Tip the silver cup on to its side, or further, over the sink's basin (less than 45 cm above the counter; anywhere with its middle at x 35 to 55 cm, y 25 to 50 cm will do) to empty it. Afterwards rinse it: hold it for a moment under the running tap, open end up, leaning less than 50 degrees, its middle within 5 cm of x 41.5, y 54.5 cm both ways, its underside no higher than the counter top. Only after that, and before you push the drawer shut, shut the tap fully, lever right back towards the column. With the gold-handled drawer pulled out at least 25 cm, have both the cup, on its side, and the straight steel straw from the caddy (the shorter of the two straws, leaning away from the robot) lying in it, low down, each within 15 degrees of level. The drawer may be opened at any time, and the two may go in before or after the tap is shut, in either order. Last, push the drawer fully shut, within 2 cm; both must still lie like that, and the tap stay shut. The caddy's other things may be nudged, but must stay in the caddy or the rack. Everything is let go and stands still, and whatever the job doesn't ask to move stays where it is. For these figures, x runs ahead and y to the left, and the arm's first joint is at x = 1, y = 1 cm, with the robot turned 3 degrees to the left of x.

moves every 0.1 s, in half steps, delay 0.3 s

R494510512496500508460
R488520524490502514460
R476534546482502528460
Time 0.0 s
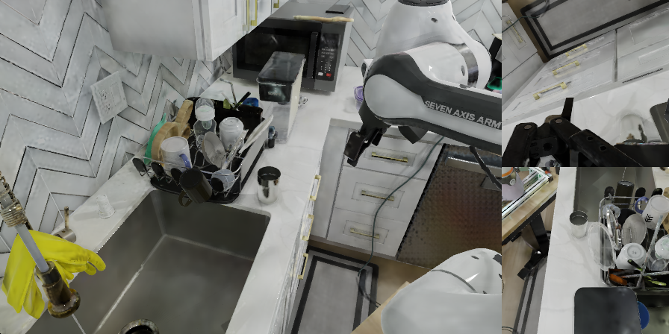C537 R565606405501597523429517432087e609554280

R464544566478502538462
R458550580474502544472
R458552588472502544482
R468536570480500532491
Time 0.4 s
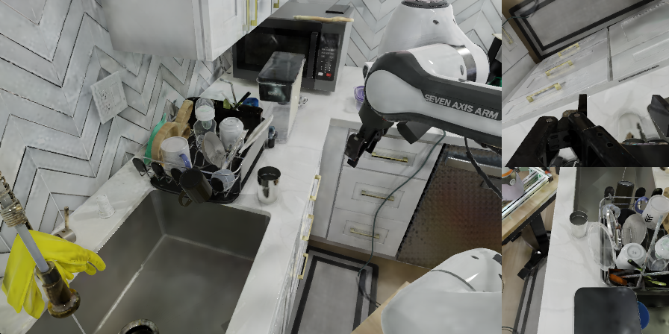C537 R563611409491598517427505432054e609551285

R468534572480502532500
R466536574480504534500
R472526560484502528500
R478538566484508530500
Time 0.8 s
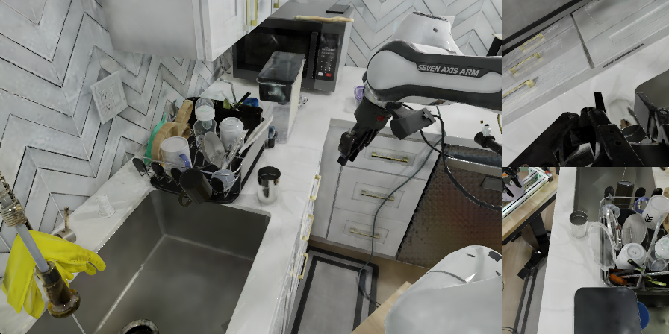C537 R559618417474596506426484434035e609546297

R480546570482512534500
R484536558488510526500
R492546562488514526500
R492554564486520528500
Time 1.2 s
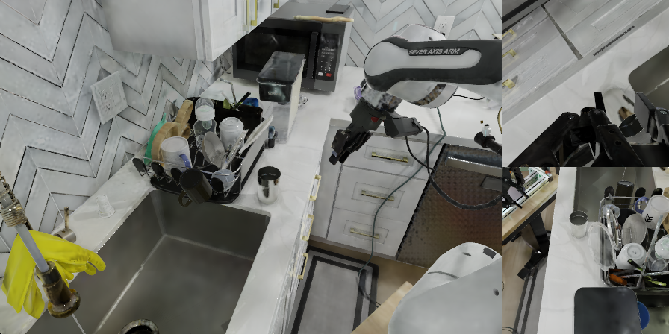C537 R555624424459591497428466439035e606542310

R496564566484528532500
R506576568482534530500
R516582564484538526500
R520584560486542522500
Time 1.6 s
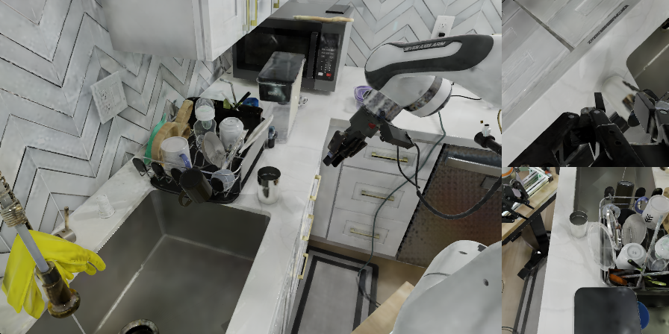C537 R554631430445583493430449450036e602540321

R526586556486544518500
R528586550488546516500
R532588544488546514500
R532590540490546514500
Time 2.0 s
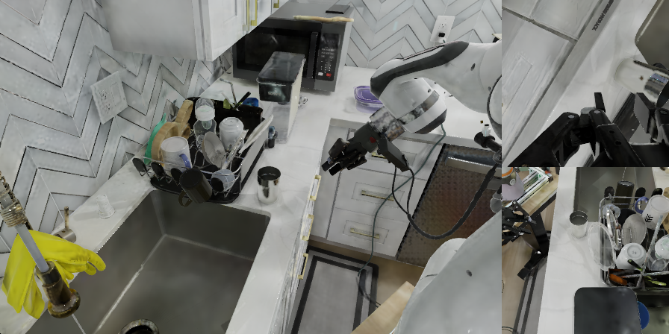C537 R555642438431573498431434470036e595539333

R532590538492548516500
R532590538494546518500
R536588538498546520500
R538584540500546520500
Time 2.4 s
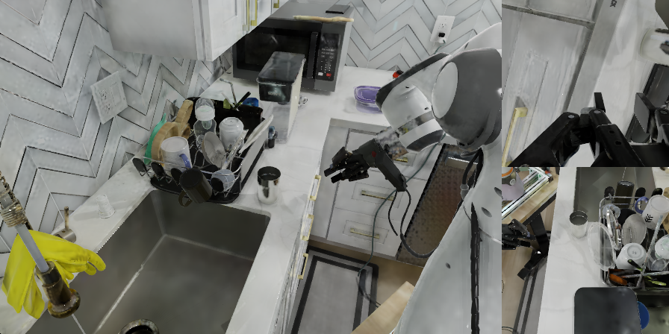C537 R560655445425565513434425495036e582540345

R538582542504546522500
R534576544508546522500
R532572546512544522500
R530568548516544522500
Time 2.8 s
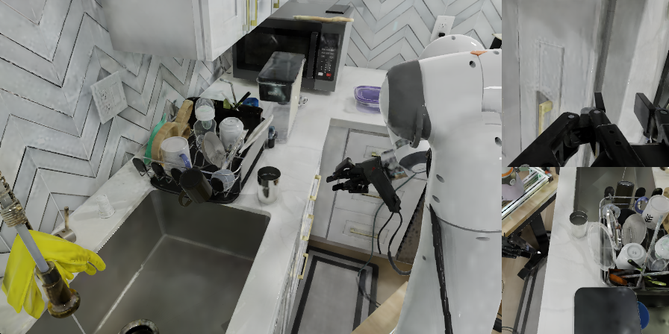C537 R564667451424557532443418512036e572545357

R528562550520544524500
R528560550522544524500
R528562552524542524500
R528564552526540526500
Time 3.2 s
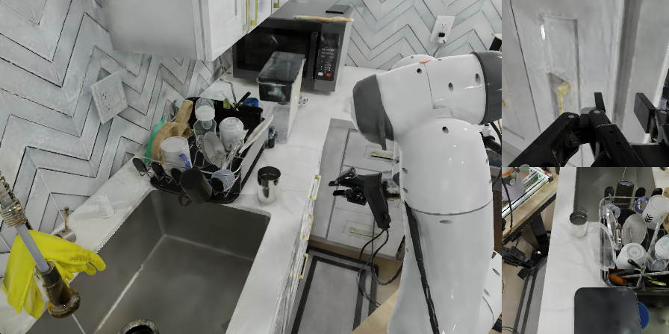C537 R568677458428546553457412518036e566553368

R526568554526534528500
R526574558526530530500
R524560552520520524500
R516566554520508526500
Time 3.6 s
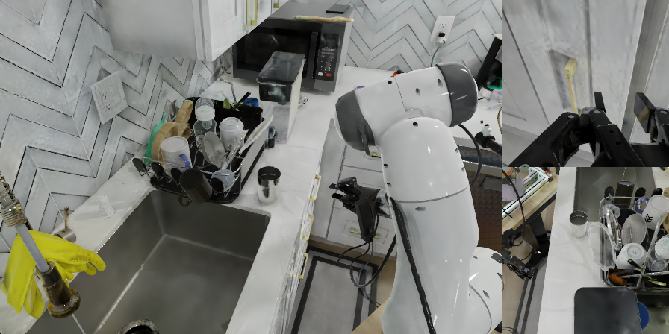C537 R570686466437529571474405516036e565564380

R508566558520498528500
R506556554520496526500
R496552560516496522500
R486542562512496520500
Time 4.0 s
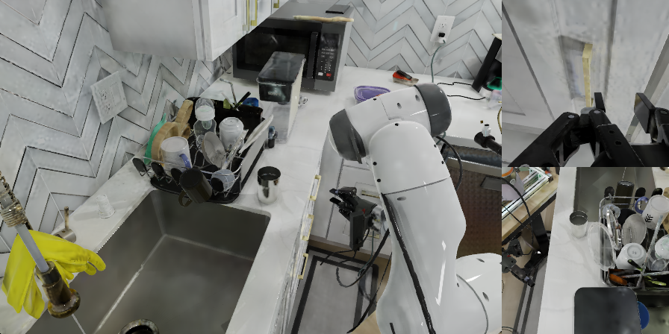C537 R572694471439516578486401510036e566576391

R482526556510496516500
R476510554506498512500
R478500548504500508500
R482494542502502506500
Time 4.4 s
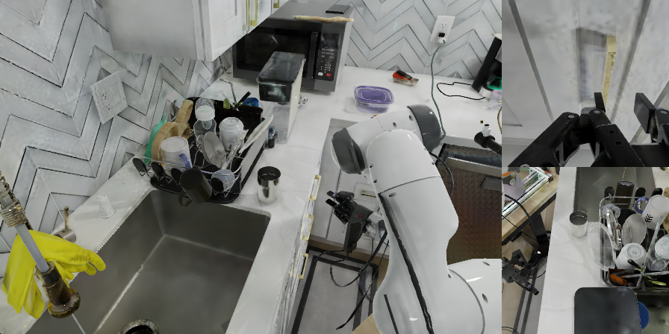C537 R571702478436505577495400503036e571590398

R486494536
R492498530
R494500526
R494502524
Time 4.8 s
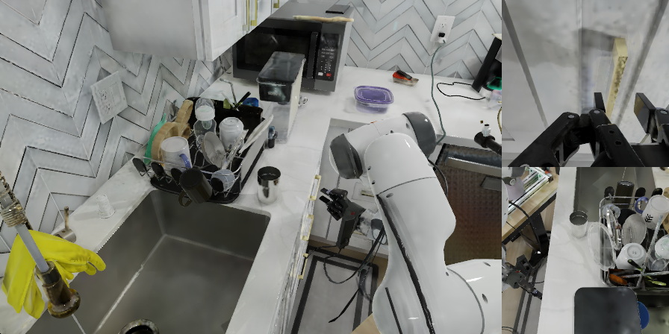C537 R566703483434501575498400500036e571595400

R494502524
R492502526
R494502524
R498502518
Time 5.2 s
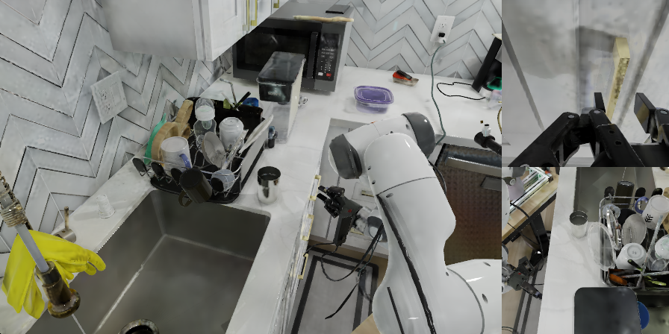C537 R564703486434500575499400499036e571595400

R502502514
R504502510
R504502510
R504502510
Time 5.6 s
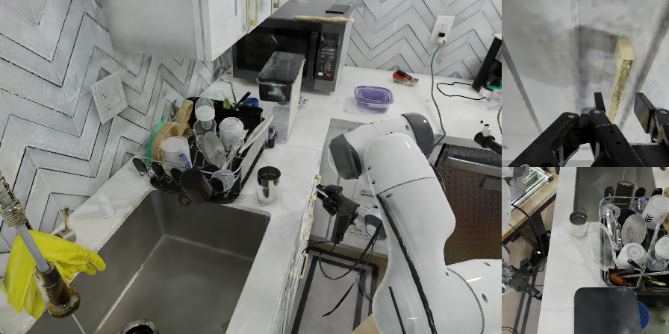C537 R563703488434500575499400499036e570595400

R502500508
R502500506500502502464
R500500502500502500464
R502500500500502500467
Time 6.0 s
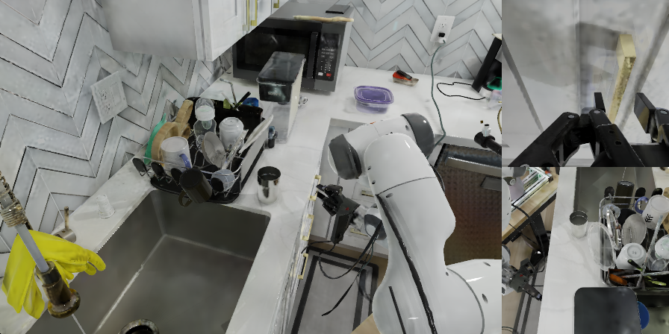C537 R563703489435501576499400500036e570595400

R502500500500500500477
R500498498500500500487
R500496498500500500490
R500496498500500500490
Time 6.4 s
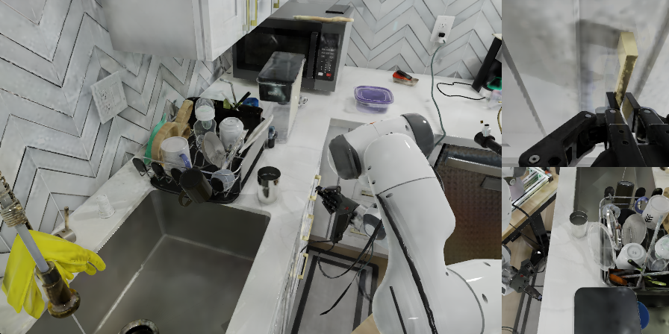C537 R563703489436501577499400501009e570595400

R500496498500500500490
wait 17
R516496494
R532496488
R560496480
R588494470
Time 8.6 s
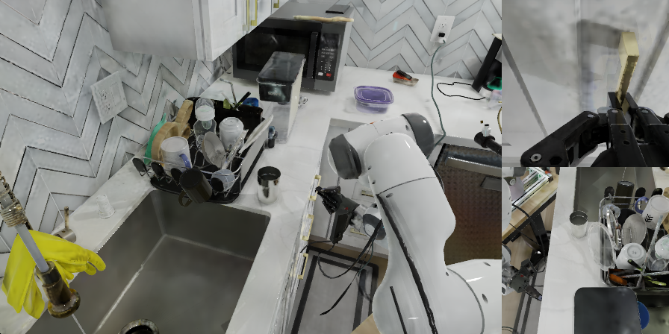C537 R564703489436501577499400501009e571595400

R588494470
R600494466
R604494466
R590494468
R592494468506498504490
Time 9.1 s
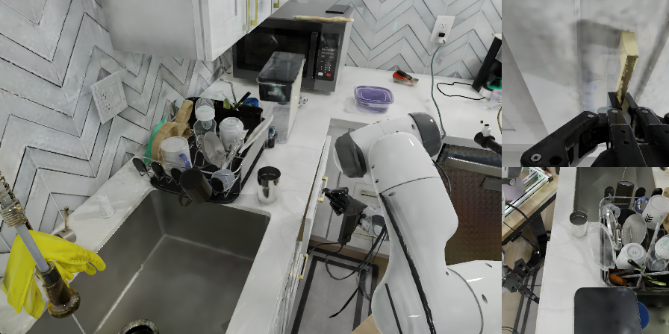C537 R572703487436503577498400502009e574595400

R592494468506496506490
R582494472506496506490
R586494470506494506490
R590494470506494506490
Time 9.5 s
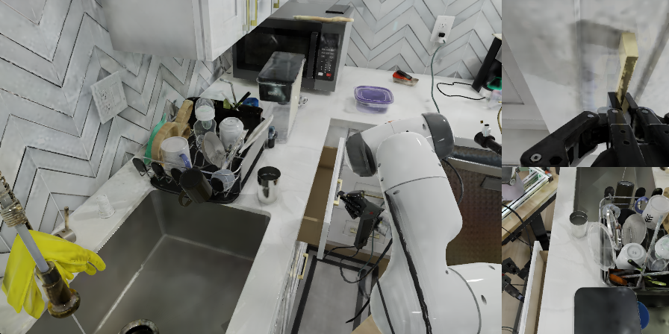C537 R585704482437504578497400503009e581595400

R580494472506492506490
R586494470506492506490
R590494468504492506490
R582494472504492506490
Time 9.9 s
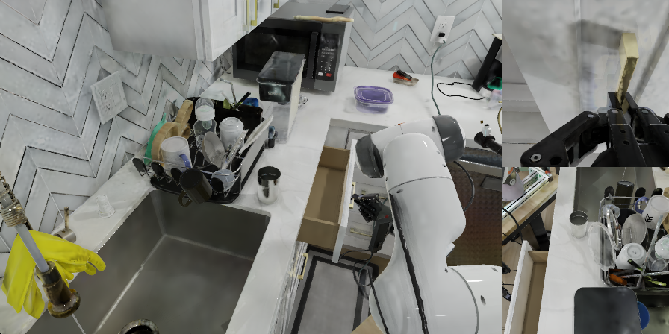C537 R597704478438504579497400502009e587597401

R586494470504492506490
R582494470506492506490
R576494472506492508490
R554494480506492508490
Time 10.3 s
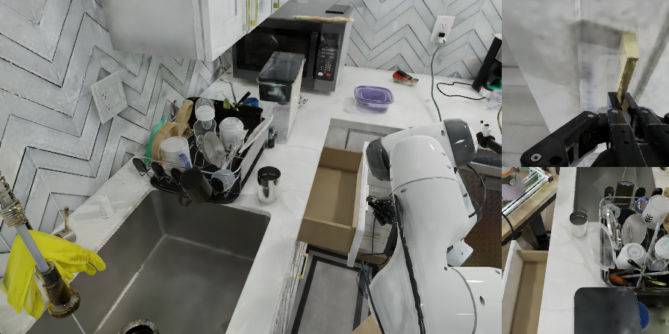C537 R609704475438504579497400503009e594599400

R546494482504490508490
R538494484504490506490
R532494486504490506490
R526494488504490506490
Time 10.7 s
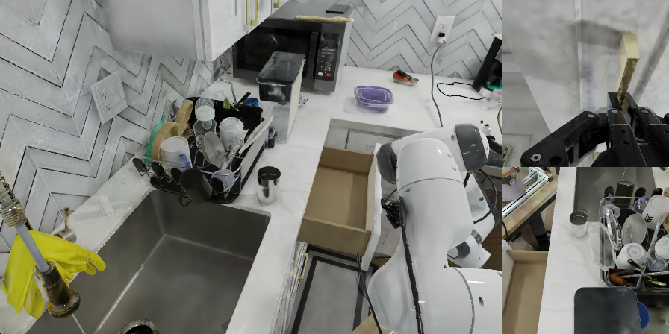C537 R621704471439504579497400502009e600601400

R524494490504490506490
R522494490504490506490
R524494490504490506490
R524494490504490506490
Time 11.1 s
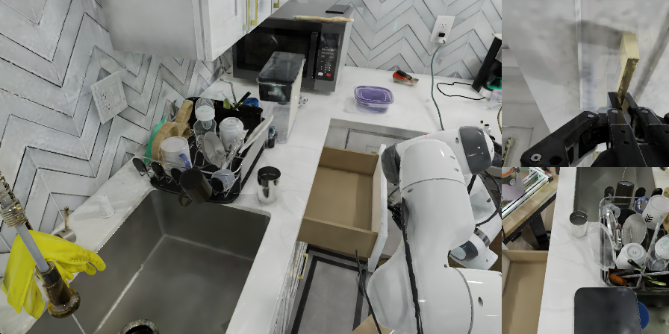C537 R624704470439504579497400502009e602602399

R526494488504490506490
R524494490504490506490
R518494490504490506490
R512494492504490506490
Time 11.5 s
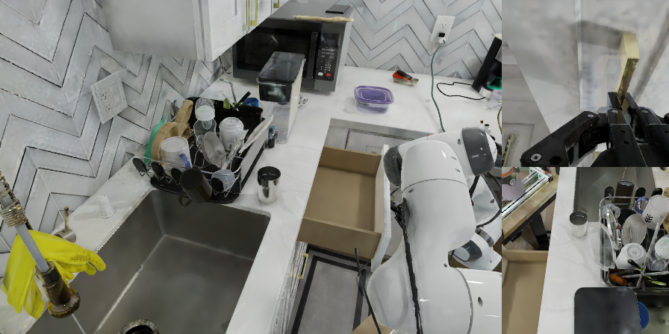C537 R627704469439504579497400502009e604603399

R508494494504490506490
R506494496504490506490
R504494496504490506490
R504494496504490506490
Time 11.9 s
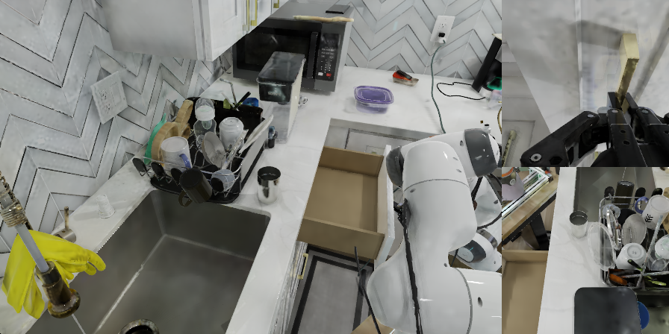C537 R628704468439504579497400502009e605604399

R504494496504492506490
R502494496502496504490
R498494498
R496494498
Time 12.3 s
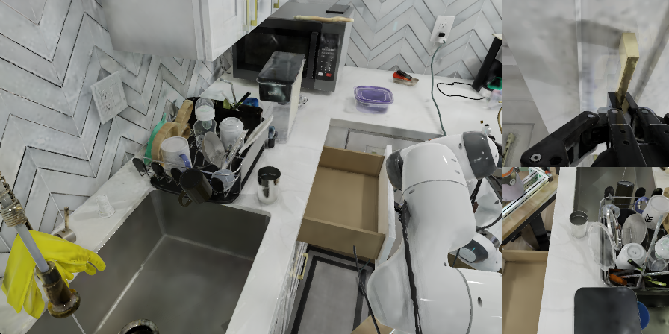C537 R629704468437502577498400501009e606606399

R494494500
R494494500
R494494500
R494494500502500502521
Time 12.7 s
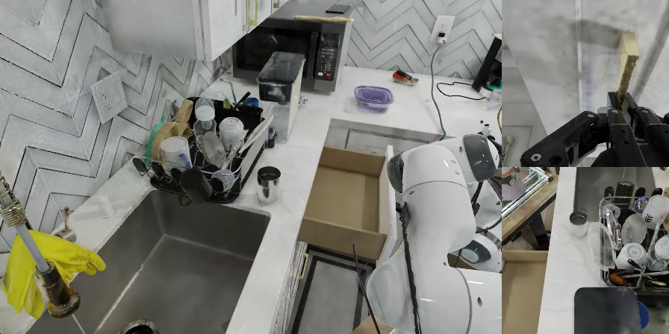C537 R630704468436501577499400501009e607607399

R494494500502500502521
R494494500502500500520
R494502500498500498511
R496512504496502496500
R496514504496504496500
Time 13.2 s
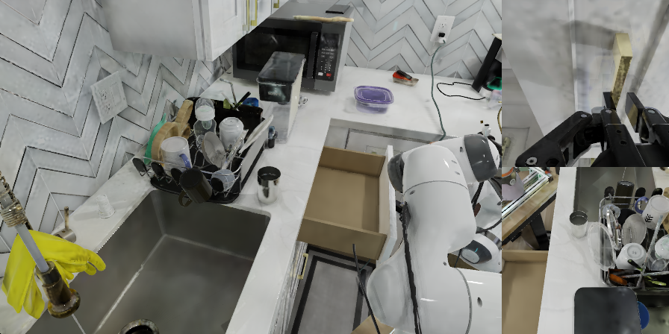C537 R630701467435498576501400498027e607607399

R496514504496504496500
R496514504496504496500
R496514506496504496500
R496512504
R496510504
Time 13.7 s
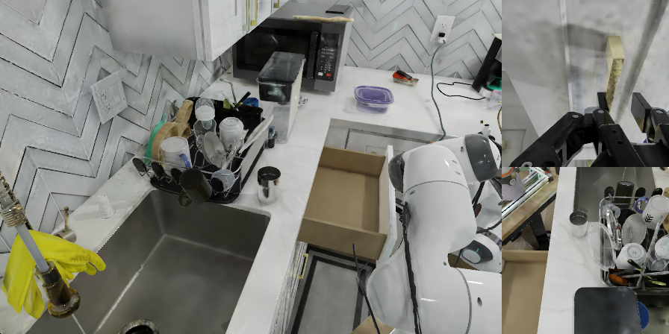C537 R630701467435498576502400499030e607607399

R498506502
R524506492
R550504484500504496500
R564514494496516492500
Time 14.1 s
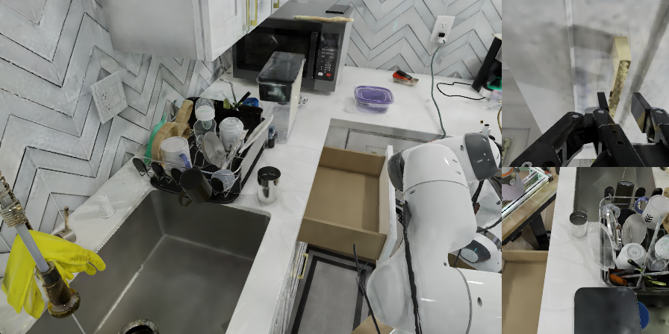C537 R629703468436500577501400501030e607606399

R570524508492528488500
R564532524490540486500
R556532536490548484500
R544524538488548480500
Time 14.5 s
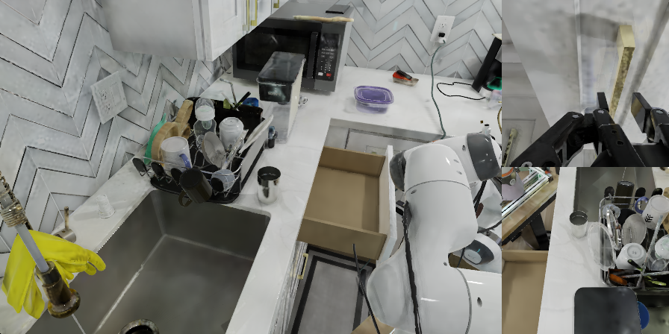C537 R635705467440505580497400504030e607605398

R536516536486548476500
R526494526482542470540
R520472518480538466540
R512446504478530462540
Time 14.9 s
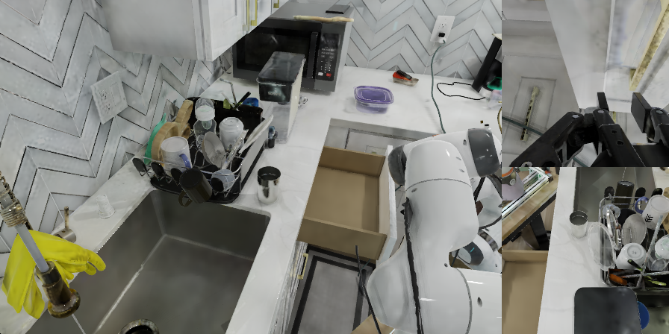C537 R642711472458515590490401512030e605601398

R508426494476524458540
R502406484474516456535
R496396478474512454526
R490388476474508454517
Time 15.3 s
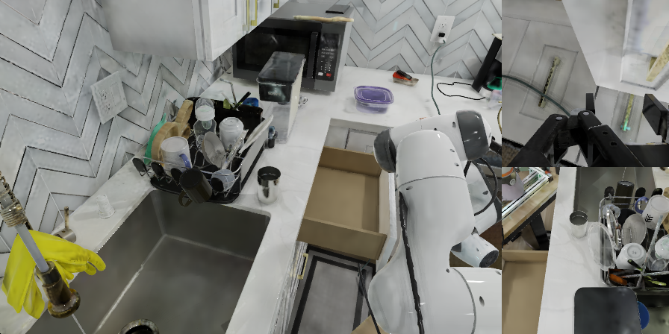C537 R644710474477533592477407528056e593590397

R484388474474504454508
R482388476474500454500
R482386478474500454500
R484386482474498456500
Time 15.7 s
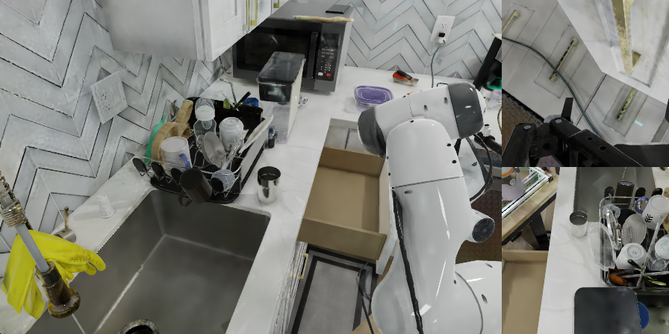C537 R643699471493552585459421545087e579572389

R484384486474498456500
R486384490476498456500
R486382492476496456500
R486384494476496456500
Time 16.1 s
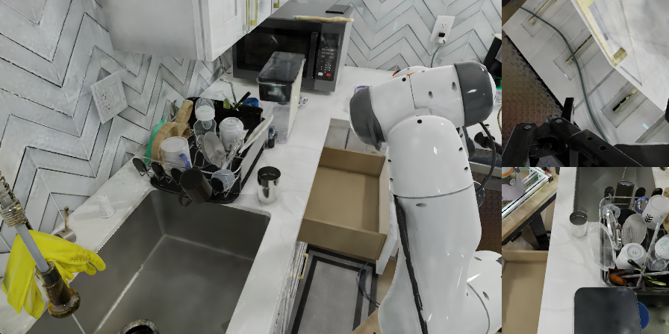C537 R639686466508567574443442558087e570558377

R488382500476496456500
R496406514486496468500
R504430526496496480500
R514456532504498490500
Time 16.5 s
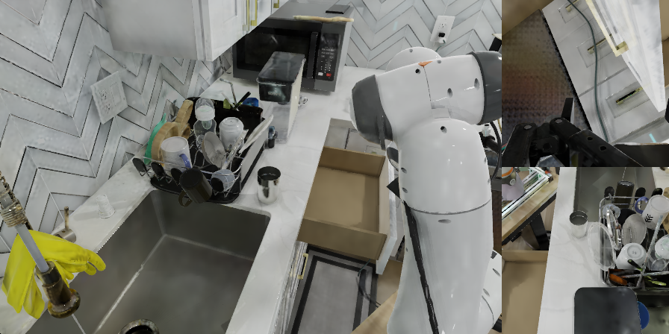C537 R635672459526576559432471567087e567550365

R520468532506500494500
R518470534508498496500
R516470534508498496500
R514474532508498496500
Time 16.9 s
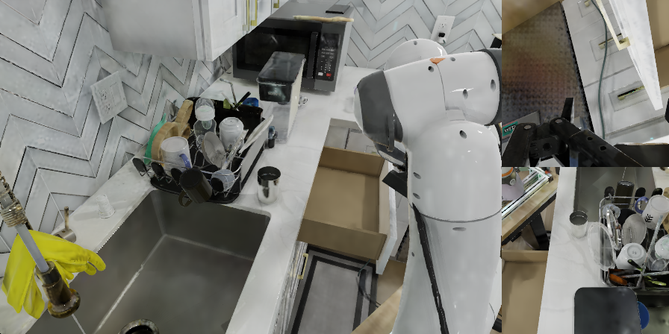C537 R634667458531577556430479568087e567548361

R510482526506498498500
R502492518
R498502510
R498508504
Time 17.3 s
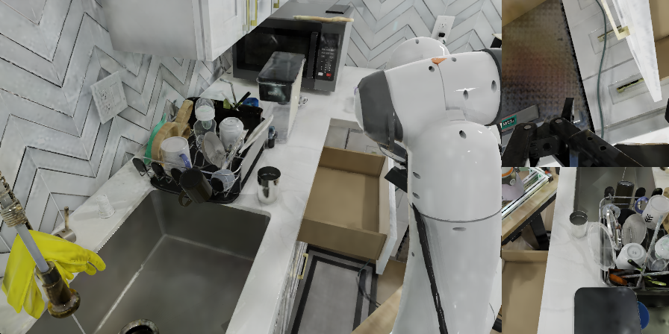C537 R636663460532575558429478567087e567548361

R498508500
R500506498
R500504498
hold
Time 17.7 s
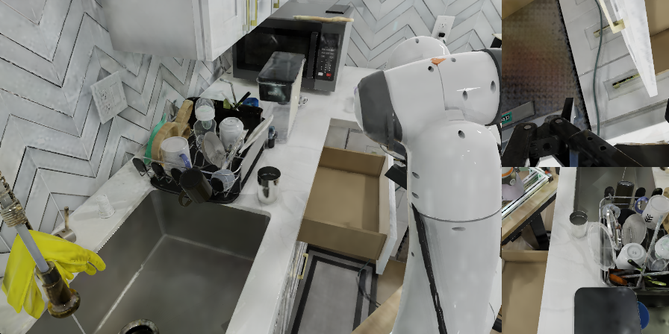C537 R636662462531574559429477566087e567548361

hold
hold
hold
R492500506500498502500e502498498
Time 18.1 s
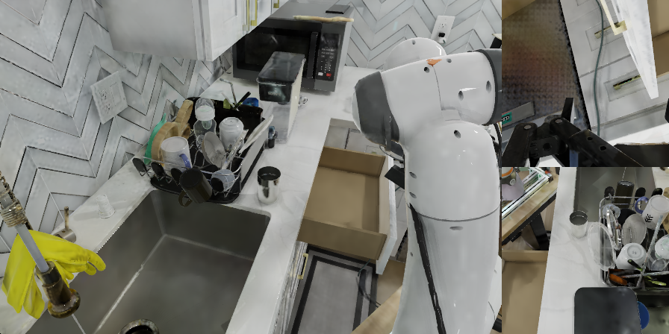C537 R636663462531574559428478566087e566548362

R476500522502484500500e506496496
R448500544502464500500e512494494
R414498566502440498500e520490488
R376494580504418496500e530484482
R338484584508400496500e542480474
R304470574514384496500e552474464
R276450556520372496500e558468454
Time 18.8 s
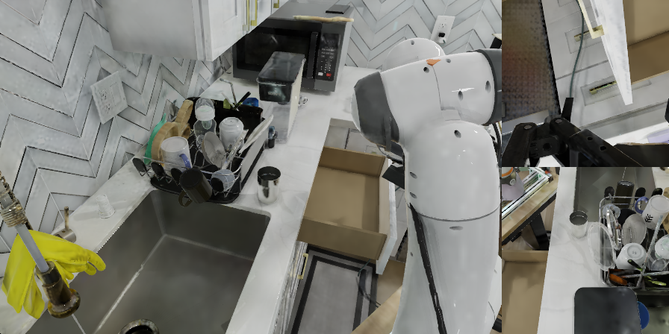C537 R628664470520574565417477551087e566548362

R254430524526364496500e560466446
R242416486530358496500e560466440
R242408442534356498500e556466436
R258406398534358498500e552468432
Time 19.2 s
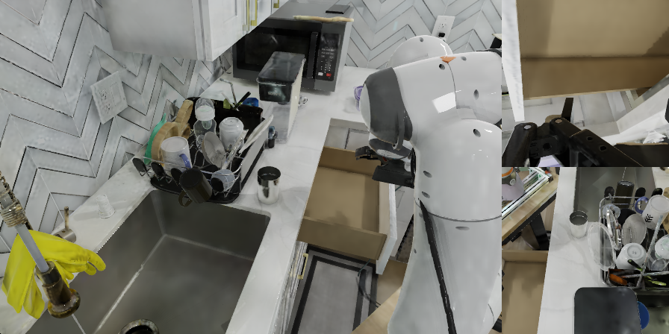C537 R597663482480571568403478495087e569547360

R286410362534364500500e546470432
R320418336532372500500e540472432
R358428322530384502500e534476434
R398440324526398502500e528480438
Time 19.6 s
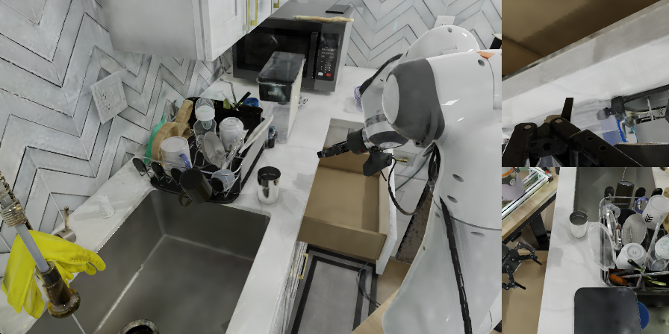C537 R557652476436562545433483428087e575543354

R432452340522414502500e524482444
R460462368518432502500e520486452
R480474406512454500500e514490462
R496482442508474500500e512492472
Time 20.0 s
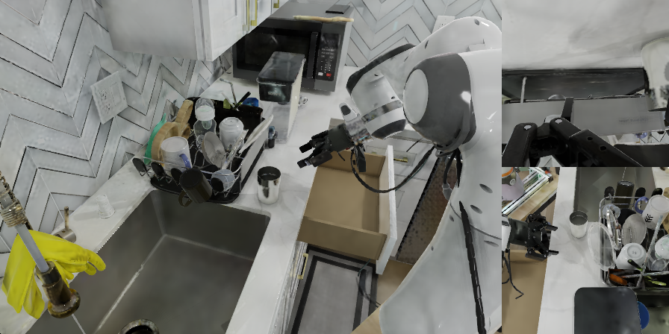C537 R534643453419558507487494401087e578540347

R504490468506488500500
R508492480506494500500
R508494484504496500500
R506494484
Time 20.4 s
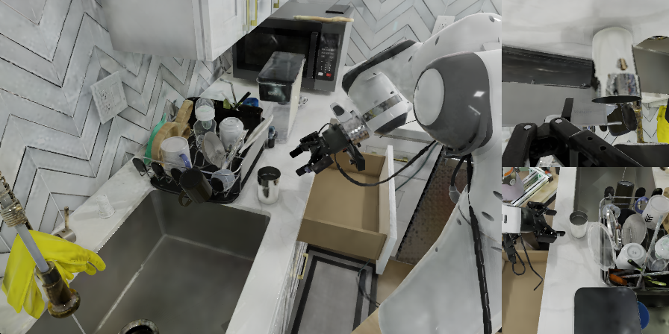C537 R529640440419557491510498401087e580539344

R506494484
R506492488
R504494490
R502496494
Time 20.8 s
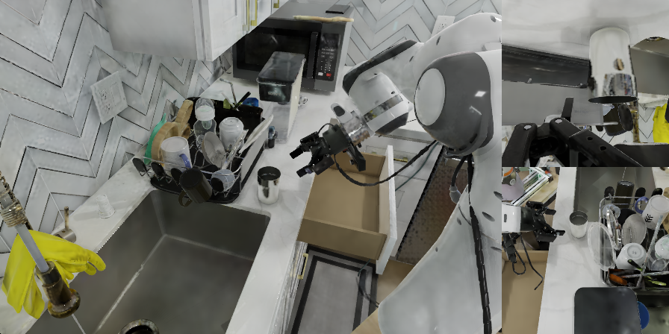C537 R529640439419557490512499401087e580539343

hold
hold
R500504504
R500504504
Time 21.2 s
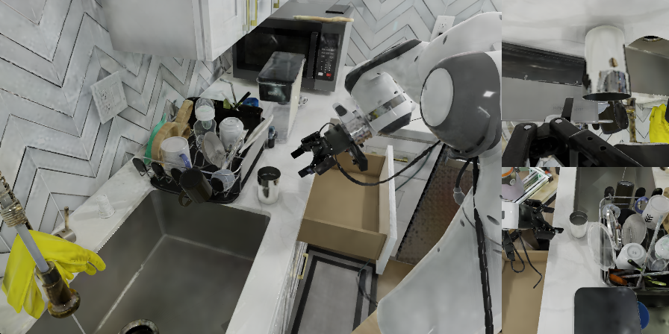C537 R530638437419557490512500401087e581539341

R500502504
R500502504
R500502504
R500502504
R500502504
R480516504
R462530502
R440546500
R428552500
R438544502
R444540504
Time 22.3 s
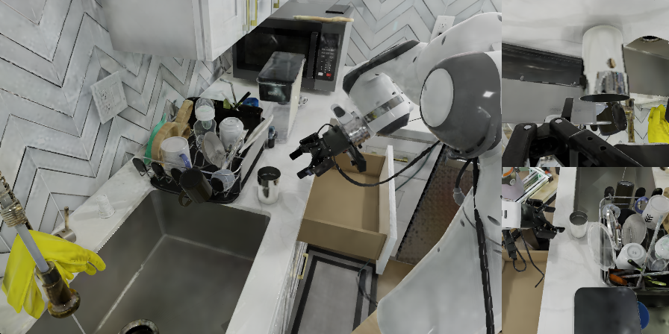C537 R528640437419558489513500401087e580539342

R454532506
R458528508502506502500
R462524506
R468520506
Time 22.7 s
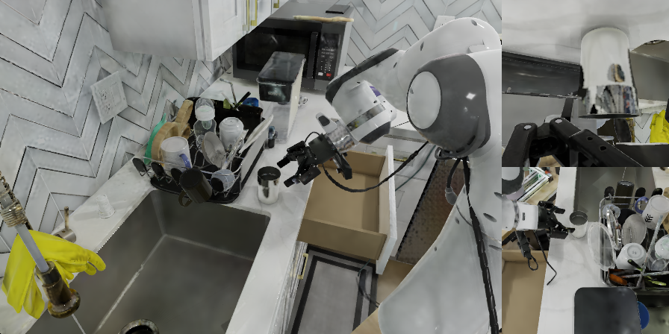C537 R519647436420558488514499401087e577540345

R472516506
R476516508
R476516508
R476516506
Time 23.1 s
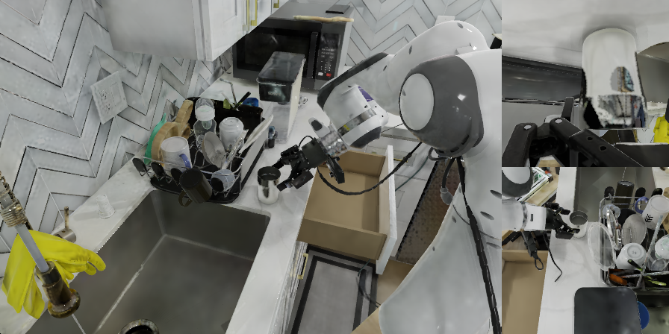C537 R515650435420558488514499401087e575540346

R474516506
R478514506
R482510506
R486508506
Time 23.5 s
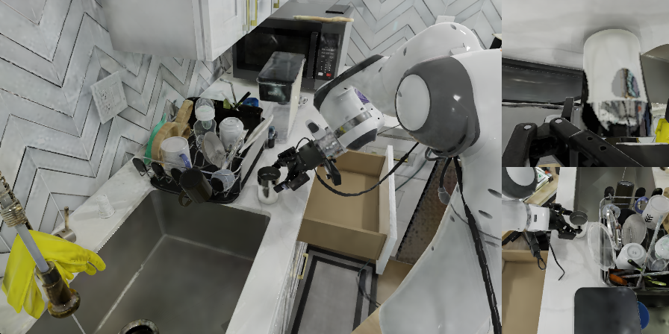C537 R513651435419558488514499401087e575541347

R490504508
R490504508
R490504508
R492504506
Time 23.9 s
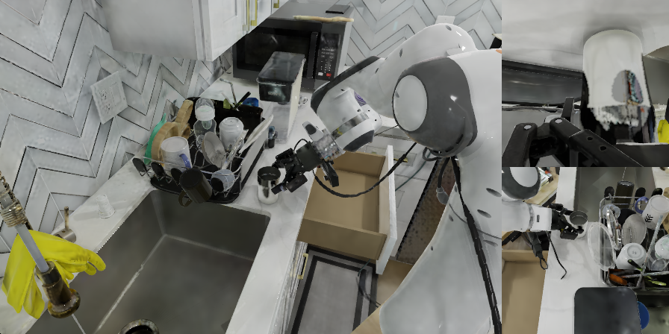C537 R512652435420558488514499401087e574541348

R494504502502502502460
R498502502502500500460
R502500500500500500460
R502498500500500500460
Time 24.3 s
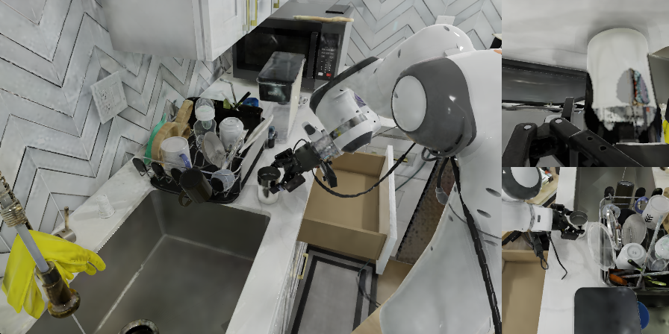C537 R510652436419558490512500401085e574541348

R502498500500500500460
R502498500500500500460
R502498500500500500460
hold
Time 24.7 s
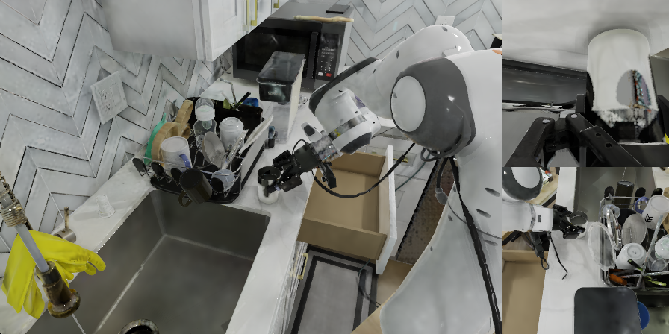C537 R510653436419558491512500401068e573541348

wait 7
R516478494
R530456488
R538436452500492500490
R538418416498484500490
R516432392496482502490
R496450384496482502490
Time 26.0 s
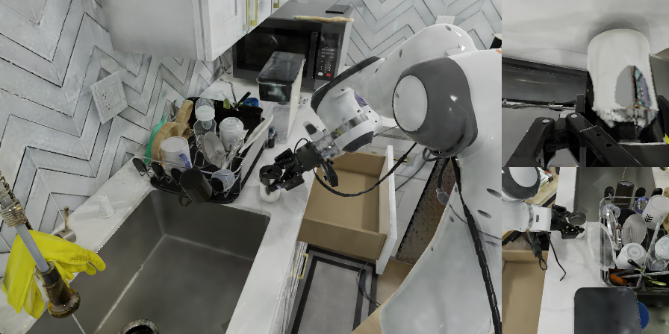C537 R512651436419558491512502401068e575541346

R482472382496482500490
R482488408494486498490
R468496414494488498490
R460500420496492498490
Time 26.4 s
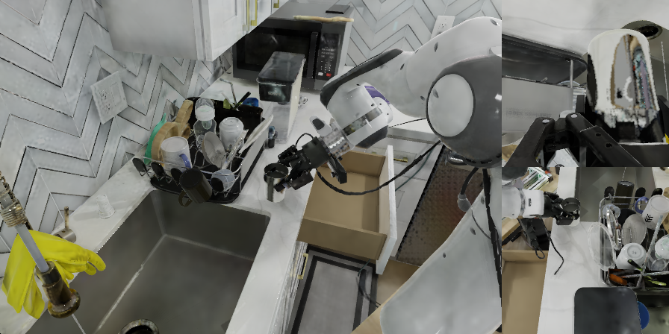C537 R514643425419557485520503402068e580538337

R452502416496492498490
R460500434
R454498438
R448498440498502500490
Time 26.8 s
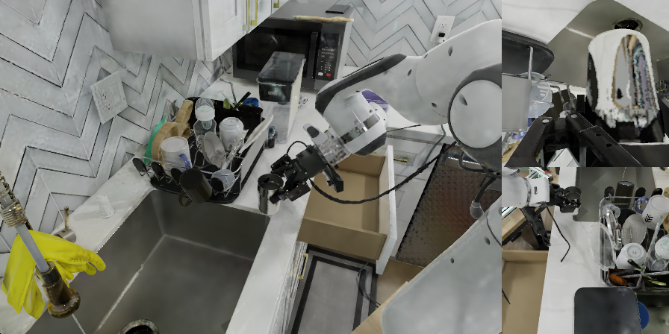C537 R509643412421557478528501404068e582537331

R440500434
R452500446
R450500444
R448500444498504500490
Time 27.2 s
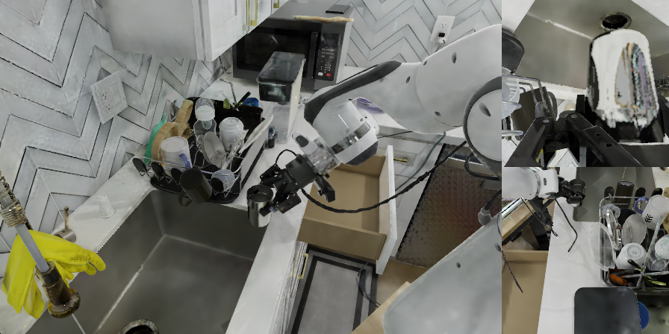C537 R501644402421556475531501405068e583537327

R440500436
R452500448
R450502448
R446502446
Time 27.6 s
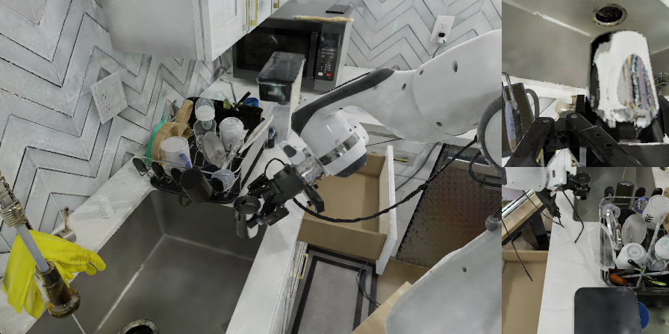C537 R493645394421556474532501405068e584537324

R436502440498504500490
R448500450
R446502450
R444502450500504502490
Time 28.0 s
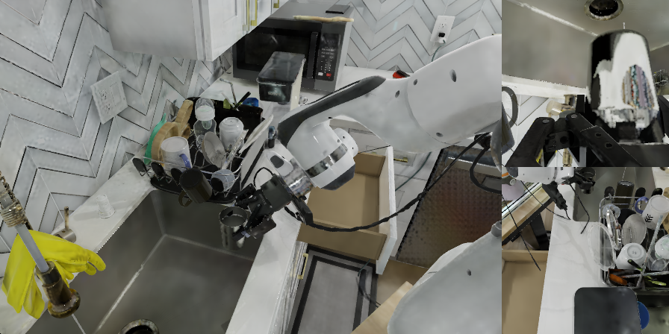C537 R485647385421556474532501405068e584537322

R436504442
R448504452
R446508450
R442508452
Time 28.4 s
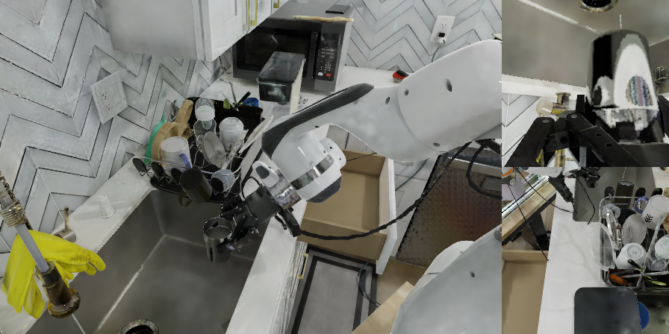C537 R477648377421555473532500405068e583537321

R434512446
R444512456500502500490
R438512454
R432512456
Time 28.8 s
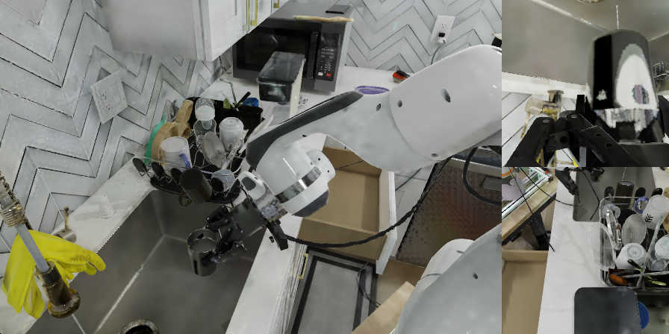C537 R468649367420554474531500405068e581537320

R424510452500502502490
R430510460
R434510466
R440508474
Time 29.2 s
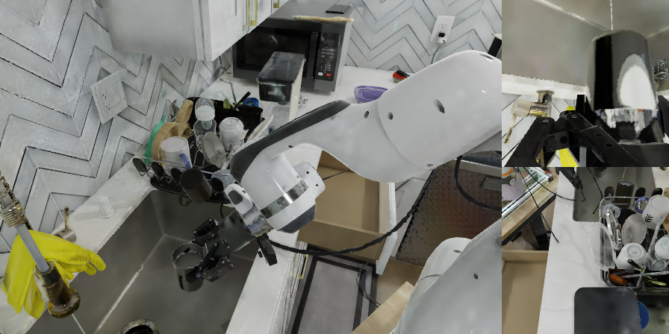C537 R461651358420554474531500405068e579537320

R444506478
R448506480
R454504482500500502490
R458504486
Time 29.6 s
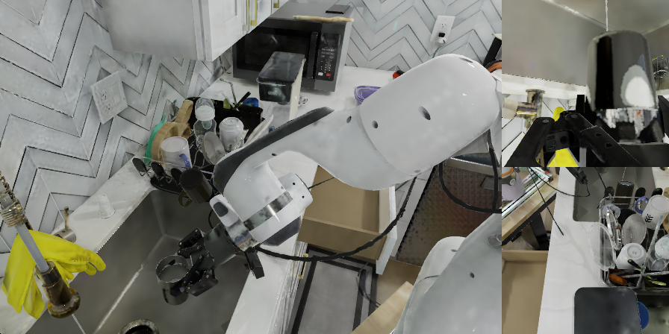C537 R454652353420554474531500405068e575537322

R462502490
R464502490
R464502490
R464502488
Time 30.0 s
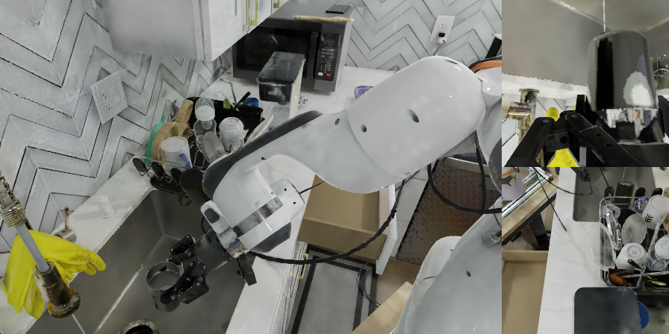C537 R451653349420554474531500405068e572537323

R468500492
R472500496464524490490
R476498500430548478490
R478498500400566468490
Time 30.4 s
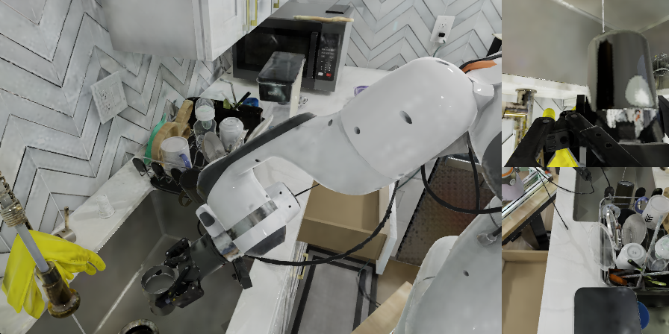C537 R449653348420554474531500405068e571537323

R480496500388576464490
R480496502382580462490
R480496502380582462490
R480494504378582462490
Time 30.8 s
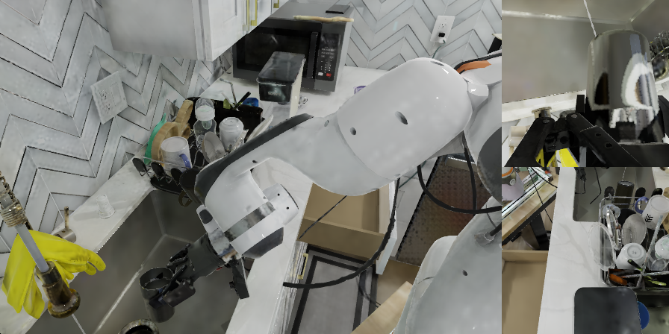C537 R448654347420554474503460408068e570537324

R480494504378582462490
R482496504376582462490
R482496504376582462490
R482496502376582462490
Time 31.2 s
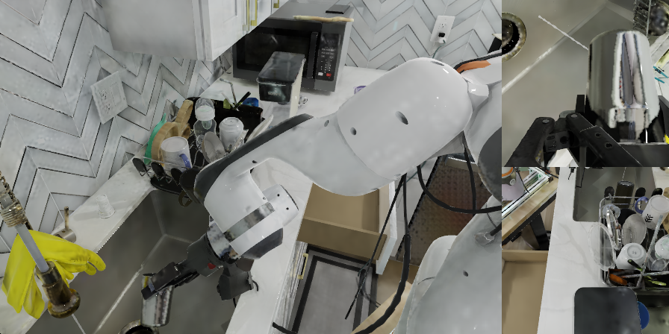C537 R448653347420554474461420454068e570537324

R482496502376582460490
R482498500412558472490
R482498502446536484490
R482498502472518492490
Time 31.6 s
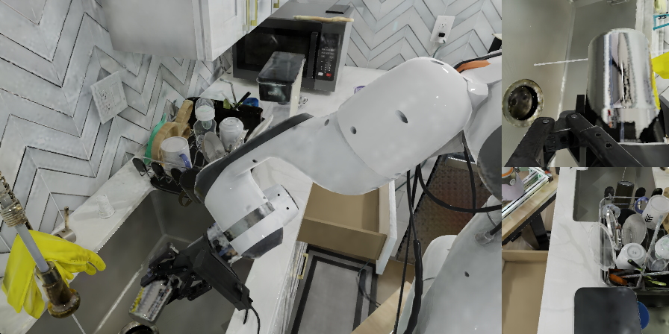C537 R448653347420553474442421517068e570537324

R482498502484510496490
R482498502490508498490
R482496502492506498490
R484498502494504498490
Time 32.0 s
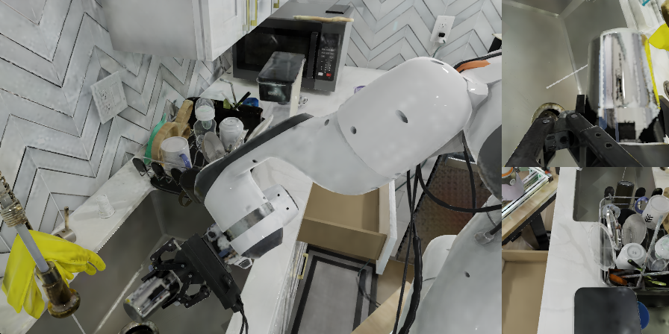C537 R448653347420553474441434547068e570537324

R488498502
R494500502
hold
hold
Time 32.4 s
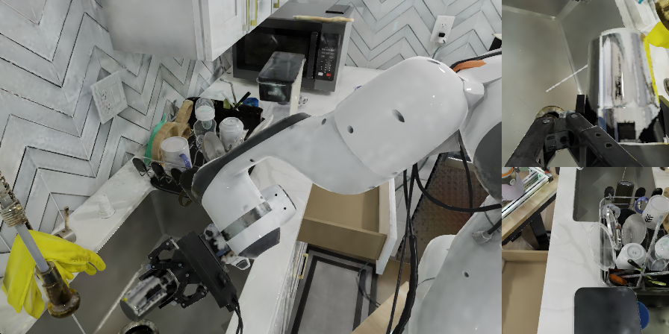C537 R446653347419553474442437551068e569537325

hold
hold
hold
R502498498534476512490
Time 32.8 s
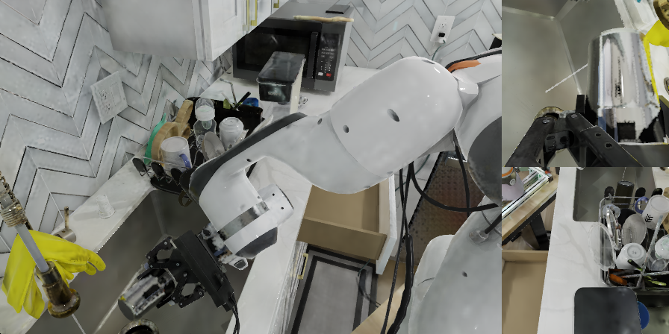C537 R445653348420553474442437552068e568537325

R502498498568454522490
R502498498594438530490
R502500498606430534490
R502498498612426536490
R502498500614424538490
R502498500616424538490
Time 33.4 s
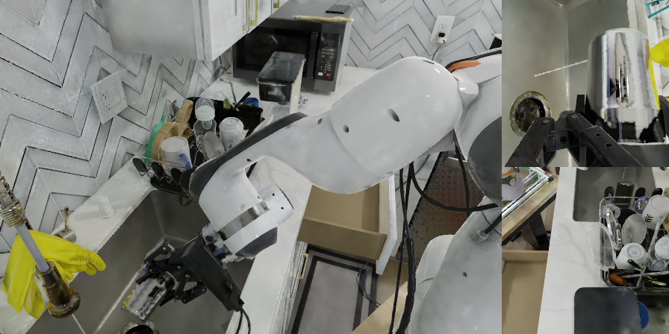C537 R445653348420553474443419509068e568537325

R502498502616424538490
R502498504616424538490
R502498504616424538490
R502498504616424538490
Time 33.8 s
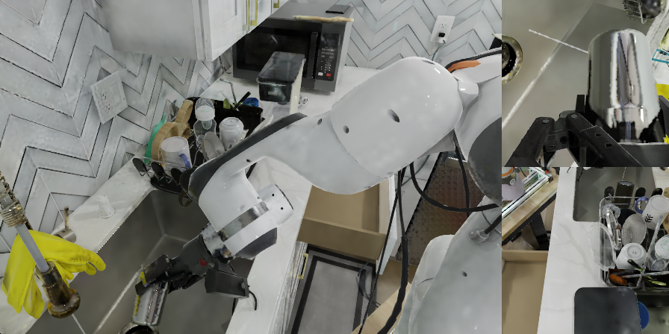C537 R445653347420554474463421452068e568537325

R502498504616424540490
R484508494584446528490
R464520484550468518490
R442534472526486512490
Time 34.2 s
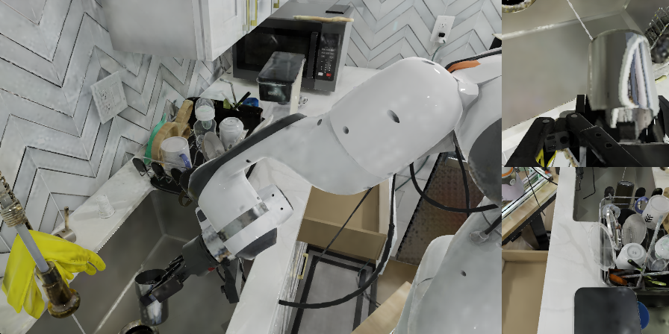C537 R446654347420554474502459409068e568538325

R426546466514492508490
R420556464508496504490
R414556464506498502490
R408554466
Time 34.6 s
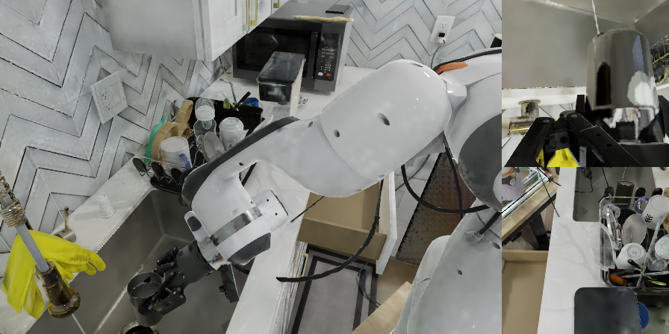C537 R442655344419553474521485403068e564538326

R414546470
R416536474504500504490
R424526480
R432518484
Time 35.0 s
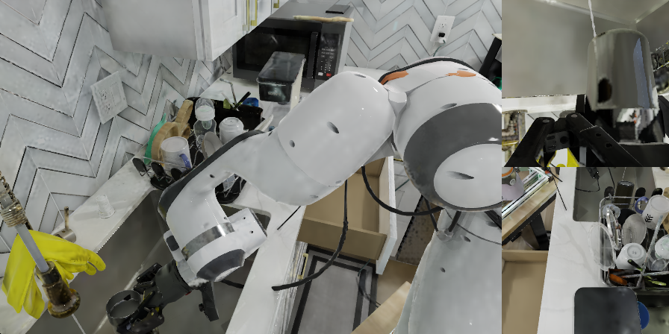C537 R431662338419552474522486403068e553542331

R452512492
R458506494
R464502496
R466500496
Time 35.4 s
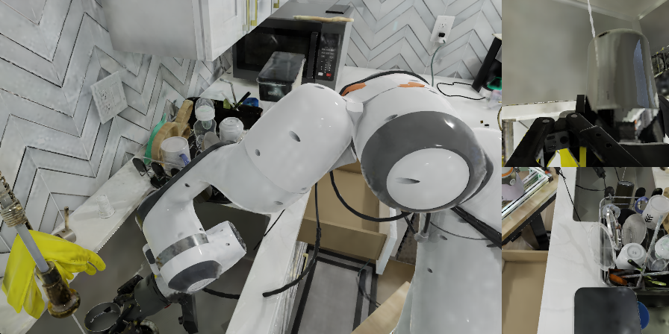C537 R420666334419552474522486404068e544546334

R470500494
R472502494
R474502494
R474502496
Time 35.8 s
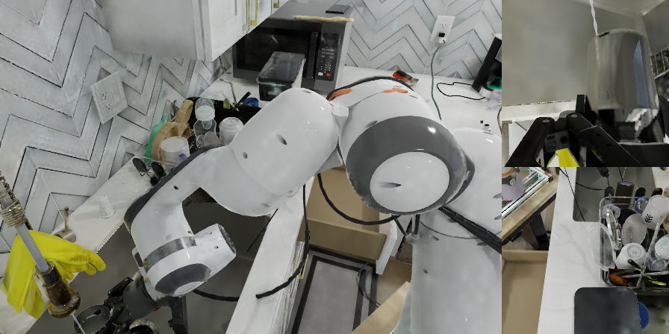C537 R416666333418552474522486403068e541548335

R476500496
R482500498
R488500500
R492500500
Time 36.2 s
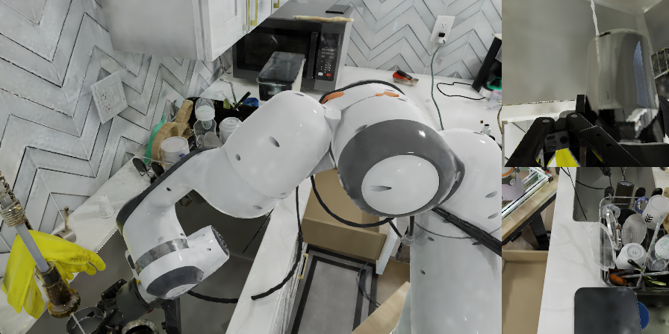C537 R413666332418552474522486403068e539549335

R494500500
R496500500
R496500500
hold
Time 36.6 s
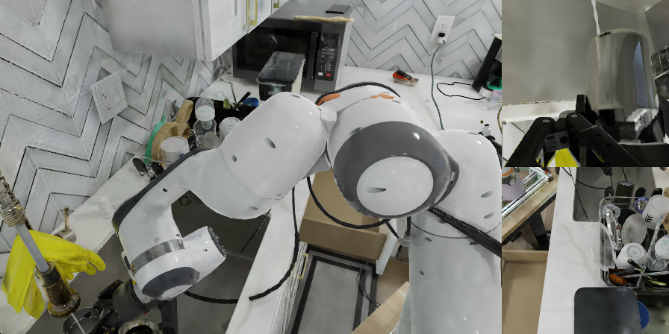C537 R412667332418552474522486403068e538550335

hold
hold
R500498504
R500498504
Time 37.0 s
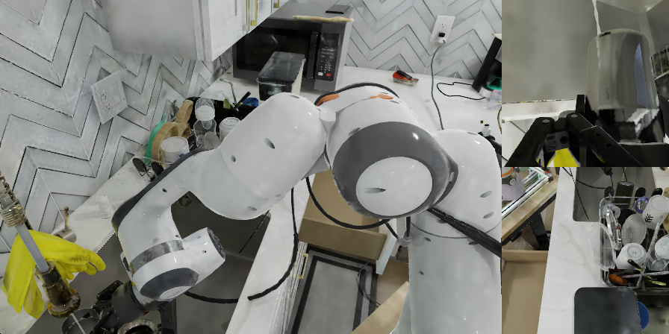C537 R412667331418552475522488403068e538550335

hold
hold
hold
hold
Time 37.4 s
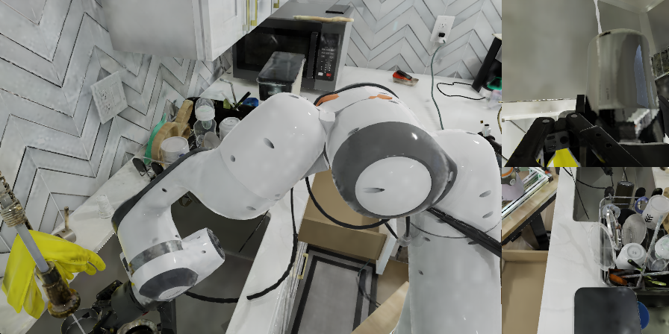C537 R411666332418551475522489403068e537550335

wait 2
R526500506
R550500514
R578494524498502498490
R598482530494502498490
R608466530492502500490
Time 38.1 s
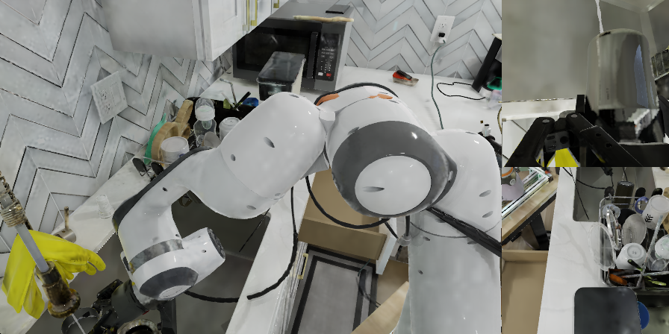C537 R412667332418552475522488403068e538550336

R610450528486504500490
R608440526482506498490
R604436522478506496490
R586444514480504498490
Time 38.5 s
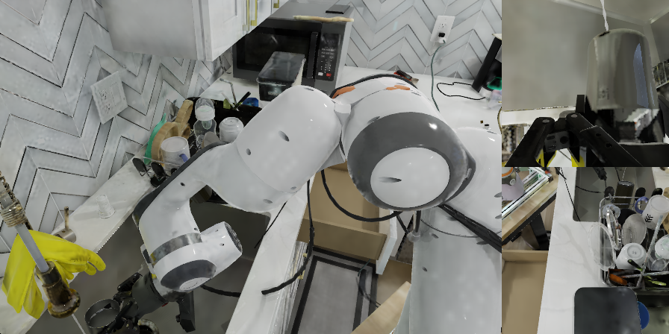C537 R423667339419554478518487403068e545546335

R576450510482502498490
R568456506482502498490
R562462504484502498490
R556466502484502498490
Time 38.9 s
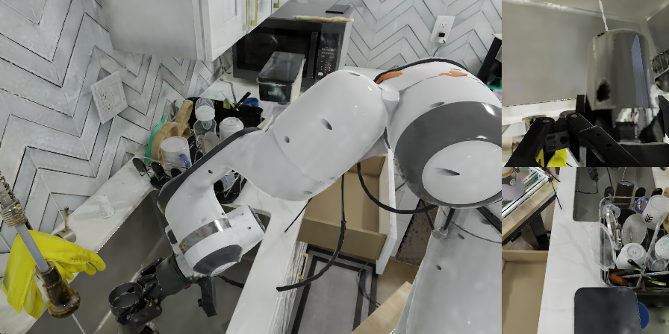C537 R433661344419554478514481403068e554542332

R550470498486500498490
R544472496486500500490
R538474494488500500490
R536476494488500500490
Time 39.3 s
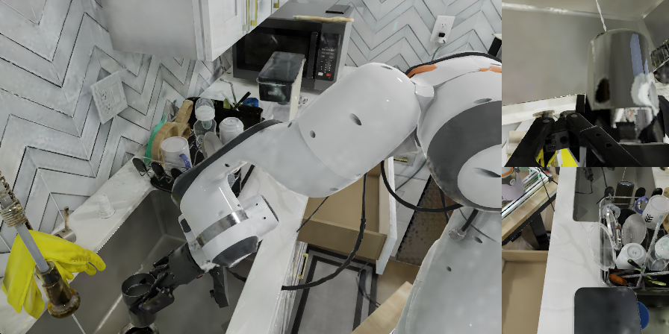C537 R439657347419554477511475404068e561539328

R536478494488498500490
R536478494488498500490
R532480494490498500490
R526484490456522490490
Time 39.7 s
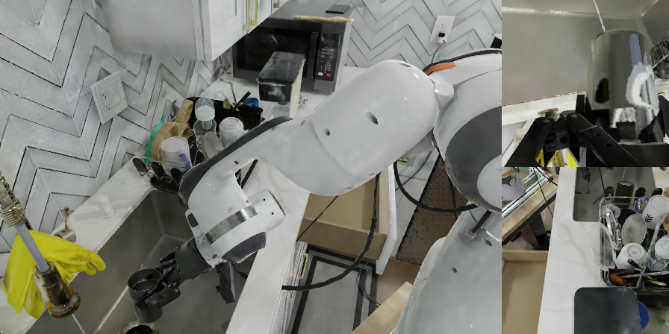C537 R442656348419554477509473404068e564538327

R522486486422544478490
R518488484394562470490
R518488484382570468490
R516488484376572466490
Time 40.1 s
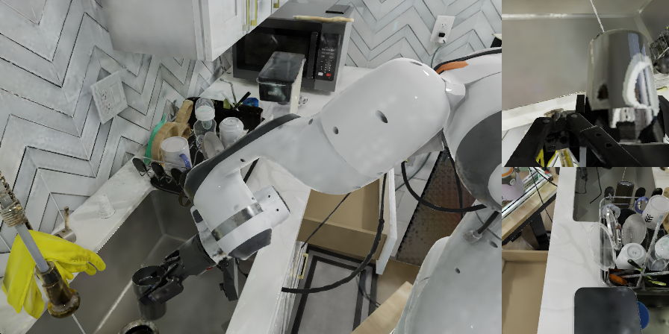C537 R444655349419554477502463407068e566538326

R516488482374574466490
R516490482374574464490
R516490480374574464490
R516490480374574464490
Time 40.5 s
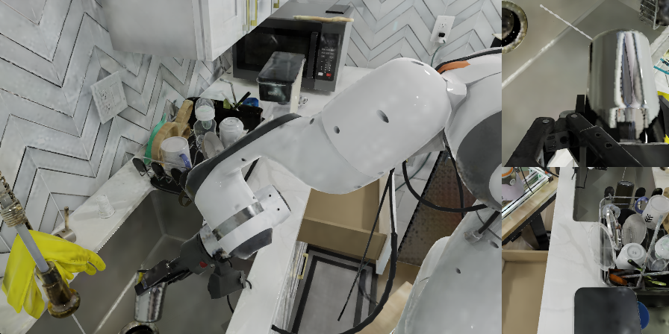C537 R444654350419554477460420455068e566538326

R516490480372576464490
R516490480372576464490
R516490480372576462490
R516490480372576462490
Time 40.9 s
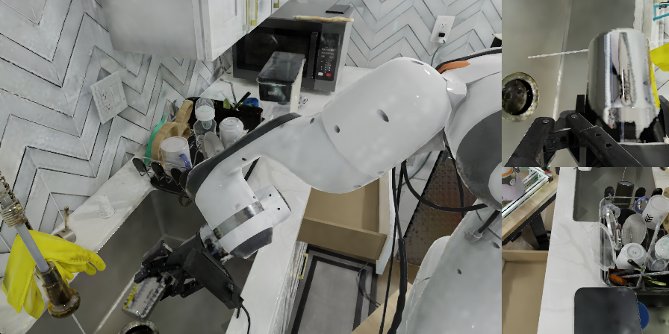C537 R444654350419554477442423526068e566538326

R516490480370576462490
R516490480406554474490
R516492482440532484490
R516492482468514492490
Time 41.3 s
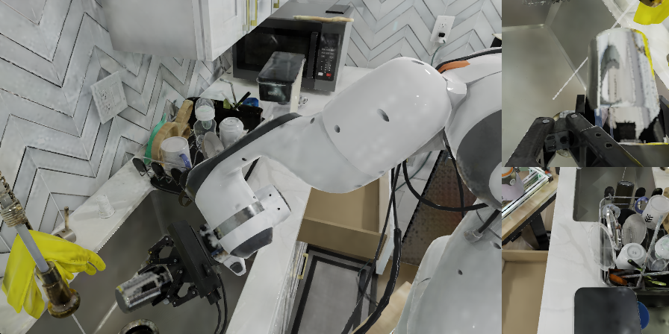C537 R444654350419554476451460578068e566538326

R516492482480506496490
R516490480486502498490
R516490480488500498490
R514490482492498500490
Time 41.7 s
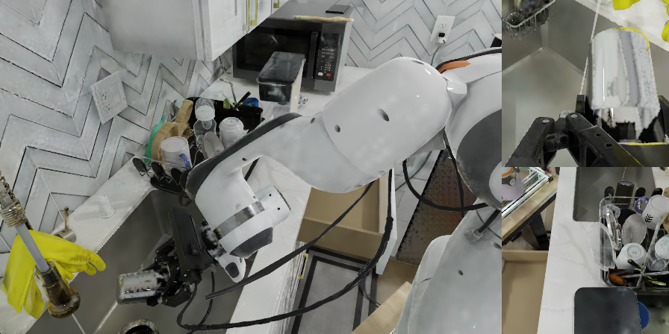C537 R444654350419554476465488593068e567538326

R510490488
R506494494
R502498498
hold
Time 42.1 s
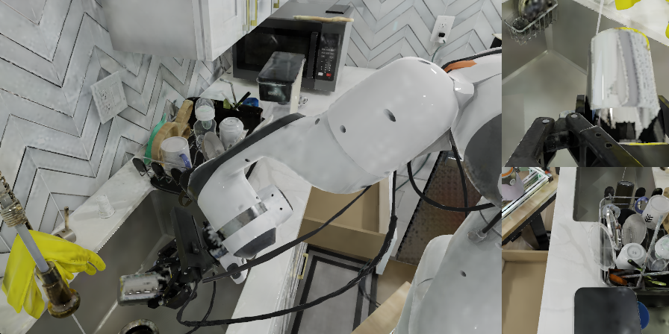C537 R445653348419553474466493594068e568538325

hold
R496502502
R496502502
R496502502
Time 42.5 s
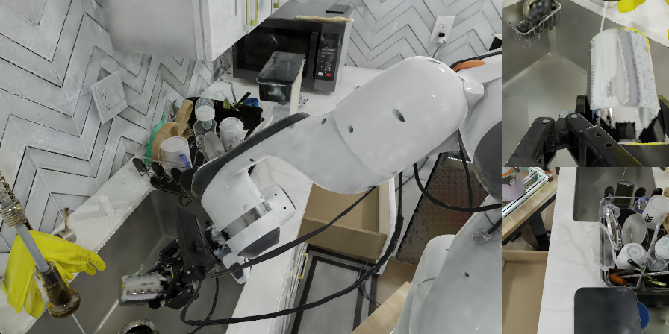C537 R446652348419553473465494594068e570537325

R496502502
R496502502
R496502502
R496502502
R494486520498500500490
R492468540498502502490
R488438574496504504490
R488412598494506508490
R488394614494508510490
R490386620494508510490
R488386620492508510490
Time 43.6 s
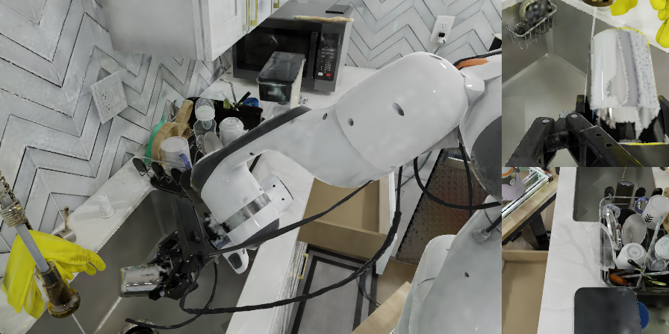C537 R445649353419553473465495593068e570537325

R484388618492508508490
R474410606492510506490
R464430594494512502490
R454448586494512500490
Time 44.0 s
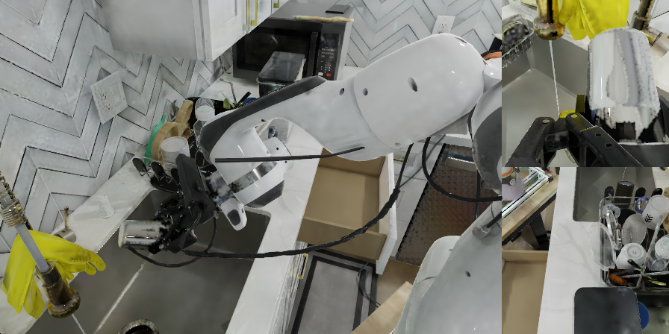C537 R443631373416547474469496595068e574537326

R460470562494508500490
R446488562494512496490
R434502566494516494490
R422506574494522490490
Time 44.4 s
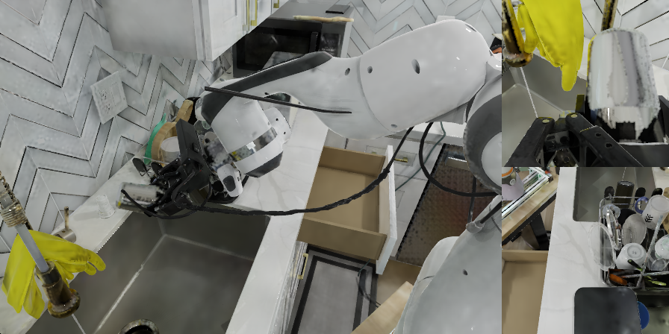C537 R440621384414546477473497596068e573537328

R432508562498518492490
R422518554498520490490
R416528548498524488490
R406534548498526486490
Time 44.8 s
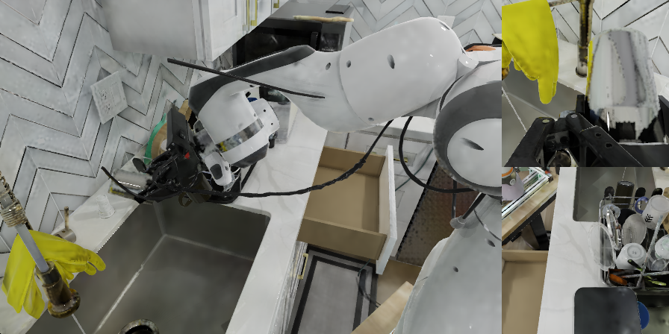C537 R433619392414547482480501598068e567538332

R420530538498522490490
R416532538498522490490
R414536544498524488490
R406540548498528488490
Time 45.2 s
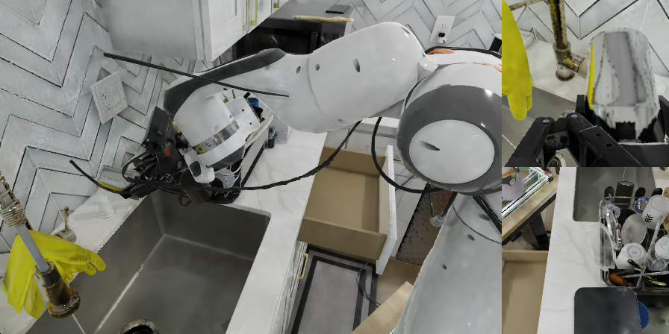C537 R424622397415551489489504599068e559541336

R420532538498522490490
R416536536498522492490
R414538540498524490490
R408540544498526490490
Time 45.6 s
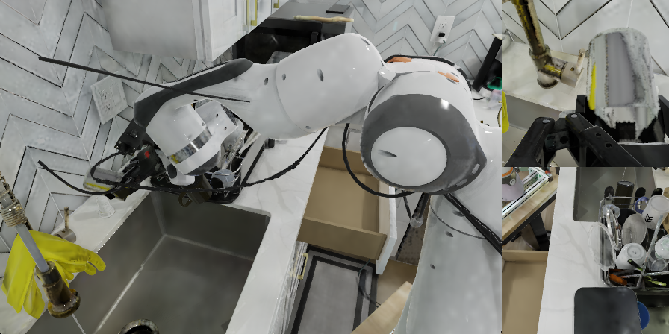C537 R413627402417556497499505600068e550545340

R402548540498524492490
R400554536498522494490
R406556530500516496490
R414554524502512500490
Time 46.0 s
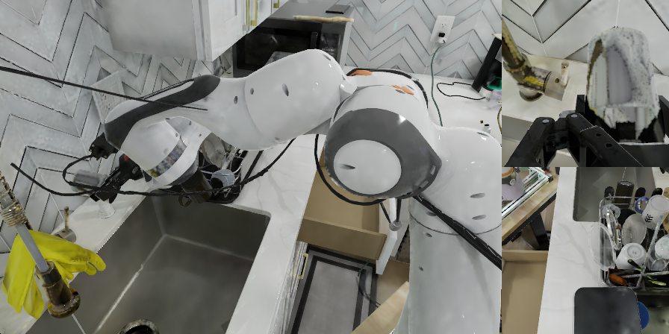C537 R402632405421562504510507599068e539551343

R436538520502508502490
R452524510502508502490
R464510500502506502490
R472502488502506502490
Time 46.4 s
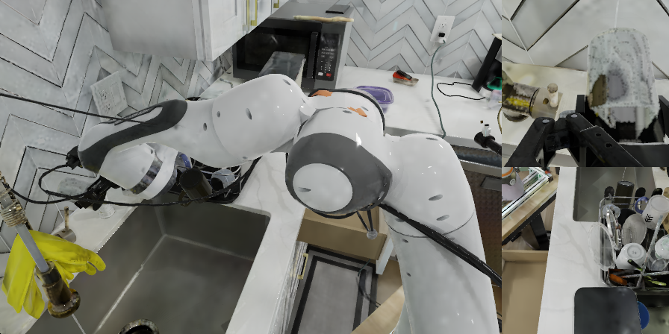C537 R392640406423564506514508599068e530558345

R476498480502506502490
R484500486502506502490
R486502488502506502490
R488504486
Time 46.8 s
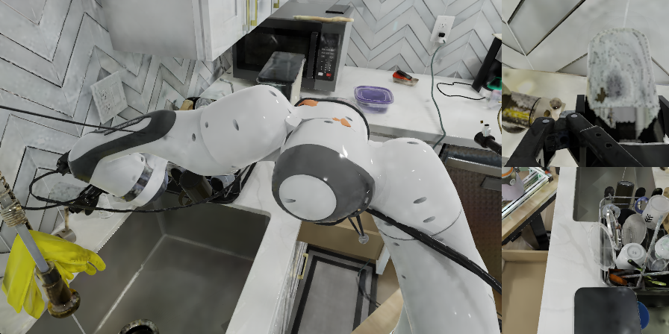C537 R387642405423564507515508599068e526562345

R490506488
R488506486
R488506484
R490506484
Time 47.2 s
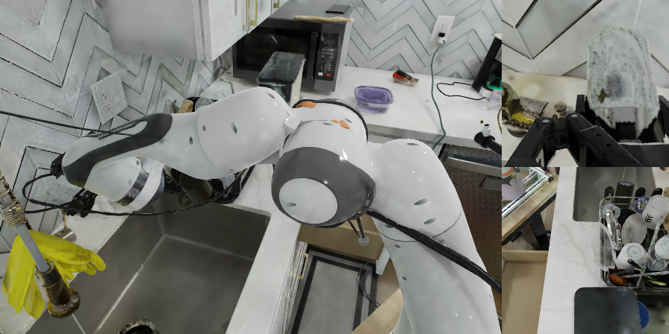C537 R386641403423563508515507599068e526562344

R490508482
R490508480
R490508482
R492510484
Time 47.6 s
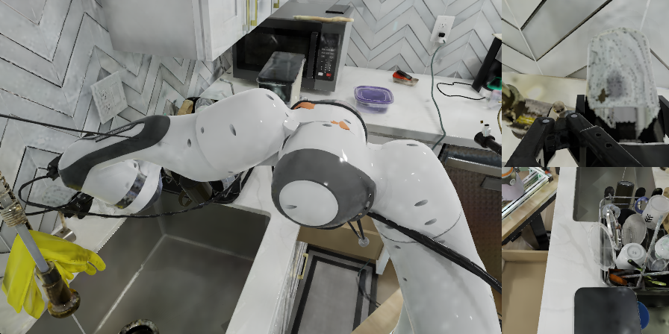C537 R385641401423563508516507599068e526562343

R494510486
R494510486
R494510486
R494510486
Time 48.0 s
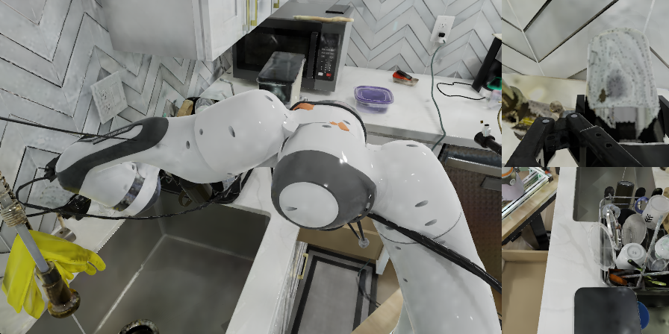C537 R384641400423563508516507598068e525562343

R494510486
R494508486
R494506486
R494504486
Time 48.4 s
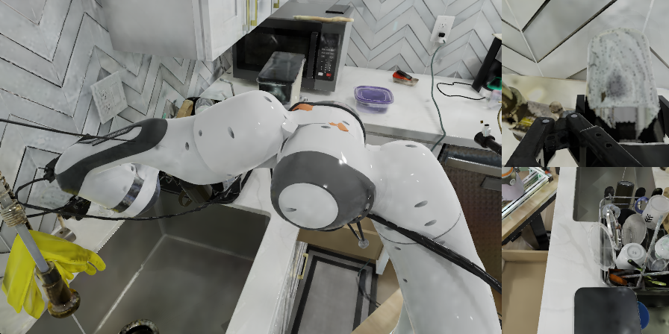C537 R384641400423563510518506598068e525562342

R494504484
R494504484
R496504486
R496504486
R496504486
R494504484
R510498506
R524490526
R558466536496492502490
R592442546494486504490
R626410536492478506490
R612416528494482506490
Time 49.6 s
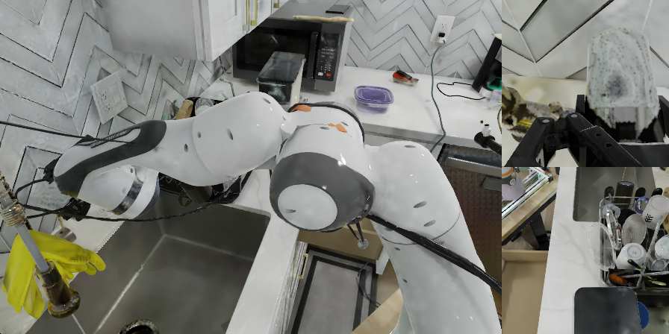C537 R385642400423563510518507598068e527561343

R624404502492478508490
R632404480492476508490
R646402468492472510490
R622424480496480508490
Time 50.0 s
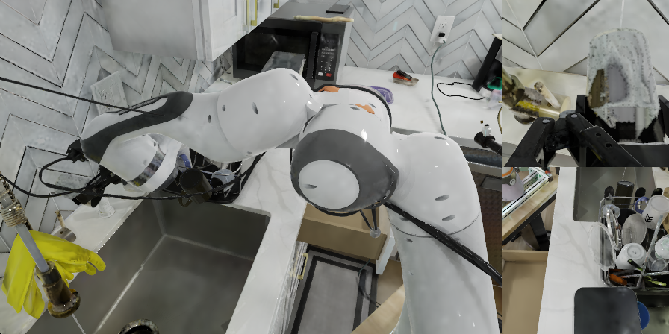C537 R394633405421562502511511599068e534555344

R620436488498484506490
R616450492502488504490
R620456492502490504490
R602464496504492504490
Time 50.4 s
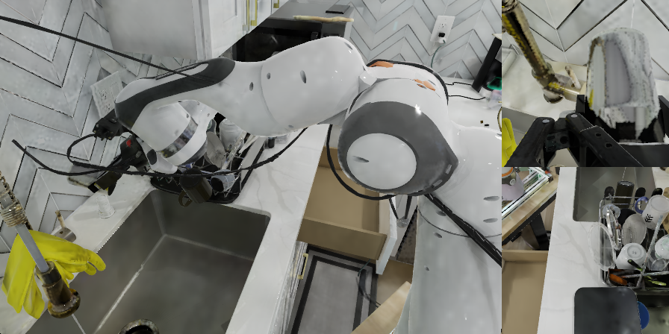C537 R410620401420559489498516599068e549546341

R608464498506494504490
R614466500506494502490
R624466502508496502490
R608472504508496502490
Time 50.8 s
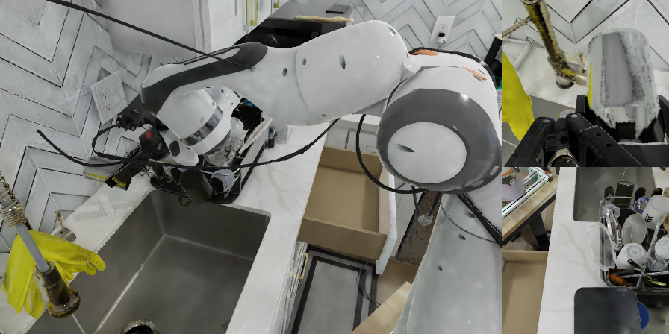C537 R420616400420558487495516599068e557542337

R612474504510498500490
R616478502510498500490
R624480502512498498490
R608482502510498500490
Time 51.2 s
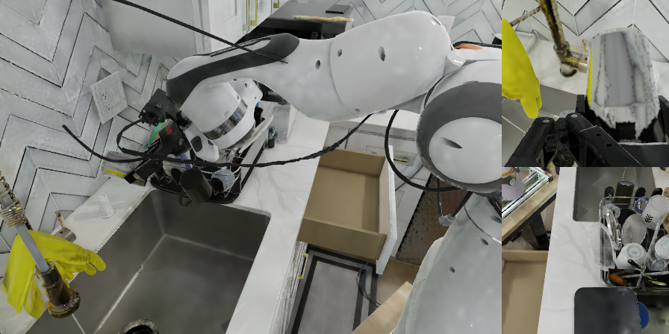C537 R432613400420558487494514599068e567538332

R612482504512500500490
R616484504514502498490
R624486506516502498490
R606486506514502498490
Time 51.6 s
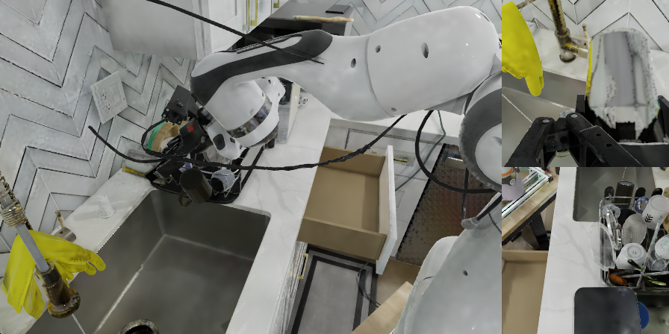C537 R444612400420560490495511599068e576537327

R610488506514504498490
R614490506516504498490
R622494510516506498490
R606492510514506498490
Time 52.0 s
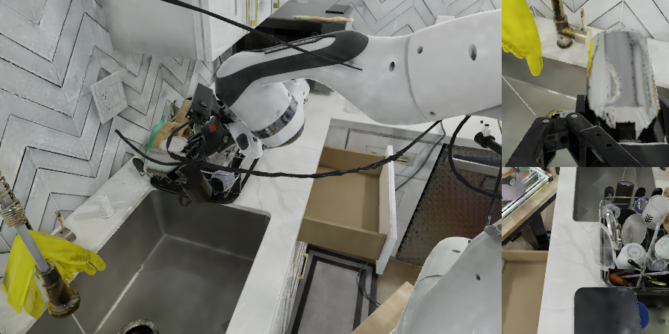C537 R455611400421561493497507600068e584537322

R608494512514506498490
R610496512516506498490
R620500516516508496490
R602498514514506498490
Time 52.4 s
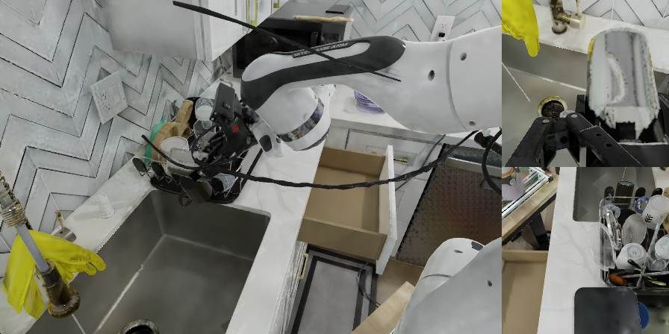C537 R468611400422563498499503600068e591538315

R604500514514508498490
R606504516512508498490
R616508520512508496490
R598506518512506498490
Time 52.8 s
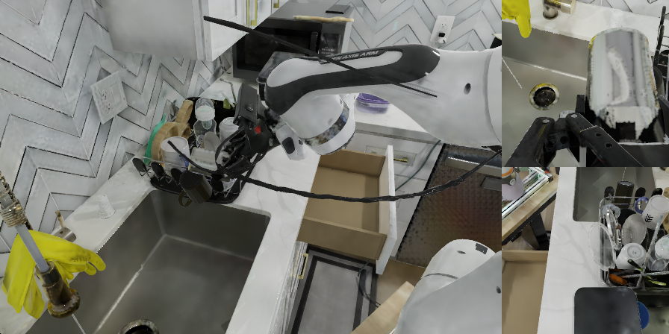C537 R481612402424565504504499600068e598540308

R598506518510506498490
R600510518510508498490
R610514522510508496490
R594510518508506498490
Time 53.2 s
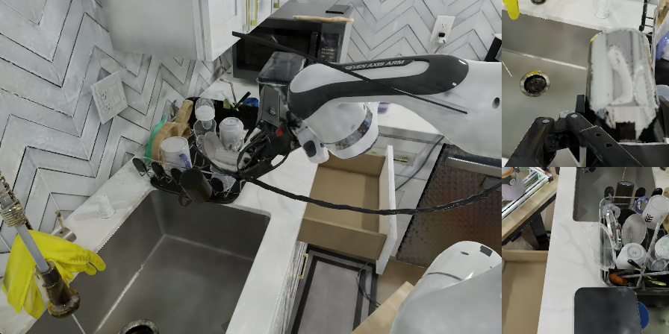C537 R493614405425566509509496600068e602542302

R594512520508508498490
R594516524508508496490
R602522528508510496490
R586516524506508496490
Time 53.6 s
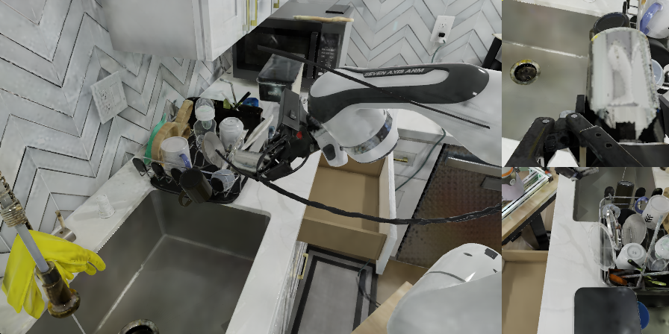C537 R505617409427567514513494599068e603544297

R588518526506508496490
R590520530504508496490
R598526534504510496490
R584522528504508498490
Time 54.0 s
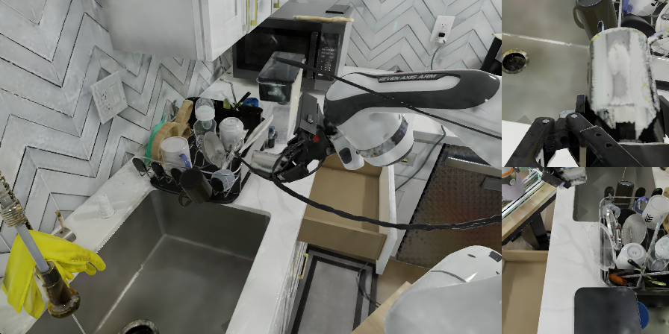C537 R514621412429568518518493598068e603545294

R582528532504508496490
R584532536502508496490e466490504
R592538544502510494490e462486514
R578532538502510494490
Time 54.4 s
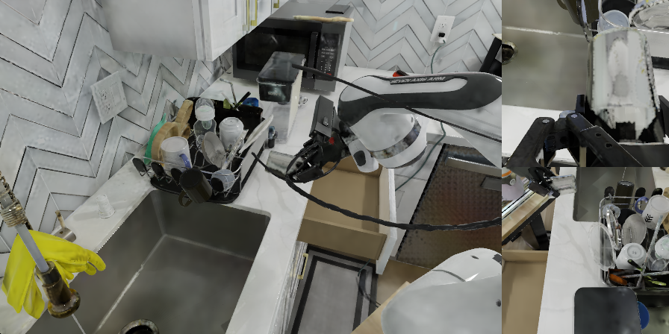C537 R525625416431569522524493597068e601545294

R578532542500510496490
R576532548500510498490
R586536556500512496490
R574526554502512496490
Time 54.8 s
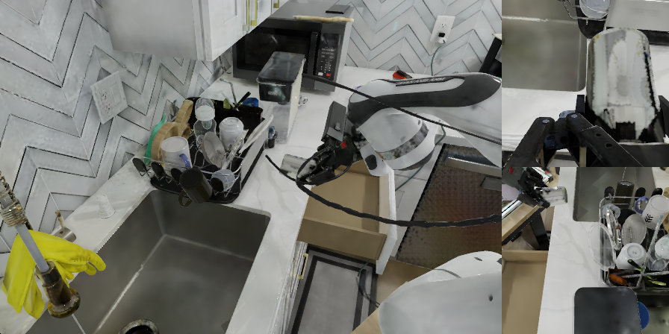C537 R535632421434571525530494595068e598543296

R576530558502512496490
R578532562502514496490
R586538566500516496490
R576530560502514496490
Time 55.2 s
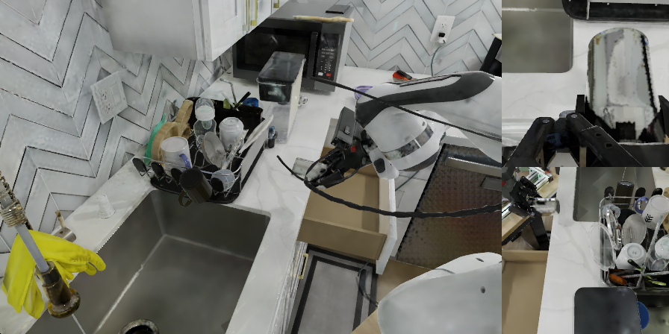C537 R544637425437573526534496594068e596541301

R576532562502514496490
R578536564502514496490
R586542568502514496490e466486580
R574534558502512496490
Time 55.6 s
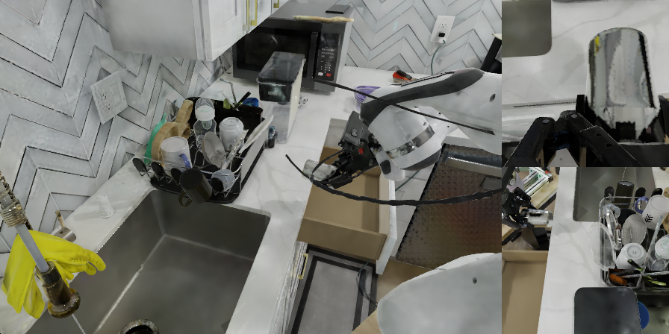C537 R551643431439574528540498592068e594539308

R576540560502512496490
R574544562502512496490
R580550566502514496490
R570540558502512496490
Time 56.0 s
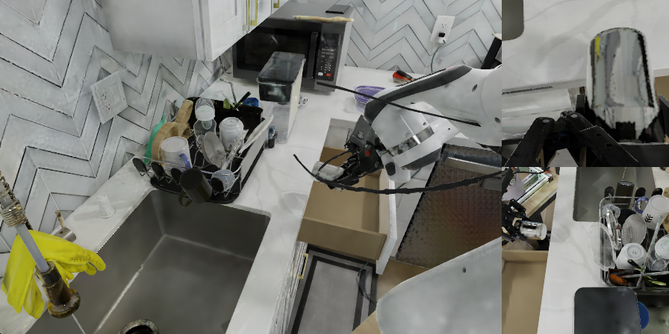C537 R560650437442576530546500589068e591537319

R568548558502512494490
R566554560502510494490
R570562562502512494490
R562552554502508494490
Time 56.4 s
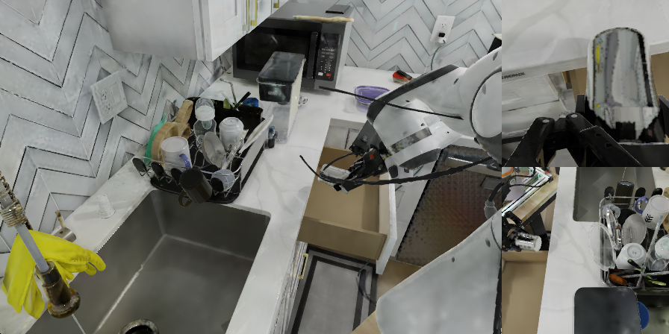C537 R567656442445577531550501586068e588537328

R552562554502508494490
R542568554502506494490
R538578554502506494490
R534564546504504496490
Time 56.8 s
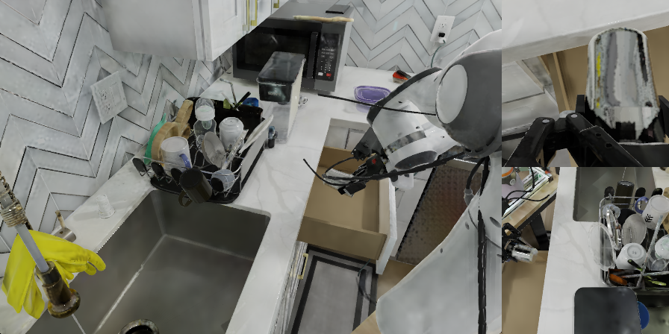C537 R573665448448579532555502584068e584539340

R524570544504500496490
R514574544
R506582544504498498490
R506566540
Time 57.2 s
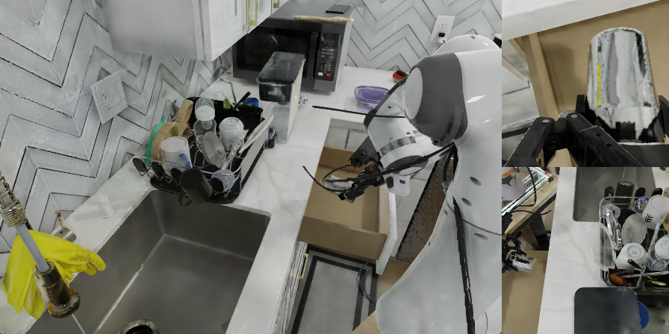C537 R576676452451581532557502582068e579542352

R504570540
R502572544506500498490
R504556540506500500490
R498562542
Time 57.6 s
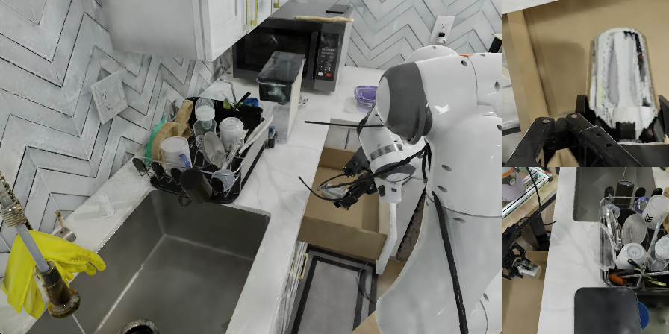C537 R575689456452582531557502582068e574548364

R496560542506500500490
R498548540508500500490
R500544538508500500490
R504538536508500500490
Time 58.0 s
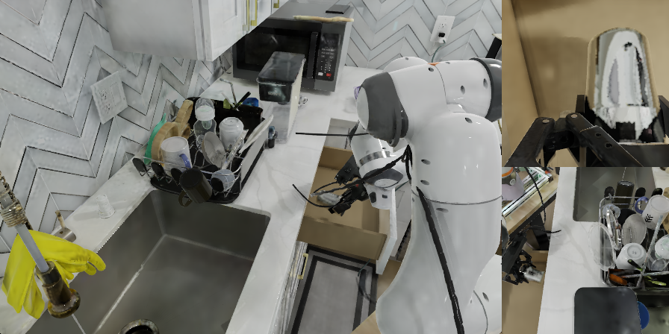C537 R572698459453583530557503582068e571554371

R506530534508500500490
R508526532508502500490
R510520530508502502490
R512516528508502500490
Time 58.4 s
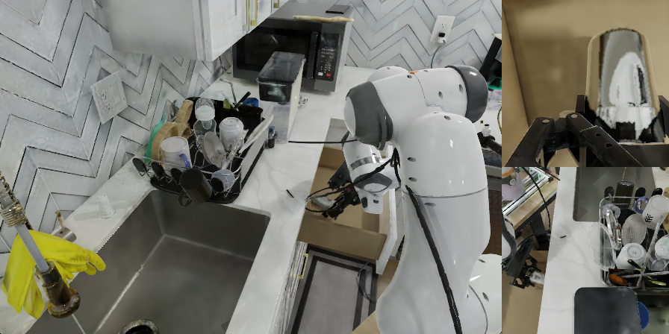C537 R568705461453583530557502582068e568559377

R514514526508500500490
R514512524508500500490
R516512522508502500490
R516510522508502502490
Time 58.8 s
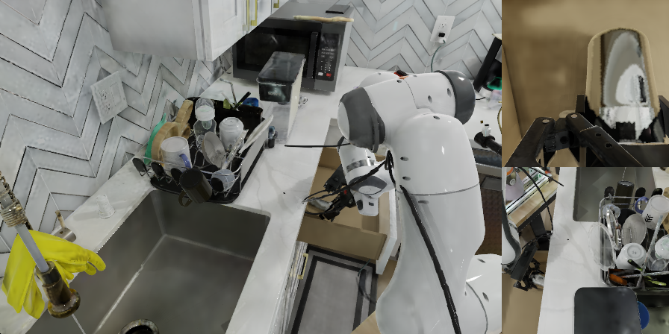C537 R566709463453583530557503582068e566562380

R518506520506502500490
R520500518506502500490
R522496518508502502490
R522494516508502502490
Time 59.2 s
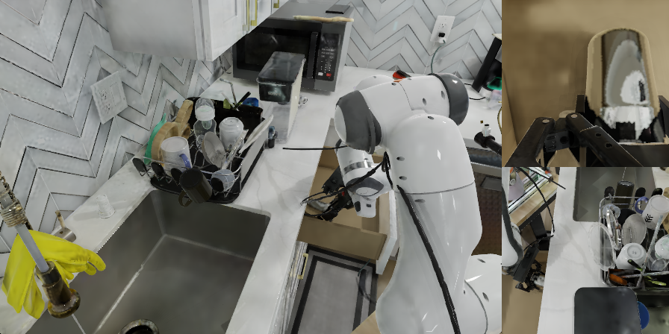C537 R565712464453583530557502582068e566564382

R522494516508502502490
R520494516508502502490
R518494514506502500490
R512496508
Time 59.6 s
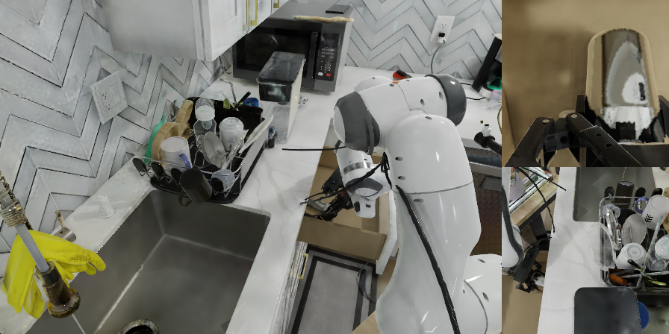C537 R565712465453583530557502582068e566565382

R504498504
hold
R496498498
hold
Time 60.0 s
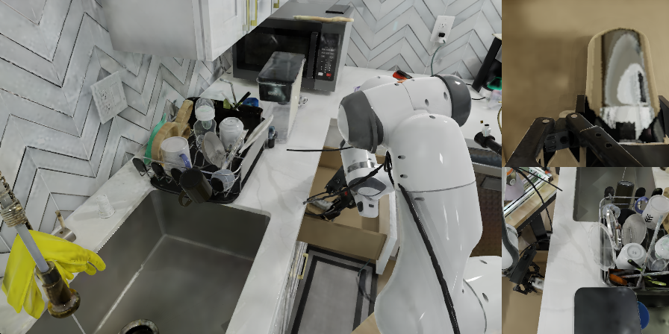C537 R568712466453582533557500582068e568565383

hold
hold
hold
hold
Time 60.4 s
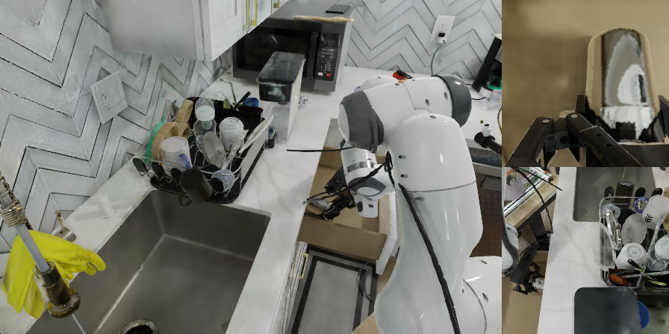C537 R568712466453582533557500582067e568565383

hold
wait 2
R498498498500500500520
R498498498500500500520
R500498498500500500520
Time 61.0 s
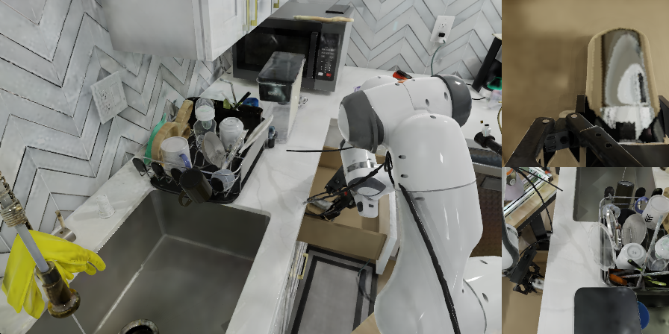C537 R568712467453582533557500582067e568565383

R502498498500500500512
hold
hold
hold
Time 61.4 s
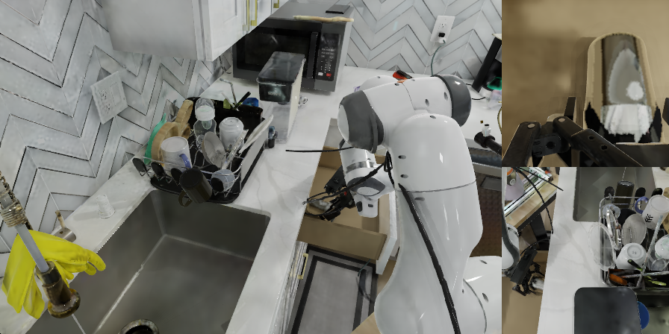C537 R568711467453582533557500582085e568565383

hold
hold
R498500496
hold
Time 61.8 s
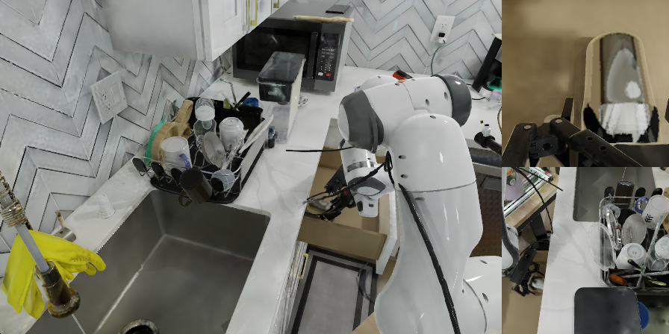C537 R568711466453582533557500582087e568565382

hold
R512480490
R524458484
R534434474
R540418468
R534404462502492500500
R528398460504488500500
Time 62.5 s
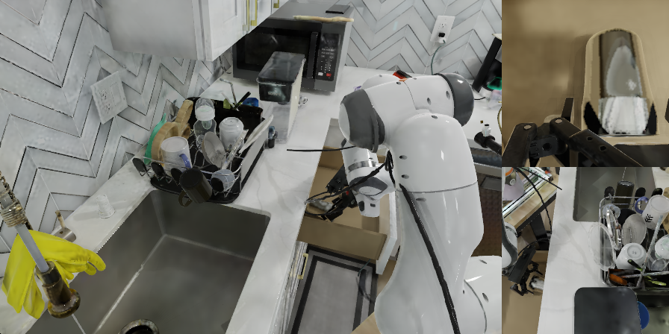C537 R570709466454582534558499582087e568563381

R522378458510476496500
R516362456514468492500
R510348458520460490500
R506342458522456488500
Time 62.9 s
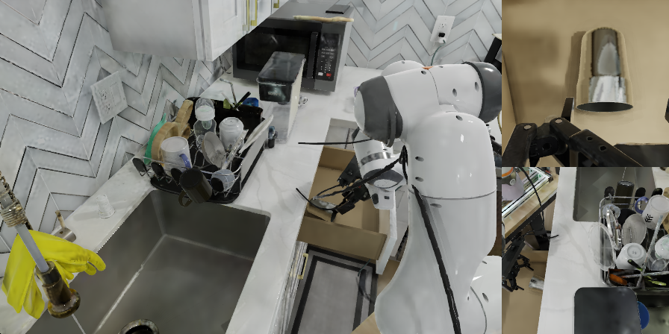C537 R577697462455582534555495584087e572555372

R500350464526454486500
R496360468528452484500
R490376478528452484460
R488388486528450482460
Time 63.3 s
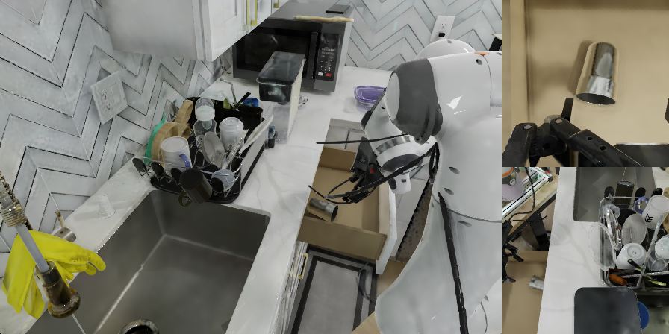C537 R580674458454582533535483592087e579544354

R486400496530450482460
R482408504530450482460
R480418510528450482460
R478424514528450482469
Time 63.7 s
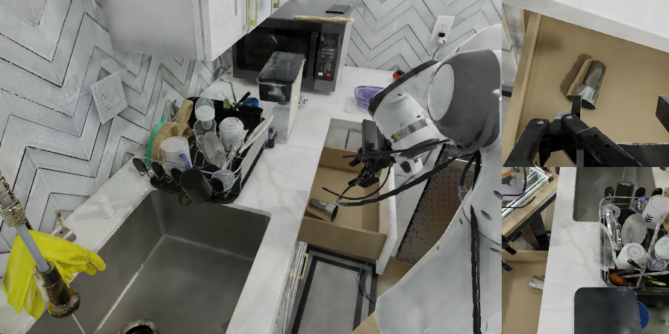C537 R578658456453581534514469594069e584539340

R476426524528450482479
R474428532530450482489
R474428536530450482500
R474430538530450480500
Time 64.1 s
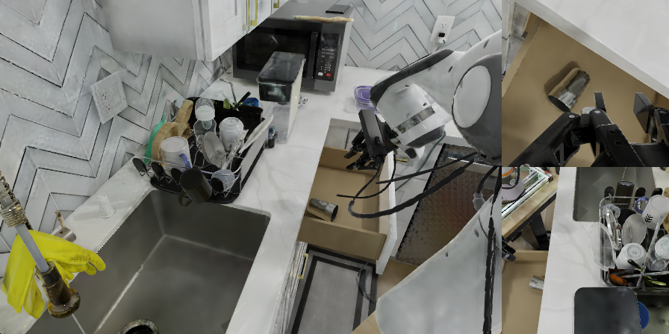C537 R574645457451580535487454588025e587537332

R474430540528450480500
R474430540528450480500
R474432540528450480500
R476432542530450480500
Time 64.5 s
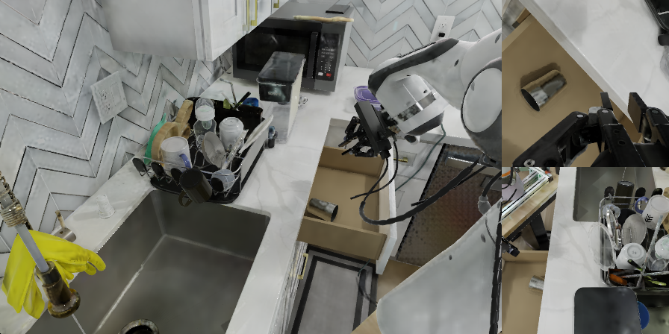C537 R570637460449578535466444576024e588537330

R476434542530450478500
R476434542530450478500
R476434542528450478500
R476436542528450478500
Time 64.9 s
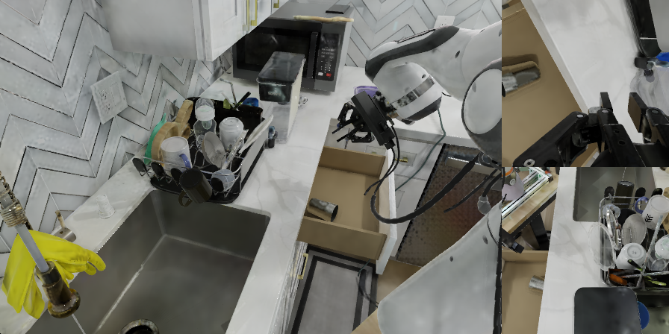C537 R564627464446577535446437556024e587537330

R476438544528450478500
R478442548528450476500
R476446550528450476500
R474448552528450474500
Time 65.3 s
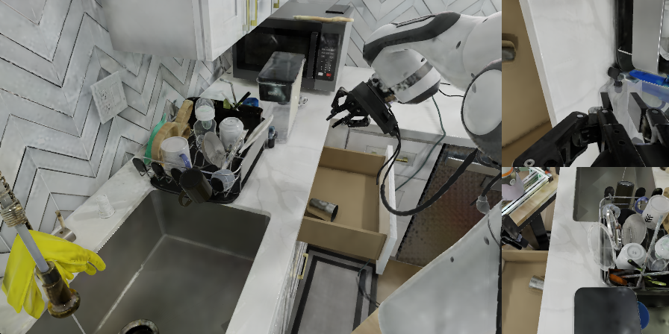C537 R559616467444575534431434531024e587537330

R468452556528450474500
R464454558528450474500
R458458560528450474500
R454462562528450474500
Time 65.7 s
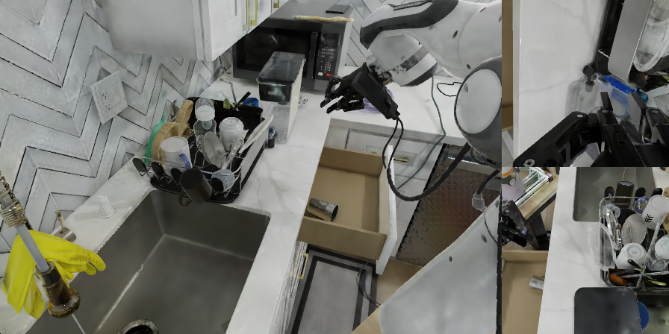C537 R554607471442574533422437503024e586537332

R446466564528450474500
R438470566528450474500
R430474568528452474500
R424480570528454474500
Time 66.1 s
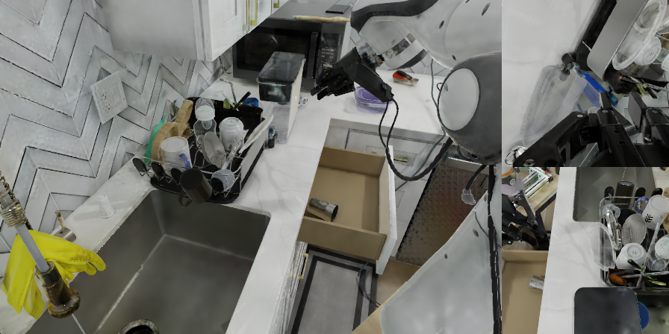C537 R546599476440574530420446476024e583538337

R440490560520464478500
R438496560520466480500
R436498560520466480500
R438498558518468480500
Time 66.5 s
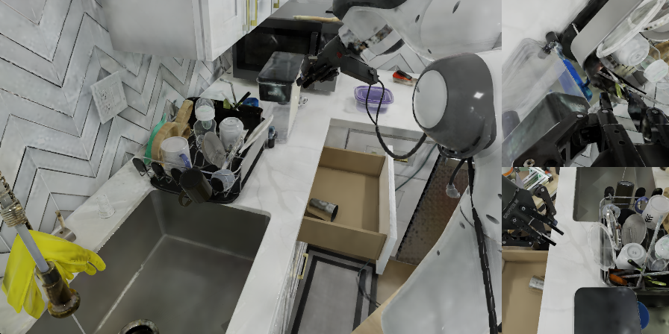C537 R534593483441576528424459449024e578540345

R428500560518468480500
R422504562518466480500
R418506564518466480500
R414510566518466480500
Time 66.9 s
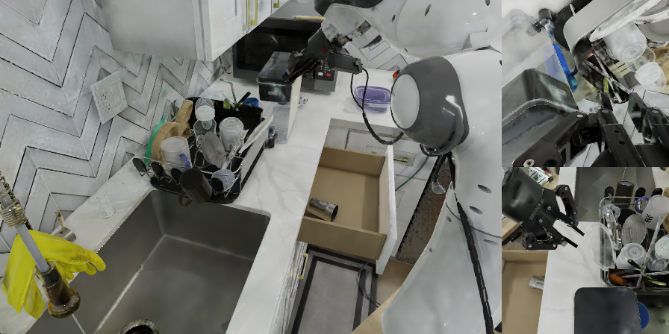C537 R526592487442577527429468437024e574542350

R412510568520466480500
R418512566518468480500
R440514554514474482500
R450514550512478484500
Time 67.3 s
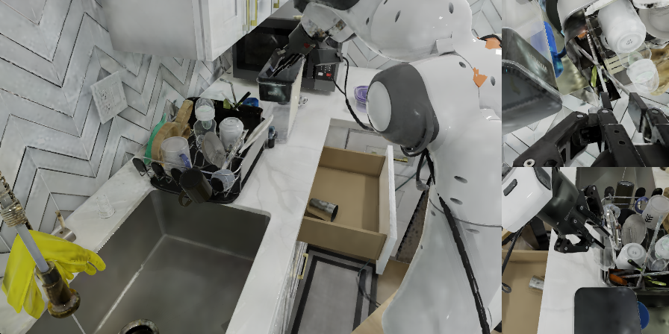C537 R513590493442578525438479424024e568546357

R460514546510480484500
R466514542510482486500
R470514538510482486500
R476518536508484486500
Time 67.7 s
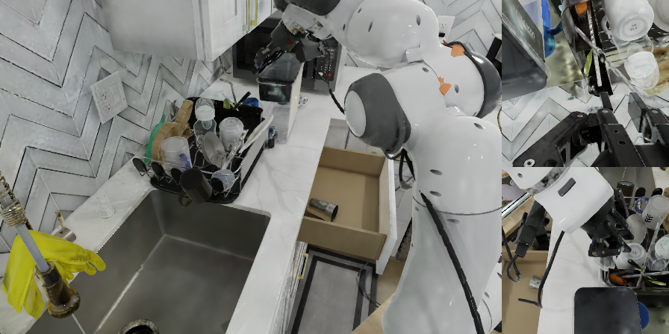C537 R503590498443578524447487416024e563551365

R482518532506488488500
R486518530504488488500
R488518528504490490500
R488518528504490490500
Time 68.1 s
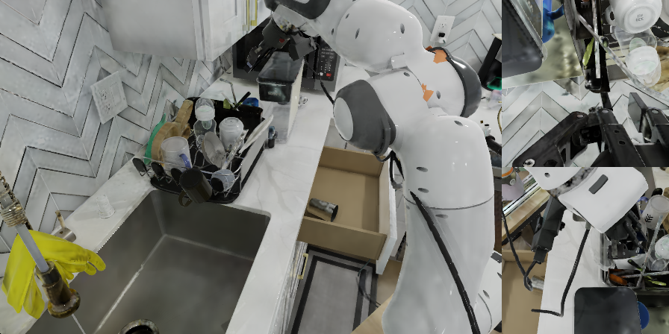C537 R497590501444579524453493412024e560555369

R490518528504490490500
R496520524504492490500
R502520522502494492500
R506520520502494492500
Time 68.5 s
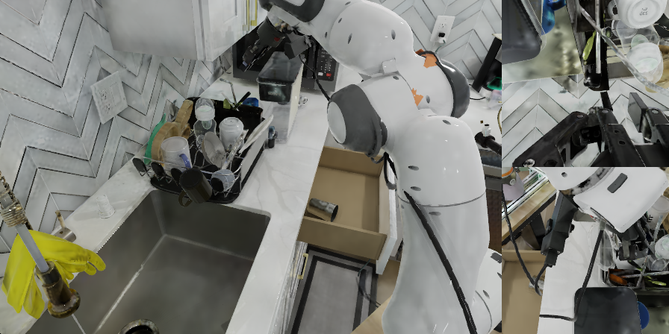C537 R494589502444580524455495411024e559557371

R508520518500494494500
R508520516500496494500
R508520514500496494500
R506518514500496494500
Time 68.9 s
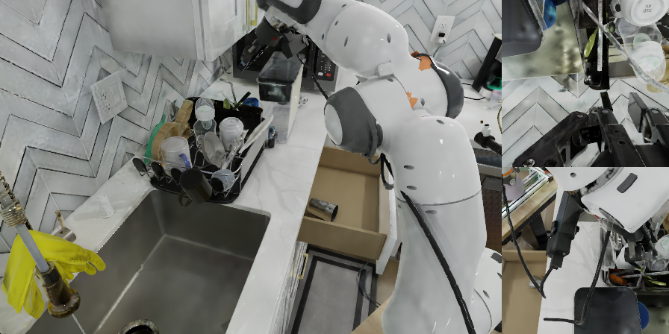C537 R493589503445580524456497410024e558558373

R502510510
R500504506
hold
R498496498
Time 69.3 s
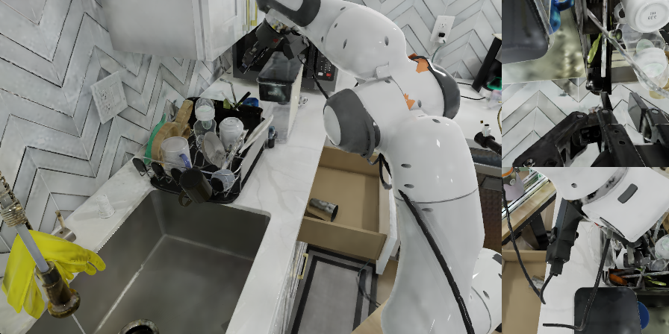C537 R494592505446581523458497409024e558560375

R500496496
R500498496
hold
hold
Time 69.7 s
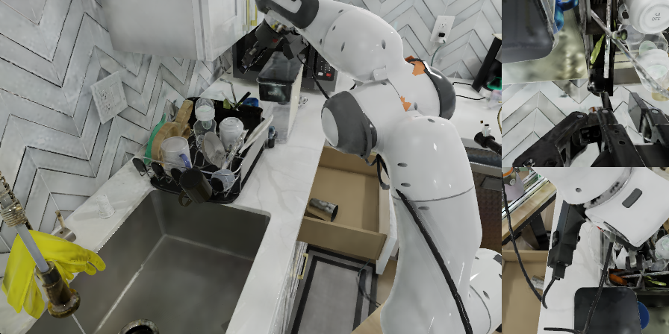C537 R494592505447581523458498409024e558561376

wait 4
R486520502
R472538508
R456560514502500500500
R444576522
R448566526
R448566528
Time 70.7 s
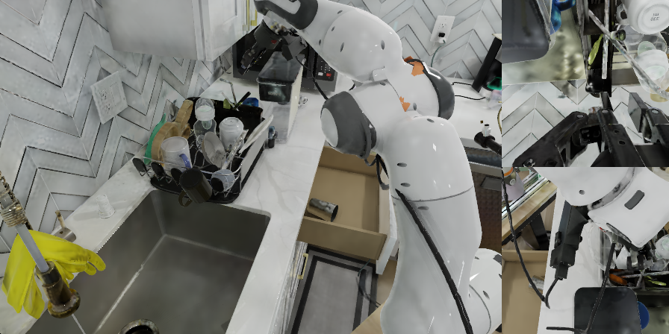C537 R493594505447582522459497409024e557562377

R454560528
R460548528
R464542528506502502500
R466534528506502502500
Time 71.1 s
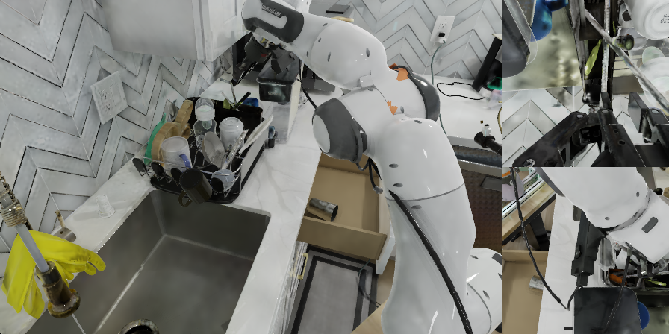C537 R486605507447582521459497409024e554566379

R468528528506502502500
R468522526506502502500
R470516524506502504500
R472514524506502504500
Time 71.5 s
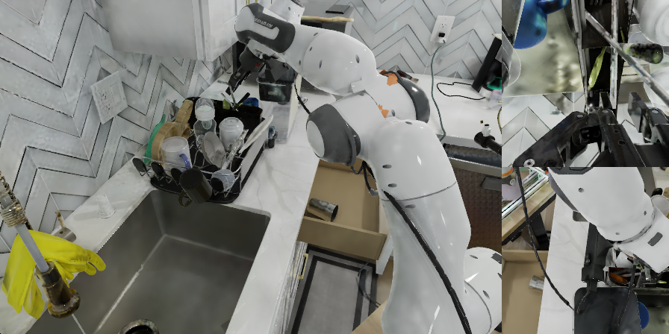C537 R482613508448583521459497409024e552569381

R474512522506502504500
R474512522506502504500
R474512522506502504500
R476508522504502504500
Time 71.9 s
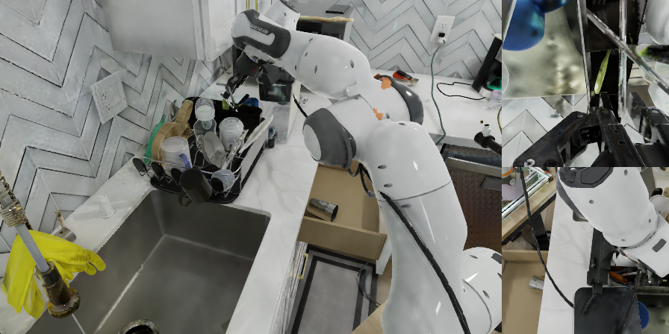C537 R480616509448583521460497409024e551571382

R478504520504502504500
R480502518504502504500
R484498516504504504500
R486496514504504504500
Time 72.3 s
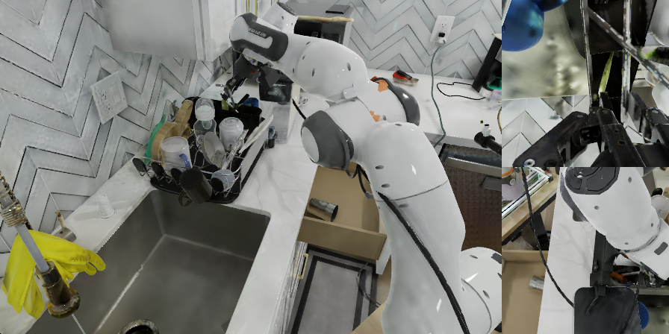C537 R478618510448583521460498408024e550573383

R486496514504504504500
R486498512502504504500
R488500510502502504476
R492500506502502502476
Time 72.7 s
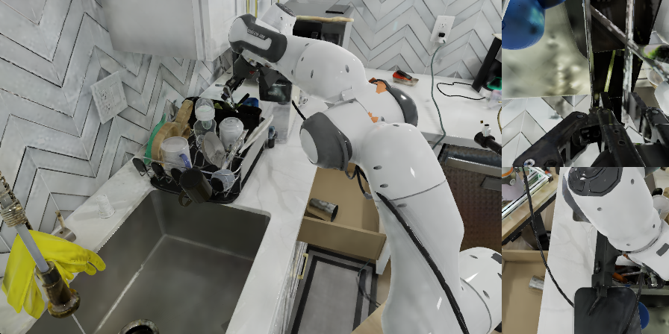C537 R478618511448583521460498408024e550574383

R498500504502502502479
R502500502500500500489
R502502502500500500493
R502502500500500500493
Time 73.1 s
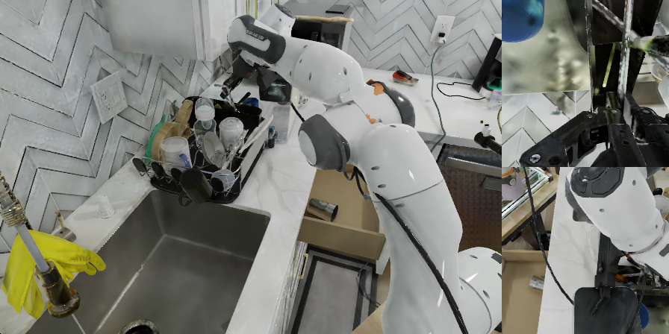C537 R476617512446581523459498409006e550575384

R502502500500500500493
hold
hold
hold
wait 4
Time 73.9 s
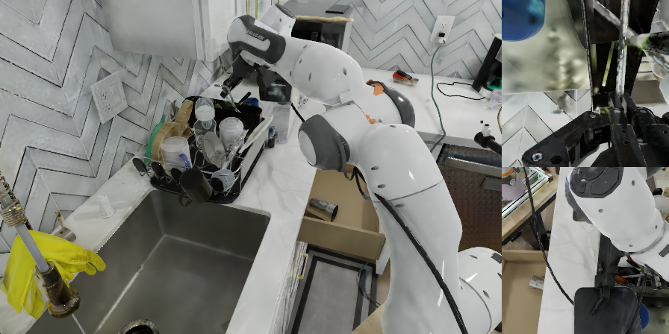C537 R476617512446581523459498409006e550575384

hold
R496486502504500506493
R492472506508500516493
R490446506516500528493
R490428500520498538493
R502414488522496544493
R514406478524494546493
R530404470524494546493
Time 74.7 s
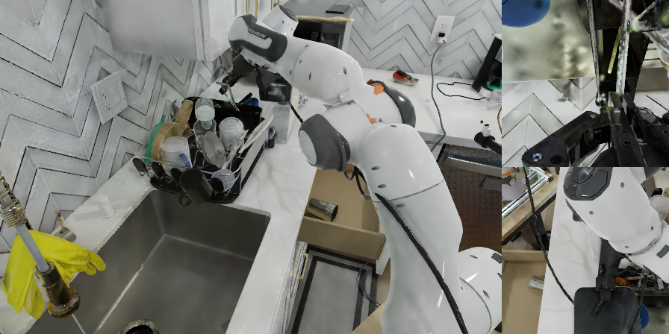C537 R474614515440575528457499410006e550574383

R538404462526494544493
R548402454528494544493
R554400450530496544493
R560396438528496544493
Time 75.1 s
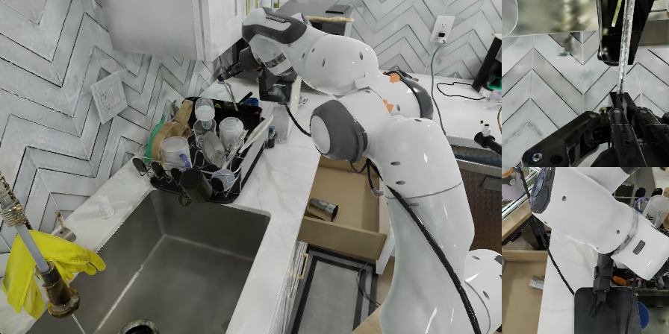C537 R474602517424555535457498410007e555566379

R564390432526496544493
R574394432522494534493
R584398432516492526493
R590424434510492512493
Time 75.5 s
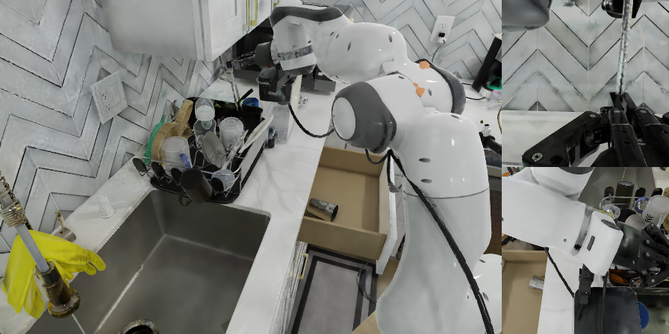C537 R482589516414529542456500410006e562558374

R590448436504492502493
R584470436500492496493
R580488436498492492493
R580500434496492488493
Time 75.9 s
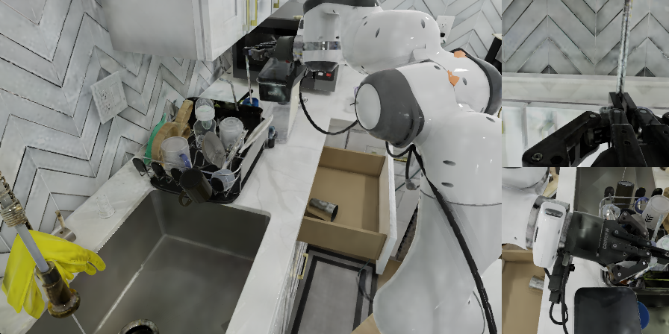C537 R499578513413516546454501411006e570551367

R580504434494494486493
R558500438494492490493
R556504440490494488493
R556512442488494486493
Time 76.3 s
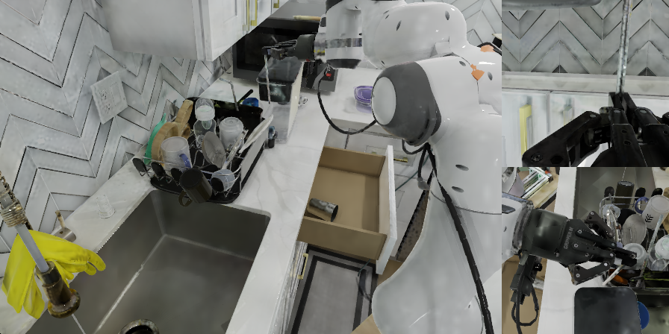C537 R513579510414521547452502412006e574547362

R566520442486496484493
R550512446488494488493
R550520448486496488493
R550530450484496486493
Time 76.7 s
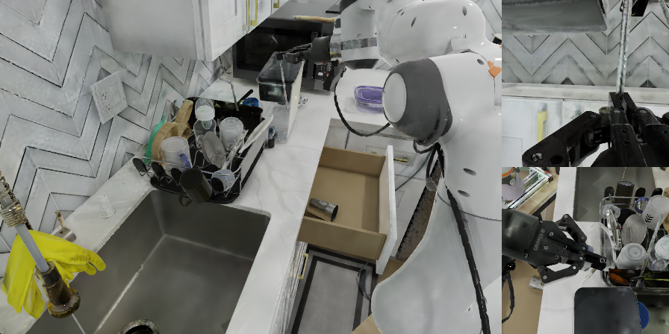C537 R523582507417528548450501413006e576545359

R554542452480498482493
R540530456484498486493
R540534458482500484493
R540540460480500482493
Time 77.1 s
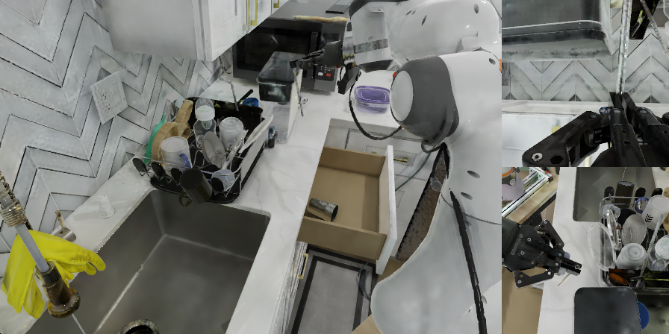C537 R533588505421536549448500415006e578544356

R546552462478504480493
R536538468484502484493
R536544472482504484493
R538550474480506482493
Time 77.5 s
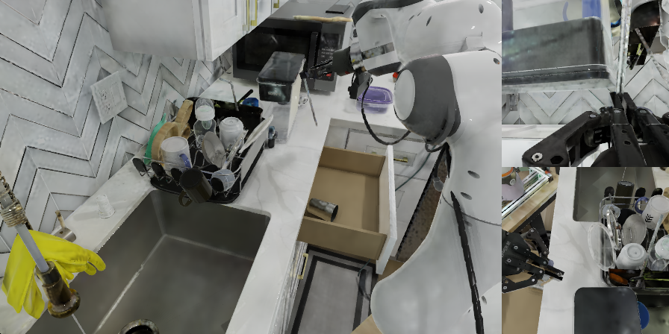C537 R541597503425547547445497416006e579544356

R544562476478508478493
R532548480482506482493
R532554484482506482493
R534560488480506480493
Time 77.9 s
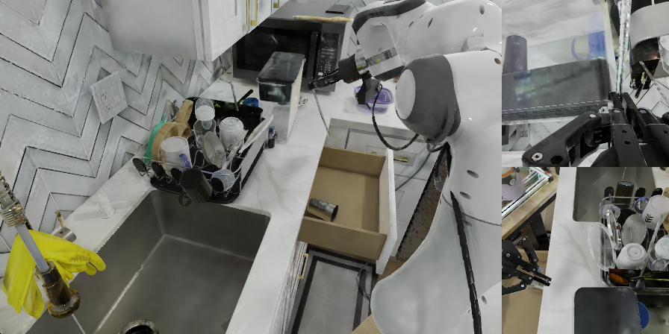C537 R549606501432557545441494419006e579544356

R540570490478508478493
R528554492482506482493
R528558492482508480493
R532560492480508480493
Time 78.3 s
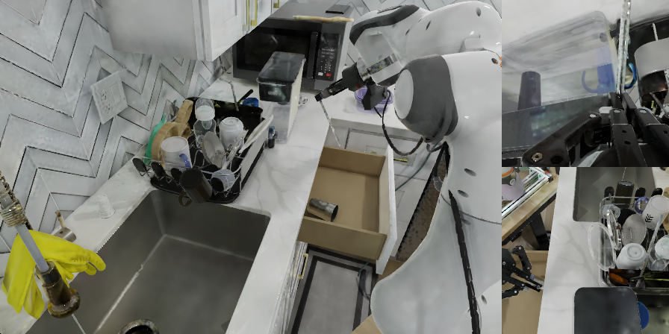C537 R556615500439567542437492423006e579544357

R536570492478510476493
R526554494482508482493
R528556496482508480493
R530560498480508480493
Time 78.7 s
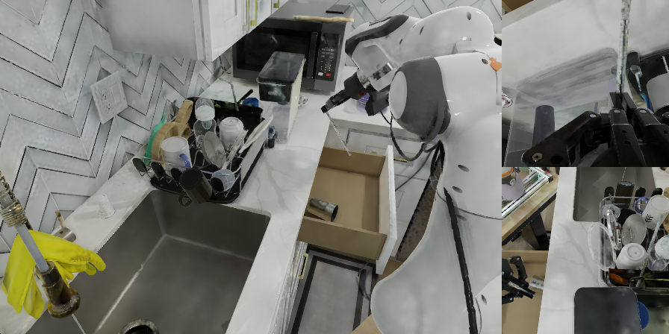C537 R563627499449578538432491427006e579546361

R538568500478510478493
R528552504482508482493
R530556508482508480493
R530560510480510480493
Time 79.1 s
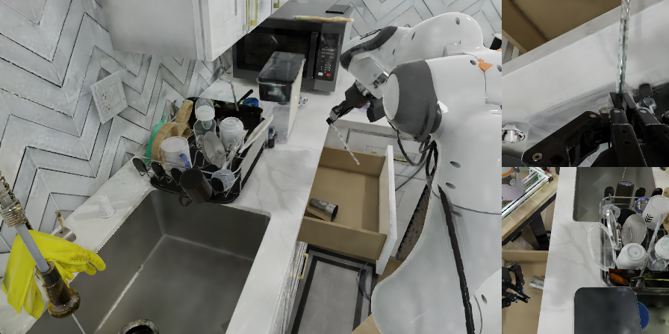C537 R568637498457584533428490431006e578548364

R536568510478512478493
R526554510482508482493
R526558510482508482493
R528562510482510480493
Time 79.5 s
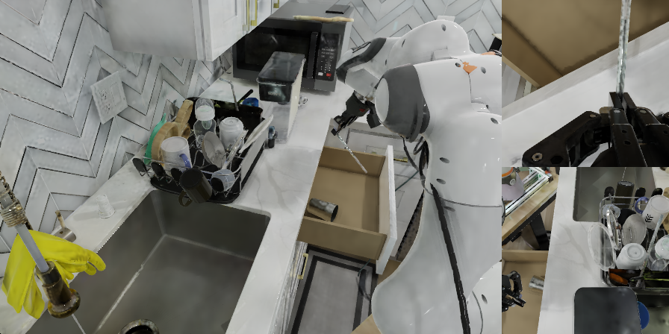C537 R575649497468591526423491437006e577551369

R532572510480512478493
R524556510482510482493
R524562512482510482493
R524566514482510482493
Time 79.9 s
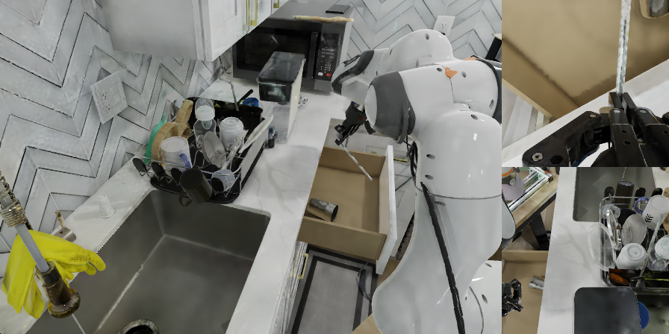C537 R579658498476595520420492441006e576555374

R528576512478512482493
R520560510482510486493
R516564510482510486493e478558548
R514568510480512486493e476564548
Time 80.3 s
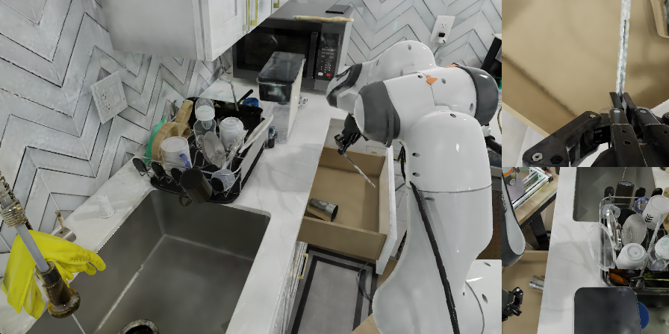C537 R584669498485598514416495446006e573561380

R514576512478514484493
R506562512482512488493
R508568514484510488493
R510574512482512488493
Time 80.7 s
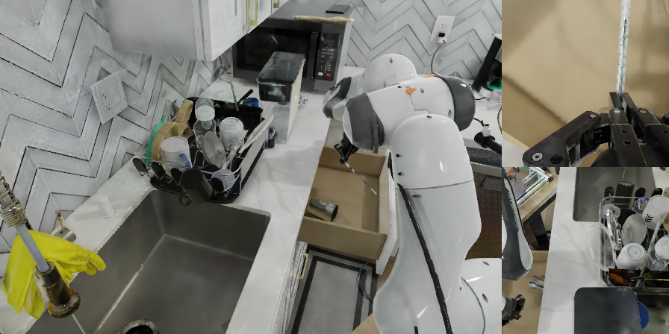C537 R587681499492599508412496452006e571569386

R514580510480512486493
R510560508484510488493
R508564508486508490493
R506560506488506492493
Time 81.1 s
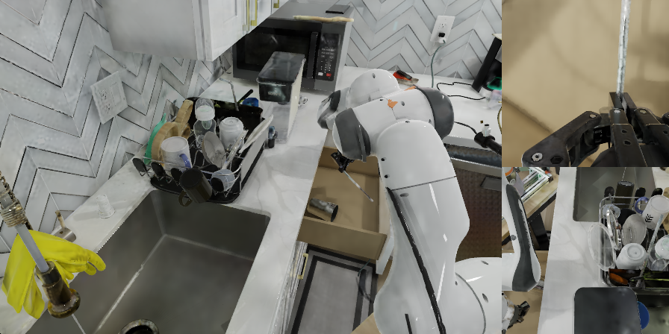C537 R589694500498600501409498458006e569579393

R506556504490506494493
R504552504490504496493
R504544502492504498493
R502534504494502500493
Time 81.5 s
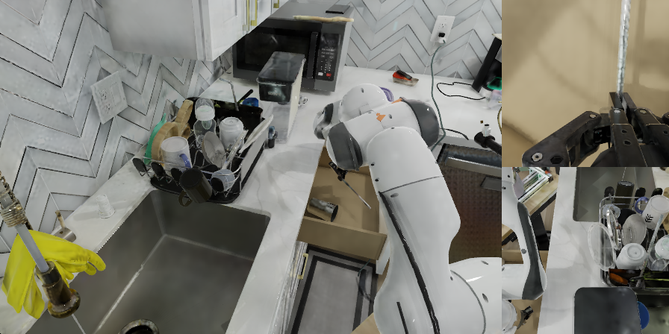C537 R590703501501600498408500461006e568587396

R500526504
R498520504
R496512504
R494510504
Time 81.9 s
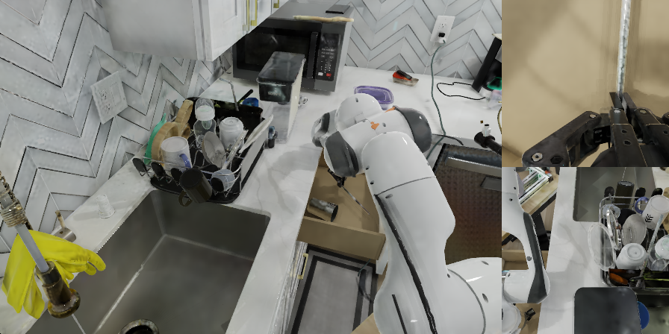C537 R590711501503600496408501461006e567592399

R494512504
R494514506
R494516506
R492512506
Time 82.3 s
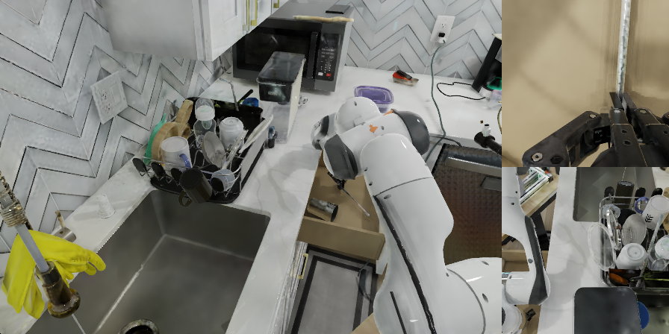C537 R591714501504600495408502461006e568595399

R492508506
R492502506
R490500506
R490498506
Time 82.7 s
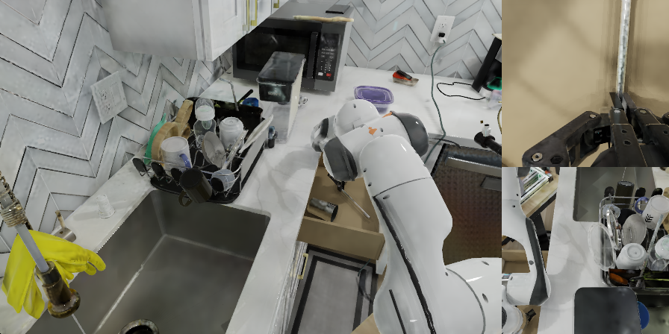C537 R591716501504600494408502461006e568596400

R494498504
hold
hold
R500500496
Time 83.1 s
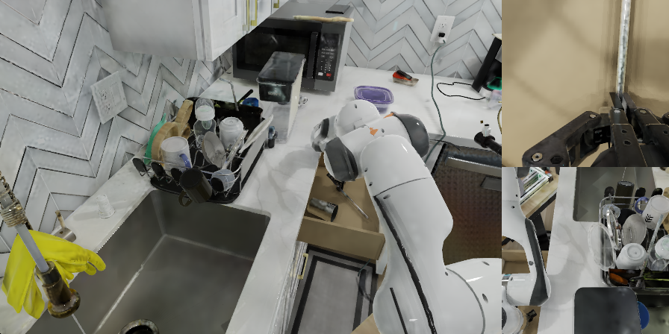C537 R590716502503600495408501462006e568597400

R500500494
R498500494
R500500496
hold
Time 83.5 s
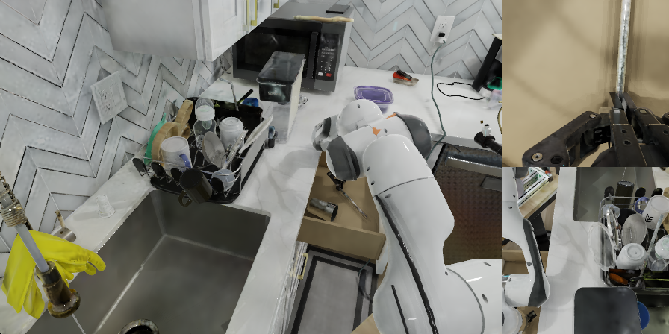C537 R590716502502600495407500462006e569597400

hold
hold
hold
R502500500500500498519
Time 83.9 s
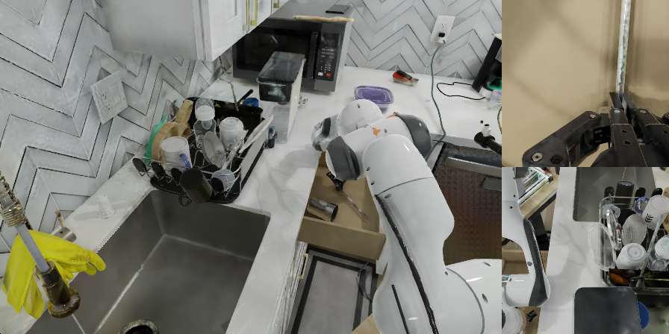C537 R590716502502600494407500462006e569597400

R502498500500500498519
R502498500500500498518
R500498500500500498509
hold
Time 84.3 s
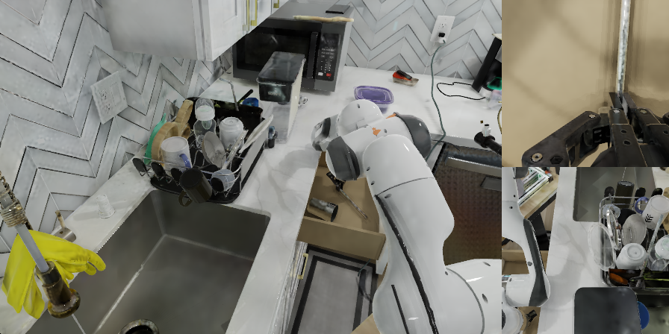C537 R590716502502600494407500462012e569597400

hold
hold
hold
hold
hold
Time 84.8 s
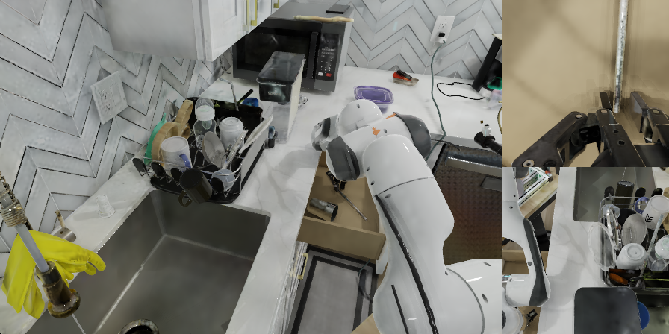C537 R590716502503600494407500462025e569597400

hold
R502478498
R502454498
R512424494502498502500
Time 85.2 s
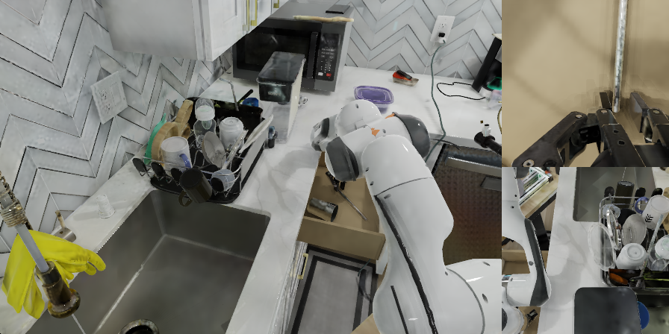C537 R590716502503600494407501462025e569597400

R518400486502496504500
R538378472504490506500
R554366456506484508500
R564360442506480510500
R566360434506478512500
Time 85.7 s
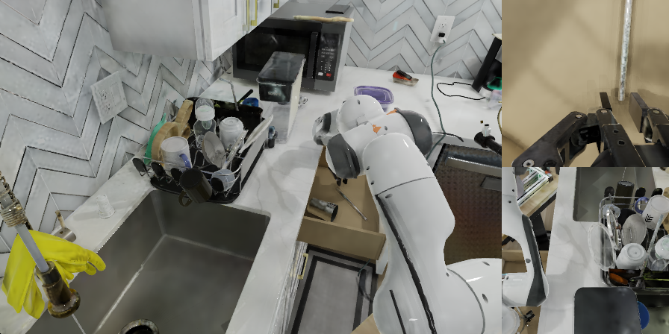C537 R593707504505600496408503462025e569593399

R564360430508476512500
R560362430508474514500
R534404440506480512500
R510444454504486510500
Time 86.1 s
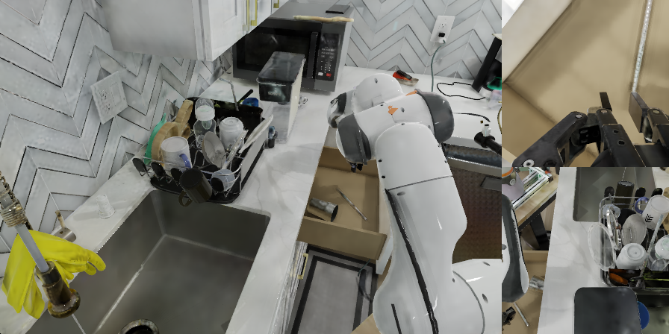C537 R604688501504600500411503455025e572579393

R492478466502490506500
R484500476500492504500
R482504482500492504500
R484500486502492504500
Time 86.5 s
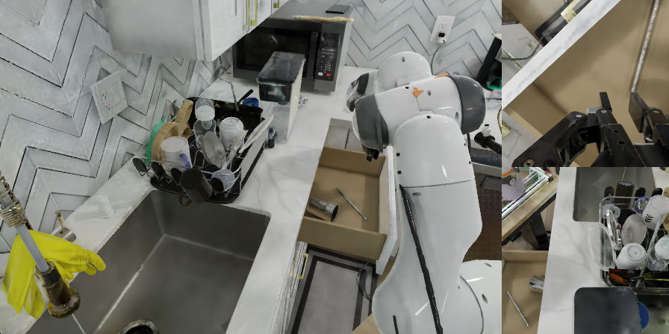C537 R612673495500600503414502450025e576568386

R490496490502494504500
R496490496
R500490500
R502494502
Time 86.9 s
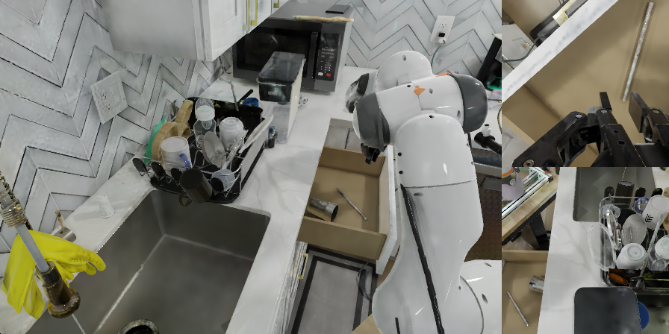C537 R611674493499600501415500447025e576567385

R504500502
R504504502
R504506502
R504504504
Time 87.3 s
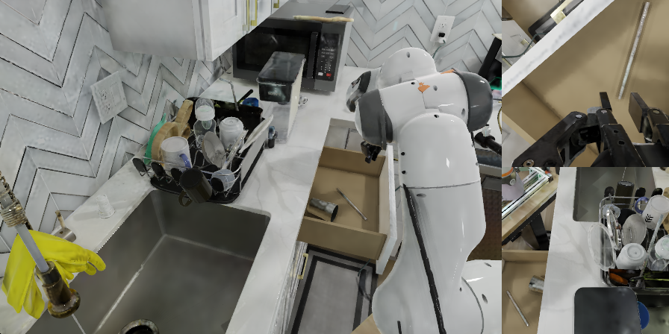C537 R610672492498600503416500446025e576565384

R502502504
R502502504
R502502504
R502502504
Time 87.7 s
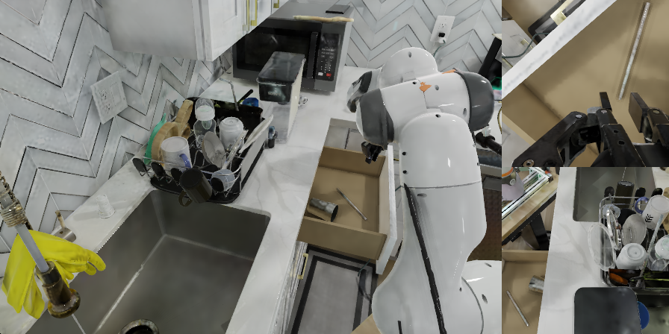C537 R610673492498600503415500447025e577565384

R502502504
R526498494502496500474
R550496486502492500474
R574494474504488502478
R586490464504486504488
R588488456506486506500
R556486464504490506500
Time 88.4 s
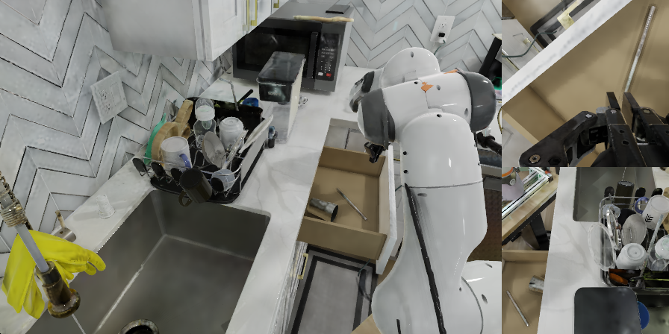C537 R614673492498600503417500444007e578565384

R550492464506488508500
R546498466506488508500
R556504464508486510500
R542504470506490510500
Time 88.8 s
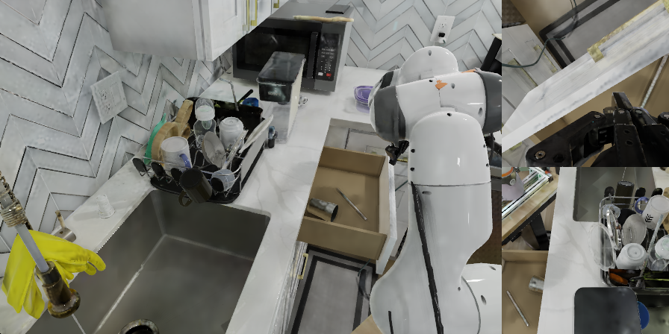C537 R629672487498600504421501439000e584564383

R530528476506492508500
R516552484506494508500
R508576488506496508500
R502566494504498506500
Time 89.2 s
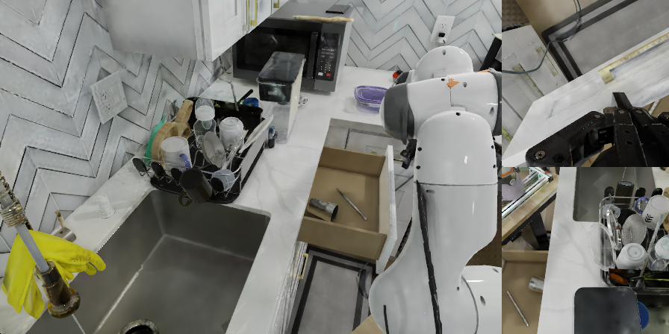C537 R640674482496600505426501433000e588563382

R500574498
R496580504
R492572508
R482560510
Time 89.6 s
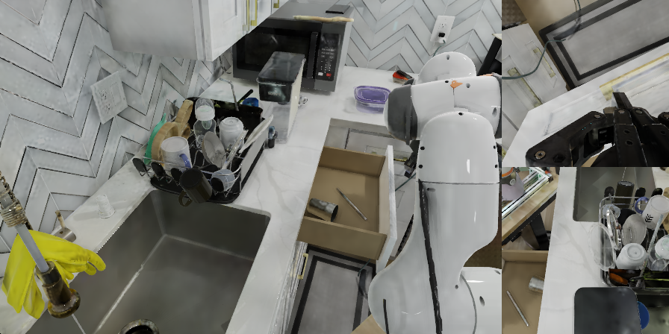C537 R642683480495600506427500431000e590566384

R474544512
R464524518
R460510520
R456502520
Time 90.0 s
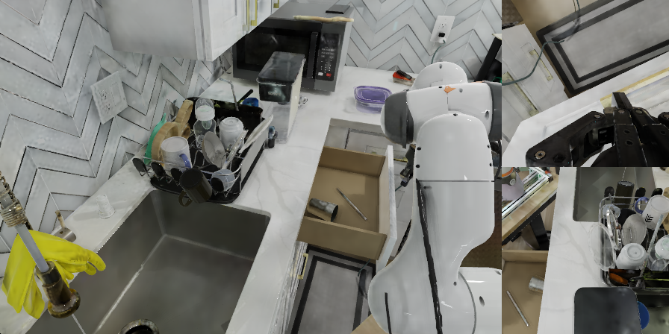C537 R640693480495600506428500431000e590569387

R454500520502504502500
R440500524508504508500
R422500528512502514500
R400500534518500522500
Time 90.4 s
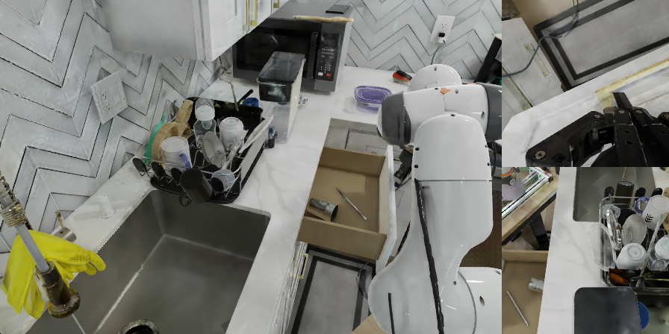C537 R636694482494600506429500429000e589570388

R382500536522494530500
R386498530520494530500
R386496526522492530500
R388494524522492532500
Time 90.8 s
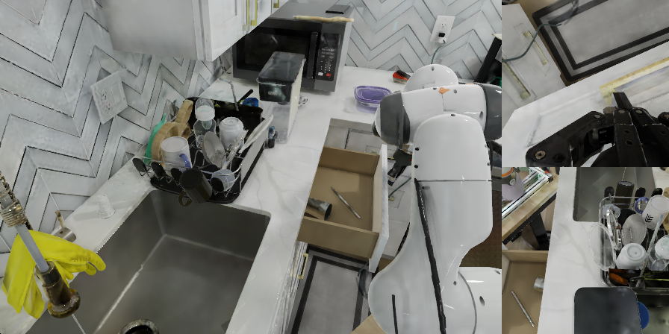C537 R629695486490599511430501429000e588570388

R400494520520492530500
R398494518520492530500
R392492520522490530500
R398492518522492530500
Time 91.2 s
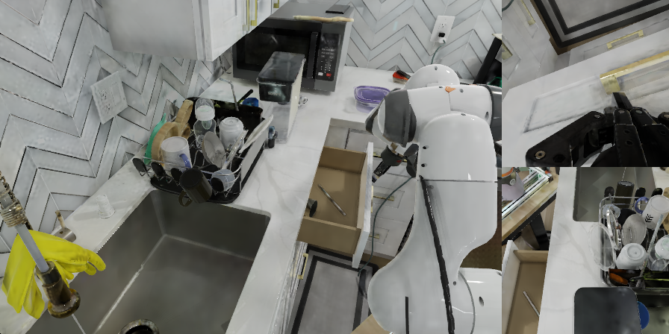C537 R615695491476595521434500425000e590569387

R392490520522490530500
R388490522522490532500e500502502
R396490522520490530500e498504504
R392492524520490530500
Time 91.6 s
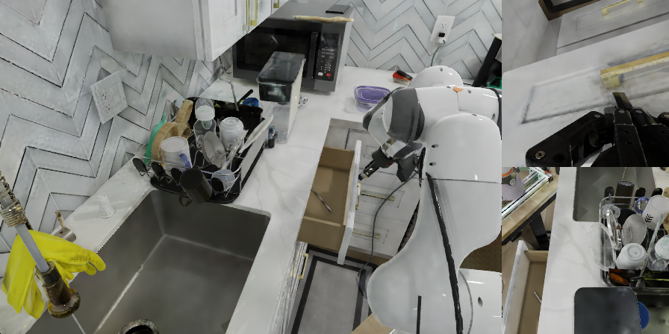C537 R601695495462588530438500421000e592569387

R388494526522488532500
R400494524518488532500
R406494524514490528500
R416494526510492522500
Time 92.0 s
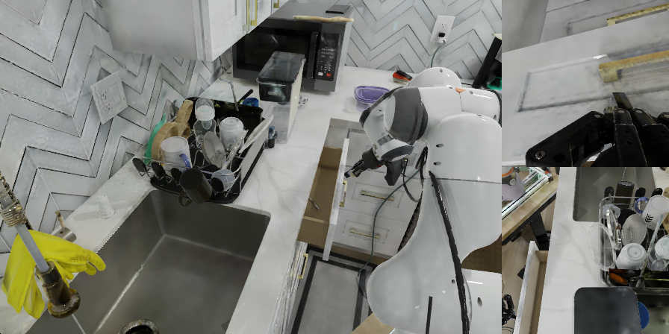C537 R591694498453580536441501419000e592570387

R438494524508496518500
R440496524506498514500
R444496524504498512500
R446496524504500510500
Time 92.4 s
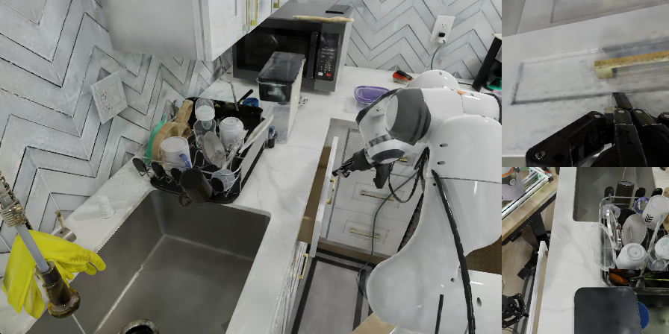C537 R580694500444574538445502417000e593571388

R450498524502500508500
R452498524502500508500
R458500522502502508500
R460500522502502508500
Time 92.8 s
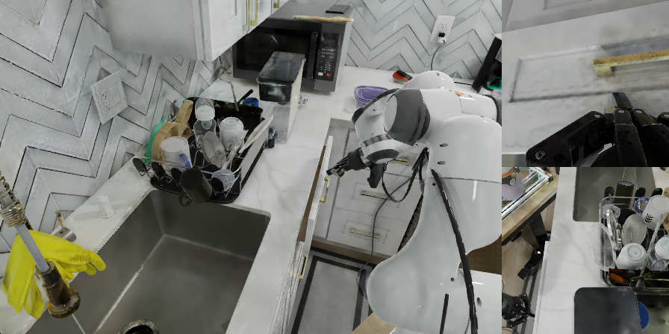C537 R574694502442572538446501416000e592572389

R462500520502502506500
R466500520500502506500
R464500520500504506500
R462500520500504506500
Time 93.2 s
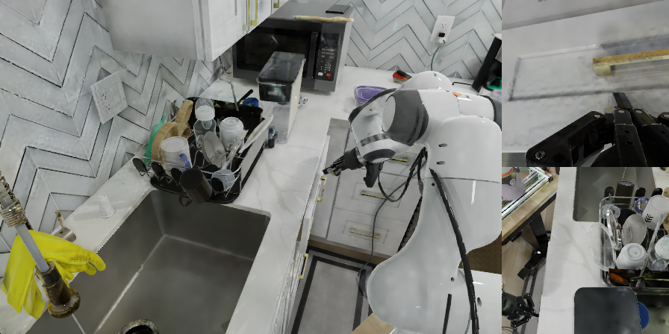C537 R572693502441571538447501415000e591572389

R464502520500504506500
R468502520500504506500
R472502518500504506500
R474502516500504506500
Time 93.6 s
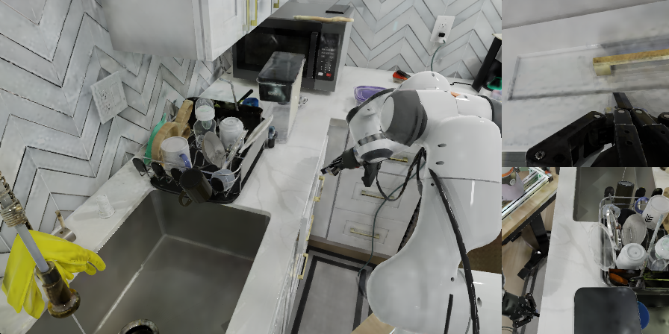C537 R570693503441571538447502415000e591573389

R476502516500504506500
R478502516500504506500
R480502514500504506500
R484500512
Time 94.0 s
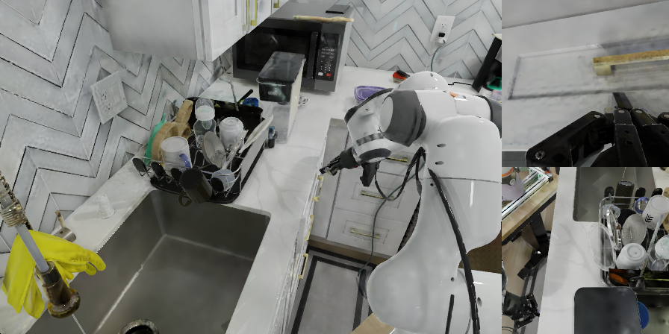C537 R569693503441571538447502415000e590573389

R492500508
R496498504
R494498502
R494498500
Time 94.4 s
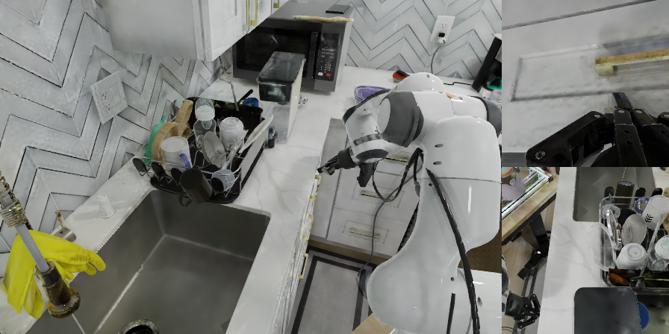C537 R567694505441570540445501416000e590574390

R494498500
R494498498
R494496498
R494496498
R494496498
R494496498
R494496498
R516492490
R538486484
R572464470498498502540
R604442456498498500540
R622410442498498500540
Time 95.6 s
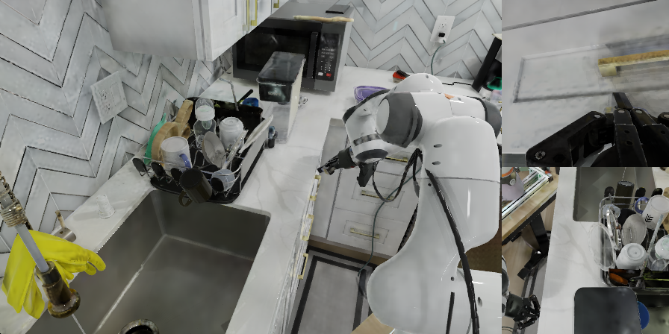C537 R567694506441570540445501417000e590574390

R624386428498498500540
R592410428496498498540
R556444430494498498540
R528478436494496496540
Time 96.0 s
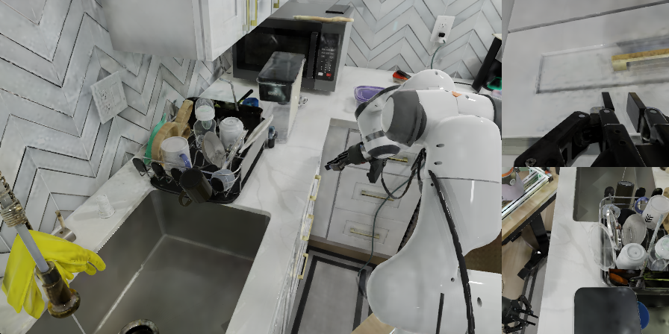C537 R579685506439568542445501417030e592571387

R514500442492496496538
R514508448492496496529
R518504452494496496520
R518500460496498496511
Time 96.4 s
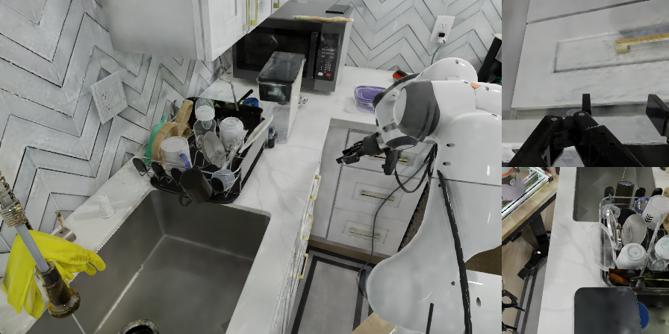C537 R584677503439567542444501417067e594565383

R516496470
R510496480
R504500490
hold
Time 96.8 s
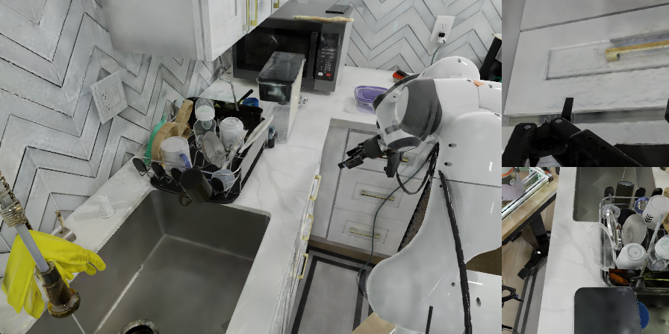C537 R585678499440569540445501416087e594564382

R496504504
R496504506
R498502508
R500502508
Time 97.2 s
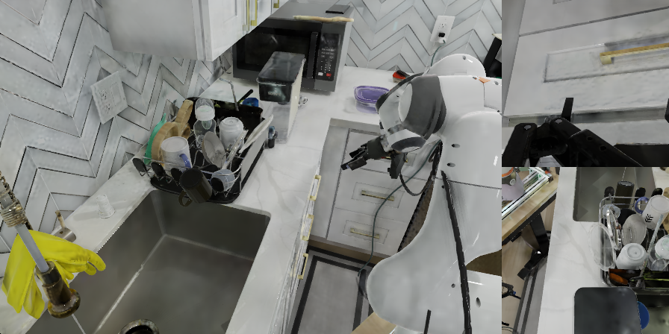C537 R587677496440570540445500416087e595562380

R502502506
R502502506
R502502506
R502502506
R502502506
R502502506
R502502506
R502504506
R500504506
R500502504
hold
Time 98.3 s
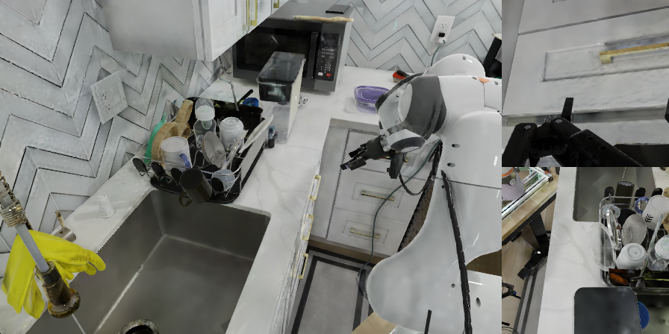C537 R586677496440570540445501416087e595562380

hold
hold
hold
hold
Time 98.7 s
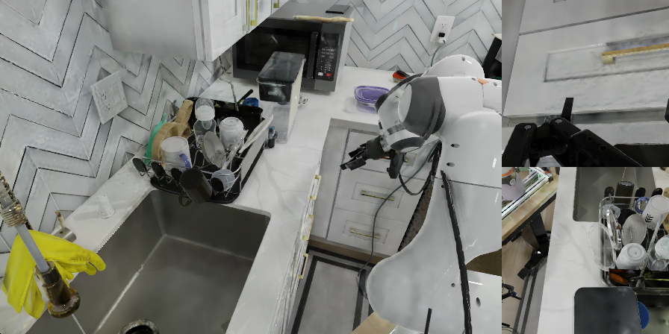C537 R586678497440569540446501416087e595563380

done
